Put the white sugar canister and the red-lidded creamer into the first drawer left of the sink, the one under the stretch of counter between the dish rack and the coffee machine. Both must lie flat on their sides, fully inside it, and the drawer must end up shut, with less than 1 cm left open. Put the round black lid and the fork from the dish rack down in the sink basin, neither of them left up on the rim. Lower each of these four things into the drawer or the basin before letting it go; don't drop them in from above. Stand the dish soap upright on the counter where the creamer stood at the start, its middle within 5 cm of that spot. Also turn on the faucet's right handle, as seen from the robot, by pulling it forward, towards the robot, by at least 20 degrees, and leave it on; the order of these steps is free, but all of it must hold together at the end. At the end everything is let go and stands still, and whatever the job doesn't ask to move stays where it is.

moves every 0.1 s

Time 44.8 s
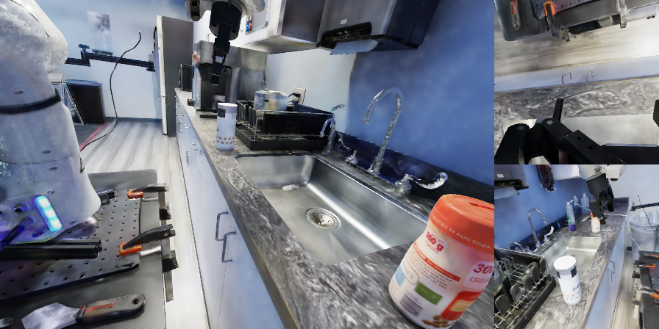C523 R481506386491596473480525595088e391415337

R495510510501496499460
R490521519502492498460
R485530527502489497460
R481535531502487497460
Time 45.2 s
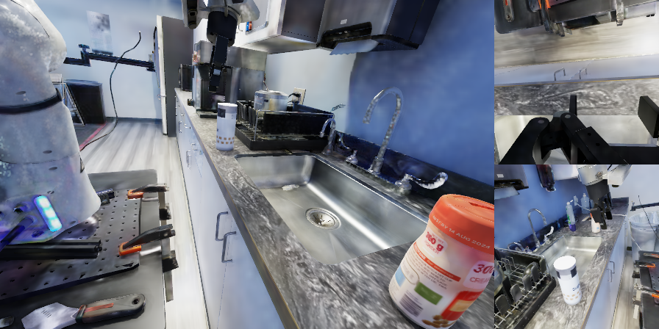C523 R479512391495596473474525593059e391415337

R480536532503486497468
R481535532504486497478
R481535532504487497489
R481535532504487497500
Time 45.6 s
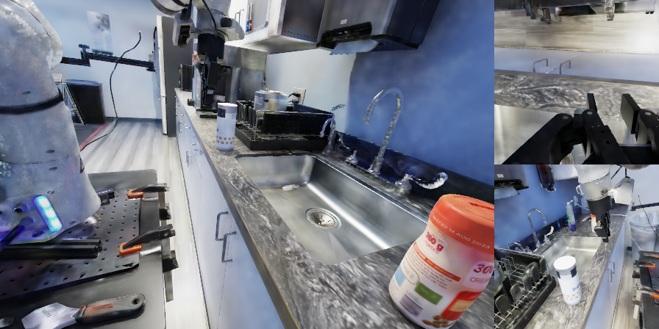C523 R474522401502597475462524589032e392415338

R481534532504487497500
R481534532504487497500
R481535532504487497500
R482535531503487497500
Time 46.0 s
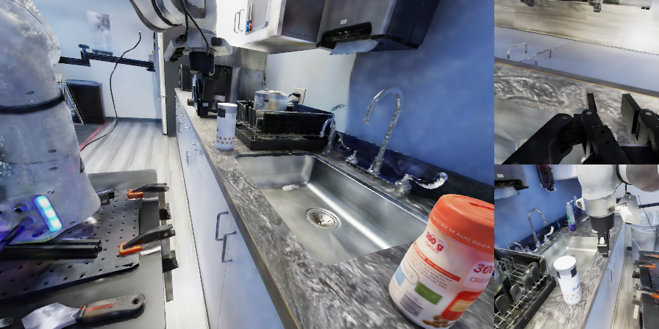C523 R469531409508597479452523585032e394415340

R482535531503487497500
R484535531502487496500
R485534531502487495500
R485535532502487495500
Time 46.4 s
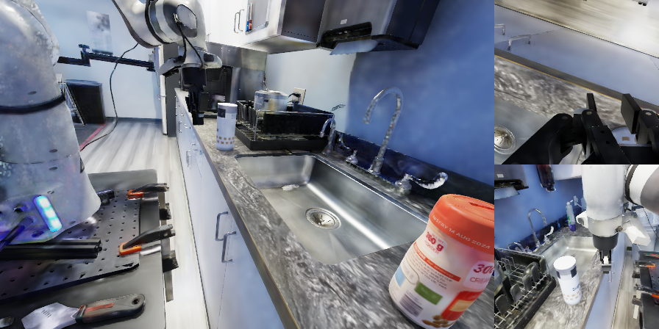C523 R463542419514598484440522577032e399414345

R484536532503487495500
R484536532503488496500
R483536532503488496500
R483536533503488496500
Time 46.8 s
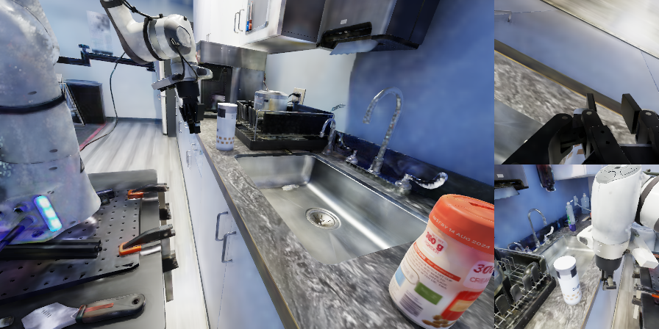C523 R459551427520597488432523570032e405415351

R483535534503488497500
R483535536503488497500
R484534538503488497500
R484534540503488497500
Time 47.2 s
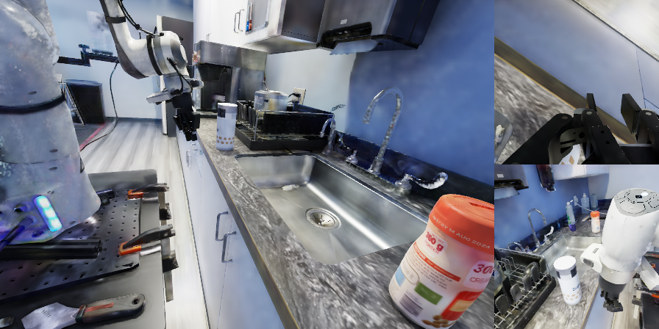C523 R453562437527596494423525558032e417417360

R483534542503488497500
R482534543503488497500
R483534543503488497500
R484533544503487496500
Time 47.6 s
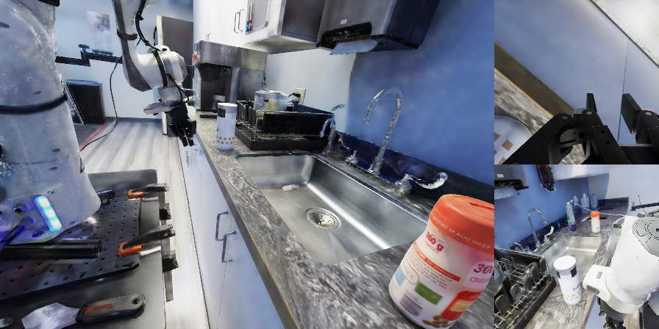C523 R447571447531595501416527547032e427423370

R485533544503487495500
R485532544503487494500
R486530544503487493500
R487528545502487491500
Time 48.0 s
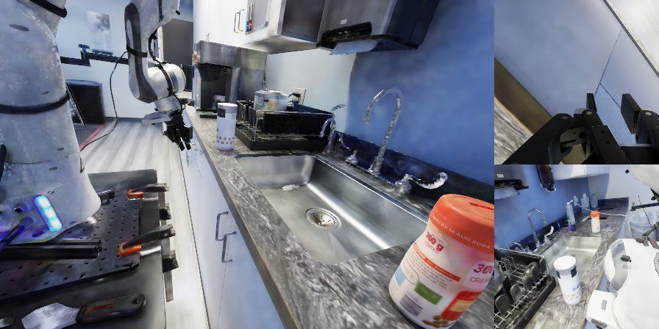C523 R442579457534594508411529536032e432429379

R488527546502486490500
R488524548502486489500
R488522549503485489500
R489520547503486489500
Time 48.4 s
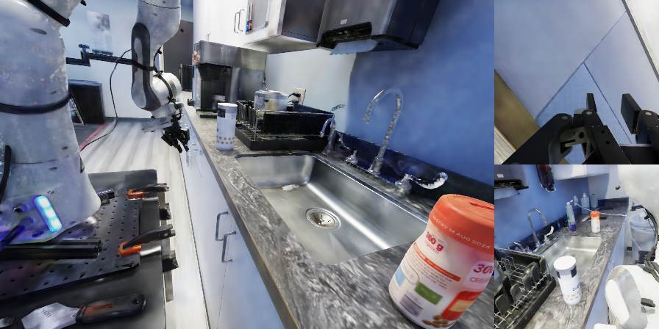C523 R436586470541590516409538520032e433438391

R489517548503486488500
R489515549503485487500
R488510551503485485500
R487507553503484484500
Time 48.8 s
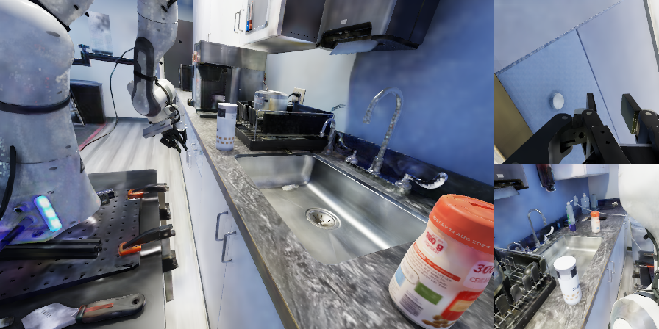C523 R432590481547585524412546508032e431444398

R487503554502484483500
R487500554502483482500
R488498554501482481500
R490497552501482481500
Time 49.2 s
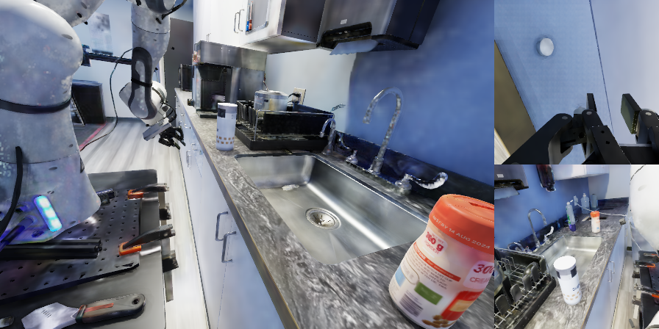C523 R425590496556575536421561494032e424451406

R494498540501487486500
R496498536500488487500
R498497532500489488500
R498496531500490488500
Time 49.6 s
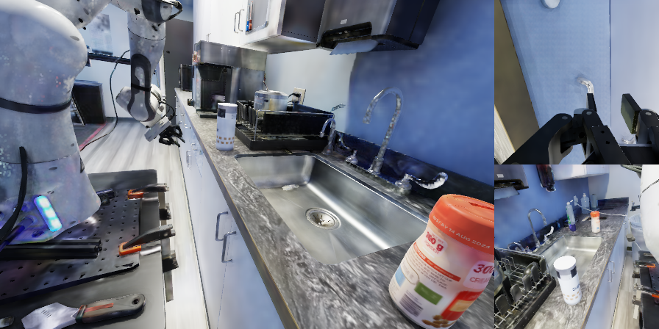C523 R422590506559568543430570485032e420455409

R498497528501491490500
R499498521500493492500
R500498518500494493500
R501497516500495493500
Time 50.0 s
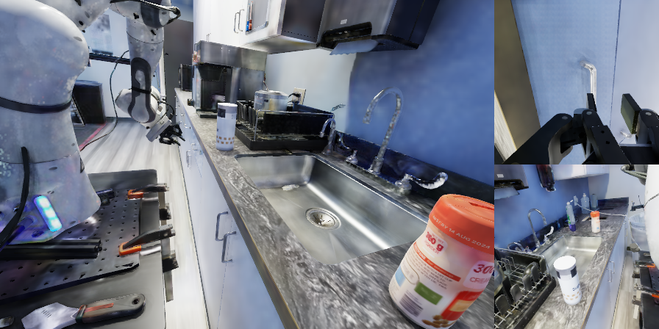C523 R421590510560565547434573482032e418458411

R500496516500495493500
R500496516501495493500
R499497516501495493500
R499497516501495493500
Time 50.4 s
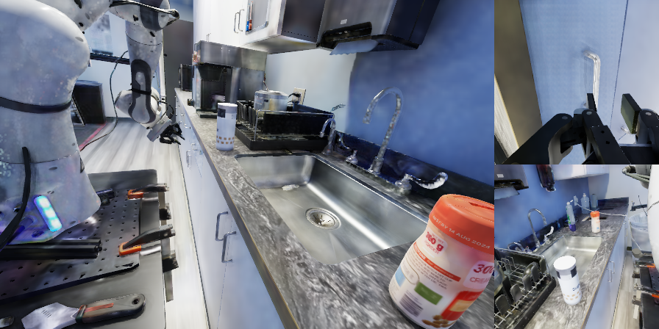C523 R420589513560563550438576480032e417459412

R500497513500496494500
R502497510500497495500
R503497508500498496500
R504497507500498496500
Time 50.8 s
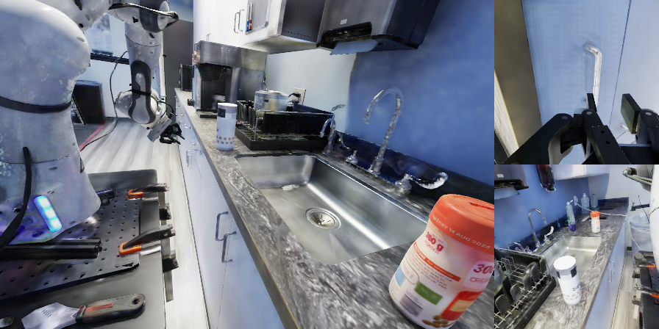C523 R419589515560562551440577478032e416460413

R503497506500499496500
R503497506500499496500
R502498505500499497500
R501499504
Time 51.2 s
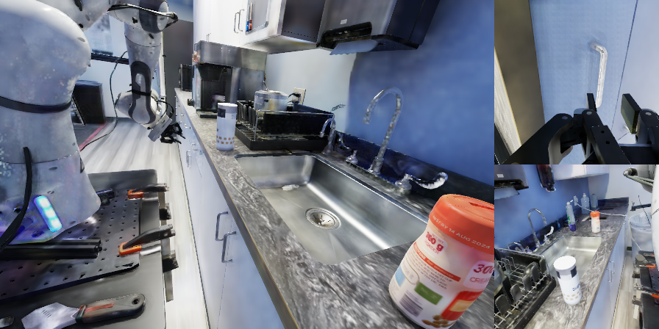C523 R420588516562560551442579478032e416461413

hold
hold
hold
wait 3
R508510507
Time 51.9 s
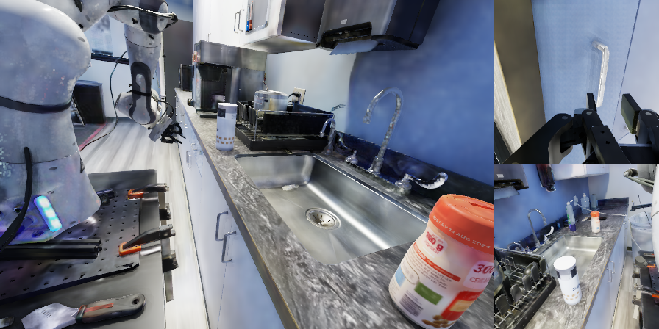C523 R420588517562559551443579478032e416462413

R515519514
R520525518
R517526518
R513525517
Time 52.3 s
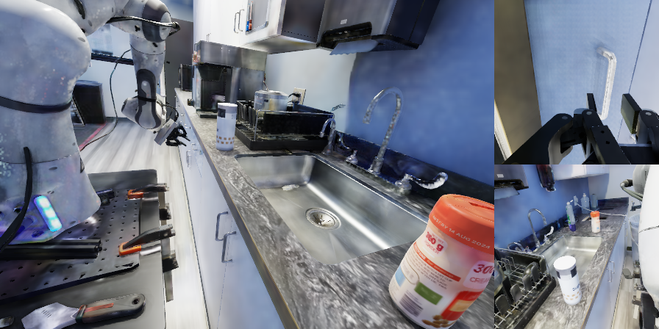C523 R426593520564558551444580479032e416467415

R510521516500499503500
R509517515500499503500
R508514513500499503500
R507512511499499503500
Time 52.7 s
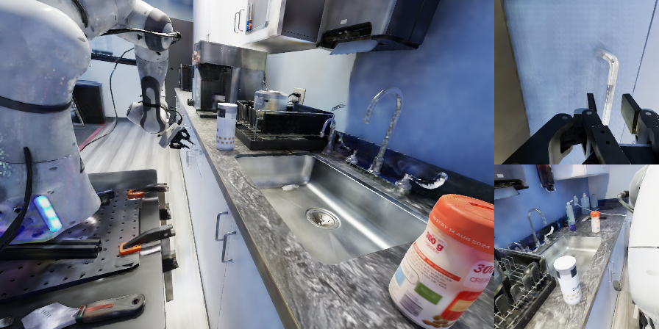C523 R429598524564557551445581479032e417472417

R505510508499499503500
R504509507499499503500
R504509506499499503500
R504509506499499504500
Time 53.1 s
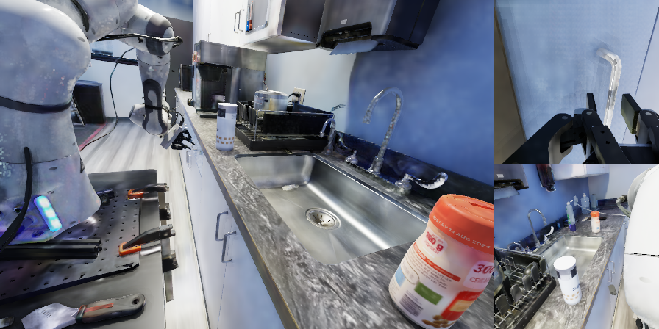C523 R431599525564557551445581479032e418475418

R504509505500499504500
R504508505500499504500
R503507503499499503500
R501505502499499503500
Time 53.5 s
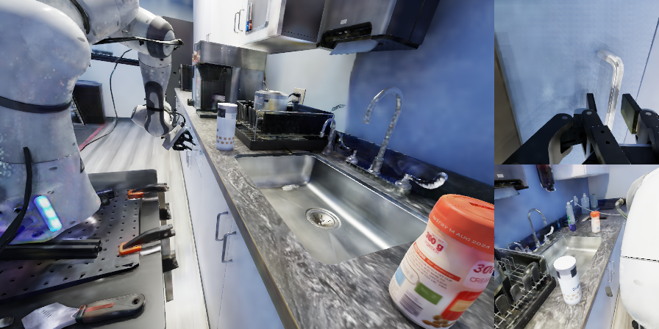C523 R432600526564557551445581479032e418476418

R500504501499499503500
R499503501500499503500
R499503501500500504500
R500503501500500503500
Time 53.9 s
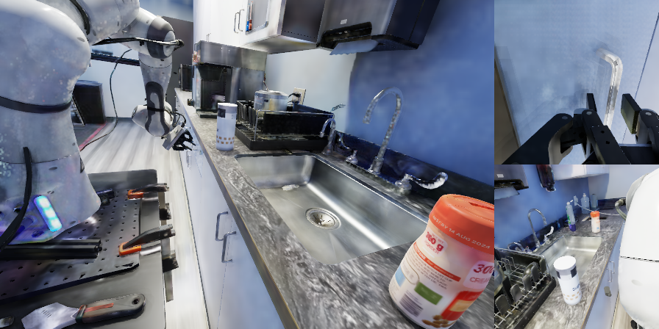C523 R432601527563558552444580478032e418476418

R501502500500500502468
R500502500500500501468
R499501500500500501471
R498500500500500501481
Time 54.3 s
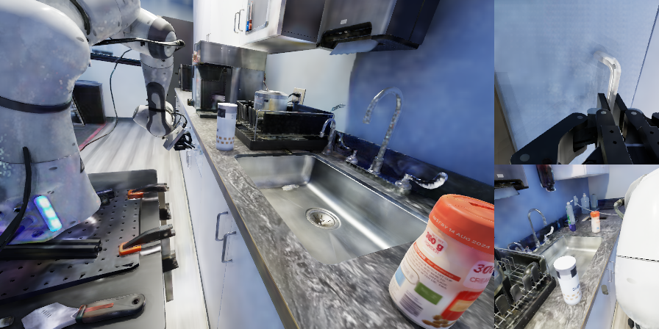C523 R432602527562560552443579477010e419477418

R499498500500501500490
R499498500500500500490
R499498500500500500490
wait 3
R485498495
R471498490
R458498484
R445498479
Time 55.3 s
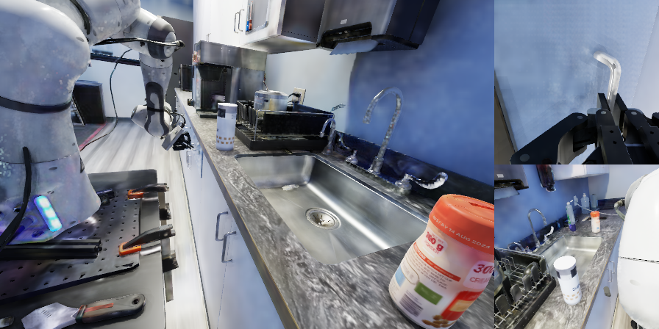C523 R430602526562559551443579477010e418476418

R436498476
R431498474
R430498474
R431498474
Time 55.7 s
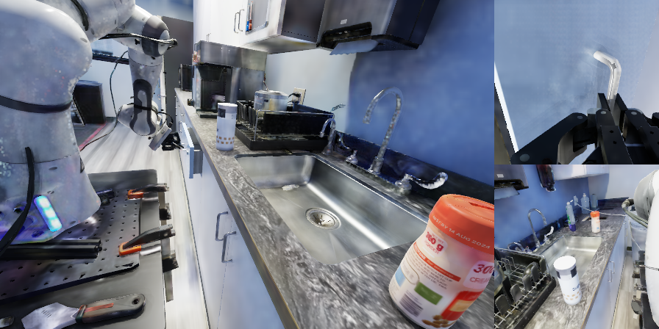C523 R416602520563559551444579477010e413474418

R433498475
R435498476
R436499476
R437499477
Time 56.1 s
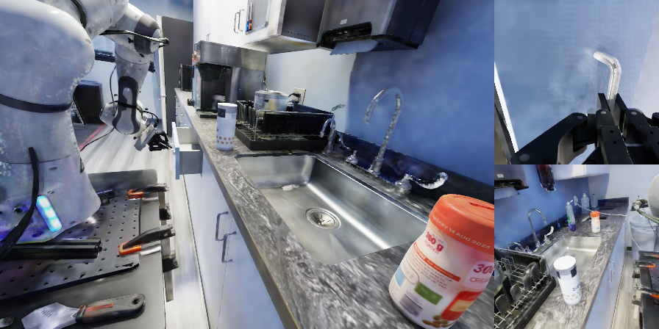C523 R403602515563559551444580477010e407473418

R437499477
R439499478
R443499480
R452499483
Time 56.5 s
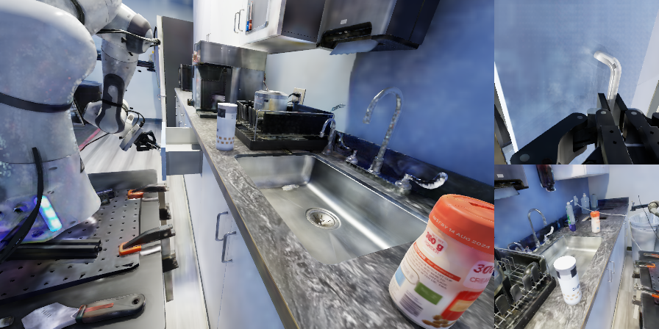C523 R388602509562559551444579477010e400473418

R459499486
R466499488
R471499490
R474499491
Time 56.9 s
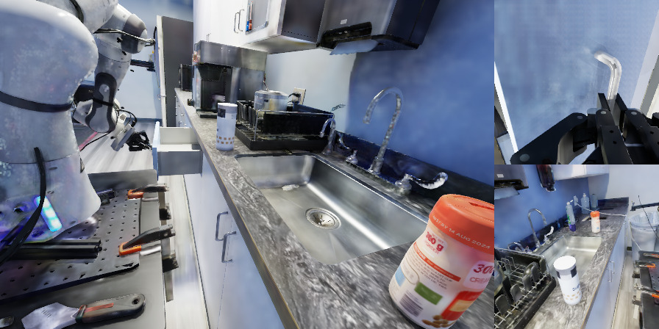C523 R380602507562560551443579476010e397473418

R476499492
R479499493
R479499493
R479499493
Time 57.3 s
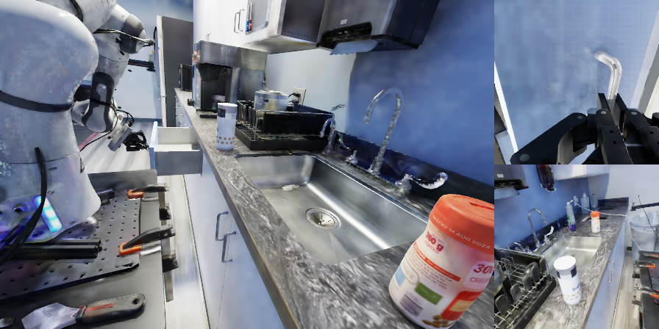C523 R378602506562560551443579476010e396473418

R479499493
R479499494
R480499494
R482499495
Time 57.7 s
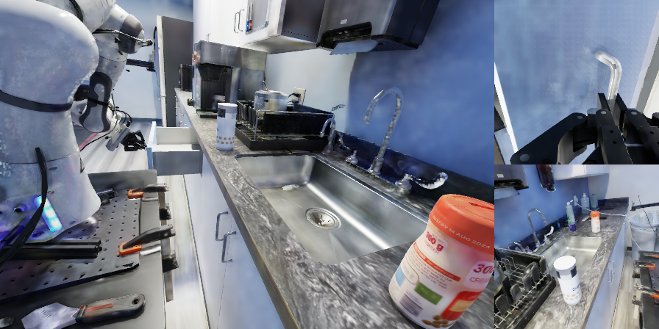C523 R376602505561560552443579476010e395473417

R484499495
R486499496501502500514
R487498496501502500514
R487498497501502500514
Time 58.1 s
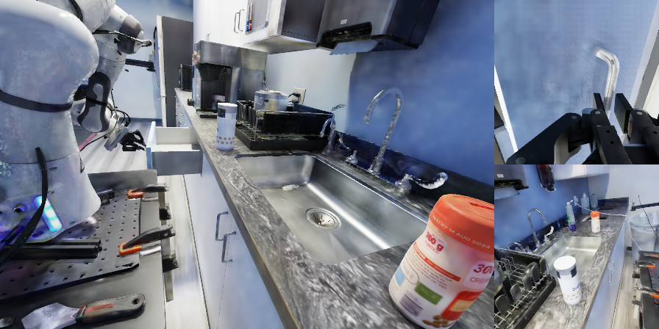C523 R373601505561560552443578476022e394473417

R491499496501502500505
R498500495
R503500495
R504501496
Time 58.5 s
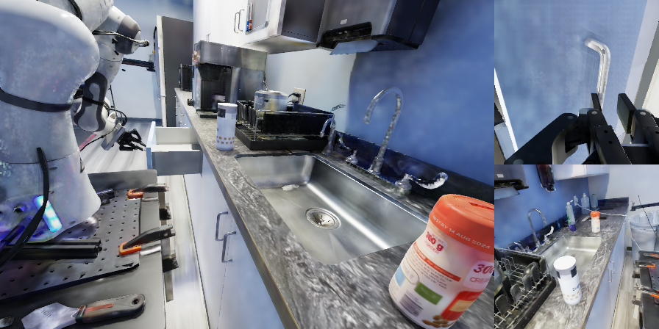C523 R371601505561560552443579477024e393474417

R504501496
R503501497
R503501498
R503501498
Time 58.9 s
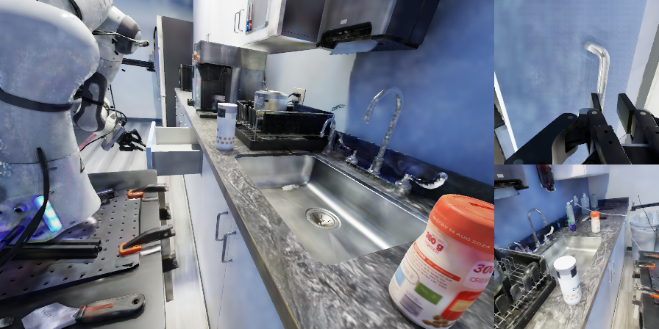C523 R372601504562560551442579478024e392474417

R502500499
hold
hold
hold
R491482486502501500540
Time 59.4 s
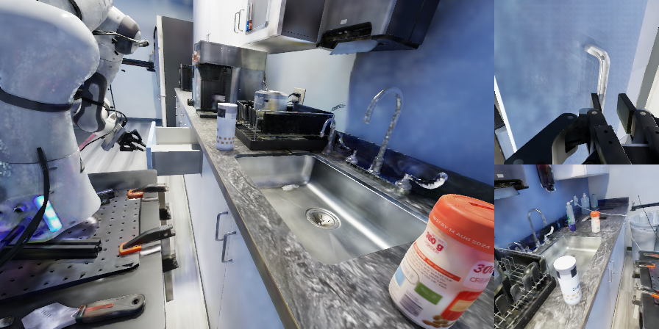C523 R372601504562559551443579478024e392474417

R481465473504503500540
R492450466510508500540
R506437465516512499540
R524434468520515499540
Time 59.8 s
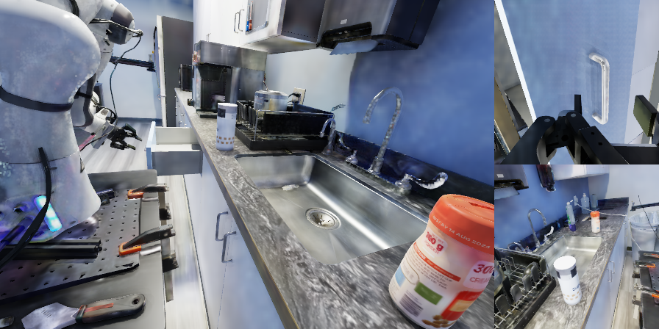C523 R370592496567555550441580492061e389466414

R535436469521517499532
R542439469521517501522
R545441469521517502512
R550443468521517504500
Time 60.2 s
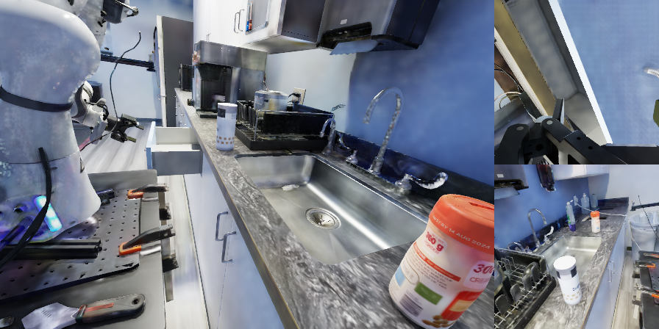C523 R381577487576544547442579520088e390455408

R555445467520518505500
R553451469518516506500
R549456472515514506500
R543461475513511506500
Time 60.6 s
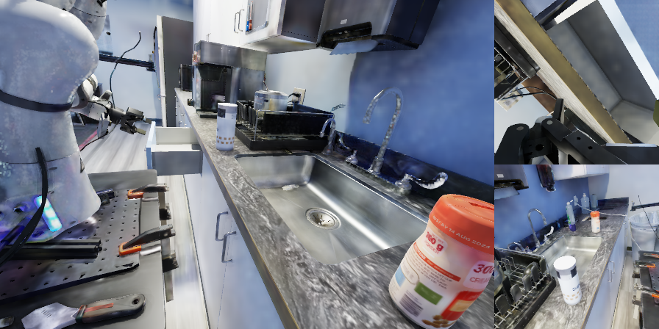C523 R396565479582539541444570545088e395444402

R540466476512510507500
R538469476511509508500
R537471477511509508500
R537472477511508509500
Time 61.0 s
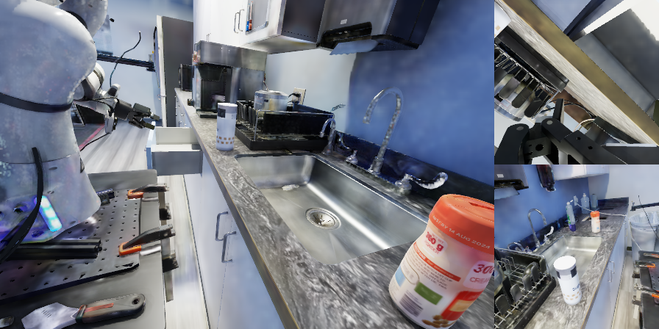C523 R409558473585539535447561559088e400435394

R537473478511508509500
R537473478510508509500
R538473478510508509500
R538472478510508509500
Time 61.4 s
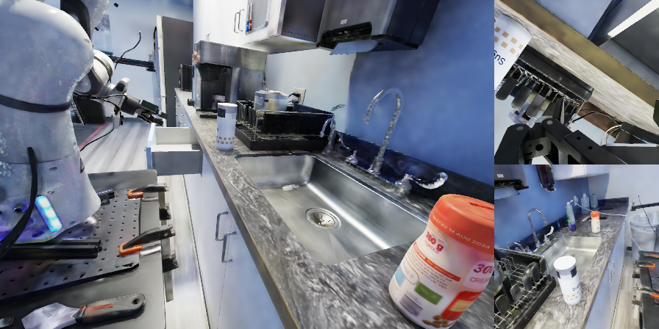C523 R421552467585542531450550571088e404428386

R538472478511508509500
R539472478511508508500
R539472478511508508500
R539473478511508508500
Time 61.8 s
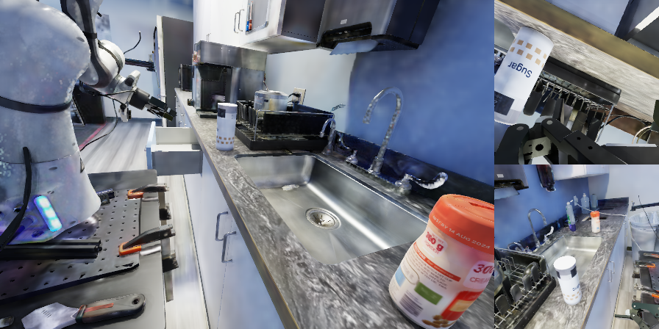C523 R433546461585546526455538581088e406422375

R539473478511508508500
R539473478511507508500
R538473478510507508500
R538473478510508508500
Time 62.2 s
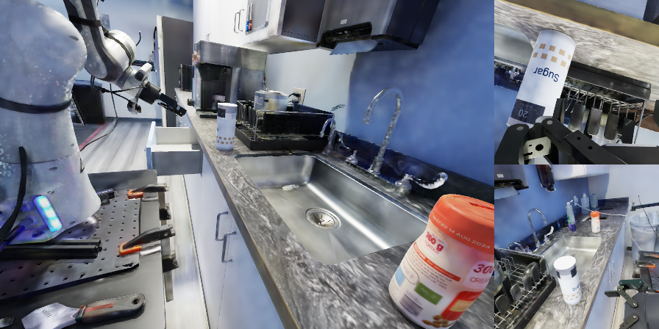C523 R445540455584550523461525589088e406417363

R538473478510508507500
R538473479511508507500
R535475480510507507500
R531477482509506506500
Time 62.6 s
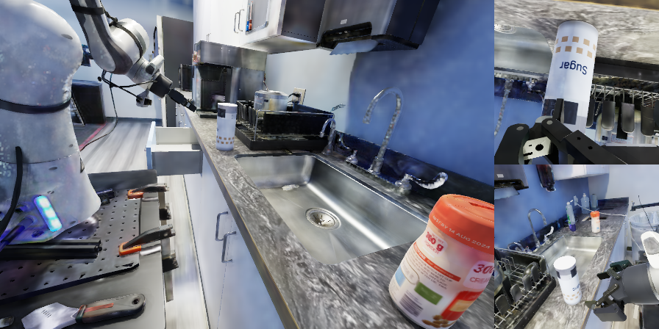C523 R457534449582554519470513594088e405415352

R526480485508505505500
R521483488506503504500
R516486490505502503500
R513488493504501502500
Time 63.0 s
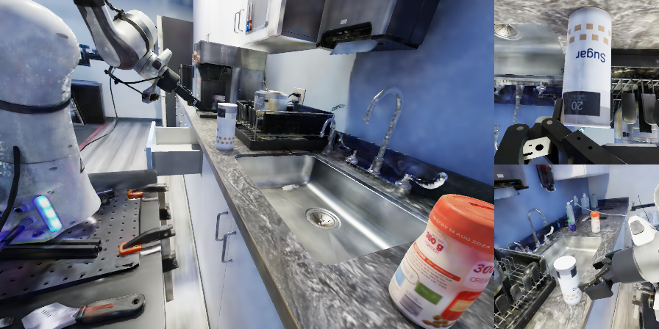C523 R463530445581556518475505597088e404414346

R510490494503501502500
R509491496
R509492496502500501500
R509492497502500501500
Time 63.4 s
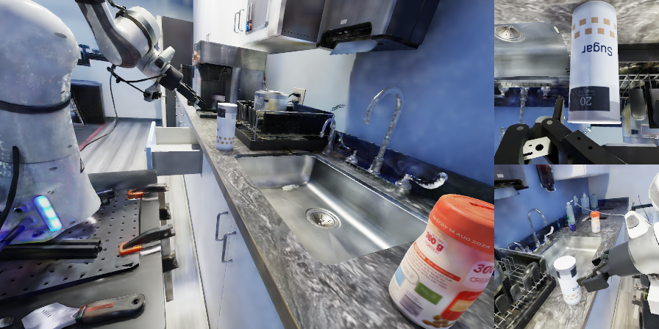C523 R466529444581557518477502597088e403414344

R509492497
R507492498501499501500
R505493499
R503494500
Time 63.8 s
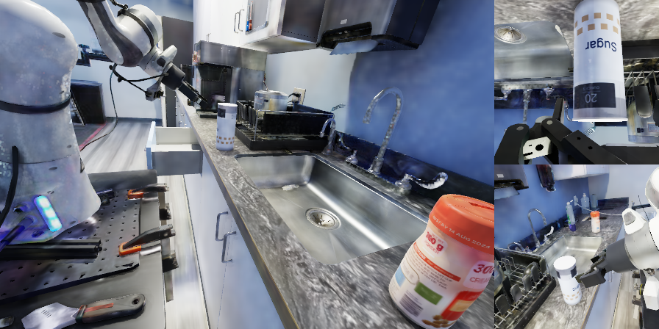C523 R468528443580557517479500598088e403414342

R502495500
R502495500
R502496500
R501496500
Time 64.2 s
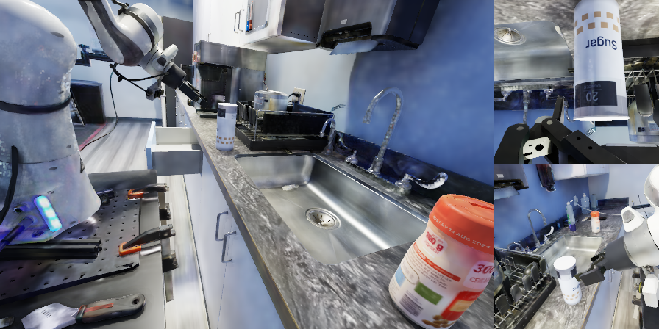C523 R468528442580558518479499598088e402414341

R500497501
R499498501
hold
hold
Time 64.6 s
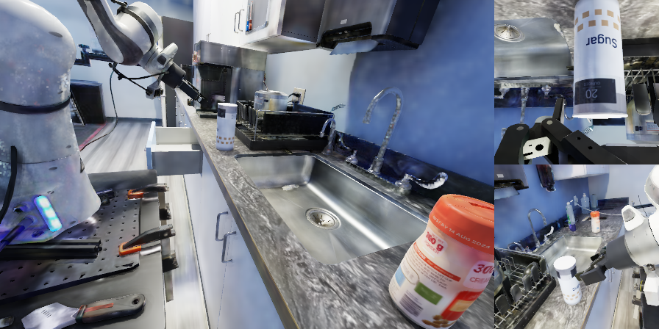C523 R468527442580557519477500597088e402414341

hold
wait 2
R513509504
R524518507
R534527510
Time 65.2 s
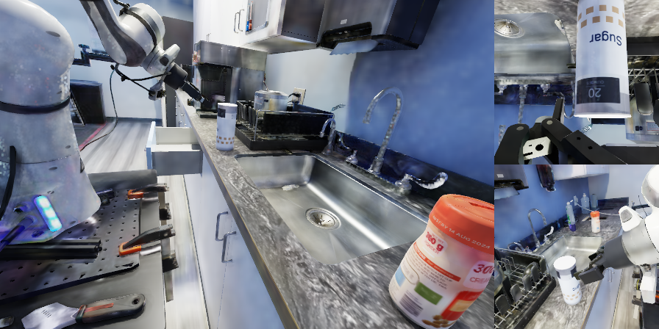C523 R470527442580556519476502597088e402414341

R539534515
R541537519502502503500
R533533519502502503500
R526528518502502502500
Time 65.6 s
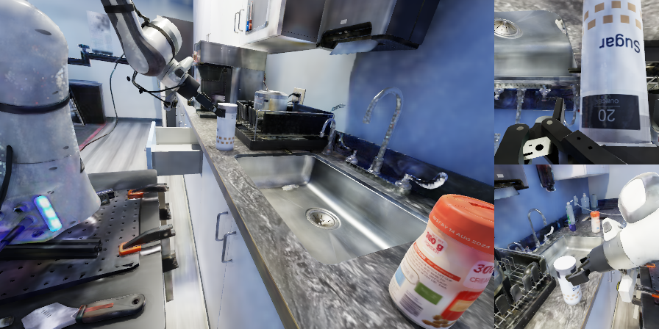C523 R482535443580557519476503597088e410415351

R520522516503502502500
R516517514503502501500
R514514512503502501500
R512511510503502501500
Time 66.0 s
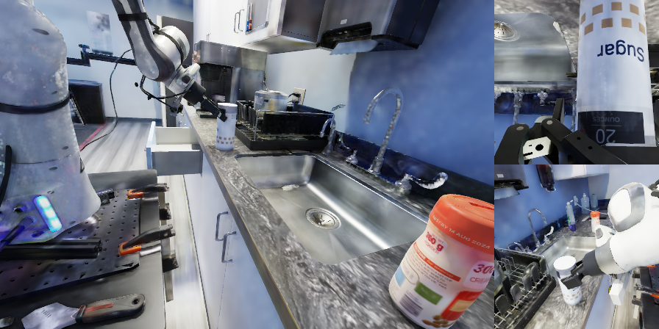C523 R485539445580557518476503597088e414416356

R510510509503502501500
R508508508503502501500
R506507507503501501500
R505506507503501501460
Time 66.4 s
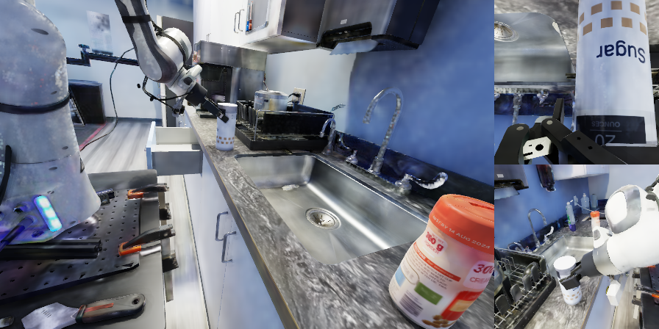C523 R486540446580557518476503597086e415416358

R505506506503501501460
R504506506503502501460
R504507504502502501460
R502507503501501501460
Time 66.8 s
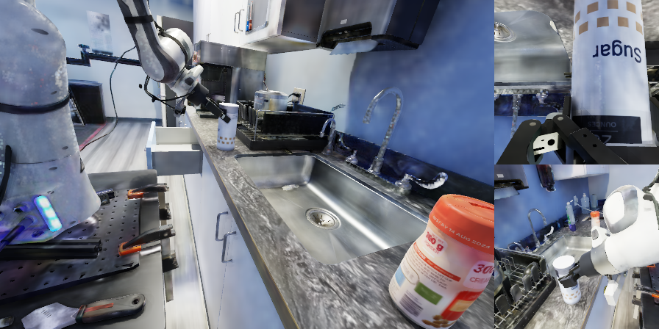C523 R488540447580557519477501597074e416417358

R500507502500501501460
R499507502
R498507501
R498507501
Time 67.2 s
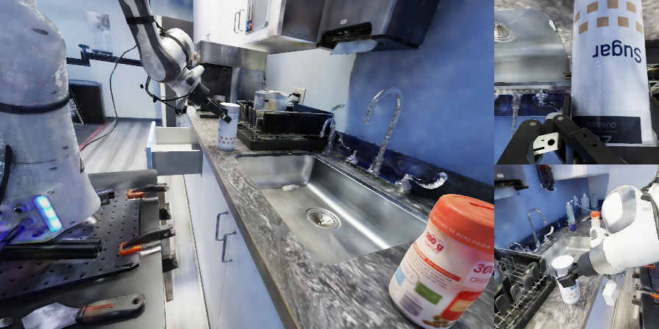C523 R488540448580557519477500597074e416417359

R497507501
R497485500
R497462500
R497462500
R497463500
R499468500500499497490
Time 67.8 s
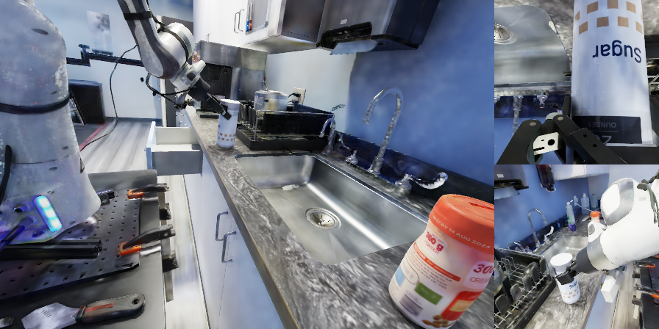C523 R488537448578559518478499598074e415416356

R499474498499499497490
R499478497
R499479497
R499479497
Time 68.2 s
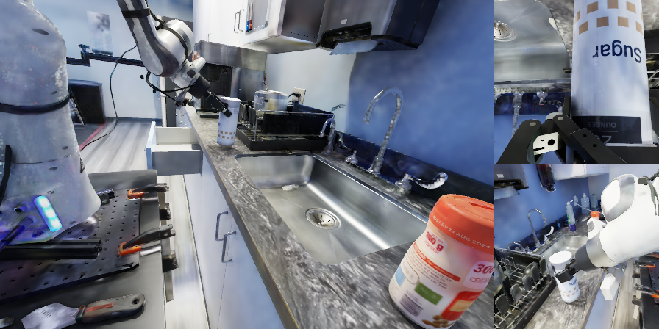C523 R488534448579559518478499598074e414416355

R498483497
R498489497
R498495497
hold
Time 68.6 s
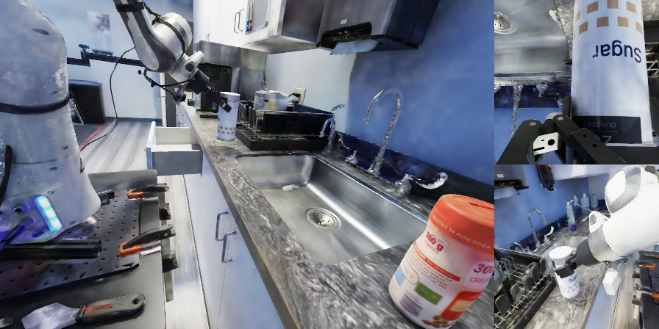C523 R487530448580558519477500597074e411415352

R501502500
R502502501
R502502502
R502502502
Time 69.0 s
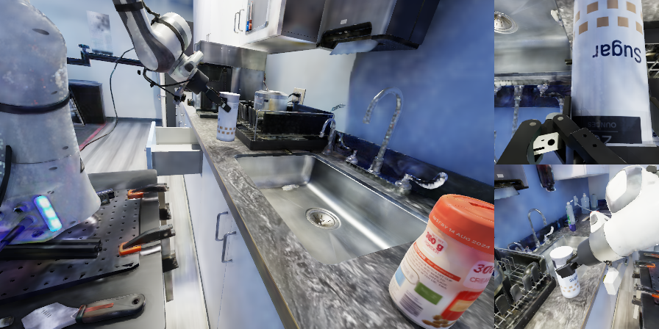C523 R487530447580557519477500597074e411415351

R502502502
R501502503
R501502503
R501502503
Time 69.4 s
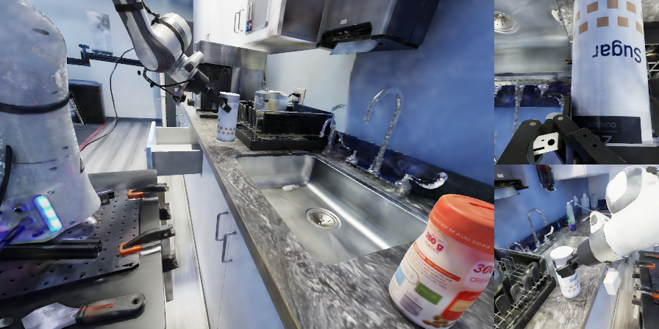C523 R487530447580557518477501597074e411415351

R501501503
R501500503
R501499503
R501499502
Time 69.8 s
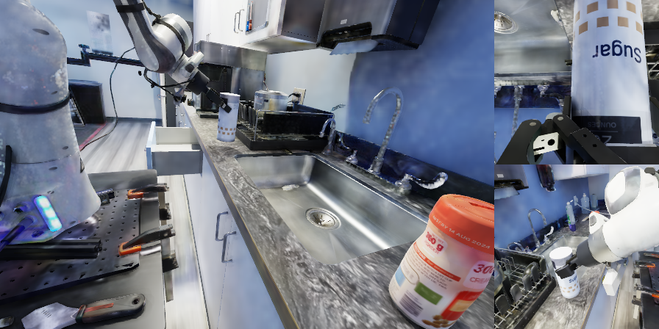C523 R488530447580557518477501597074e411415352

hold
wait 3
R493500513503497503490
R486500527505494506490
R480501539506492509490
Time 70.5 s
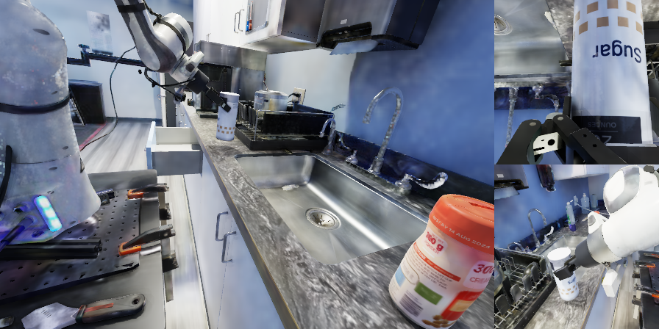C523 R486530451578559522475498597074e412415353

R477501546507491511490
R477502549507490511490
R477503549507490511490
R477503549506490512490
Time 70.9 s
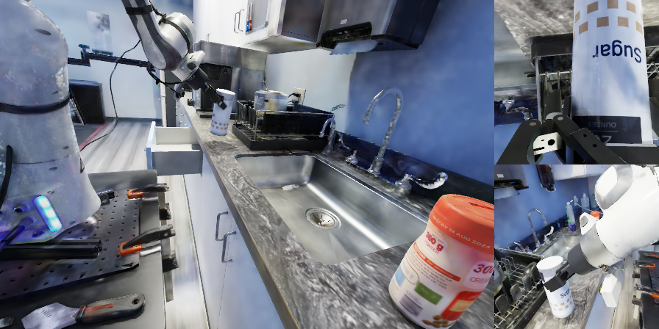C523 R480529464570564532467489594074e414416356

R476504549506490512490
R476503550506490512490
R476503550506489512490
R476503551507489512490
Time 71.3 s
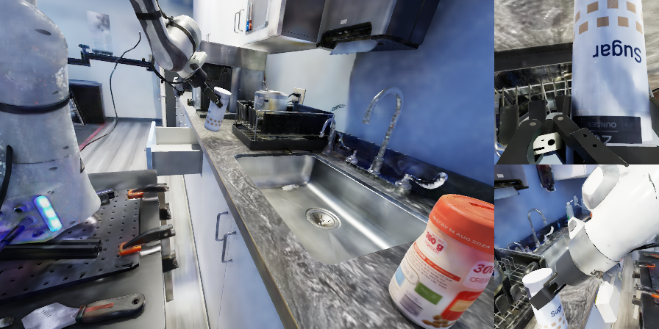C523 R473529478560568542460479589074e417418361

R476503550507489512490
R476503550507489512490
R475502551507489512490
R475502550507489512490
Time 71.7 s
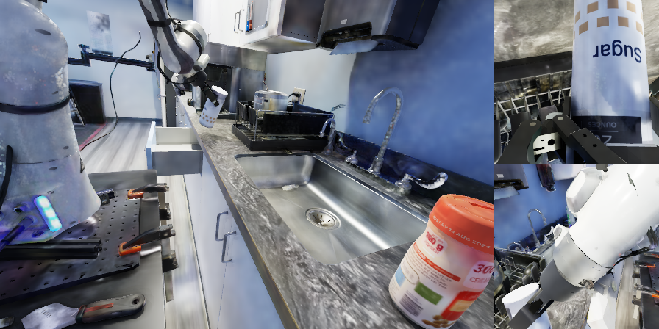C523 R467529491548570552455469584074e422420368

R475502551507489513490
R475502551507489513490
R475502550507489513490
R472505547507491516490
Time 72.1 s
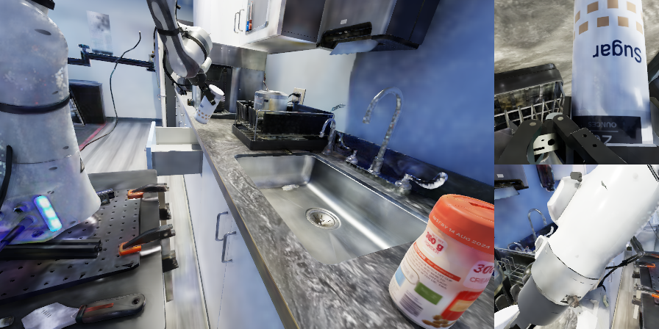C523 R460530504536571560451460578074e426425375

R469508545507493520490
R470509539507495520490
R468513532506498523490
R466515526506502526490
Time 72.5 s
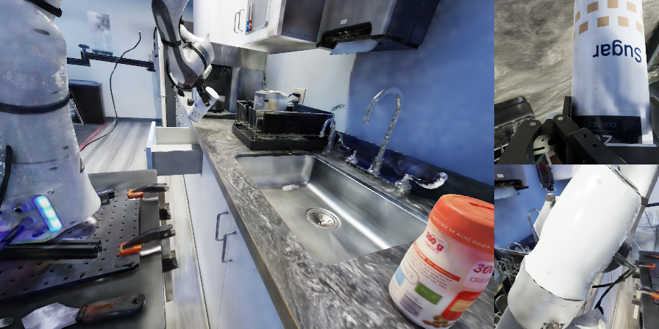C523 R451534515522574564459448575074e431430382

R464518519505505528490
R463518514504507529490
R464518509503508529490
R464517506503509529490
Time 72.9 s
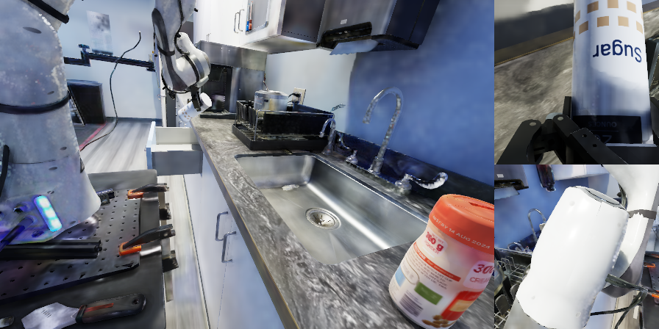C523 R440541518509577563480439577074e436435386

R465517503503510529490
R465517500503511530490
R464517499502513531490
R463516498502514532490
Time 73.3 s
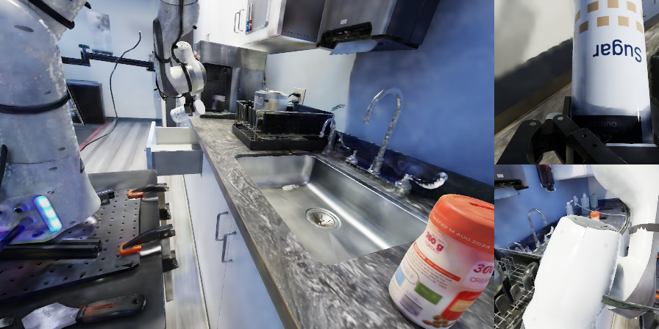C523 R431548519496578562503438579074e440440389

R463515499502515532490
R463515500502515531490
R463516502501516531490
R464517504500517531490
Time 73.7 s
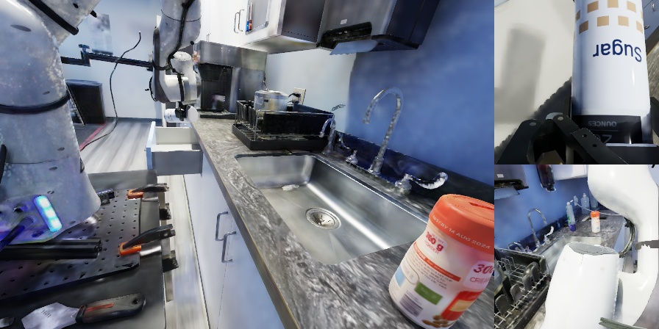C523 R422556519485577562529444578074e443446392

R464518507498518530490
R465519510497518529490
R466520515496519528490
R468521520495520527490
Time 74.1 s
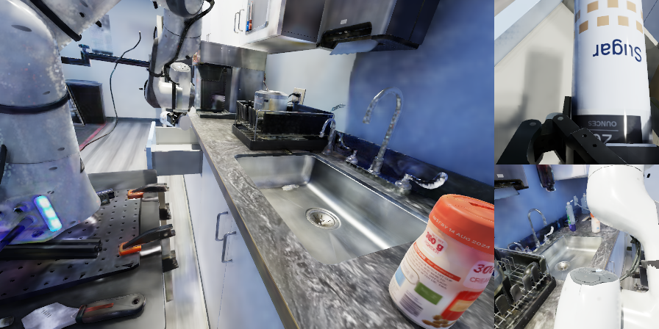C523 R414565519477577559550457575074e446452396

R471524526492521525490
R474526529489521523490
R477529531488521520490
R480530533487520518490
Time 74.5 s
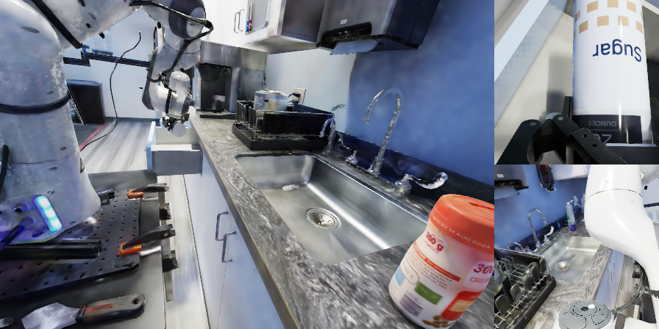C523 R406576524472580553571480568074e445462403

R482533531489518516490
R485536529491516514490
R488539526493514512490
R493542522496511509490
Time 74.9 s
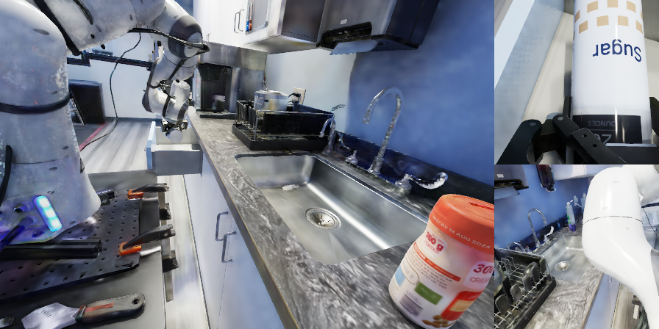C523 R402586529470583547579494561074e442471409

R496541518498509507490
R499537516500507505490
R499531514500506504490
R500518513501505503490
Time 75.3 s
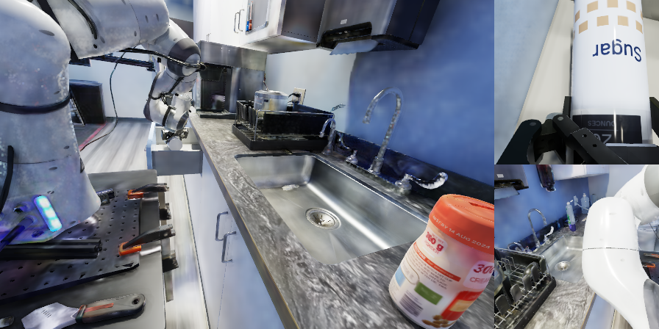C523 R401600531468583545582500558074e441483413

R500512512502504502490
R500509511502504502490
R500508509502503501490
R500508508502503501490
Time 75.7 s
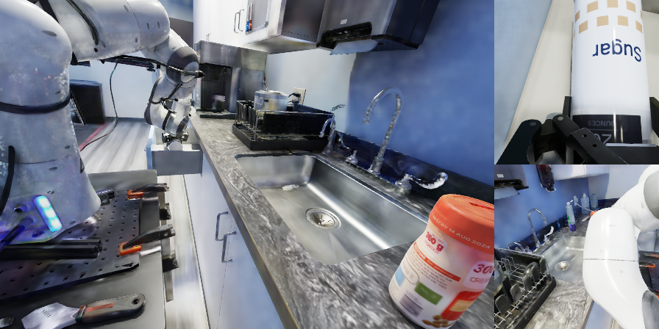C523 R400605533468583545582500557074e440488414

R500505507502502501490
R500505507503502501490
R500504507503502501490
R501504507503502501490
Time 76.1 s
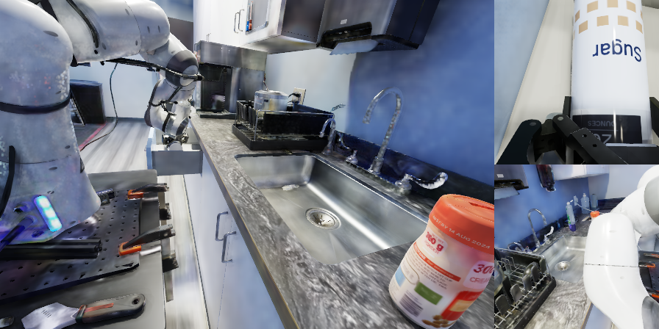C523 R400607533469583545582500557074e439490414

R500504507502503501490
R500505505502503502490
R500505504502502502490
R500505503502502501490
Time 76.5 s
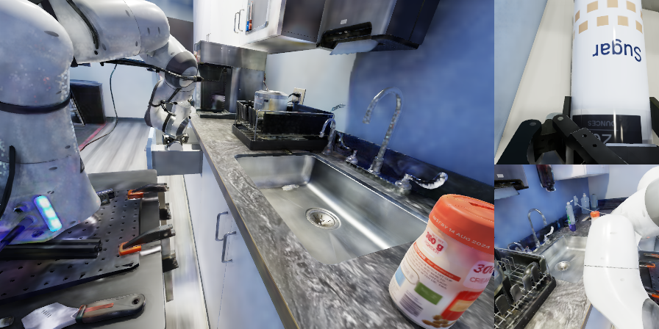C523 R400607534469583546583500556074e439490415

R500505502502502501490
R500505501502502502490
R500505501502502502514
R500505501501502501514
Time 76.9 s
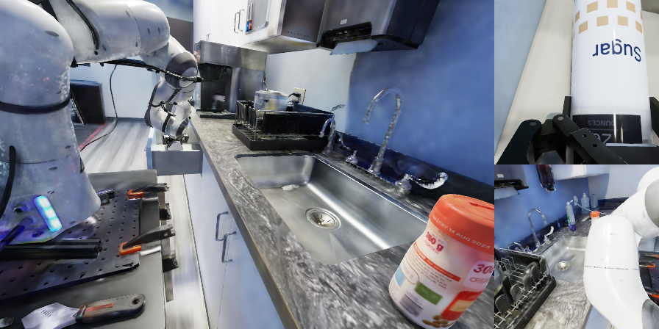C523 R400607535469583547583500556074e439491415

R500505500501501501514
R500504499500501501508
hold
hold
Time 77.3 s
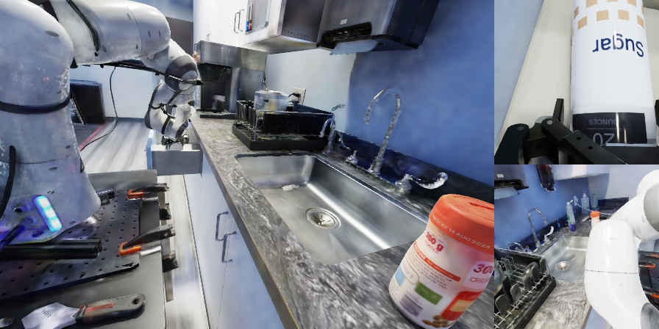C523 R401609535468582548584500555088e438493415

R500497500
R499497500
R499498499
R499498499
R499498499
R499498499
R499498499
R500499498
R500499498
R500499498
R500500498
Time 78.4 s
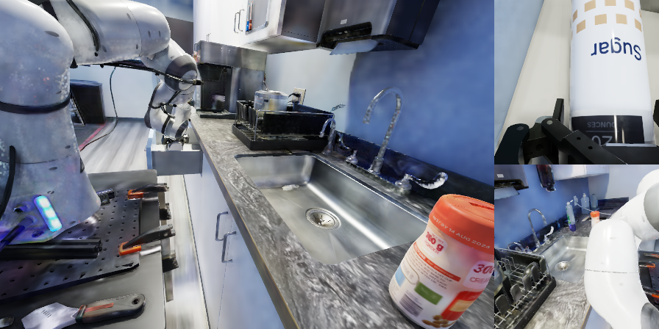C523 R400608535468582548584500554088e438493415

R500500498
R500500497
R500500498
R500500498
R500500498
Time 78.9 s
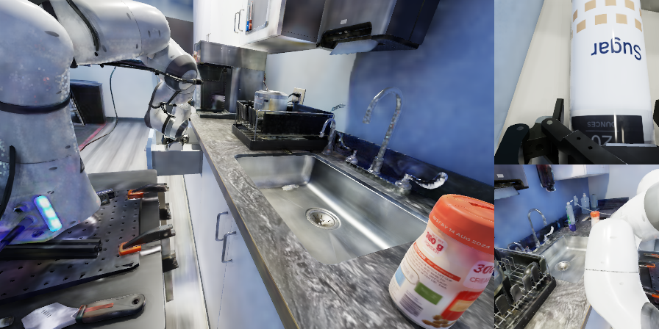C523 R400608535468582548584501555088e438492415

hold
hold
R503477494
R507453490
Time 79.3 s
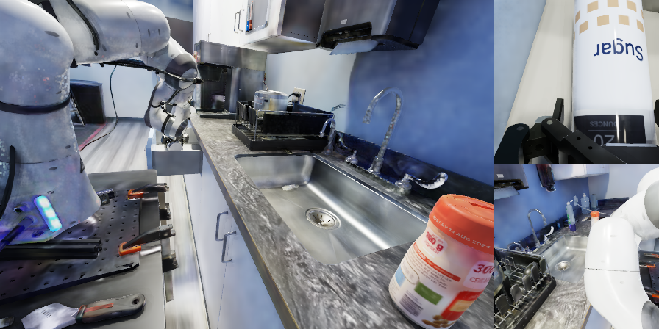C523 R400606535468582548584501555088e439490414

R509434478500498501500
R511425465499497502500
R513431446496494503500
R515441431494492503500
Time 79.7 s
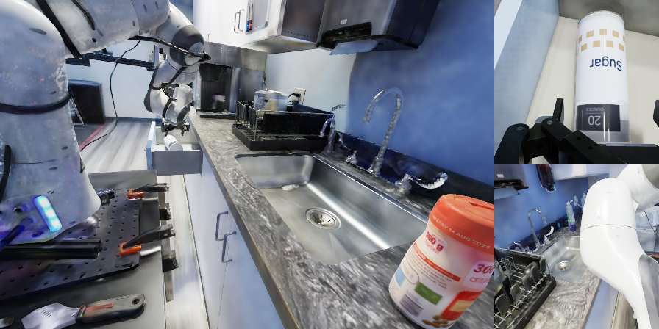C523 R403587528465582546582502557088e446473407

R526447429492494502472
R535449433492496501472
R545448444492499498475
R551447453492500497486
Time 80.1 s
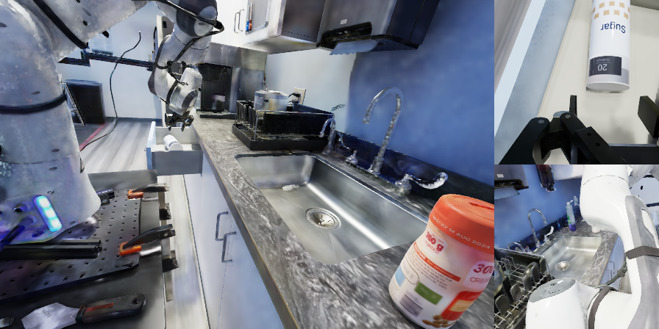C523 R414573510463585537580509560062e455457392

R555446462492502495500
R558445468492504494500
R560445473492505493500
R561445475492505493500
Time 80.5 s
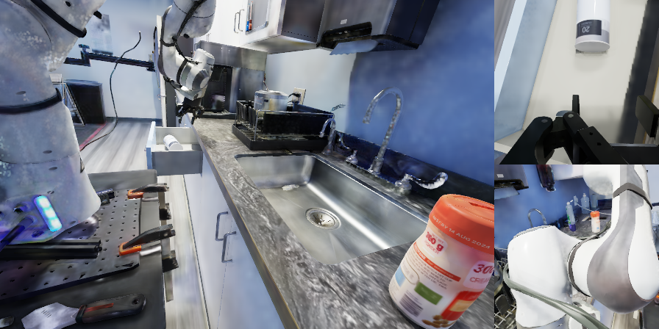C523 R431559499468590529582511556060e455443379

R562445477493505493500
R563444479493505493500
R565444481493505493500
R566442483494505493500
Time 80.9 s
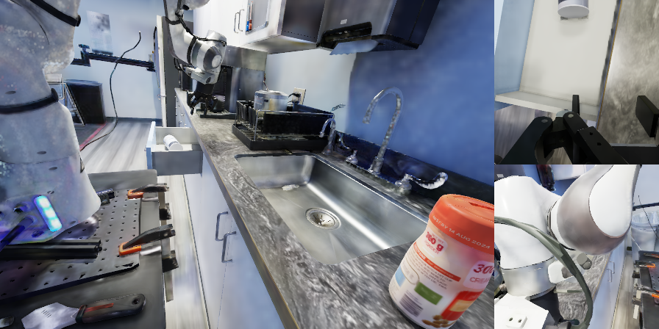C523 R446548491474594521585511551060e451434371

R566441485494505493500
R567441485494505494500
R567441486494505494500
R569442486495505494500
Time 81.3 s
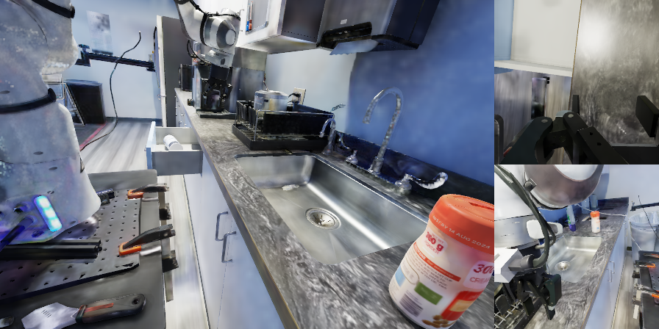C523 R464533483482597513588511546060e446429365

R564450489496505494500
R559458491497505495500
R554465494497505496500
R554473495497506496500
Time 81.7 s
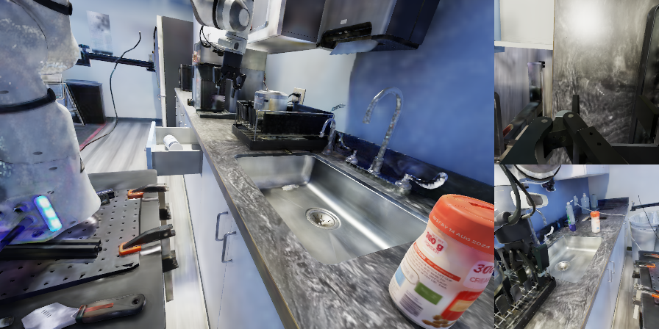C523 R480520477486599507591510540060e444427364

R558478496497506496500
R560482496497506495500
R561489499498507496500
R562495501498509496500
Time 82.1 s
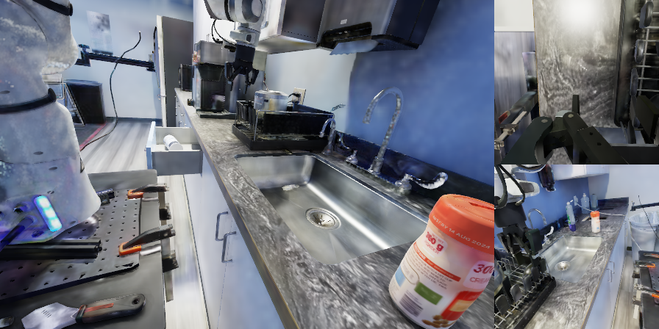C523 R493515472489599503593509534060e446428364

R562501503498510497500
R562507504499511497500
R562512505499513498500
R561515505499513498500
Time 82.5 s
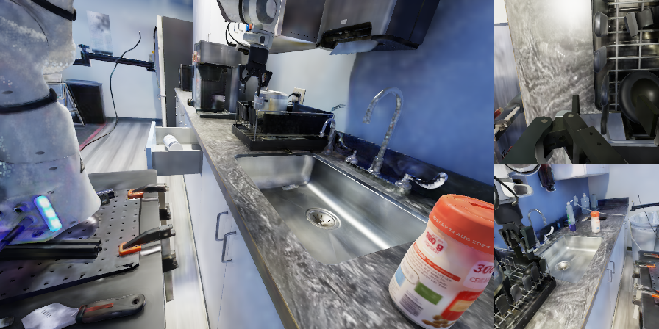C523 R507517469491600501596509526060e451432366

R548512507499511498500
R544512508500510498500
R541511509500509498500
R540510507499509497500
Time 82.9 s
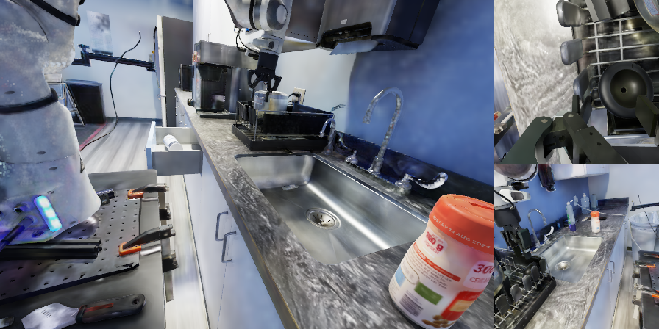C523 R516520468490599501598510520060e455437368

R539509507499509497500
R536509507499508497500
R533508507499507497500
R530508506499507497500
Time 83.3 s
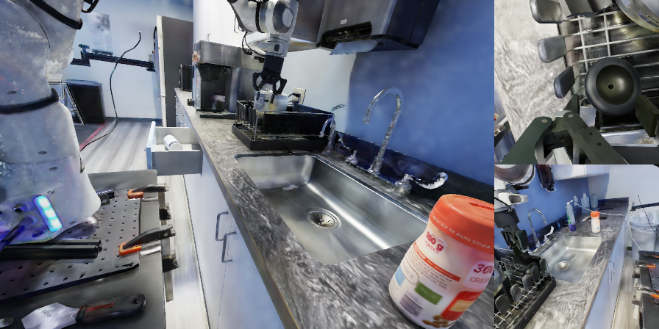C523 R521522468490599501598510516060e458440369

R529507506499507497500
R528507505500506497500
R528507505500506497500
R527507505499506497500
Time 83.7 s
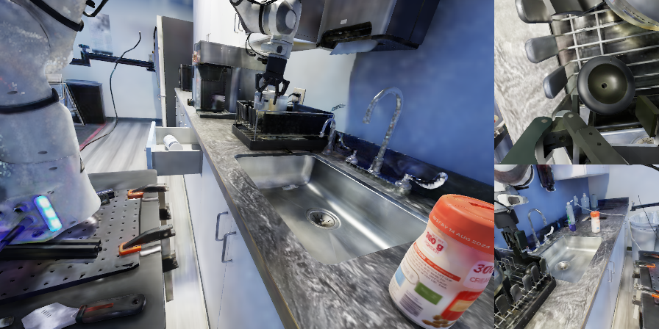C523 R524523467490599501599510513060e459442370

R524506505499505497500
R521506506499505496500
R519505506499504496500
R519505505499504496500
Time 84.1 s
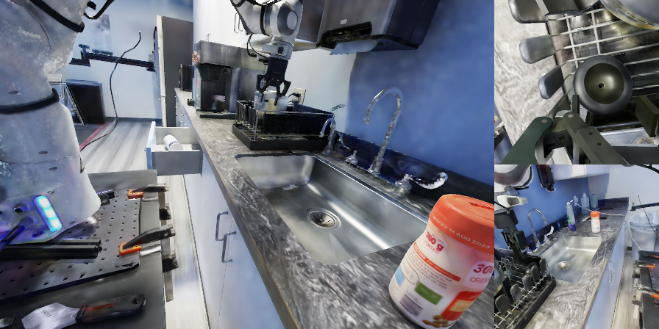C523 R525523468490599501599510513060e460443371

R519504505500504496500
R519504504500504497500
R517504505500504497500
R513502505501503498500
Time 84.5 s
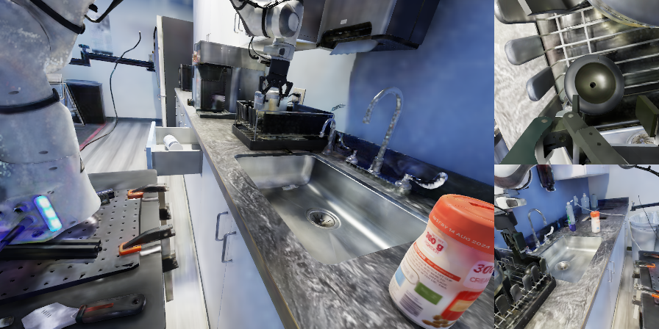C523 R528524468492600500599508510060e461444372

R508500504
R503498503
R501497501
R499498500
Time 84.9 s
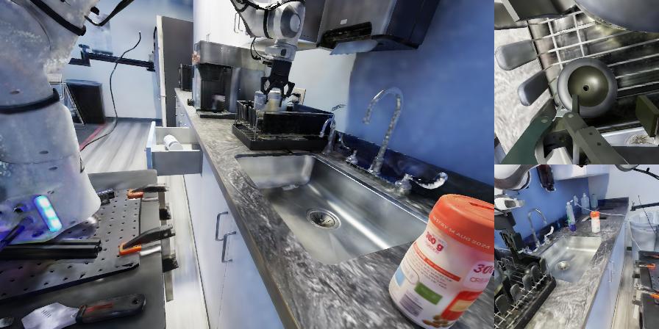C523 R530524469493600501599507509060e462446373

hold
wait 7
R499499498
R499499498
R499499498
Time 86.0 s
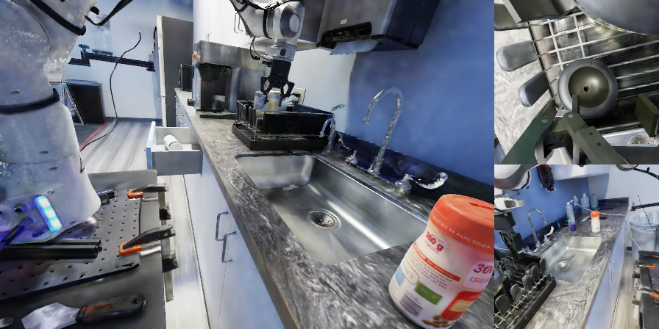C523 R530524469493600501599507509060e462445373

R500499498
hold
hold
hold
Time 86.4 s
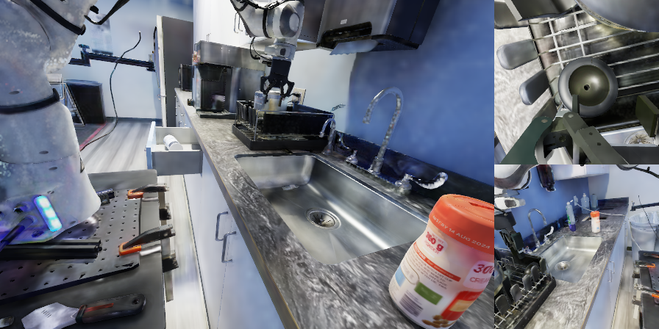C523 R530524469493600501599507509060e461445372

hold
hold
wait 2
R501515500501498503500
R503530500502496506500
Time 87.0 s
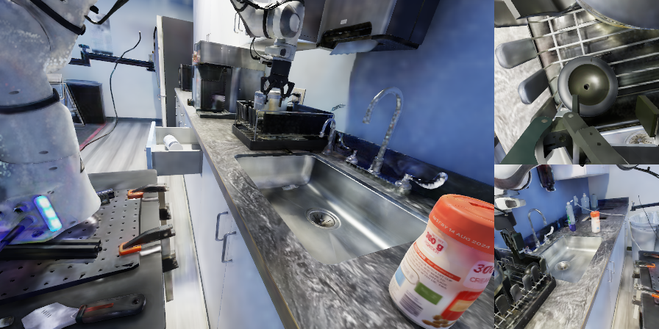C523 R530525468493600501599507509060e462445372

R505542500503494508500
R504549502503495508500
R501550504504496506500
R498540506503497505500
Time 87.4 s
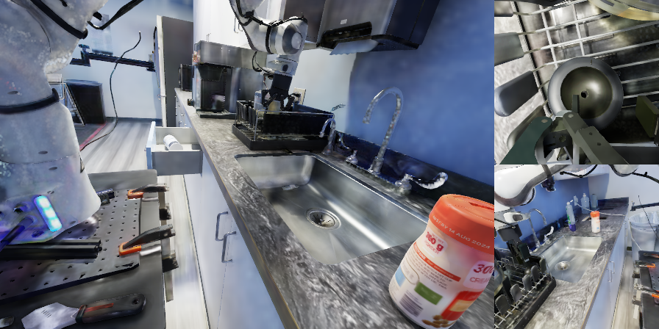C523 R531538467488599501599512511060e465450372

R496530507503497503500
R496519506502497502500
R497514506502497502500
R498510505502497502500
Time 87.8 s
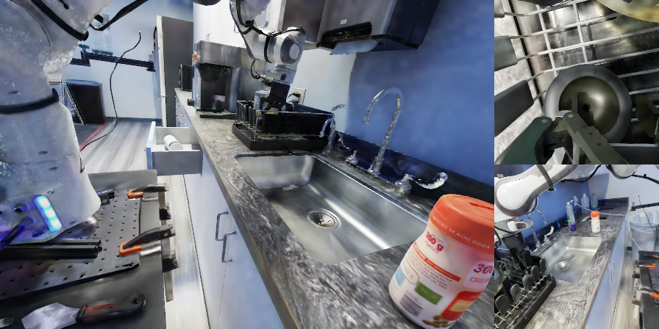C523 R530544467487599502598513512060e467451372

R499509505502497502500
R500508504502497502500
R500506504501497502500
R500505504501498502460
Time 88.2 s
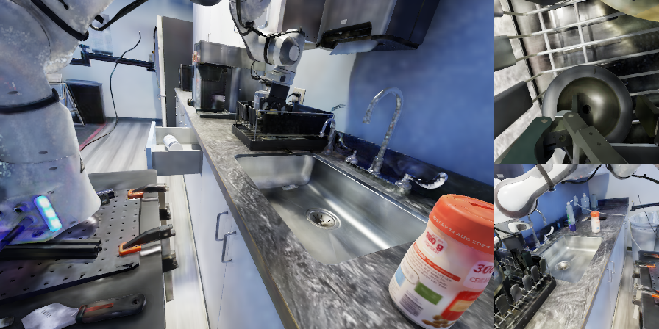C523 R529545467487599502598513512058e467452373

R500505505502498501460
R500505505502498501460
R500504505501498501460
R500503503501498501464
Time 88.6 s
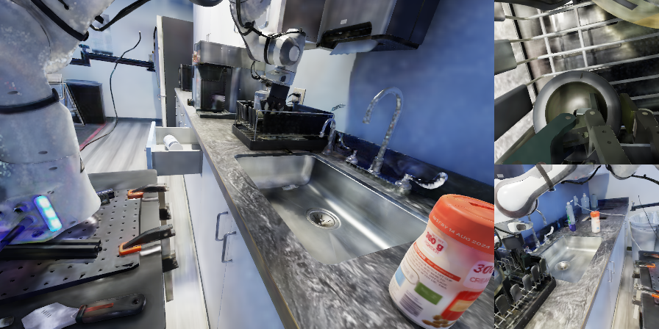C523 R529545468486599504598513513027e467452373

R500505500499499501473
R501508497499499501477
R501508498499499501477
R501508498499499501477
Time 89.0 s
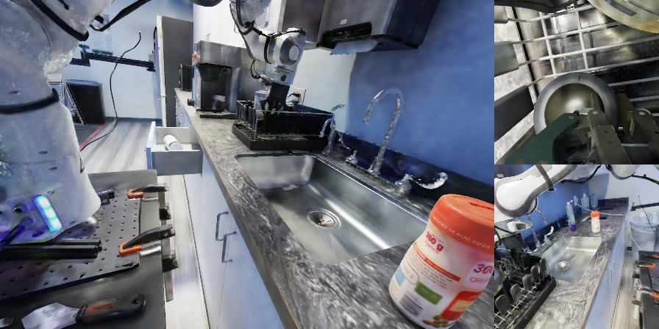C523 R529544469486599504598513514022e467452373

R501508497
R501508497
R501508497
R501508497
R501506497
R501504497
R501503497
R501501497
R501499497
R501497497
R501496497
R501494497
R501492497
R501490497
R501489497
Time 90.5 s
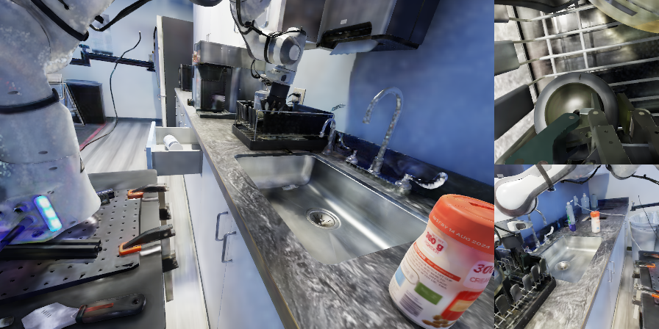C523 R529544469486599504598514515022e467452373

R501488497
R500464498
R499440499
R498418501
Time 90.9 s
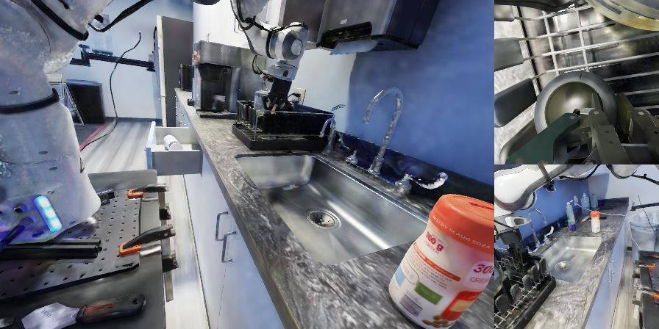C523 R530537469485599504598514514021e466451373

R496406503
R495428503
R496448501
R497465499
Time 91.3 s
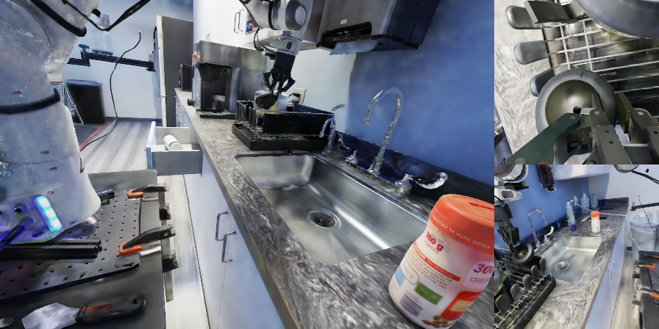C523 R530517470486599504598513515020e462447374

R498479499
R498486499
R498490499
R498492500
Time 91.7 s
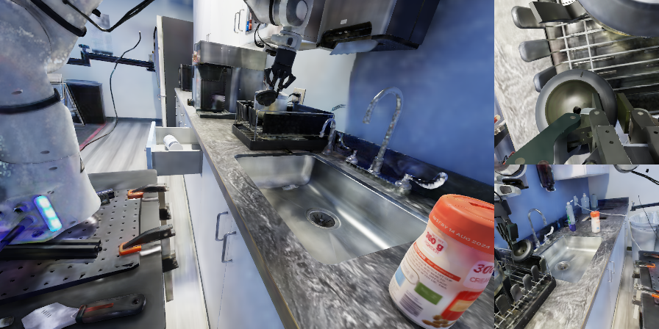C523 R530515469486599504598513515020e462447374

R498492500
R498492500
R499493500
R500496501
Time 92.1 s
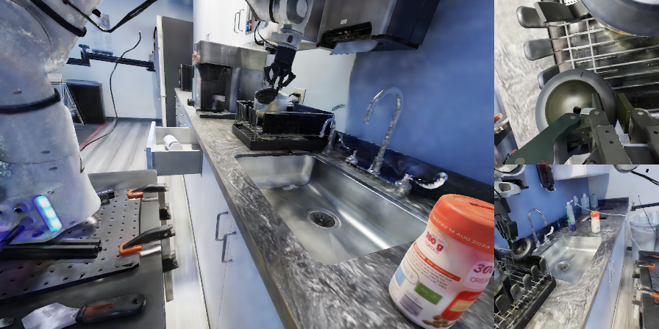C523 R529513469485599503598514515020e462447375

hold
hold
R501502500
hold
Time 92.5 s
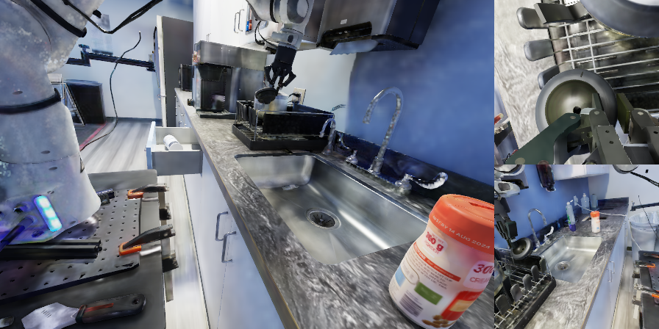C523 R529513469485599503598514515020e462447375

hold
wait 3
R504496486498499497490
R508494471497497494490
R512491458497496492490
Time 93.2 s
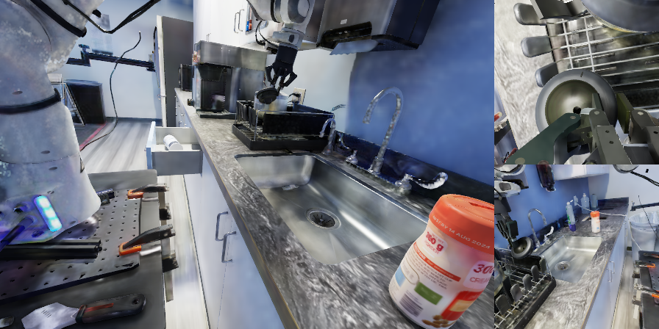C523 R530513468485599503598514515020e462447375

R514493448496494491490
R514496442496493490490
R513501441496493490490
R511509442496492492490
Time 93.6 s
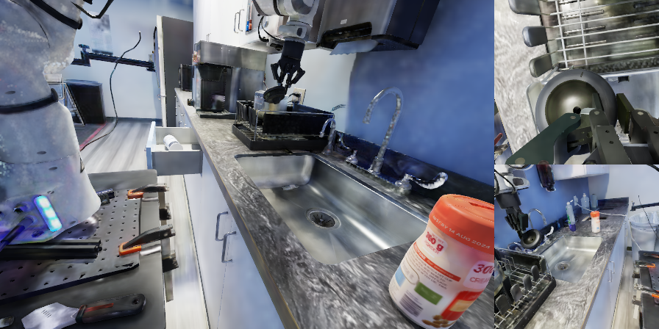C523 R536510454492600501598508520020e459439367

R510516443496492493490
R509520445497491494490
R509524447497491496490
R509525448498491497490
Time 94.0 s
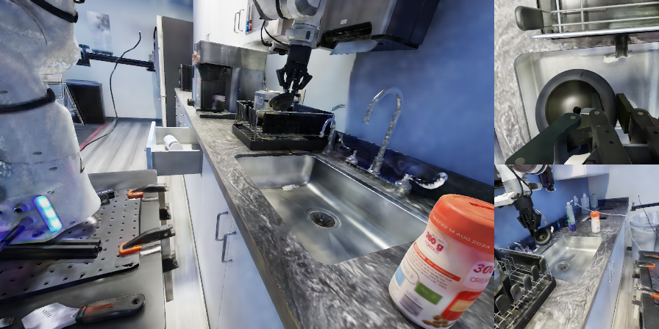C523 R540514442494600498596506526020e457435361

R508525450498491497490
R508526453499491498490
R507527454499491498490
R506527456500491499490
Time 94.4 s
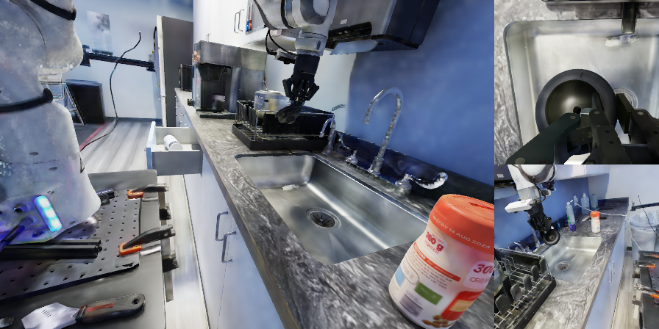C523 R546523428494600497594506534020e457434356

R506527456500491499490
R506528457500491500490
R506527458500491500490
R506528459500491500490
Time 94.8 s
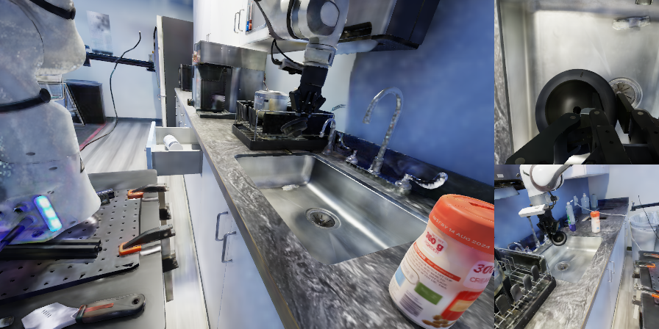C523 R550531415493600496591508540020e458434352

R507529461501491500490
R508530462501491500490
R509532463501491501490
R509533463501491501490
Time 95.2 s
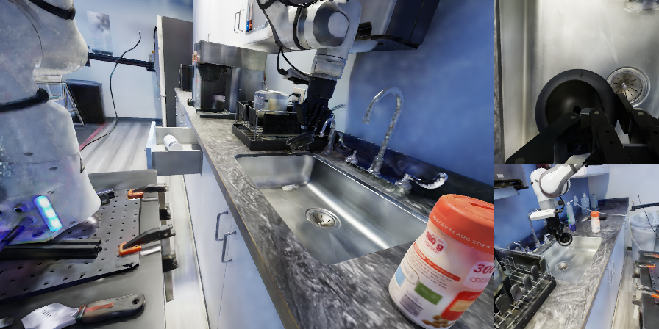C523 R553539404491600496588510546020e460435348

R510533464501490501490
R511533463501490500490
R511533463500490500490
R511532463500490500490
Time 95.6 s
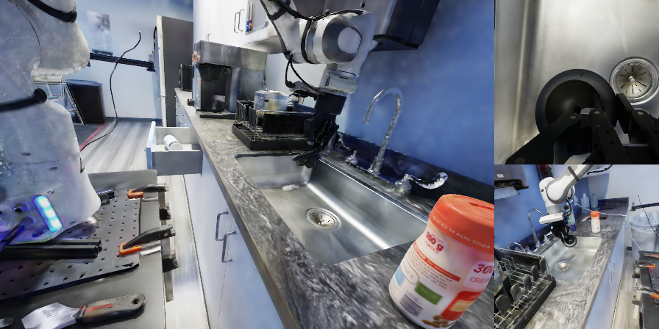C523 R556547394489599497585511552020e463437345

R512532462499490500490
R513532462499490500490
R514532463499490500490
R516533464500490499490
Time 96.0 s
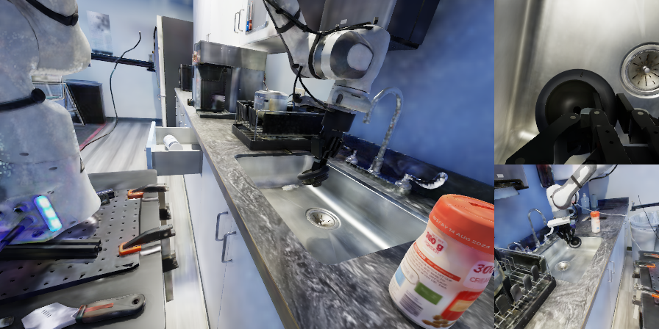C523 R560557382486599496580514558020e467442342

R517533465500490499490
R517534466500490500490
R516536468500491500490
R516539471500492499490
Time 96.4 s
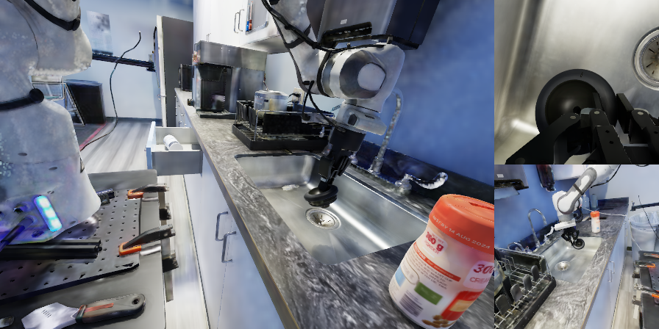C523 R563567371485599495576515563020e472447339

R516540473500492499490
R514544477500493499490
R513544481500494498490
R512542485500495498490
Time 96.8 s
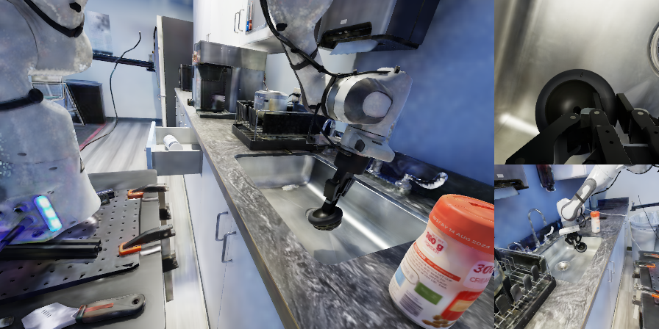C523 R566577364484599495574515566020e476453337

R510534489499496498490
R509529492499496498490
R508524494499496498490
R507520495499496498490
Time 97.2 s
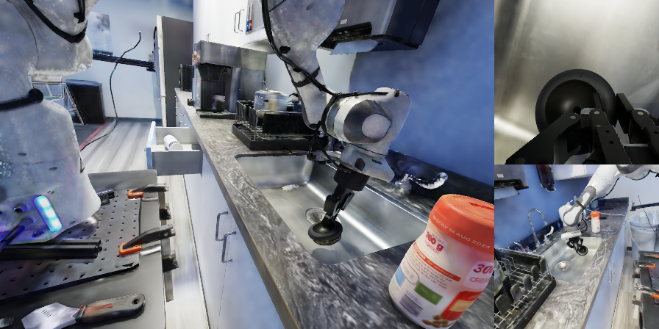C523 R567587361484599495573515566020e479459336

R507518496499497498490
R506515496499497497490
R506512497499497497490
R505511497499496497490
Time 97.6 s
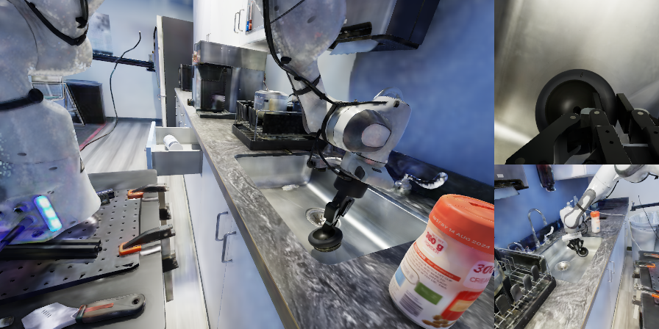C523 R568591360484599495574515566020e481462336

R504510498499496498490
R504510498499496498490
R504510498499496498490
R504509498499496498490
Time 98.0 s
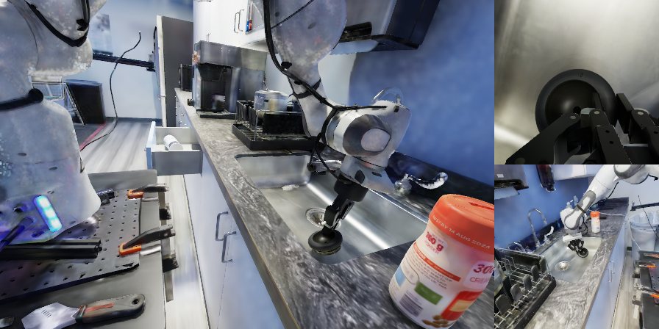C523 R568593360484599496573515566020e481463335

R504507499499497498490
R504505499499497497490
R503504500499497497490
R503503500499496498490
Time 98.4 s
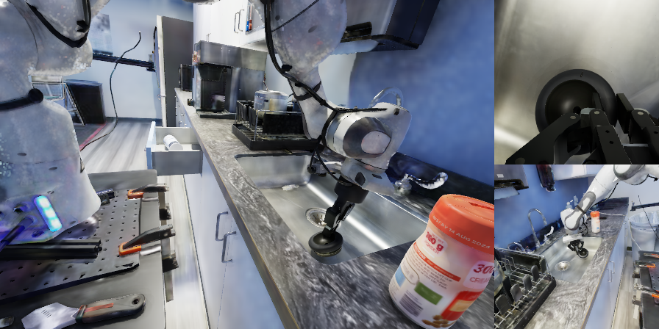C523 R569594359484599496573515566020e482464335

R502503500499496498530
R501502500499497498530
R500502501499498499529
R499501501500499500521
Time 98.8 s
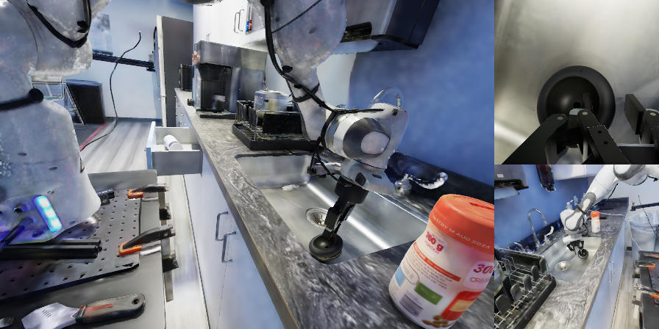C523 R570594359486599494572514568043e482465335

R498501501500500500511
R498500501
R498500501
R498500501
R498500500
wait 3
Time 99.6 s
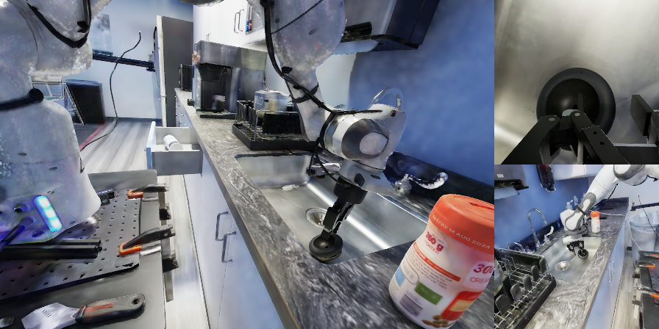C523 R569595359486599494571514569050e482465336

hold
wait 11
R499475499499500499500
R498451497
R493436488493499493538
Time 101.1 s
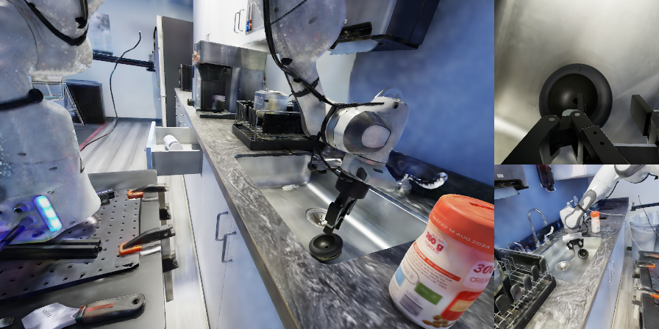C523 R570589359488599493572513568051e479460335

R484430478487499488538
R476438470482499484535
R471449465479499482525
R469457463479498482515
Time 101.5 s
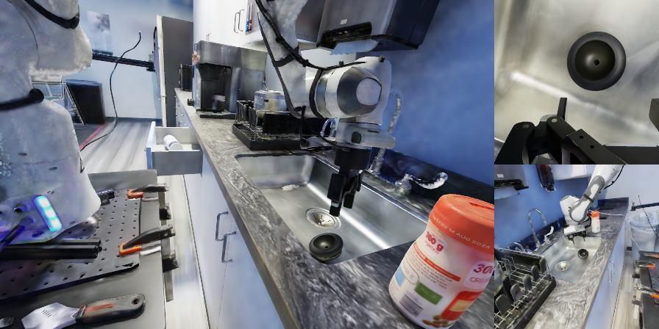C523 R568572353502598480573512567082e470445337

R471461464479498481506
R474460463480498480500
R478459463481499479500
R482457460482499479500
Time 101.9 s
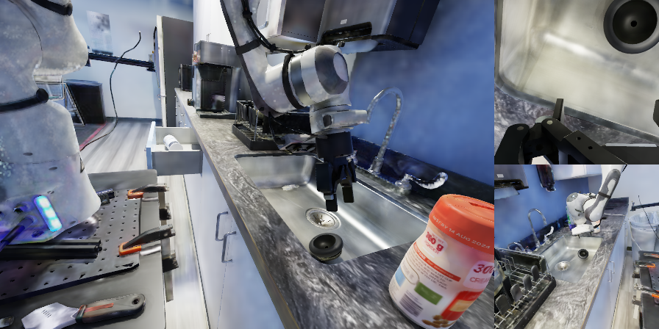C523 R561561340524587457574512566088e457431341

R485456457483498479500
R491455452484498478500
R495454447485497477500
R500460452488498480500
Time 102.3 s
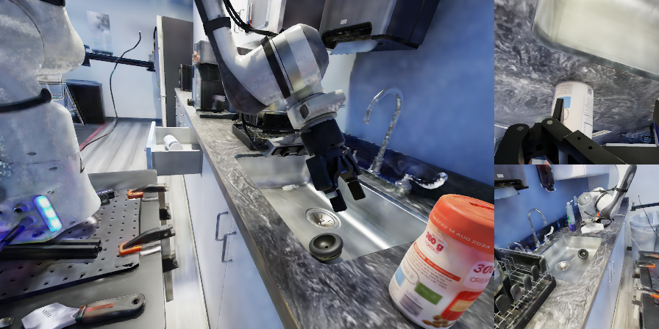C523 R557550325544570444574507567088e447425342

R502467461491498485500
R505474472493498488500
R507479480494498491500
R508482484495499492500
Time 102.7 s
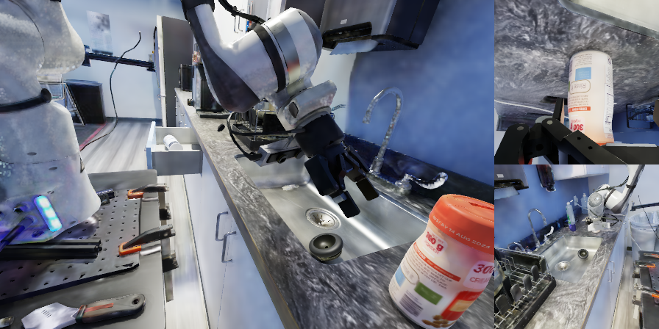C523 R556544316552561441573503568088e442422340

R509484486496500494500
R510484487496500494500
R510485489496500496500
R509486489496500496500
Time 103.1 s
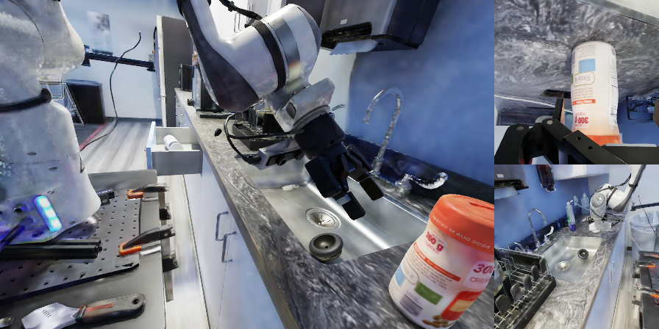C523 R556543313555559441573501568088e441422340

R509486488495500496500
R509485486495500495500
R509485486495500495500
R508486489496501496500
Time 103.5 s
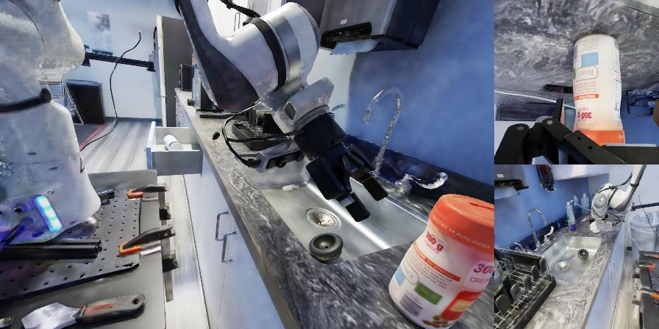C523 R557542312557556440572500569088e441421339

R508488491496501497500
R508488493497501498500
R509489493497501498500
R509489493497501498500
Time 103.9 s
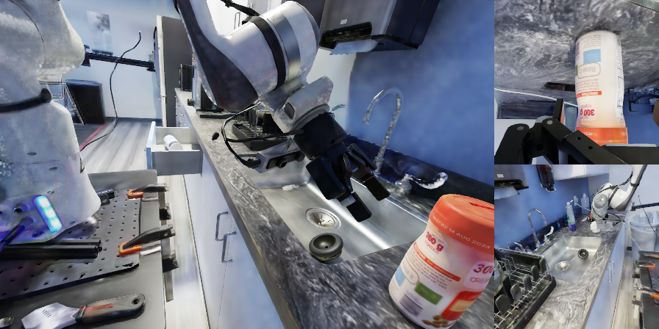C523 R557541310557555439573499568088e440421339

R509491495497500498500
R508493498
R507496500
R505499501
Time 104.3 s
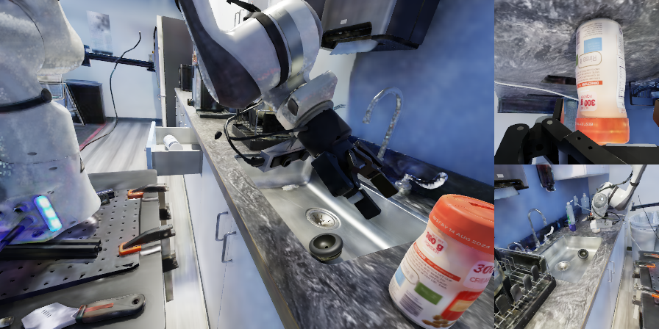C523 R558538309558553438573499568088e440421339

R503501501
R502503500
R501503500
R501503499
R501503500
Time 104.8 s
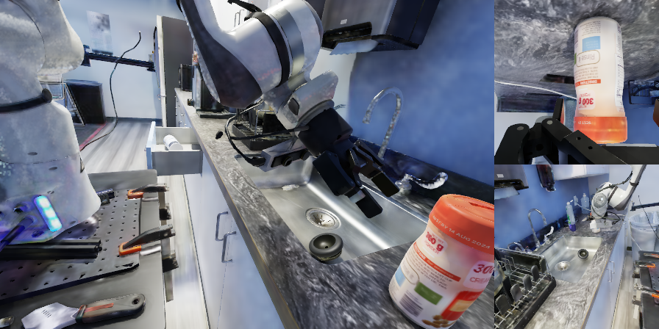C523 R558538310558552438573500569088e440421339

R501503500
R501502500
hold
hold
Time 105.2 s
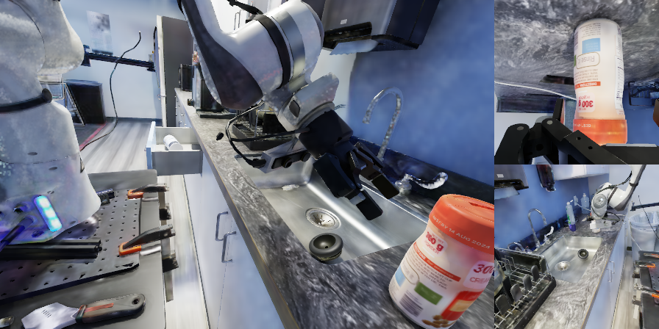C523 R559539309558553438573500569088e441422339

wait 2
R508507491
R517515482
R525523475
R530529471
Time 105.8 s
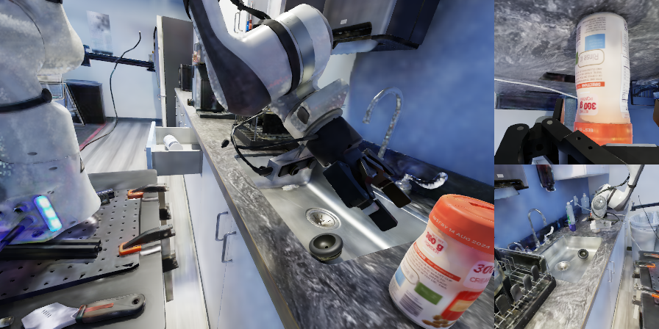C523 R562540306559551437573502569088e444423339

R533533470503501501500
R533533471503501500500
R529528477504500500500
R523522484504500500500
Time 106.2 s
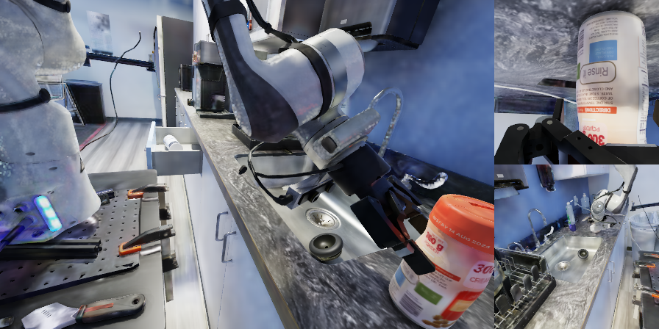C523 R570548297558551436573503568088e455430338

R517516490504500500500
R513511493503500499500
R509508496503499499500
R506507496504500499500
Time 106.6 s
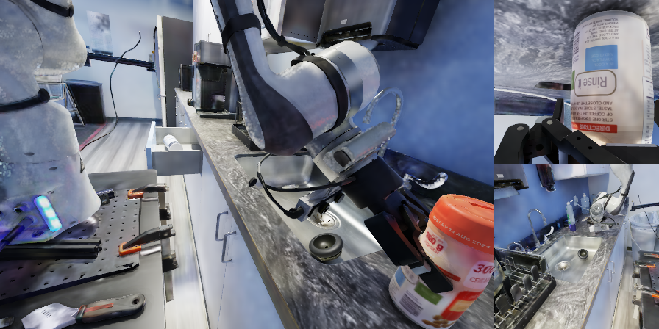C523 R574551294558551436573503568088e459433337

R503506497504500500500
R502504498504500500500
R501504499504500500460
R500503500503500500460
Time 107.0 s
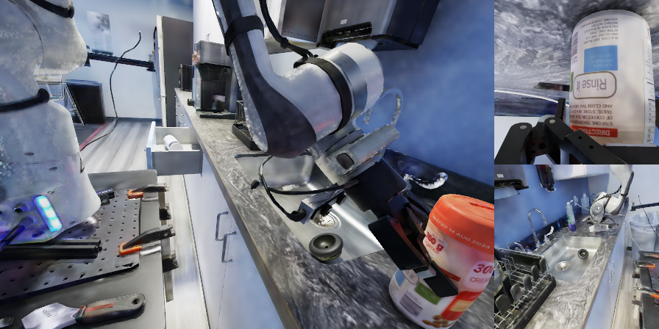C523 R575552293558551437573502568079e460434337

R499503500503500500460
R499503500503500500460
R499504500503500500460
R498504500503500500460
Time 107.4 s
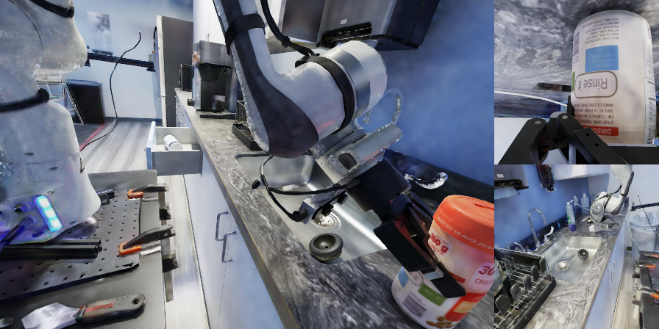C523 R575551293558552437573501569068e460434336

R498504500502500500460
R497504501
R497504502
R497504502
R497504502
R497482502
R497459502
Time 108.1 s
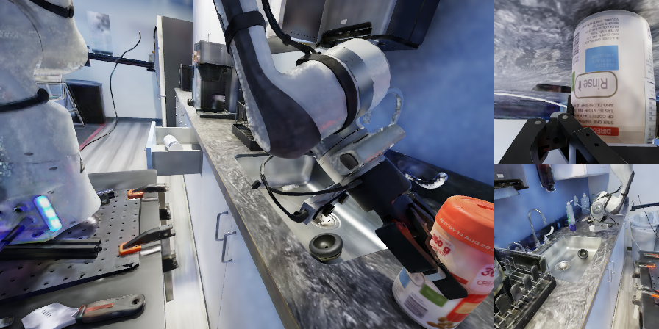C523 R576551293558553438573500569068e459434336

R497460502
R497462501
R495472500
R492481500
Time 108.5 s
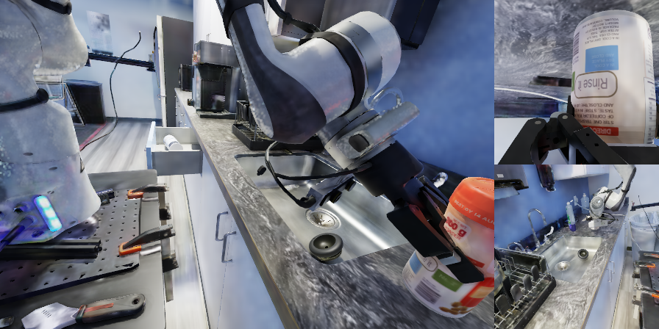C523 R577545293559553439572498569068e456431335

R491486500
R493487500
R495489500
R498492500
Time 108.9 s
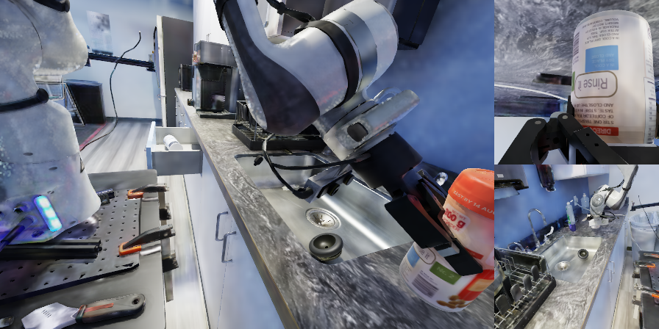C523 R575542293558554439573500569068e454429335

R499496499
hold
R502502500
R502502501
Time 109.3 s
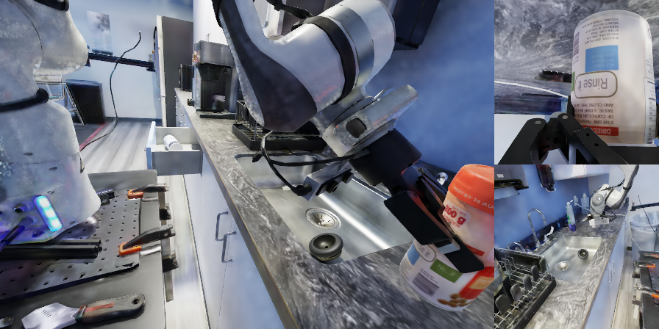C523 R574541293558553438573501569068e453429335

R503502501
R503502500
R502502500
R502502500
R502502500
R502502500
R502502500
R503501500
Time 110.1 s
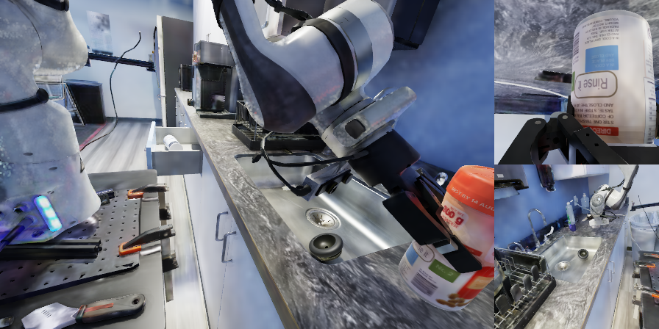C523 R574541293558553438573501569068e453429335

R503500500
R503499500
R503499500
R502500500
hold
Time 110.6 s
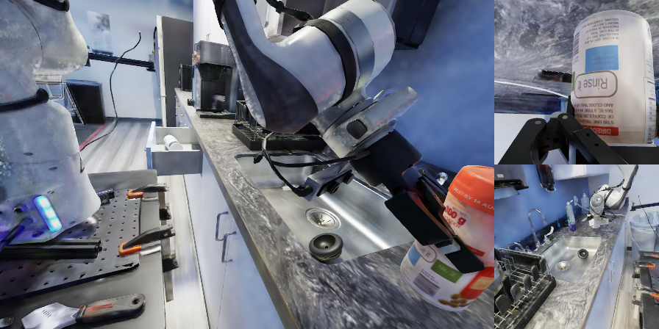C523 R575541293558553438573501569068e454429335

hold
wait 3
R493499513502501500490
R485499526504501501490
R478499537506501501490
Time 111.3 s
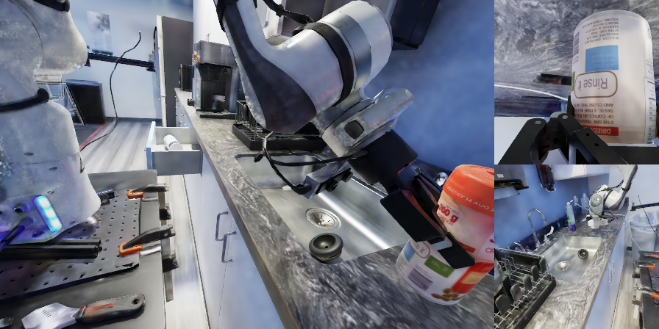C523 R575542295558554438573499568068e454429336

R470497544506501502490
R465494544506501502490
R462492542505501502490
R461491540505501502490
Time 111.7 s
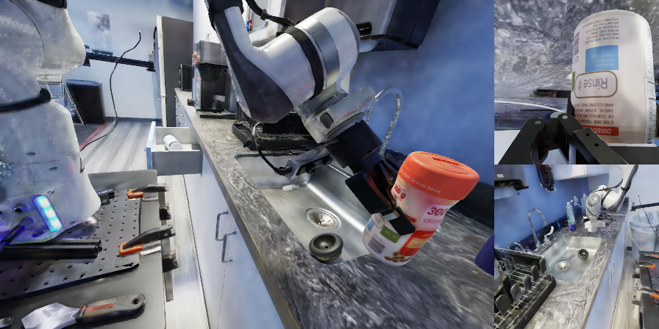C523 R569543311557559443574494567068e449426339

R460491539504502503490
R461491539504502503490
R461491540504501503490
R462491540504500503490
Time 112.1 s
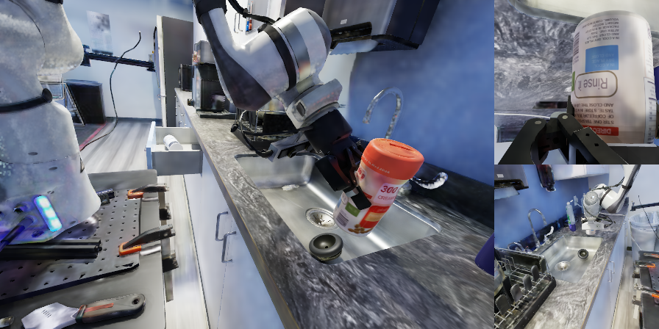C523 R561543324554564445576491565068e443423341

R462491538504500503490
R462491537504500503490
R463491537504500503490
R463491537504500503490
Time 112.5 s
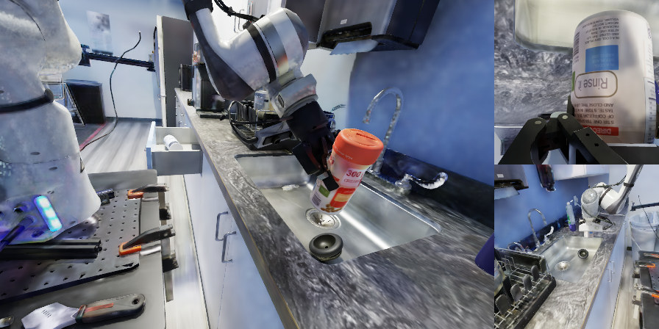C523 R554543337553568449577487563068e438420343

R464491538504500503490
R464491538504500503490
R465491537503499503490
R465491537503499503490
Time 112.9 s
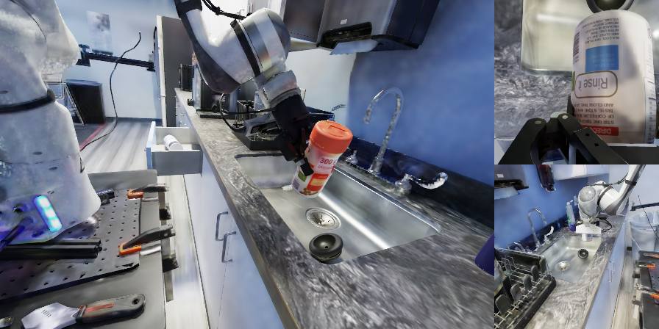C523 R547542349551571452578485561068e434419345

R465492536504499504490
R465492536504499503490
R465492535504499503490
R465492535504499503490
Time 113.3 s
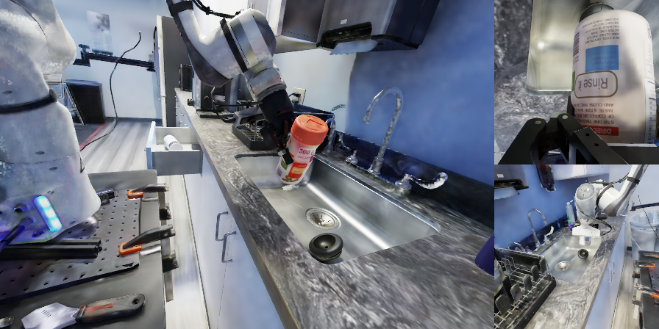C523 R538542363549576457579483559068e429417347

R465492535504499503490
R466492535504499503490
R466492535505499503490
R466493534505498503490
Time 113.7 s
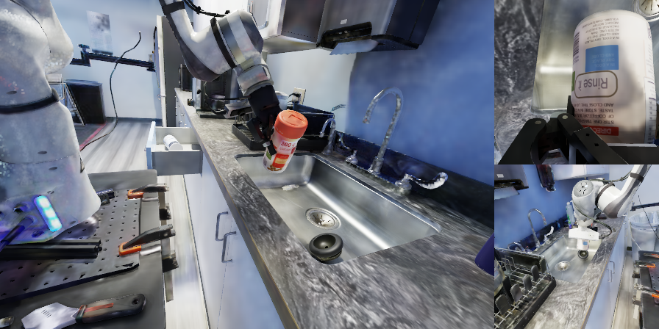C523 R530542376547580462580481557068e425416348

R465493533505498503490
R465494533505498503490
R465494532506498503490
R465495533506498504490
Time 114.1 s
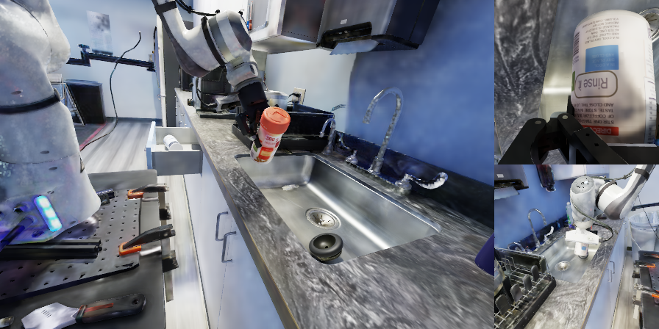C523 R522543387544583467580480557068e422416349

R465495533507497504490
R466495533507497504490
R466496533507496503490
R466496534508496503490
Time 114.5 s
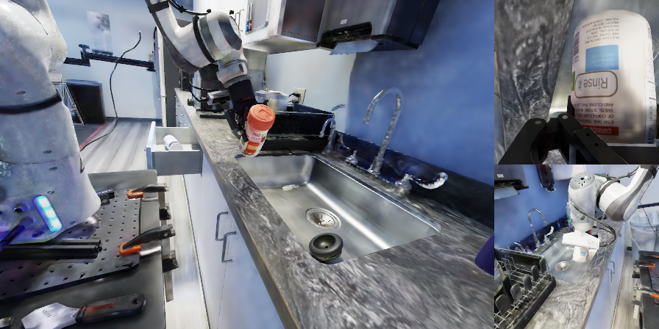C523 R512543400541587473581479555068e419415350

R466497534509496503490
R466497534509496504490
R465498533509495504490
R466498533509495504490
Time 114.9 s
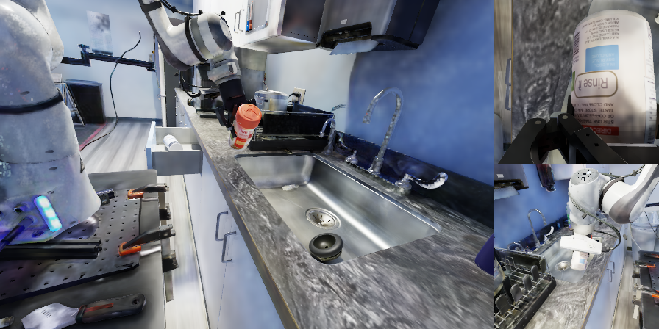C523 R502544412537591482581478555068e417415351

R465498533510495504490
R465498533510495504490
R466498532510495504490
R466498531510494504490
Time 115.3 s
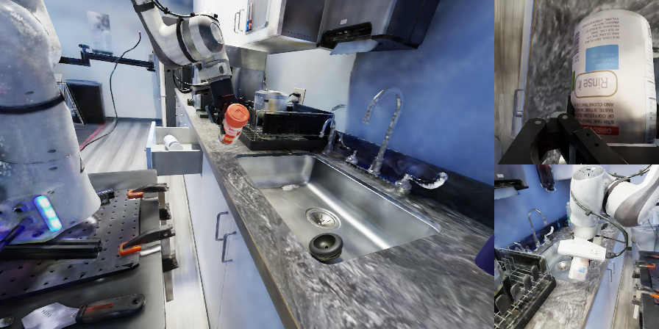C523 R492546423533594491580477555068e415415351

R465499531510494504490
R466499531511494504490
R465500531511494504490
R465500531511494504490
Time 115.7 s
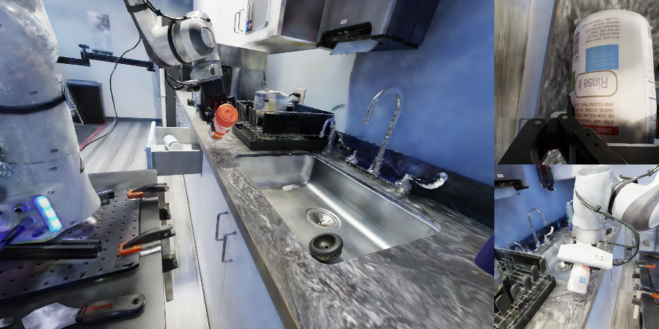C523 R482547433528596502579476556068e414415352

R466501531511494504490
R466502532511494504490
R466503533511494504490
R466504533511494505490
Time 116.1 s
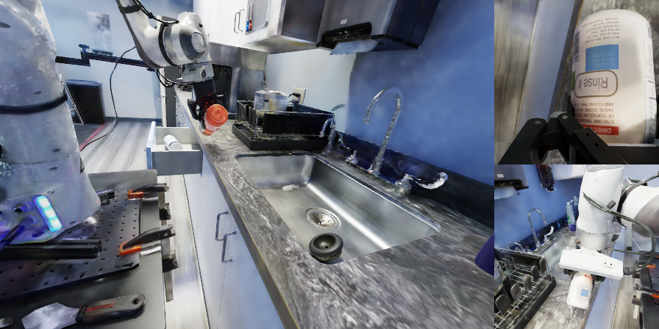C523 R471548444523596513578474556068e413415354

R466505534511494505490
R467505534512494505490
R468505534512495505490
R468506534511495505490
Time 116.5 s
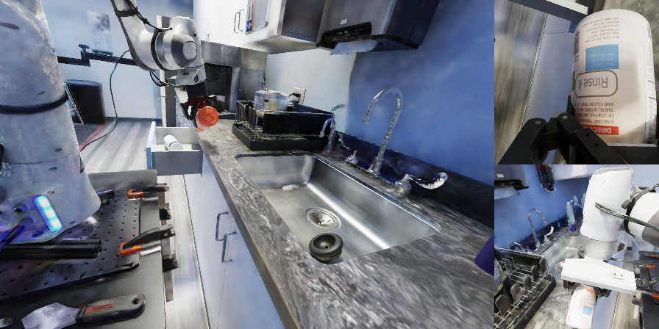C523 R460550454516596523578473557068e415416357

R468507534510496506490
R469508534510496506490
R470509536510497506490
R471510539510497506490
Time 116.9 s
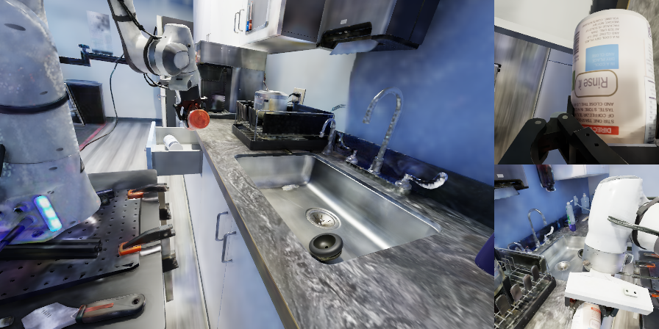C523 R449553463509595531578474557068e417418362

R472511540509498507490
R472513540509499508490
R473515541508499508490
R474516540508500508490
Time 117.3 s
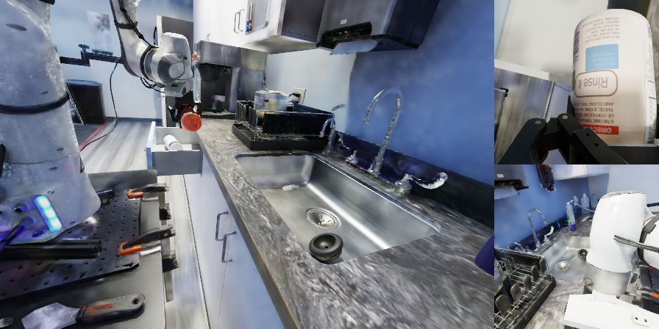C523 R440557471502593537580477556068e422421368

R475518540507501509490
R475519541507502510490
R474520541506502510490
R474521541506503511490
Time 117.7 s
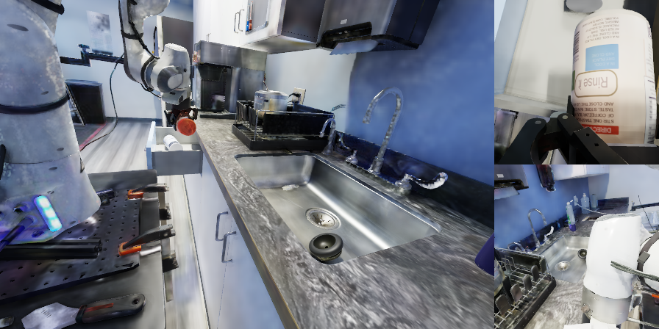C523 R431564482492591540582483554068e430427378

R474523541505504511490
R475523541505504511490
R476525540504505511490
R476527539504505512490
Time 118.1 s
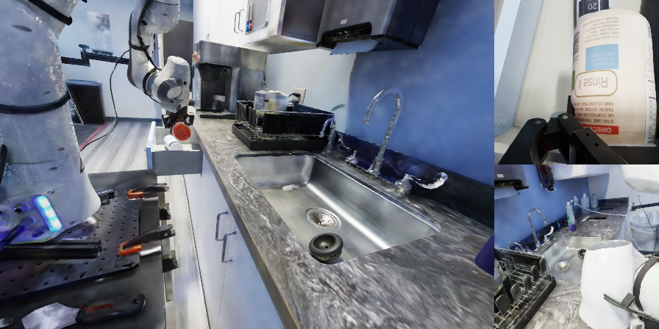C523 R422572490483589542585491552068e436436387

R477528538504506511490
R482534532504505510490
R486539527504505508490
R490541523504505506490
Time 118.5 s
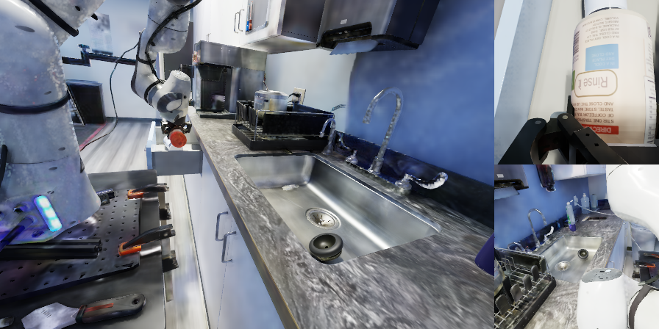C523 R416581497477587543587499550068e441446394

R495544517504504504490
R500545512504502502490
R504543509503501500490
R506532508503500499490
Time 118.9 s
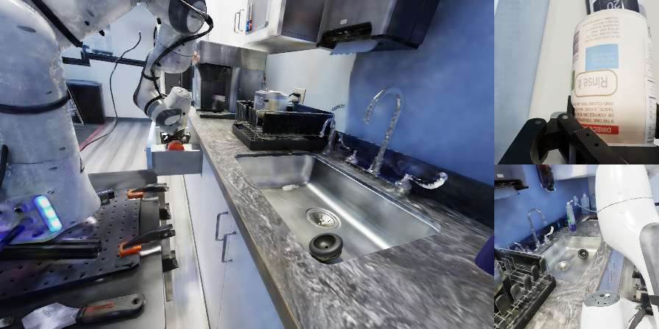C523 R414596498473586544588504547068e446460401

R507526508504500498490
R506520508504500497490
R506517506504499497490
R505515505503499497490
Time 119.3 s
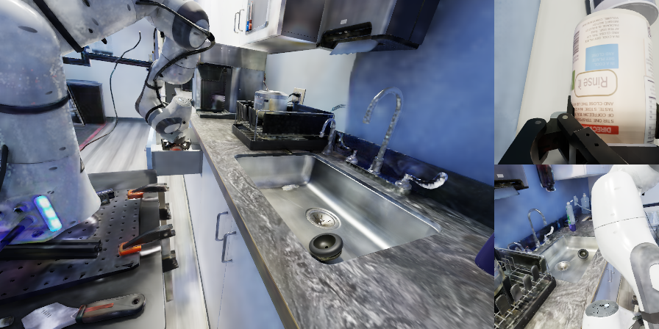C523 R414604498473585544589504546068e448467404

R505512505503499497490
R505509505503499497490
R505508505503499497490
R505507504503499497490
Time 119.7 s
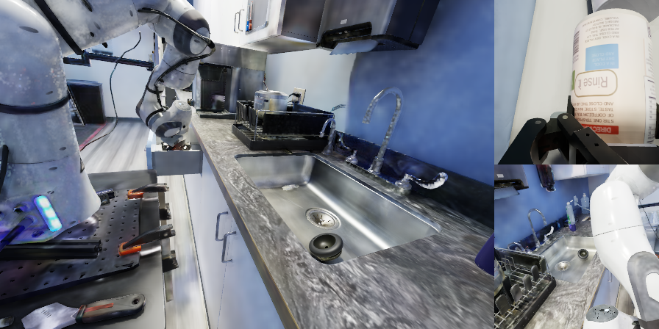C523 R414608498473586544589504546068e448470405

R505507504504499497490
R505505504504499497490
R505503504503499497490
R505500504503498497490
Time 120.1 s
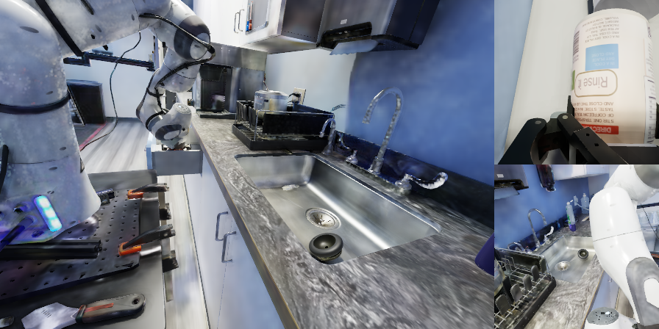C523 R414610498473585545589504546068e449472405

R505498504503498497490
R505497504503498497490
R505497503503499497520
R504497502502499498520
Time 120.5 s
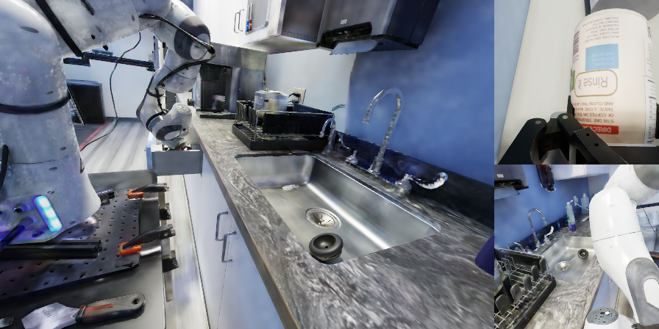C523 R415610499474585546588502547071e449473406

R502498501502499498520
R501499500501500499513
R500501497
R499502496
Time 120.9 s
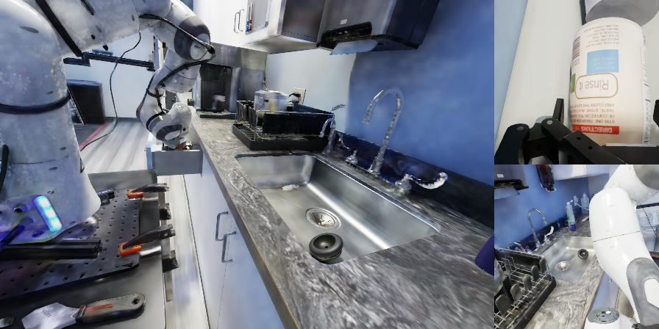C523 R416609501475584547588500547088e449473406

R499502496
R499502496
R499502496
R500502497
R500501498
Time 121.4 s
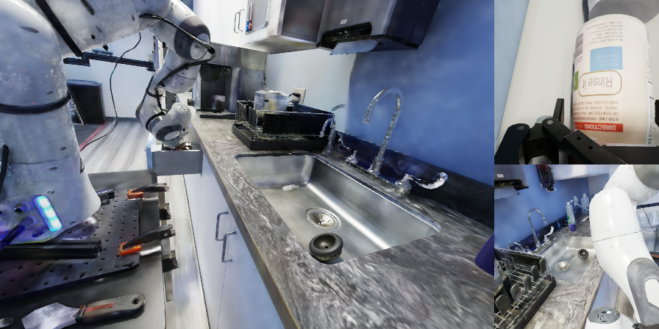C523 R415609500475585547588500547087e449473406

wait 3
R502476496
R504452491500500499500
R498434488501495492460
R490422485501492486460
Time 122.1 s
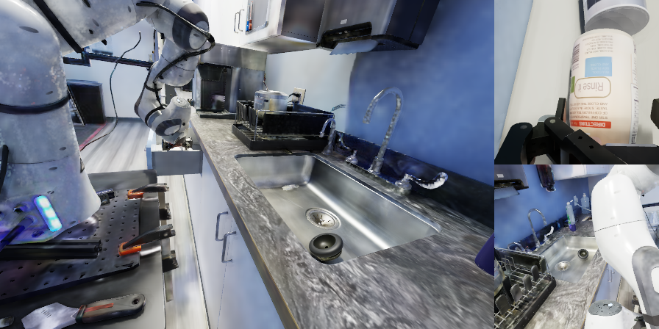C523 R416600500477585548587495549079e445465404

R481431483501489481460
R476444483501487477460
R475458485501486474460
R477466488502486474460
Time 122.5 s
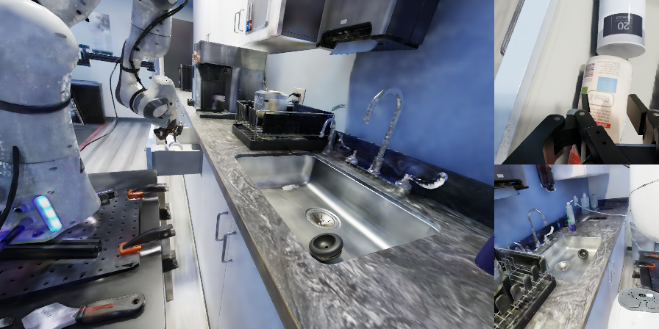C523 R409585497490587548577477560038e425447402

R478470490503486474460
R479473491504486475467
R478476489503486475477
R477478486503485475488
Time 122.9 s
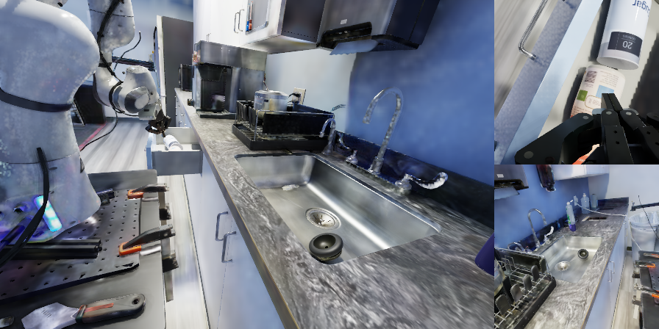C523 R402579496504586550562459567002e402441400

R473481482502485474500
R469483477502486474500
R468488470501488477500
R468495466500490479500
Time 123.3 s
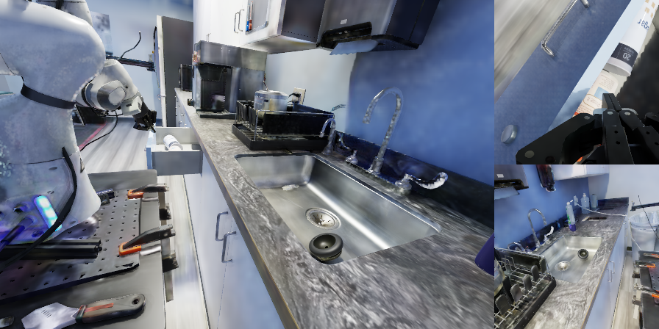C523 R391573489519582554539443573000e373441389

R471501464499491481500
R476508463498493483500
R478513463497495484500
R480515464497496485500e432539439
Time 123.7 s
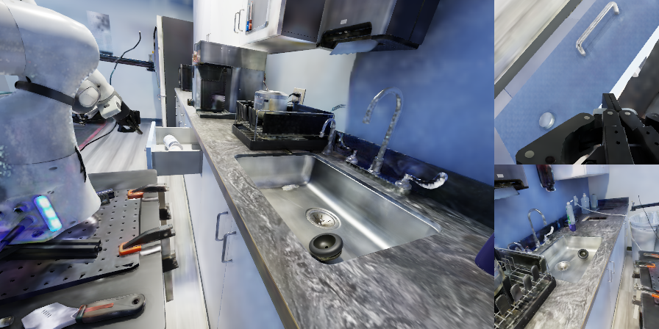C523 R382573477528579555525439575000e352446375

R492526476496495485500
R504537486496496486500
R516543494496497487500
R529542506495499488500
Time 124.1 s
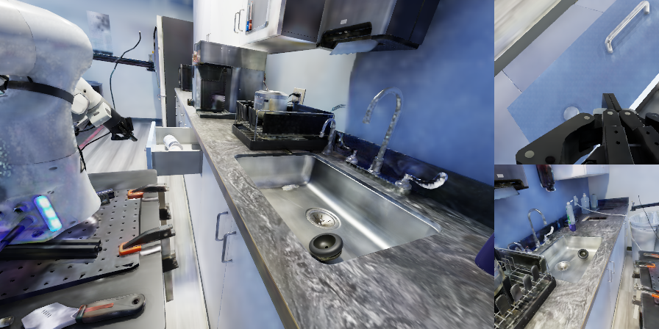C523 R380579471535576555514438577000e340455365

R532541513495500490500e489543527
R531534517494501493500
R531528519494501496500
R535521520495501498500
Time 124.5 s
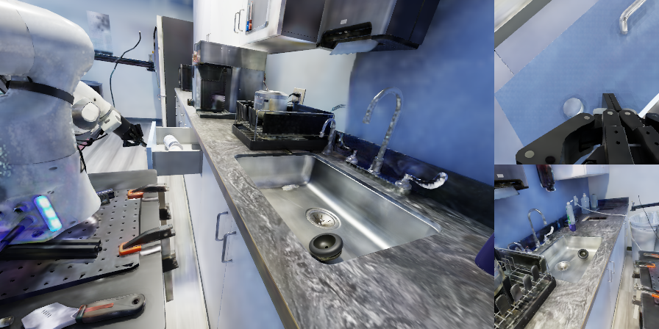C523 R390586473543574553508439579000e336465369

R500500500500500500500
R500500500
R497499498
R497501497
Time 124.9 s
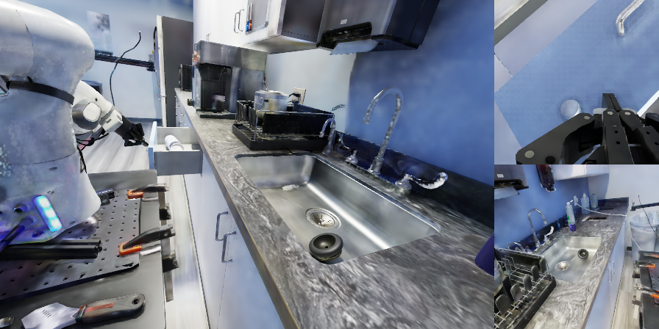C523 R391585474543573553507439579000e337465370

R499502496
R500502496
R500502496
R505503499
R509504502498501500500
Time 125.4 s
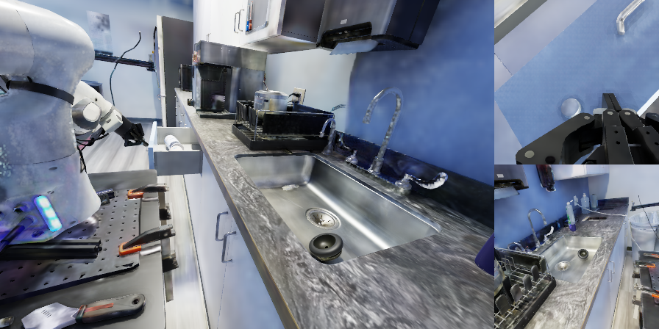C523 R391585474543573553507438578000e337465370

R522506508
R534508514496500501500
R546510519496500501500
R555511522495501501500
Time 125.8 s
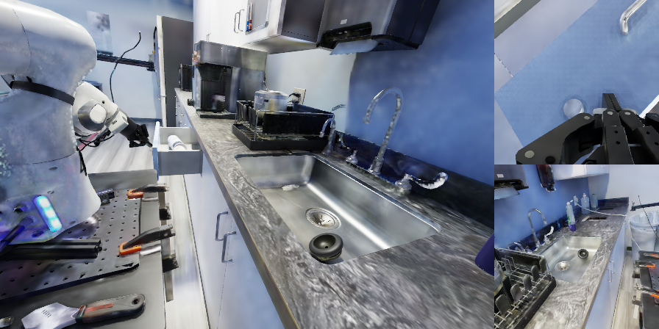C523 R395586475543573553507439579000e340464375

R558511524495501501500
R557510523496500501500
R553511522496499501500
R548511520496499502500
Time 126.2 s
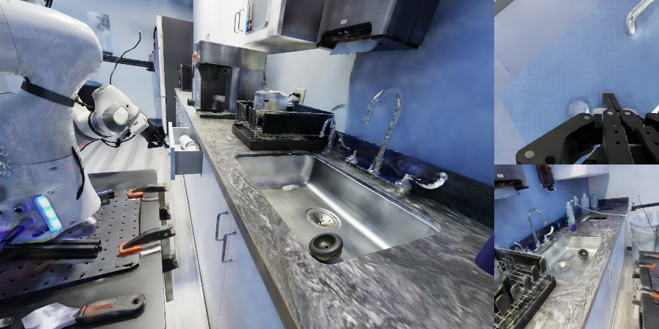C523 R414588482545574550509440580000e353462392

R545510521496499502500
R544508521497498502500
R544507522498498501500
R545506522498498501500
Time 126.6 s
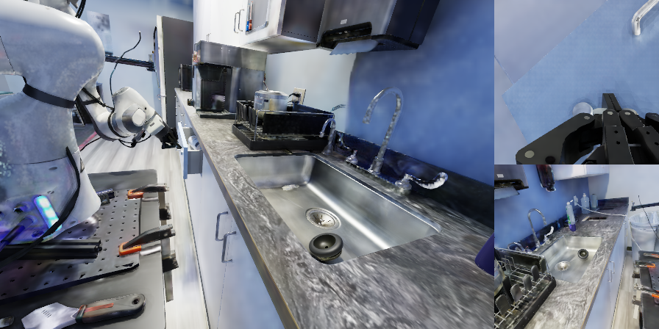C523 R427589487545575549509441581000e365462401

R544505521498498501500
R540505520498498501500
R534505517498498501500
R523505513498498501500
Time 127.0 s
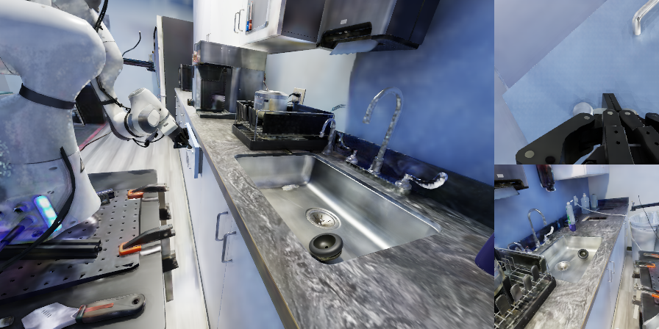C523 R438589491545575549510442581000e373462407

R516505511499497501500
R512506510499497501500
R511506509499497501500
R512506509498497501500
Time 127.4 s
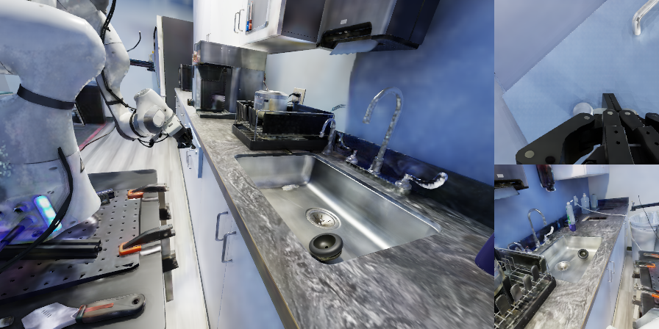C523 R442589492545575549510442581000e378462409

R513505510498497501500
R512505509
R512505509
R512505509
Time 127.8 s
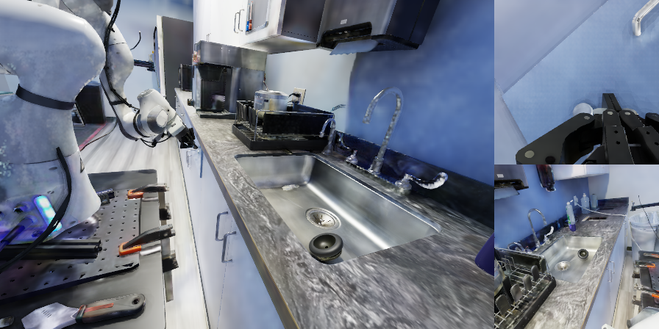C523 R444590494544575549509442581000e380462410

R512505509
R511505508
R509505507
R507505507
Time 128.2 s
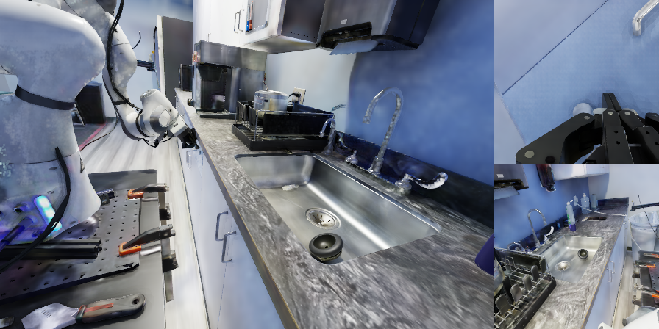C523 R446590494544575549509442581000e382462410

R505505506
R504505506
R504504505
R504503504
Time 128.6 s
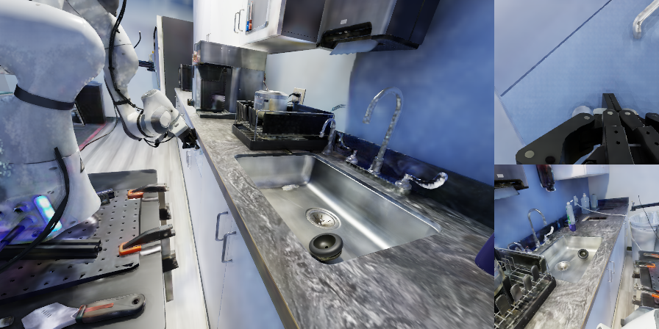C523 R446590495543576549508442581000e383462411

R505502503
R505501502
R505500501
R506500501
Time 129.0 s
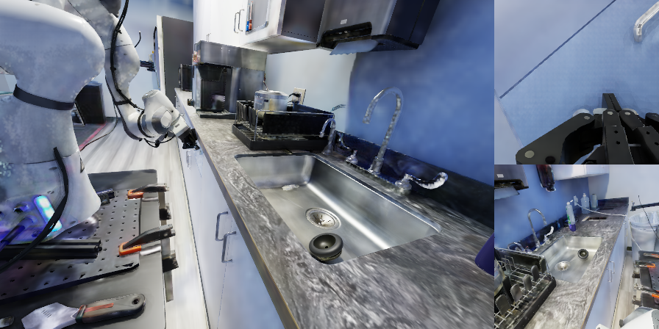C523 R446591495542576549508443582000e384462411

R506500501
R506500501
R506499501
R506499500
R494482489
R481464477498499500500
R468447469495495501500
R456437461491492502500
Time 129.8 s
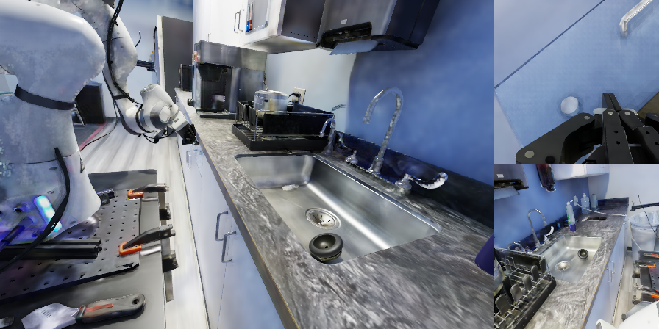C523 R444583495542576550504443582000e383456407

R458453462491494503540
R481450464493497501540
R506448466494499499540
R530445469496501496537
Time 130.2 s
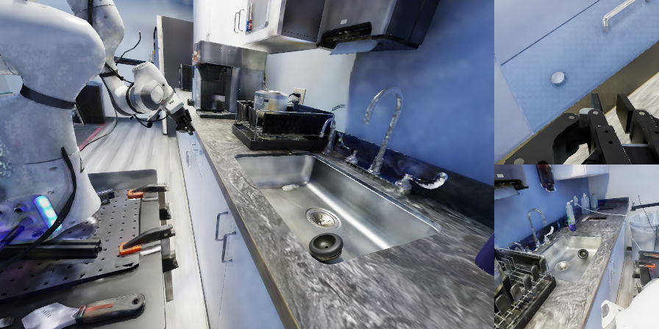C523 R440569491540578549499447585022e380443396

R539443473498503496527
R542445477499504496518
R541448480500504496508
R541451484501504496500
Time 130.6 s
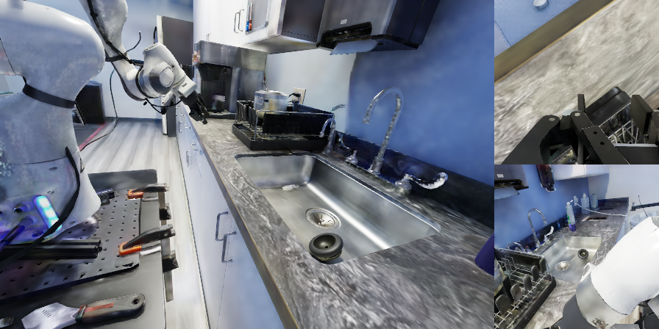C523 R458550487548574548498447585050e382435389

R541452486502504496500
R542453488502504496500
R542452491502504496500
R541451495503504496500
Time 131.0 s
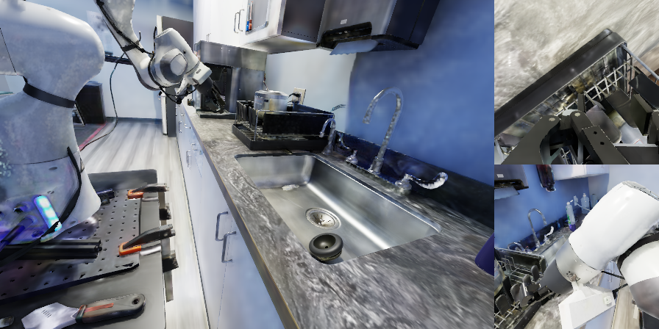C523 R477534483556569547498445584050e385431385

R541450499503503495500
R542451501503503495500
R544452502503503496500
R540460503503503497500
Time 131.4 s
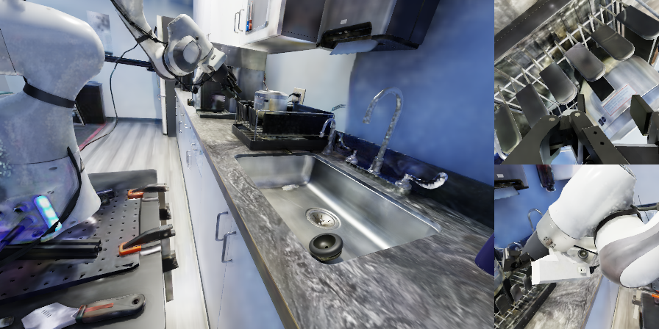C523 R497517481564562546498442582050e388430385

R537467503503502498500
R532473504503501498500
R530478505503501499500
R529481506504501500500
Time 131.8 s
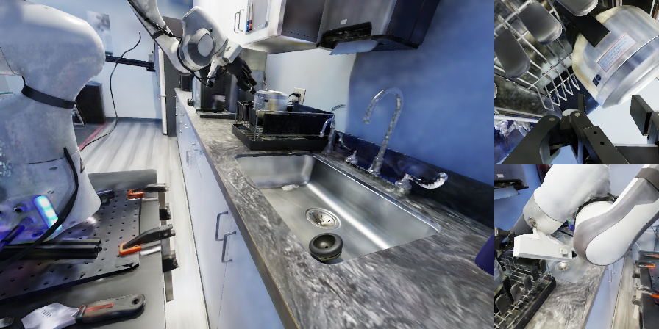C523 R512509479569558544498441581050e394429386

R528483508504500500500
R529485509505500501500
R530487509506500501500
R530487510506500500500
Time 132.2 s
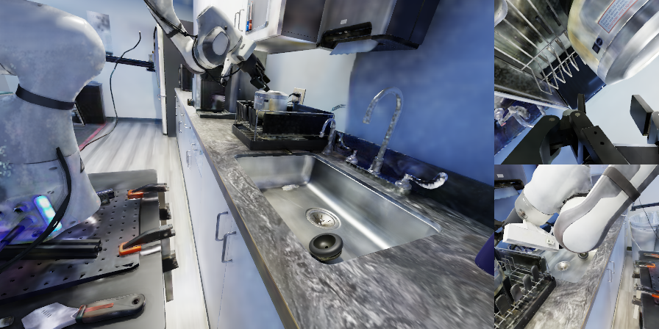C523 R526505478571556543500439579050e403429388

R531490510506500500500
R531493510506499500500
R531495510506499501500
R531499510507500501500
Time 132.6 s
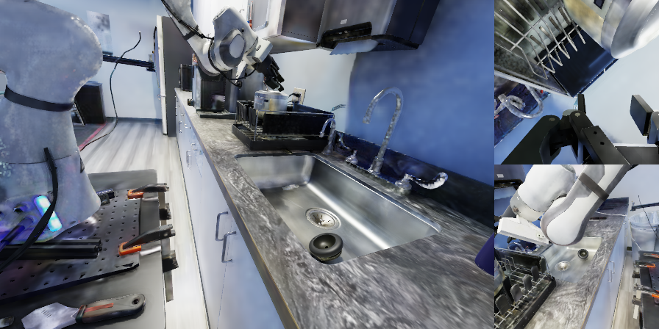C523 R541503476573553543501436577050e415430388

R531500510507500502500
R530503511507500502500
R530507512507500503500
R531510512507501503500
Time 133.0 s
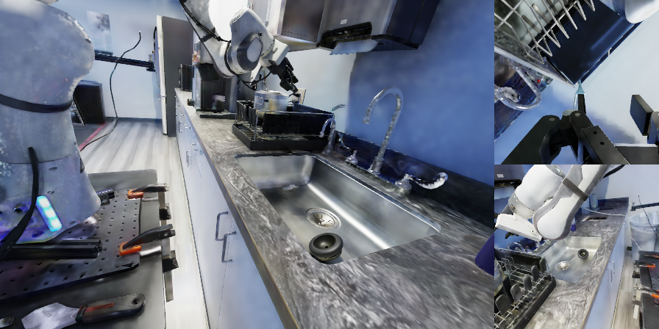C523 R555502474573551544502433574050e427432387

R531513512507501503500
R532516514507501503500
R533520515507502503500
R534522516508502503500
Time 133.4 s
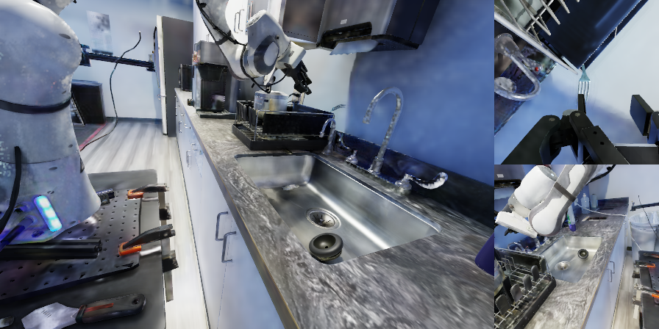C523 R567503471574550545504430572050e438435385

R535524517508502503500
R536525519508502504500
R535525519508502504500
R521523521507501504500
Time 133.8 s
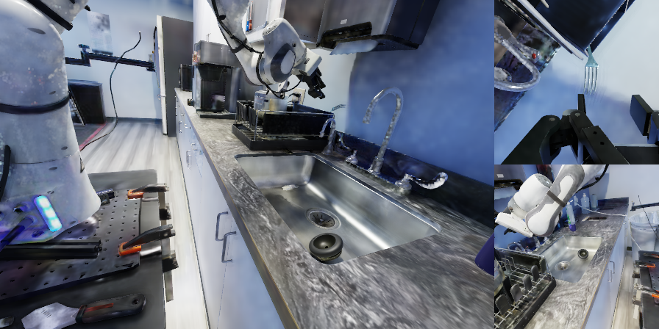C523 R582505468575548545506427568050e450442383

R517523522506501504500
R512523524506500505500
R510522525505500505500
R508523523505500505500
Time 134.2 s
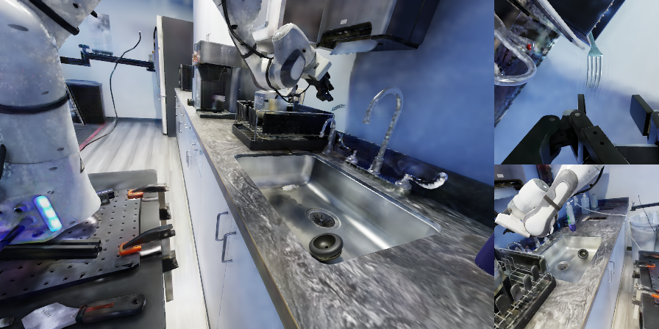C523 R590506468576546546507424565050e456447382

R505522522504500505500
R501523523504500505500
R498523524503500505500
R496523525503500506500
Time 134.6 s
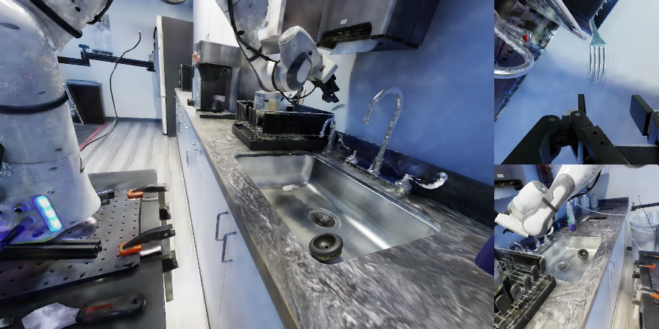C523 R596507467576545546507423564050e460450382

R492522525503499506500
R492522525503499506500
R493522523503499505500
R492523523503499505500
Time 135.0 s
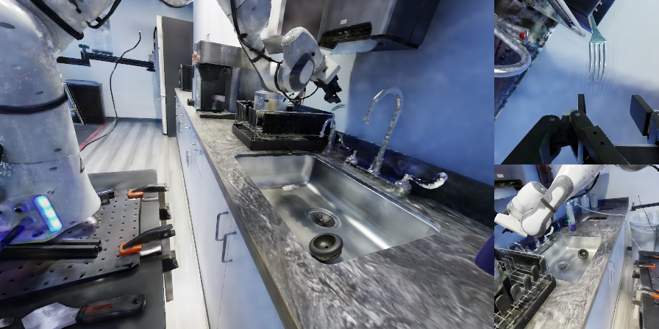C523 R598507467576545546508423563050e462452381

R490523523502499505500
R487523524502499505500
R485522525502499505500
R484522525502499505500
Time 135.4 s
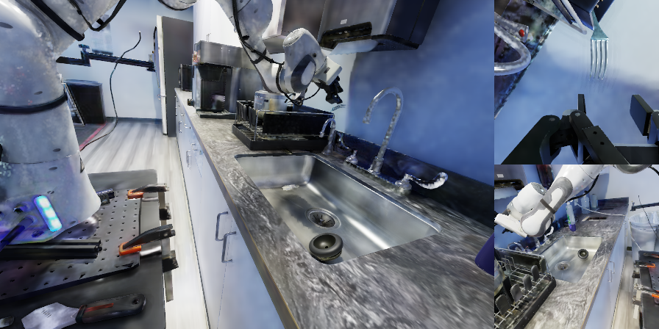C523 R599508467576545546508422562050e463454381

R484521524502499506500
R485519522502499505500
R490512515501499503500
R495505507
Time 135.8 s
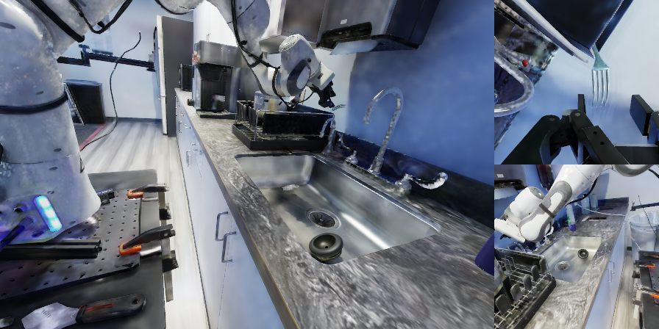C523 R595513473574547548510422561050e463455383

hold
R502498497
R502498497
R501499496
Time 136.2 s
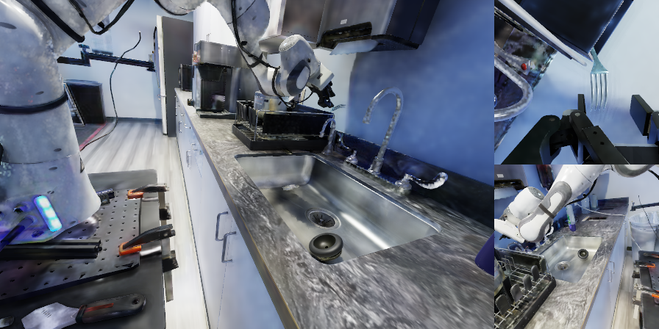C523 R595513474574548548511422561050e463456383

R501500496
R500500497
R500500498
hold
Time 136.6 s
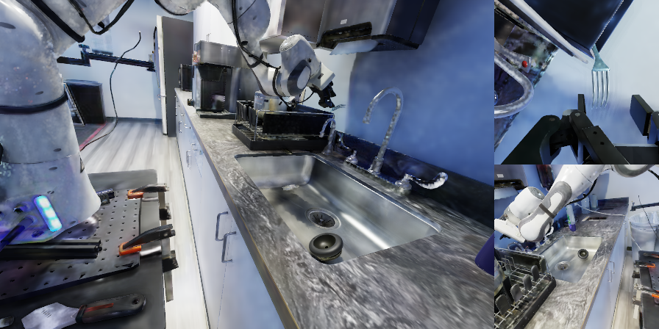C523 R595513473574548548511422561050e463456383

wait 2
R508507508
R518515516
R527521524
R526519522
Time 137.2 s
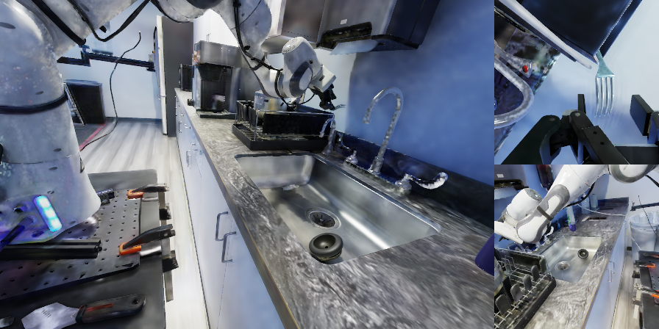C523 R598516476573550547512423563050e465460385

R522514518502500498500
R520510515503500498500
R519507514503501498500
R517505513
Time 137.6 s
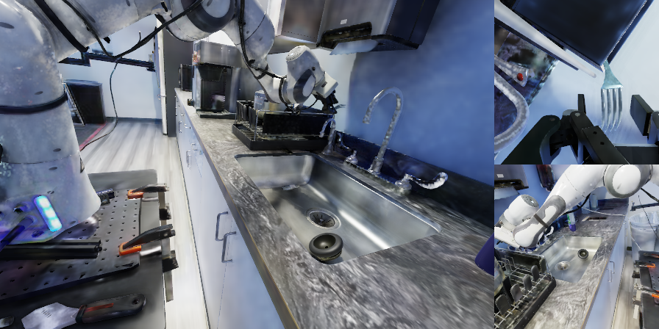C523 R602520479573549547511423563050e468468386

R515505512
R513504510
R511503509
R508502507
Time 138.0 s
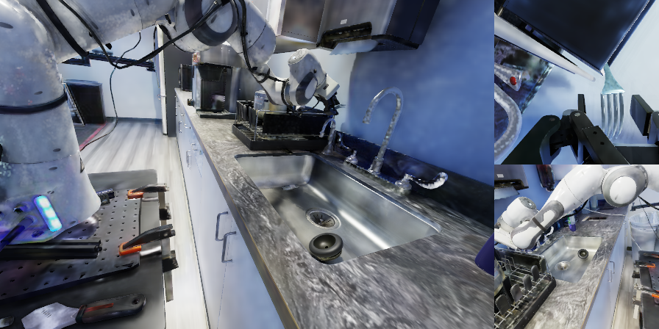C523 R605521481574548547511422562050e469475387

R506501506
R504501505502500500460
R503501504501500500460
R503501503501500500460
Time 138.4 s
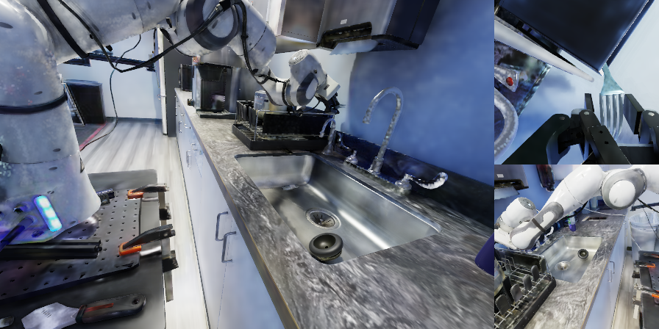C523 R606521481574548547511422562036e470476387

R502501503501500500464
R502501503502500500474
R501502502501500500478
R500502502501500500478
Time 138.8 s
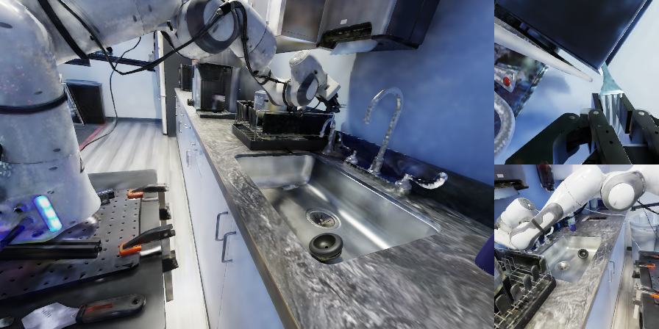C523 R607521482574547547510422562022e470478388

R499501501501500501478
R499502501
R498501501
R498501501
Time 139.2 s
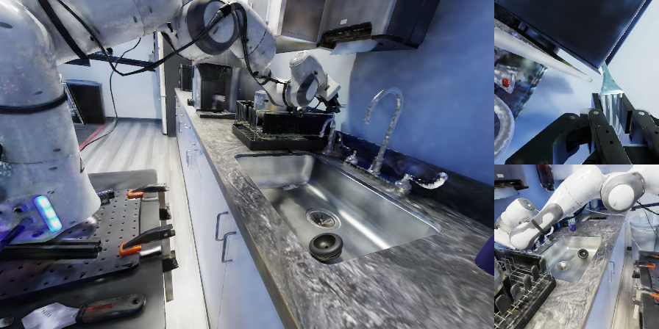C523 R607521482574547548511421561022e470479387

R498501501
R500488494502499501490
R503475487505499502490
R506468478512499505490
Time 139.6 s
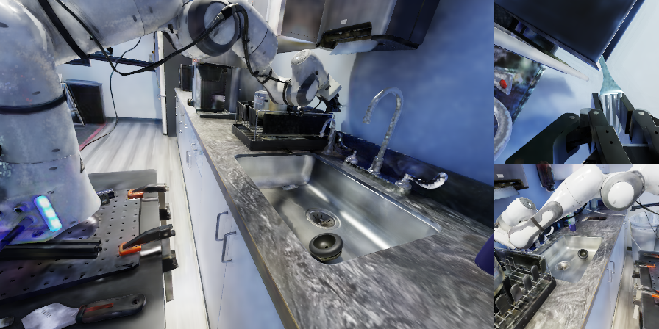C523 R607520482573547549512420559022e471478387

R508465471518500508490
R506470470521500508490
R502477474521500507490
R496485482517499505490
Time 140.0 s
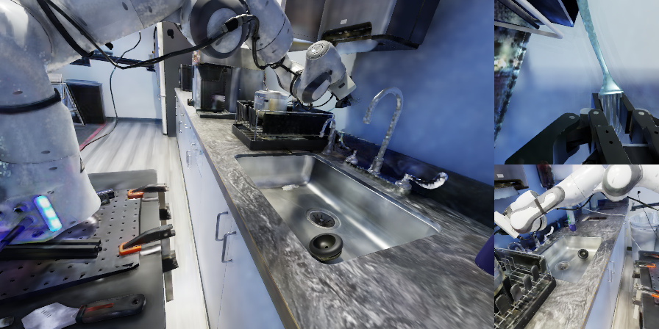C523 R613511472570541559521410538022e477475375

R493490489515499504490
R491493493514499503490
R492496495513500502490
R494498495511500501490
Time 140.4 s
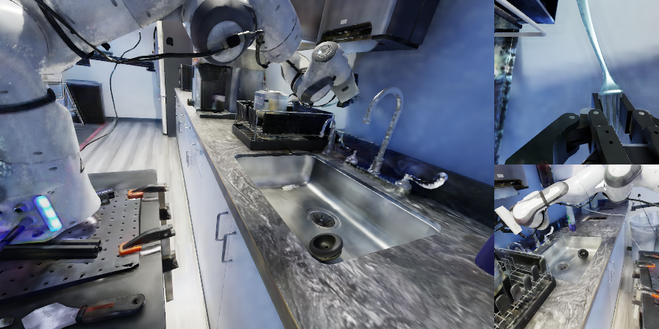C523 R613508469568535565527406523022e480474367

R495499494511500501490
R495499494511500500490
R495499495511500500490
R494500497507500499490
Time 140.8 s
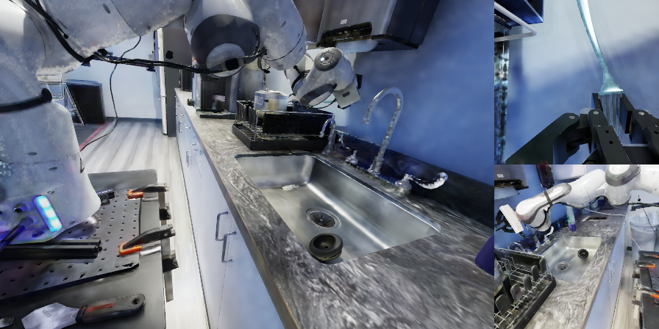C523 R614507466567530568530405512022e483477362

R493501501503500498490
R491500504
R490499507499499497490
R490499507499499497490
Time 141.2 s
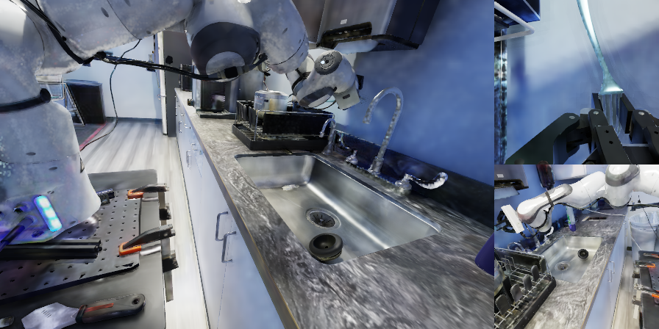C523 R614508465568528568531405508022e483479360

R491500506499499497490
R492501504
R494501502
R497500500
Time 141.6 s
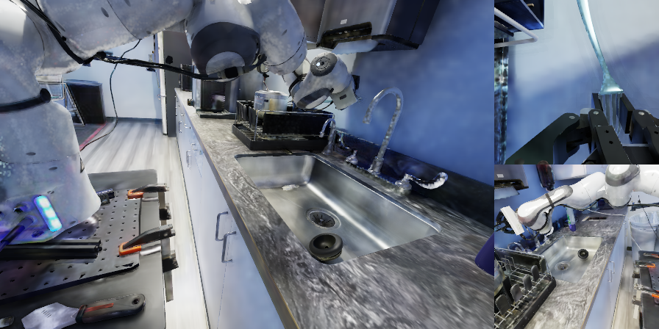C523 R612508467568526569527404509022e483479360

hold
R500499498
R500498498
hold
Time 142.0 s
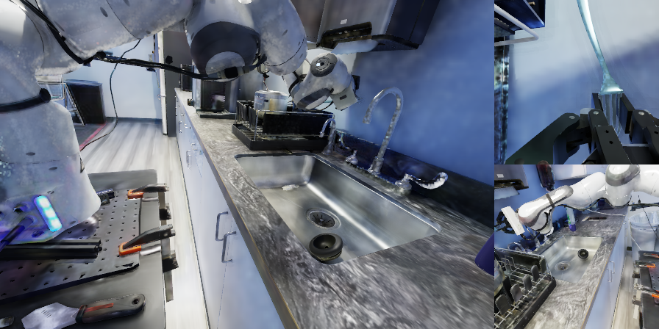C523 R612508466568526568527404509022e484479360

hold
hold
hold
hold
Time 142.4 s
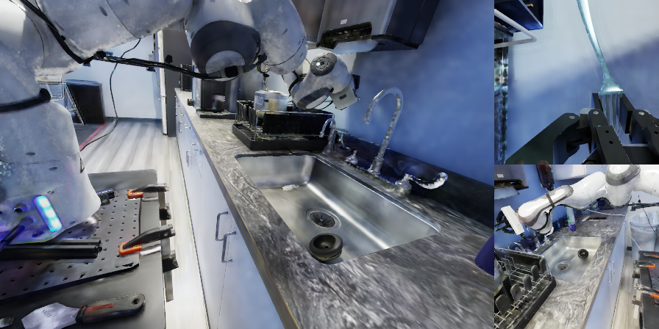C523 R612507467568526569528404508022e484478359

hold
hold
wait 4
R491502489501499502490
R482502477503498504490
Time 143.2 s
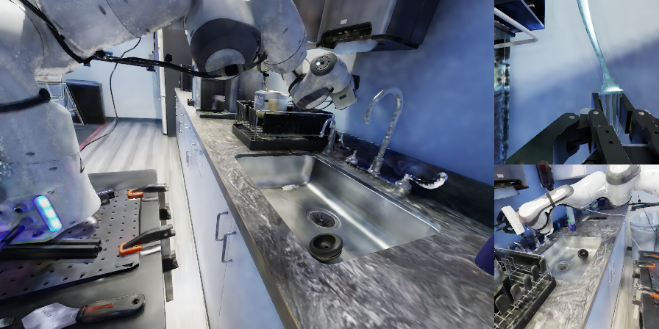C523 R611508466568527569529405508022e484477357

R474501467504497505490
R468500461505496505490
R463499459506496505490
R461498461506496506490
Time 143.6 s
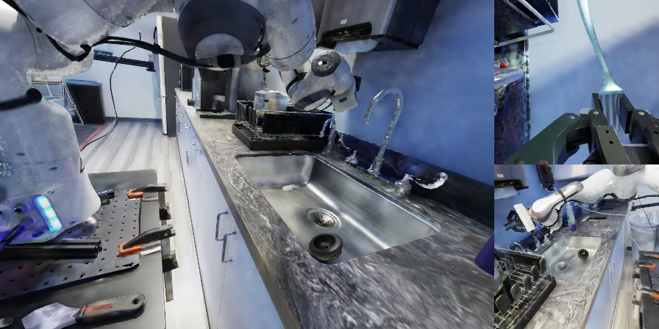C523 R605510454564527572534406505022e485473341

R461501463506497507490
R462502464506498508490
R465503464506499508490
R468505464506501510490
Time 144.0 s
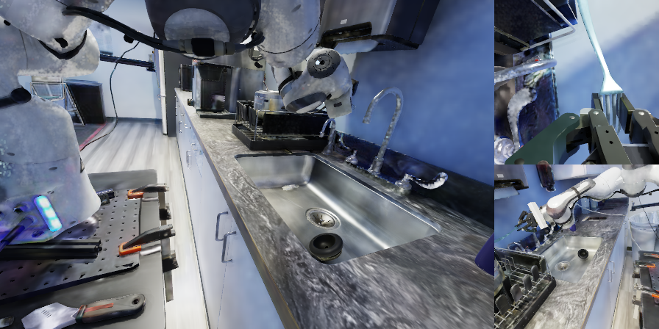C523 R595514443559530575543410502022e482470325

R471507463506502511490
R474508464506503512490
R477511465505504514490
R480513465504504515490
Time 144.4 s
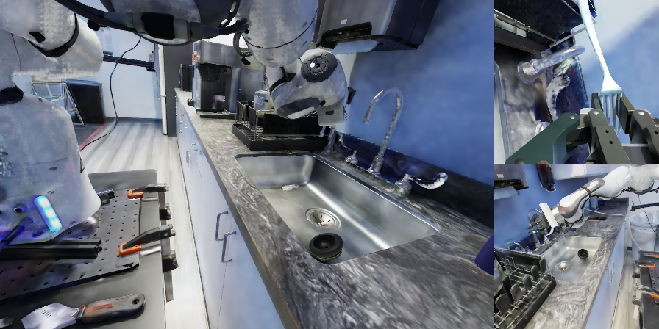C523 R586521431557535575555417497022e478468313

R483515467504504516490
R485516468503504517490
R486517469502505518490
R488517471502505518490
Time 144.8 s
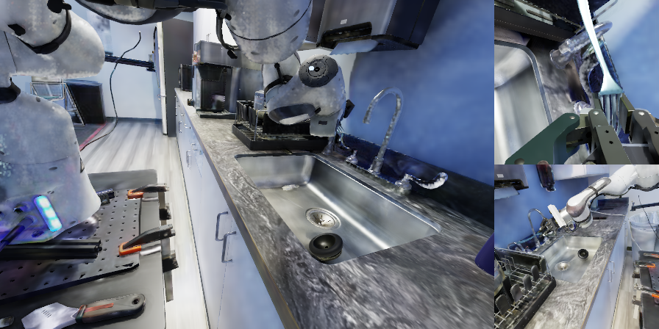C523 R581529422553542574567426493022e475467306

R489519472500505517490
R490522473499505516490
R491524473498505516490
R492526475497504514490
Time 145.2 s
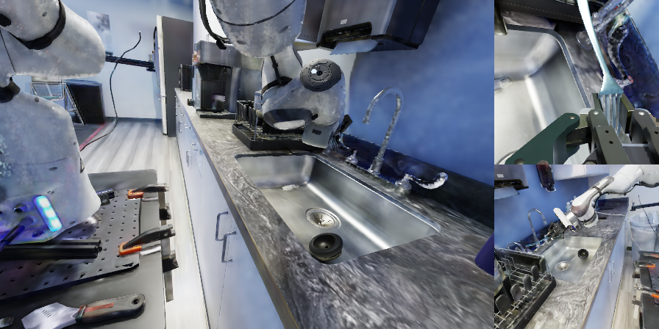C523 R575541412547552571581442490022e471463302

R493526476496503513490
R494526478495503512490
R495527481494502510490
R495528483493501509490
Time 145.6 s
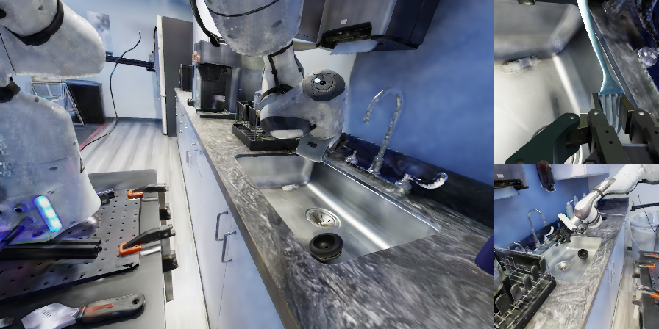C523 R571552405541561568587451491022e469461301

R496529486493500508490
R497530490492500506490
R498531493491499505490
R499531496490498504490
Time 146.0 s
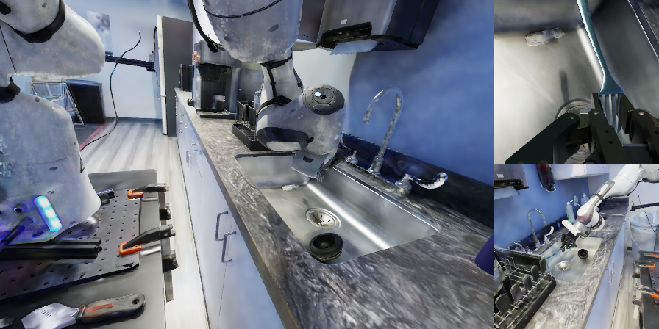C523 R566565398535569563591459494022e470460303

R499532497489497504490
R501531498489497503490
R503531499489497502490
R504531500489497502490
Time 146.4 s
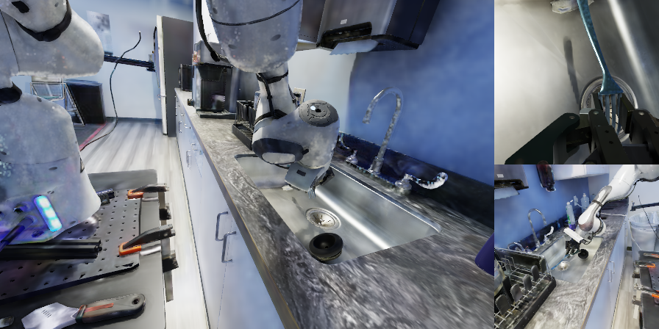C523 R561581392529579554593465501022e473459310

R504532501489496502490
R505530502490496502490
R508519506493497501490
R509515508494497500490
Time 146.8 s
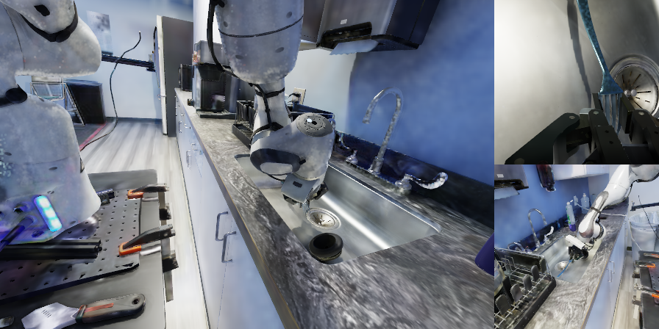C523 R558591389525585547595468507022e476459316

R509513510495497500490
R509513510495497500490
R509511511496497500490
R509508513497497500490
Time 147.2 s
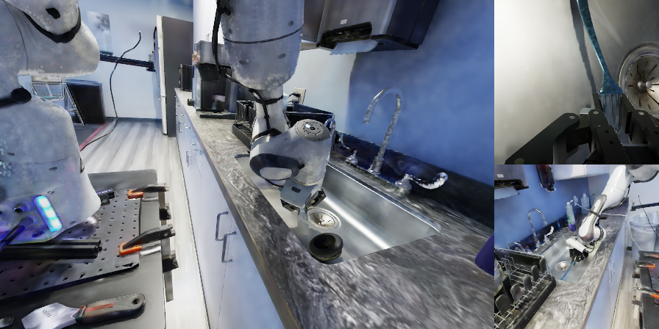C523 R557597386523588542595470510022e477460321

R509506514497497500490
R510503515498497500490
R510503516
R510503517
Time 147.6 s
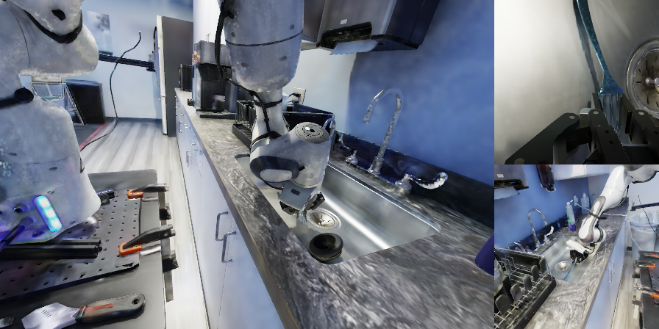C523 R556600386522589540595471511022e478460323

R510503516
R510503517
R510503517502498499490
R510503519502498499490
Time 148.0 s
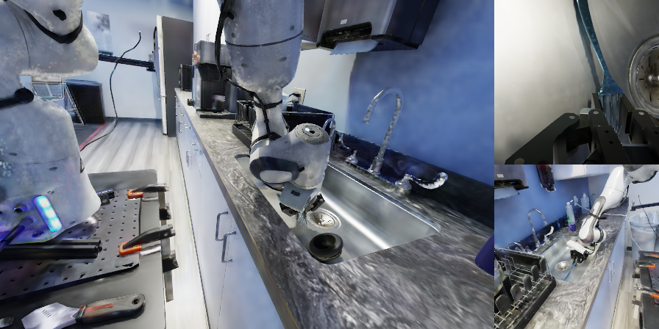C523 R556601385522589539595472511022e478461324

R510502520502498498490
R510502520502498498490
R511501519502498498490
R511500519502498498528
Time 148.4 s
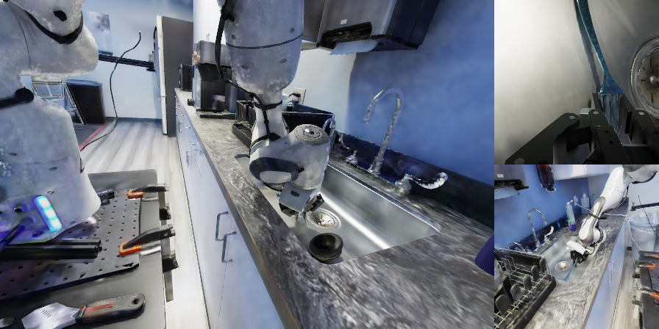C523 R556601385522589539595472511022e479461324

R511500518502498498528
R508500514501498498528
R505500508501498499519
R502500503501498499510
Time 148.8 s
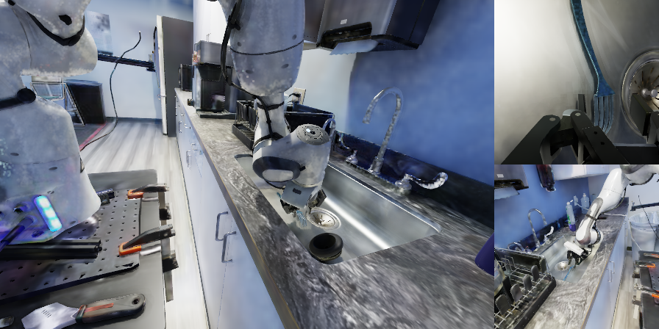C523 R559601390522589540595470512049e480463326

R501500499
R499500498
R498499498
R498499498
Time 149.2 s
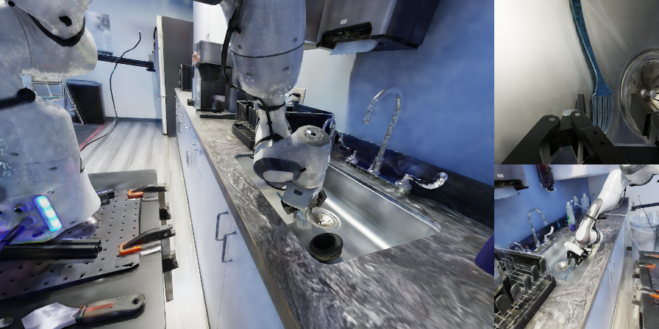C523 R559602390523588541594470513050e480463326

R498498499
R497499499
R497499500
R496500500
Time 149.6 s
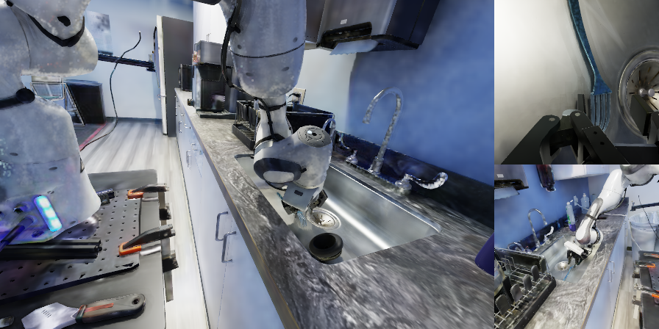C523 R559601389523588541594470513050e480464325

R497500500
R497500500
R498500499
hold
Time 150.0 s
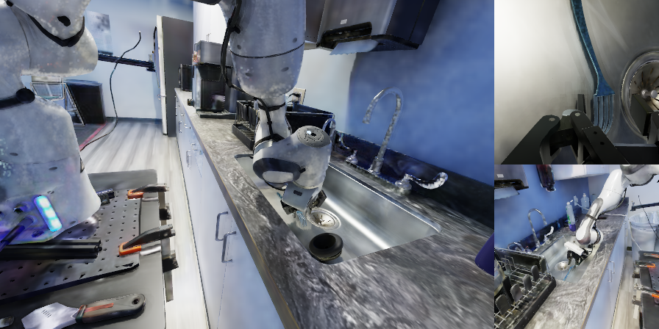C523 R559601390522588541595470513050e480463325

hold
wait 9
R499477490499500499500
R498455481498500499500
R515442477496498495500
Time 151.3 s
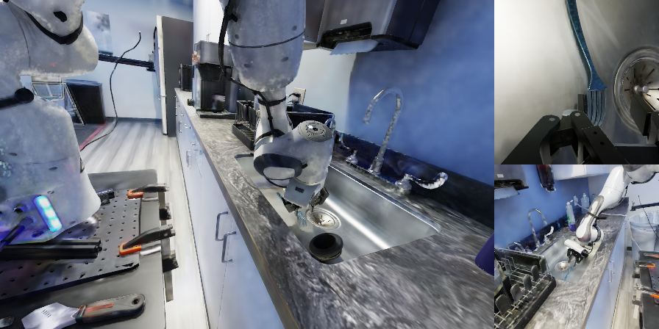C523 R560596387524588541594469513050e478460324

R531437476494497492500
R547441481492496489500
R556448487491496488500
R563453489491496487500
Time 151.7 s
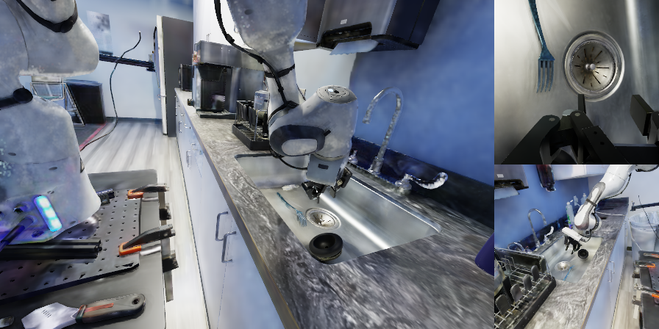C523 R572577381532587536590459518050e472450325

R567456489490497487500
R569456488491498487500
R569454487492498488500
R568452485493499488500
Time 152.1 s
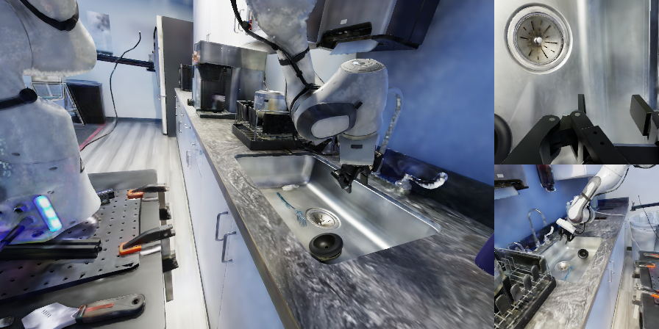C523 R588564377542586531584451523050e472448330

R567450484493500489500
R566450483494502489500
R565449484494502489500
R565448484495502489500
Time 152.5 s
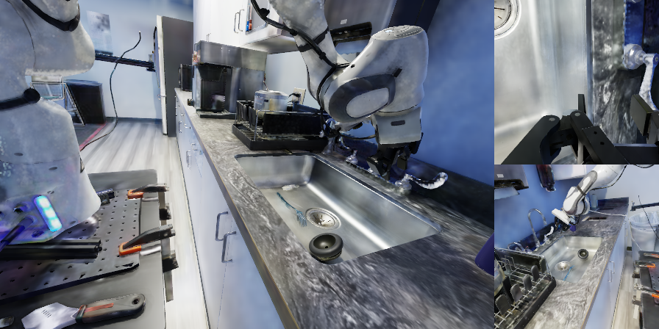C523 R608546370553581525578442525050e472448333

R565448485495503489500
R553463489496502492500
R541478495497502494500
R528495501499501497500
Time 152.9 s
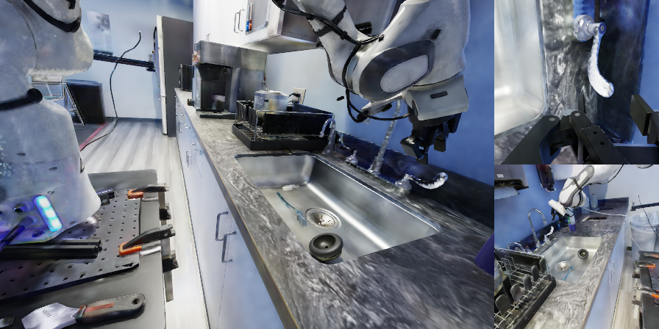C523 R620532365559578522574437525050e473449335

R520504504
R515508505
R513507505
R511506505
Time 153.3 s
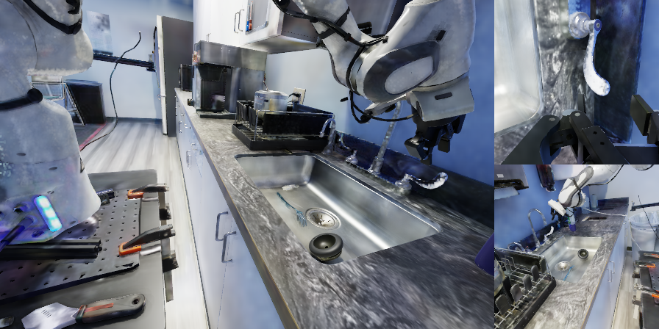C523 R622532365559577522573437525050e474451335

R511505505
R509504505
R507503503
R505501501
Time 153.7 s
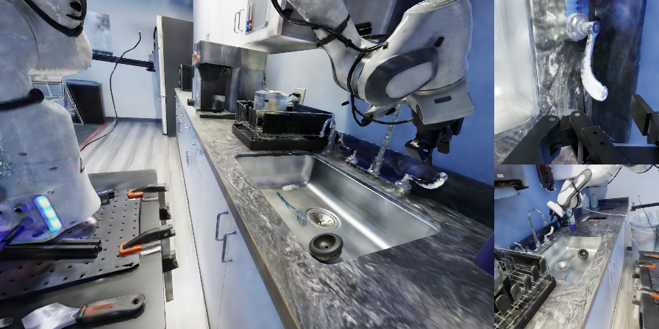C523 R624534367560577521573436526050e476453336

R502499499
R500498498
R499498499
R498499500
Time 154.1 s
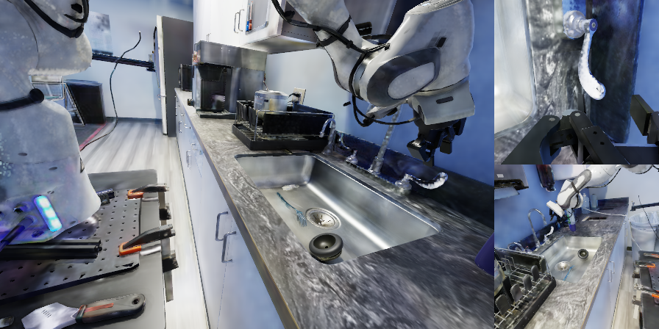C523 R625533366560577521573436525050e476454337

R497500500
R497500500
R497500500
R497500500
R497500500
R497500500
R497500500
R497500500
R497500500
R498499500
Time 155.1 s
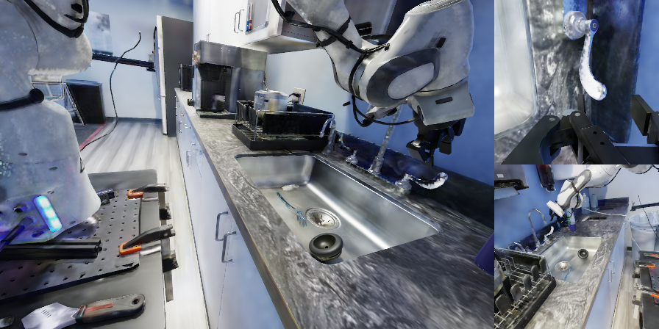C523 R624534366560577521573436525050e476453337

R498499500
R498498500
hold
hold
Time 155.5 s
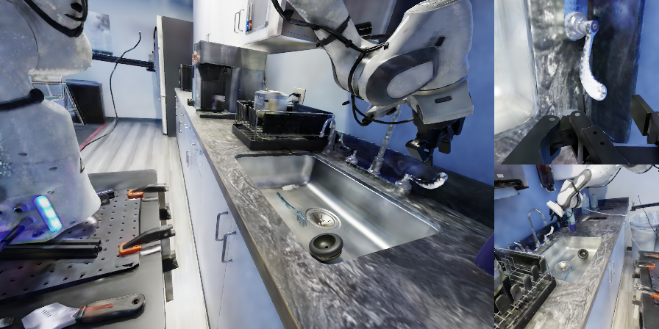C523 R624533366560577521573436525050e476453337

hold
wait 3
R510512502
R519523504
R528534507500500499500
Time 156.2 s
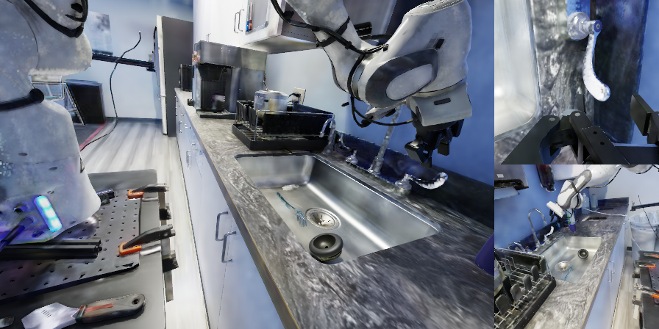C523 R624534366560578521573437525050e476453337

R537541511
R540542513
R540539513
R524528506500500497500
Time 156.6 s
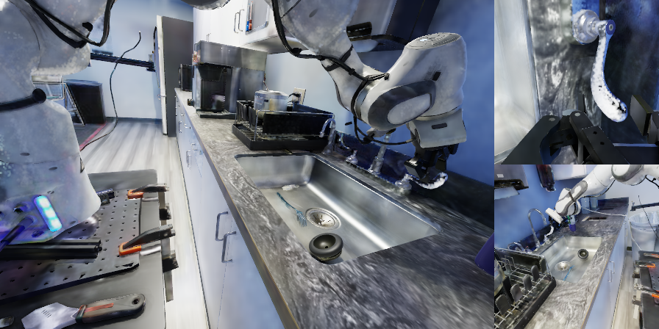C523 R630547369559578521574437525050e482465339

R508517499500500497500
R497507496499500497500
R489503495
R483503495
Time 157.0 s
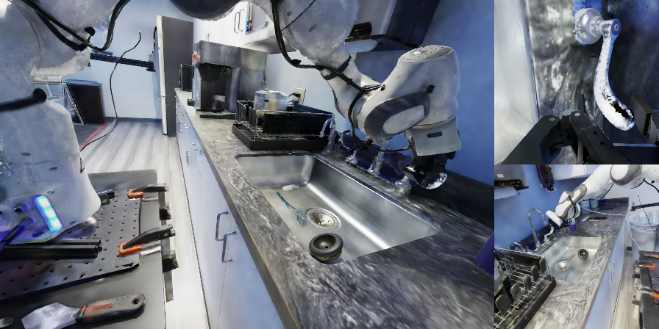C523 R631549369561576521572435524050e483467340

R478503495
R475503497
R474503498
R473504500
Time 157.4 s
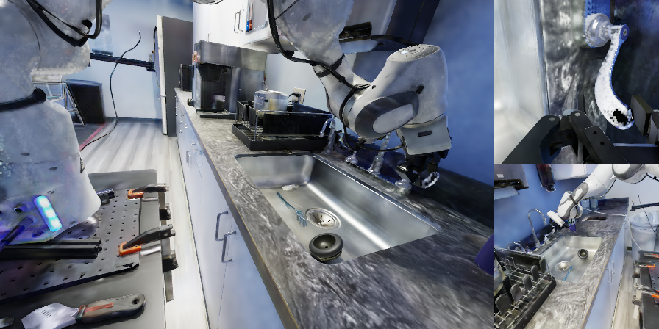C523 R627549369562576520572435525050e481463339

R475504501
R479504501
R481504502
R483504502
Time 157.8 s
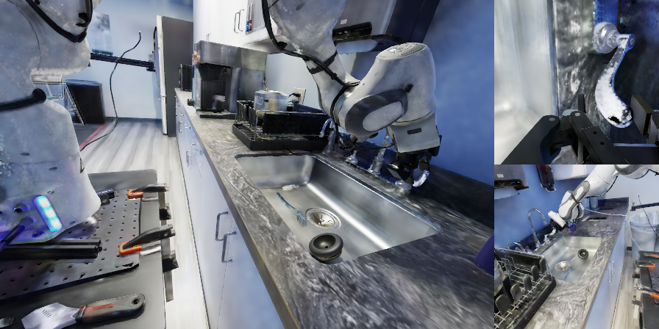C523 R621548370562576520572435526050e479458339

R484505502
R485505503
R486505503
R487505503
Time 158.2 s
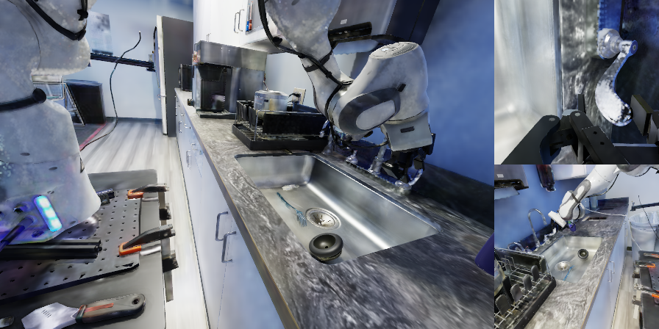C523 R619548371562576520571435526050e478456339

R489506501
R491506500
R493506499
R494506499
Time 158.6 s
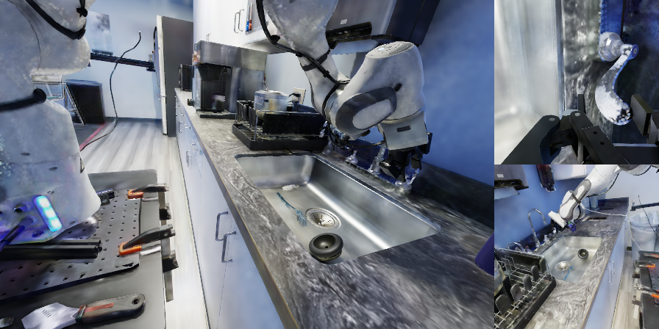C523 R618548372562576520571435526050e477455340

R495506498
R495506498
R495506498
R495506498
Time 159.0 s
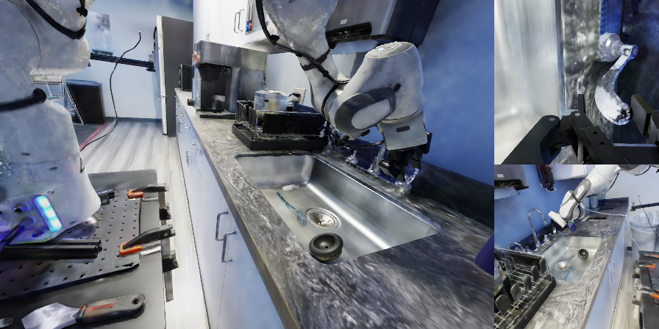C523 R617548372562576521572435525050e477455340

R496506498
R496506497
R501502500
R506499502
R493480495499499501500
R480462487497498501500
R476458475490493500538
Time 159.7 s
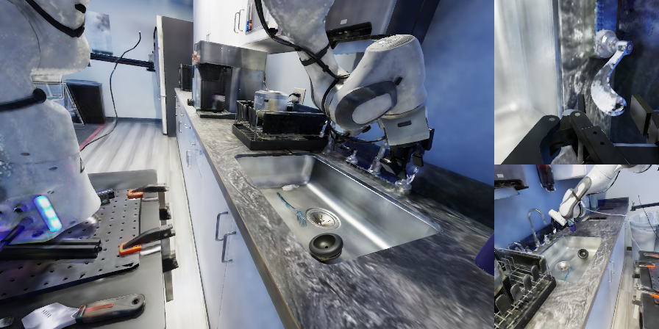C523 R617545371562576520572435525050e476453340

R475462465483489499538
R481474460478485499535
R488486460475484499525
R494491461474483498516
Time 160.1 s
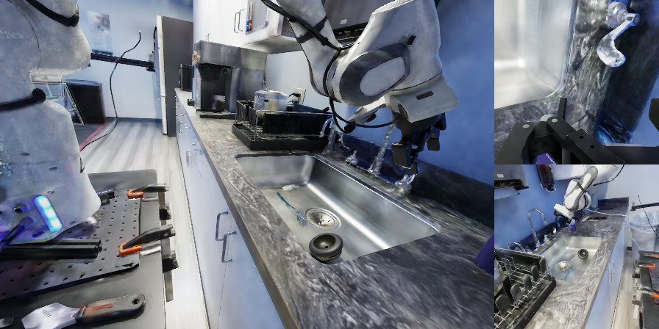C523 R611535358561578511567441545085e468442338

R499492463473482498506
R501487465472482498500
R503481467472482498500
R503473467472483497500
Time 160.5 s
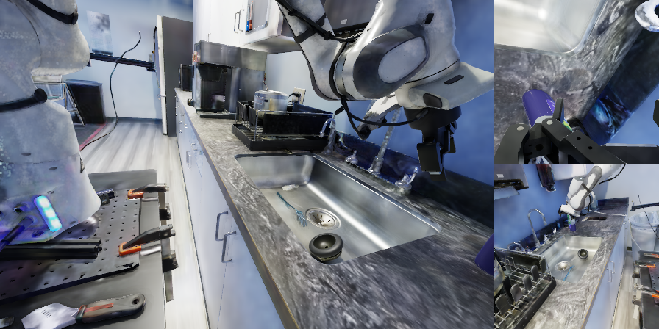C523 R611532344562578500558454567088e466440338

R503467467472483497500
R502461466472484498500
R502457466471484498500
R502453466471484498500
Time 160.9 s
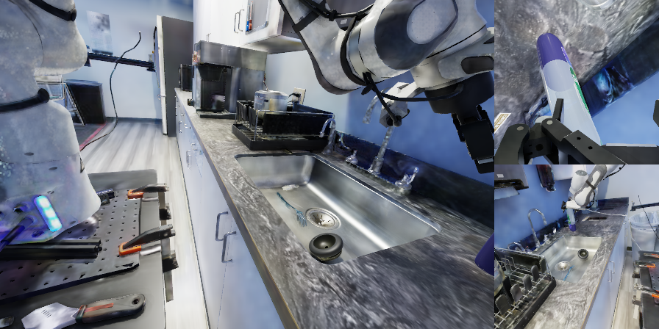C523 R611523333565575489549469582088e463437339

R502452466471484498500
R502456470473486498500
R503460474474487499500
R503473487481489500500e494495498
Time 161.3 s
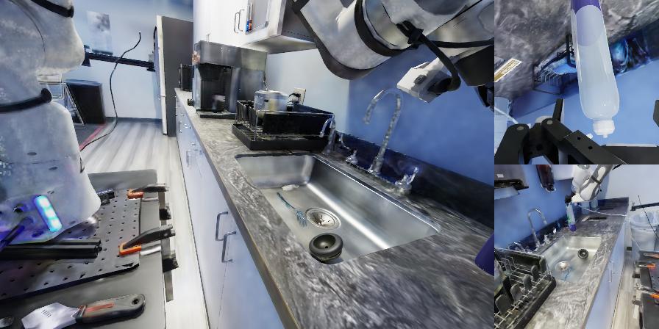C523 R611509320569569478539490591088e459433339

R504485499488492501500e498498498
R505494506492494501500
R505497509495495501500
R506498509496495501500
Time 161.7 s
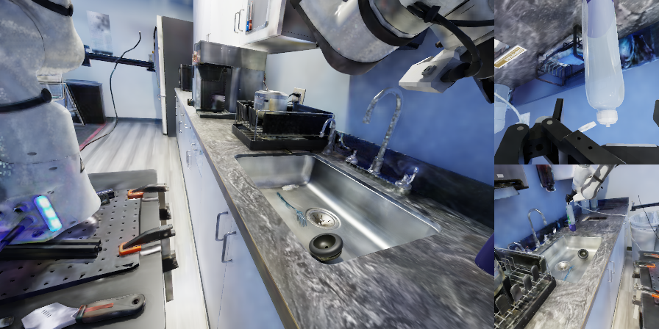C523 R611506318570567475536497593088e457432339

R506498509497496501500
R506497507497496501500
R506497504497497500500
R505496500
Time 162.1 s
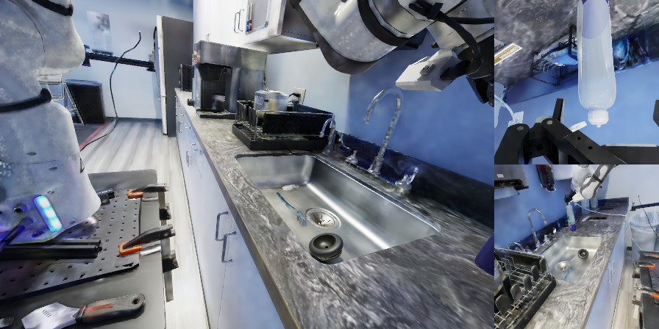C523 R611506320570567476532499595088e458432339

R504498499
R503500499
R503502500
R502502500
R502502500
R502502500
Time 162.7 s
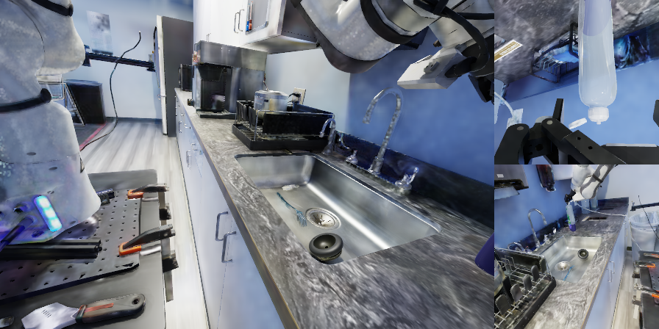C523 R612505320570567476532500595088e458432338

R502502500
hold
hold
hold
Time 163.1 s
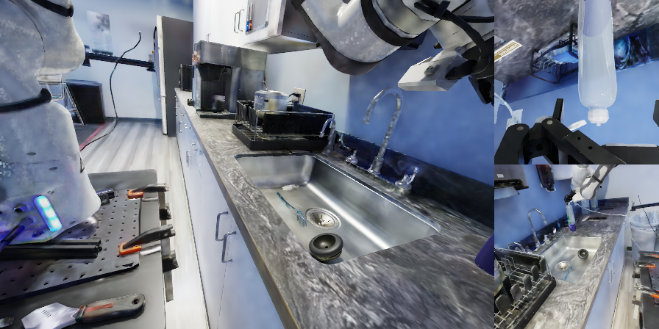C523 R612506320570567476532501595088e459433338

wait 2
R510509497
R521519493
R530528490
R537534489
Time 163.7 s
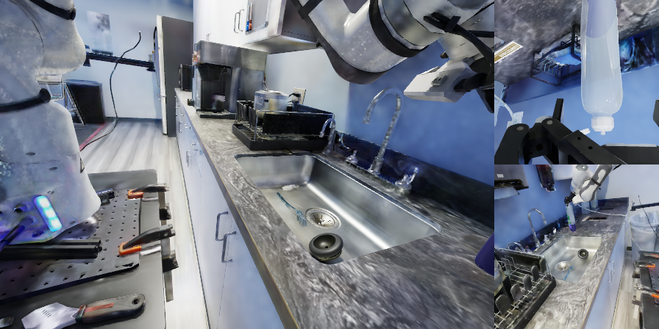C523 R616510318570567475533501595088e463437338

R541536490
R543534491
R533523495
R525514498
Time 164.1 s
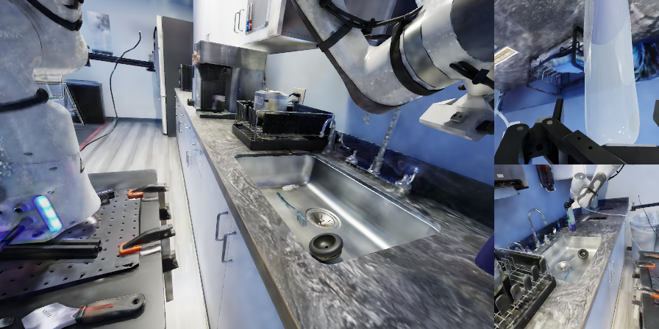C523 R625521314570567475533501594088e471446336

R518506501
R516504502
R516506501
R514508500
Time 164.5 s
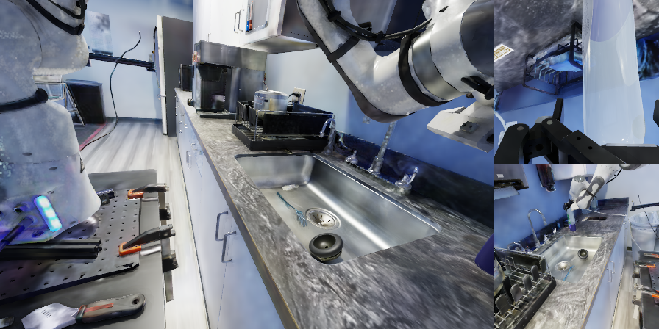C523 R629522313571566475533501595088e474451335

R513509500
R511508501
R509506502
R506503503
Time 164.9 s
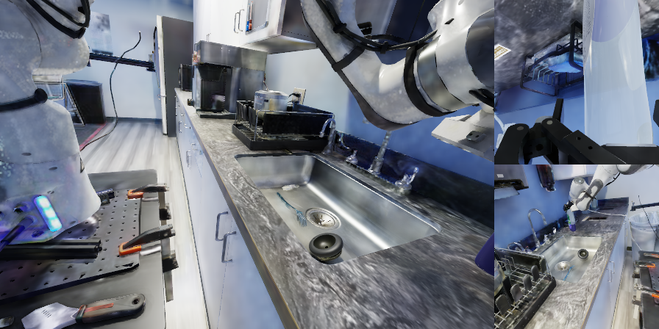C523 R631525312571566475532501595088e476454334

R504502503
R502501504501500501460
R501501504501500501460
R501501504501500501460
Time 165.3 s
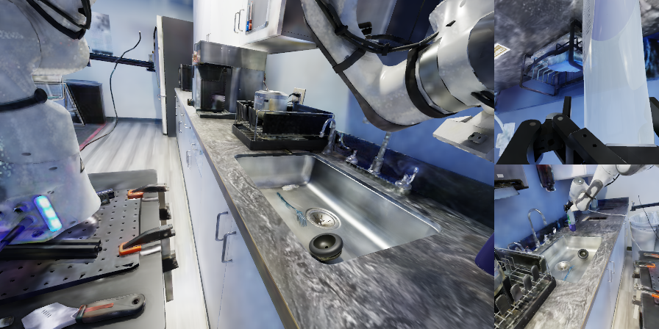C523 R632525312571566475532501595074e477455334

R501501504501500501460
R501501503501500501460
R500501503501500501460
R500501503501500501460
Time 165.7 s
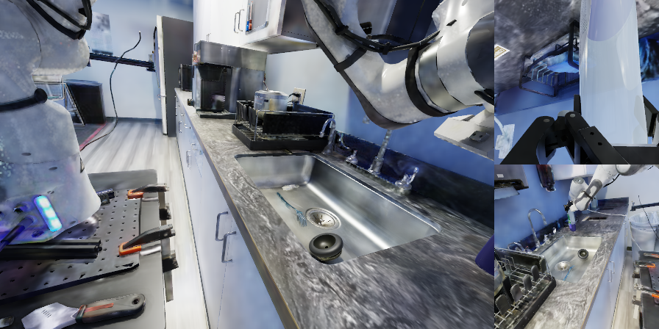C523 R632525312571567476532500595057e477455334

R500501503500500500460
R500501503
R500501503
R500501502
R500501502
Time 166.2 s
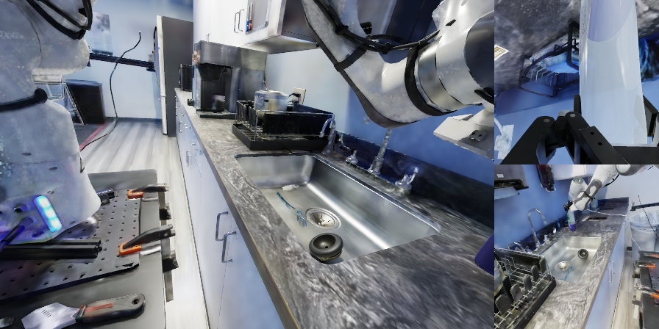C523 R632525313570567476532500595057e477455334

R500486501
R500471500
R499471499
R499472498
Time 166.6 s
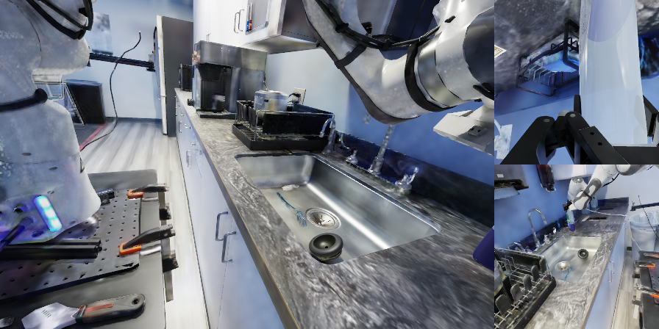C523 R633523314570567476532500595057e477455334

R498476495
R497480494
R497482494
R497483494
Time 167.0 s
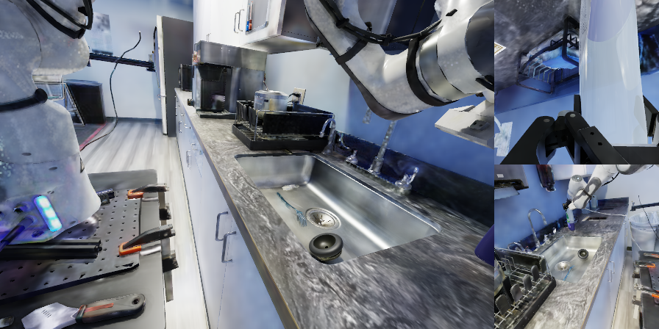C523 R633521315570567476533500595057e476454334

R497484494
R497489495
R497495497
R497501500
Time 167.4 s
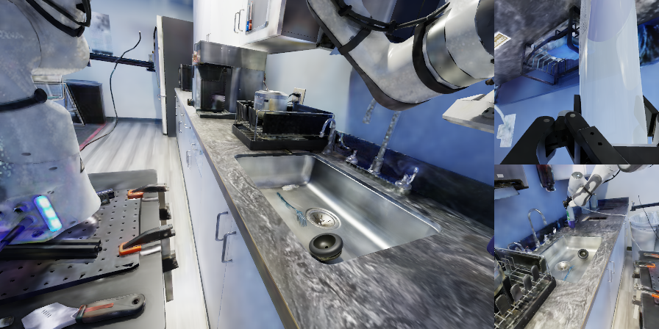C523 R633516313571566475533500594057e475452334

R498504501
R498504502
R499502501
hold
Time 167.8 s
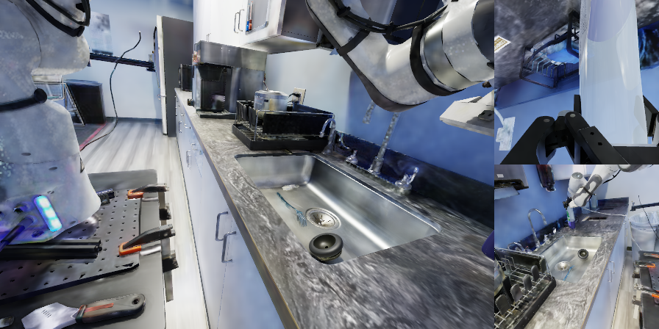C523 R632518313570567476533500595057e475452334

hold
hold
hold
hold
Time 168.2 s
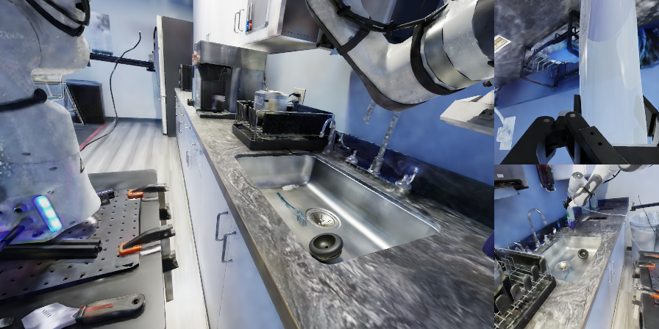C523 R632517313570567475533500595057e475452334

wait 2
R486500496501502500490
R472500491501504500490
R460499487500506500490
R451497483500509500490
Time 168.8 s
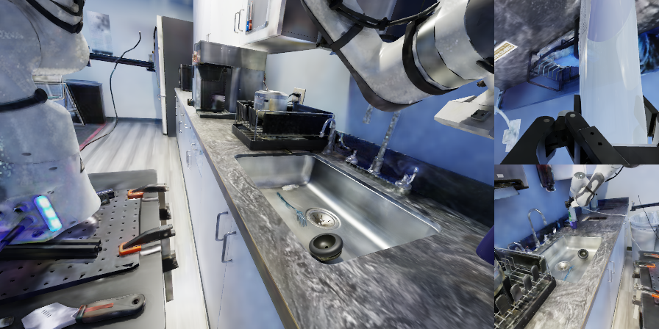C523 R626518311570567475534500594057e472448335

R446496484500510500490
R444496486500510499490
R443496487500510499490
R443497487501510499490
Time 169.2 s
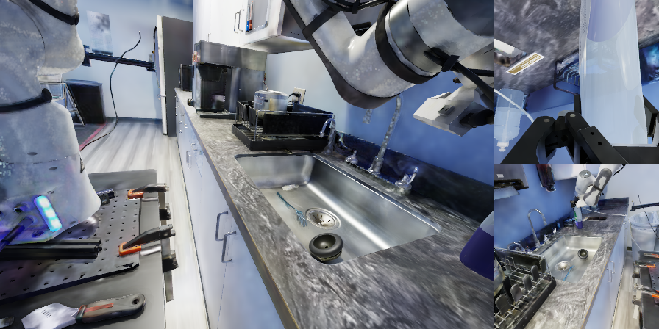C523 R612518306567567468542501591057e464438339

R445497488501509499490
R446495488501509499490
R447494487501509499490
R448493487501509499490
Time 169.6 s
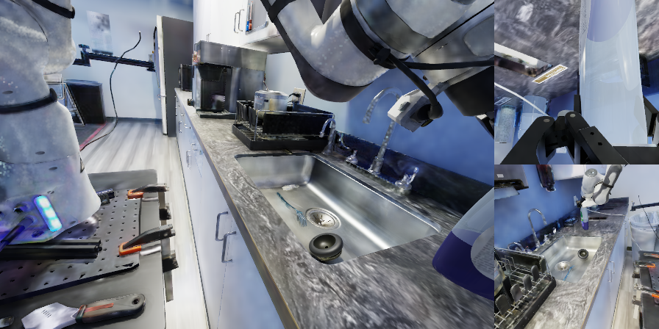C523 R599519302564567464548501588057e457432342

R449493487501509498490
R452493488501509498490
R456492489500508498490
R467491492500506498490
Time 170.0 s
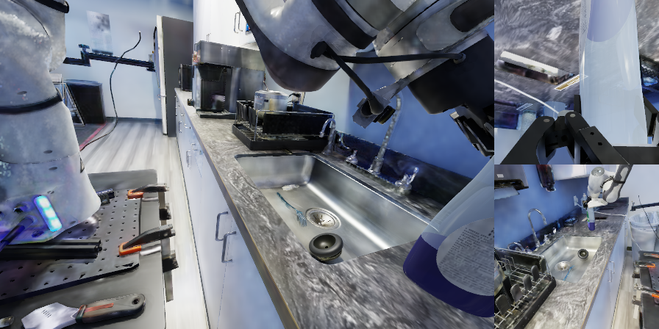C523 R582519298561568459555501584057e448425343

R475495493500505497490
R483498493500505497490
R488500493499504497490
R493499493499503497490
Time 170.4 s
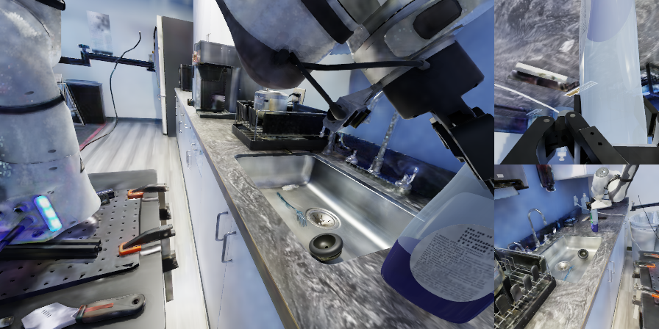C523 R575522296559569458558500582057e444423344

R497496494498502497490
R500493494498502497490
R503493494498502496490
R504494494498502496490
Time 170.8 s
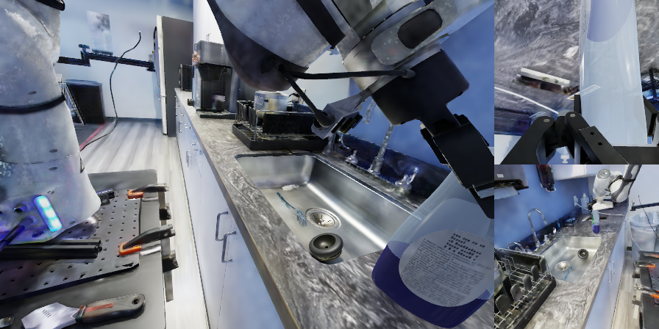C523 R572524296558569458558500581057e444423344

R505495494498501497490
R506497494498501497490
R506498494498501497490
R506498494498501498490
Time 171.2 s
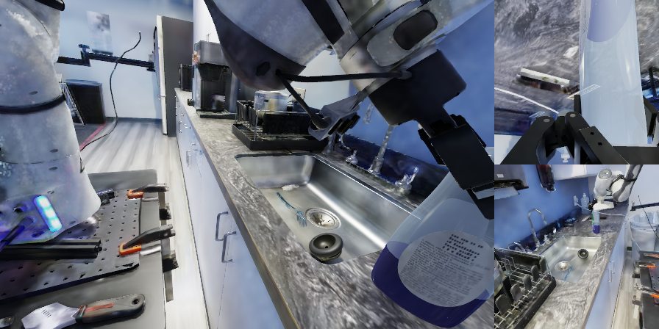C523 R572524296559569458558499581057e444423344

R507498494497502498490
R507498495497502498490e509506512
R507498495497502498490
R507498495497502498531
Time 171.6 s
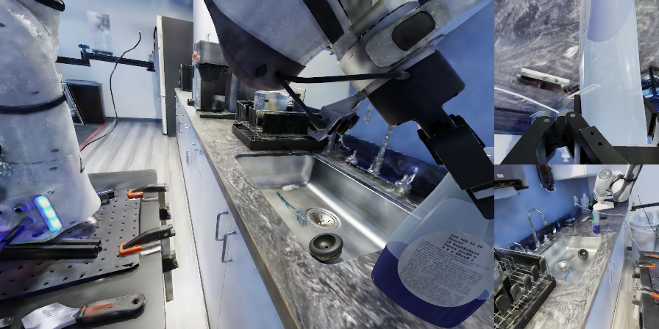C523 R572524296560568458559499581057e444423345

R507498494497501498531
R507498494498501499531
R507497496499501499523
R505497498499500499514
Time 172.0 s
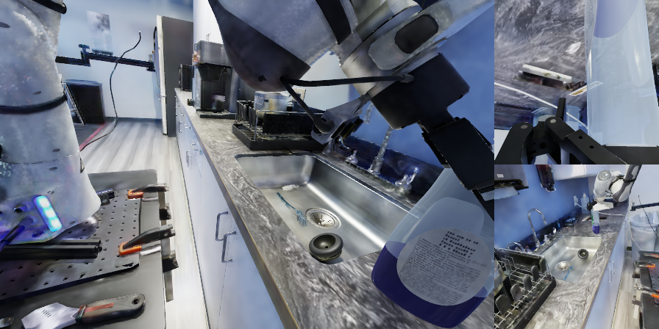C523 R573524295560567456559500581086e446424347

R503497499
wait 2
R498500502
R498500501
R498500501
R498500501
R498500501
R498500501
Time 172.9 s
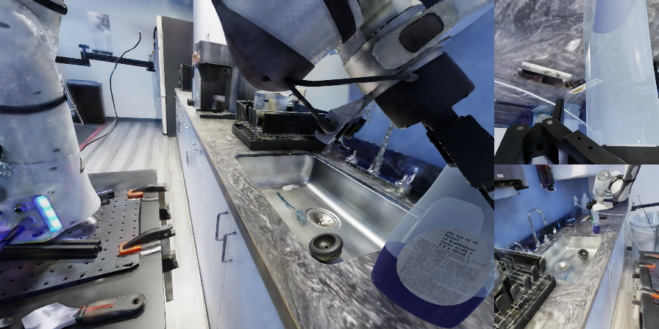C523 R574524294560566455559500581088e446425347

hold
hold
hold
hold
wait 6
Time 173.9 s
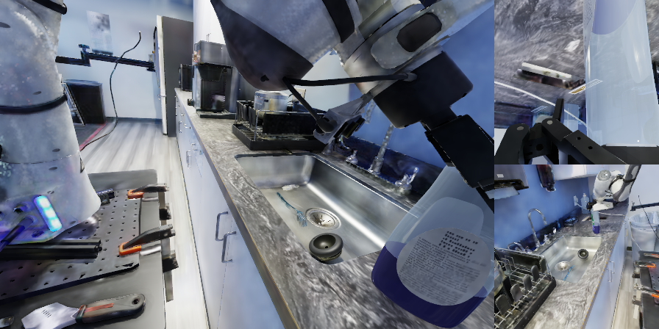C523 R573524295560566456559500581088e446424347

hold
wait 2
R487484511
R473467523
R460453534
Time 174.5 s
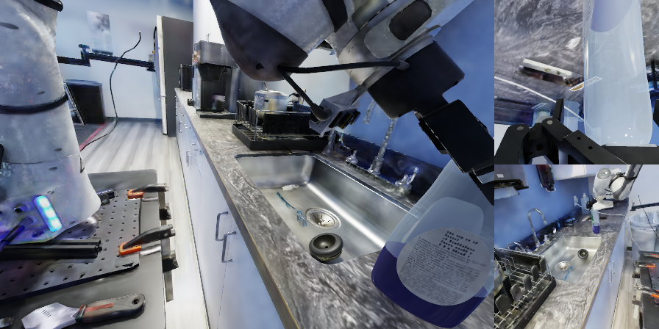C523 R571519297560565454559502581088e440422344

R451445541
R455456535504500500500
R462467526505499500500
R474479514504498501500
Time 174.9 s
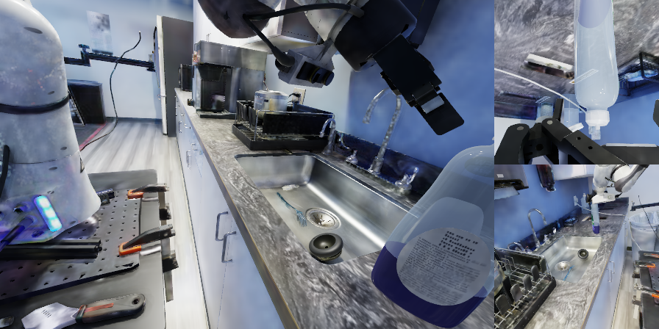C523 R562508307560565454561500579088e420416328

R484489505
R492494501
R496497500
R499497499497499502500
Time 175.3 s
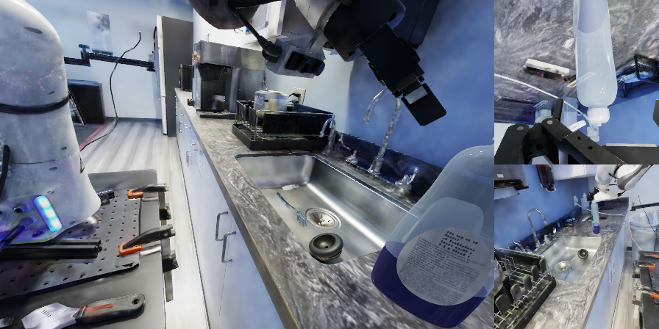C523 R558506308561567457560497580088e414417320

R500496499497500502500
R501496498
R501497498
R501497497
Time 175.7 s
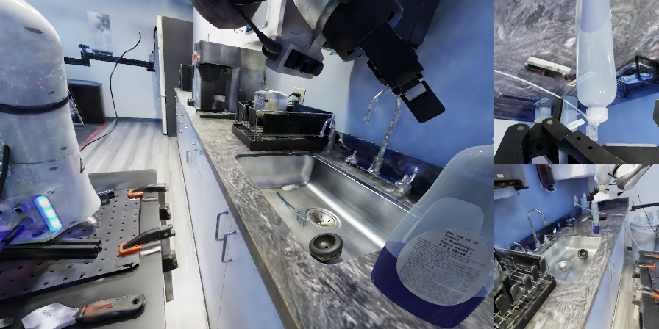C523 R558506309560567456559500581088e414417321

R501497497
R501498497
R501499498
hold
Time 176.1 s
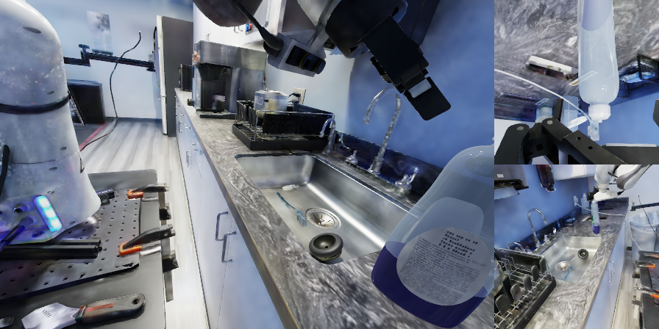C523 R558505308560567456560500580088e414416321

hold
hold
hold
hold
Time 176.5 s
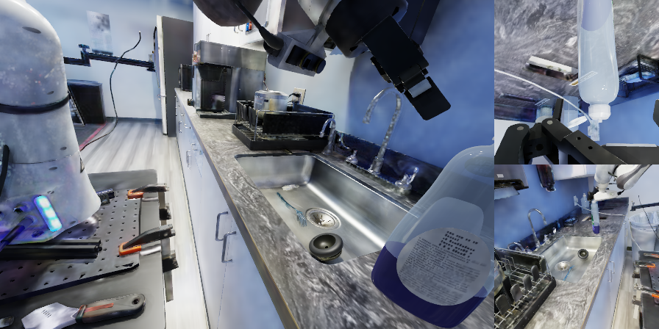C523 R558505308560567456560500580088e414416321

hold
hold
hold
hold
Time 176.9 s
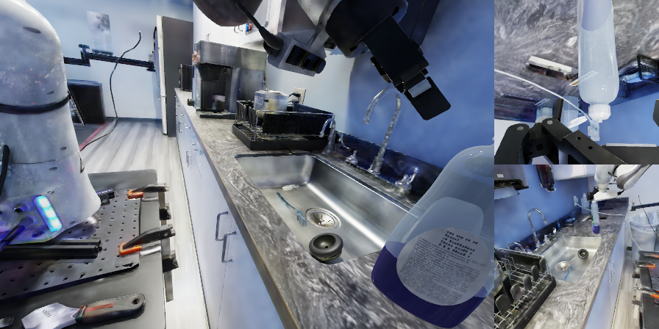C523 R558505308560567456560500580088e414416321

hold
hold
hold
hold
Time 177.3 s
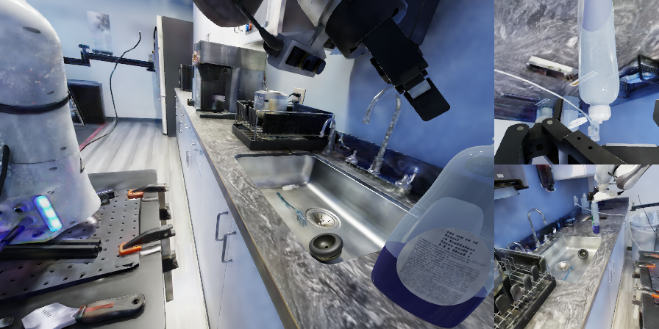C523 R558505308559567455560500580088e414416321

done
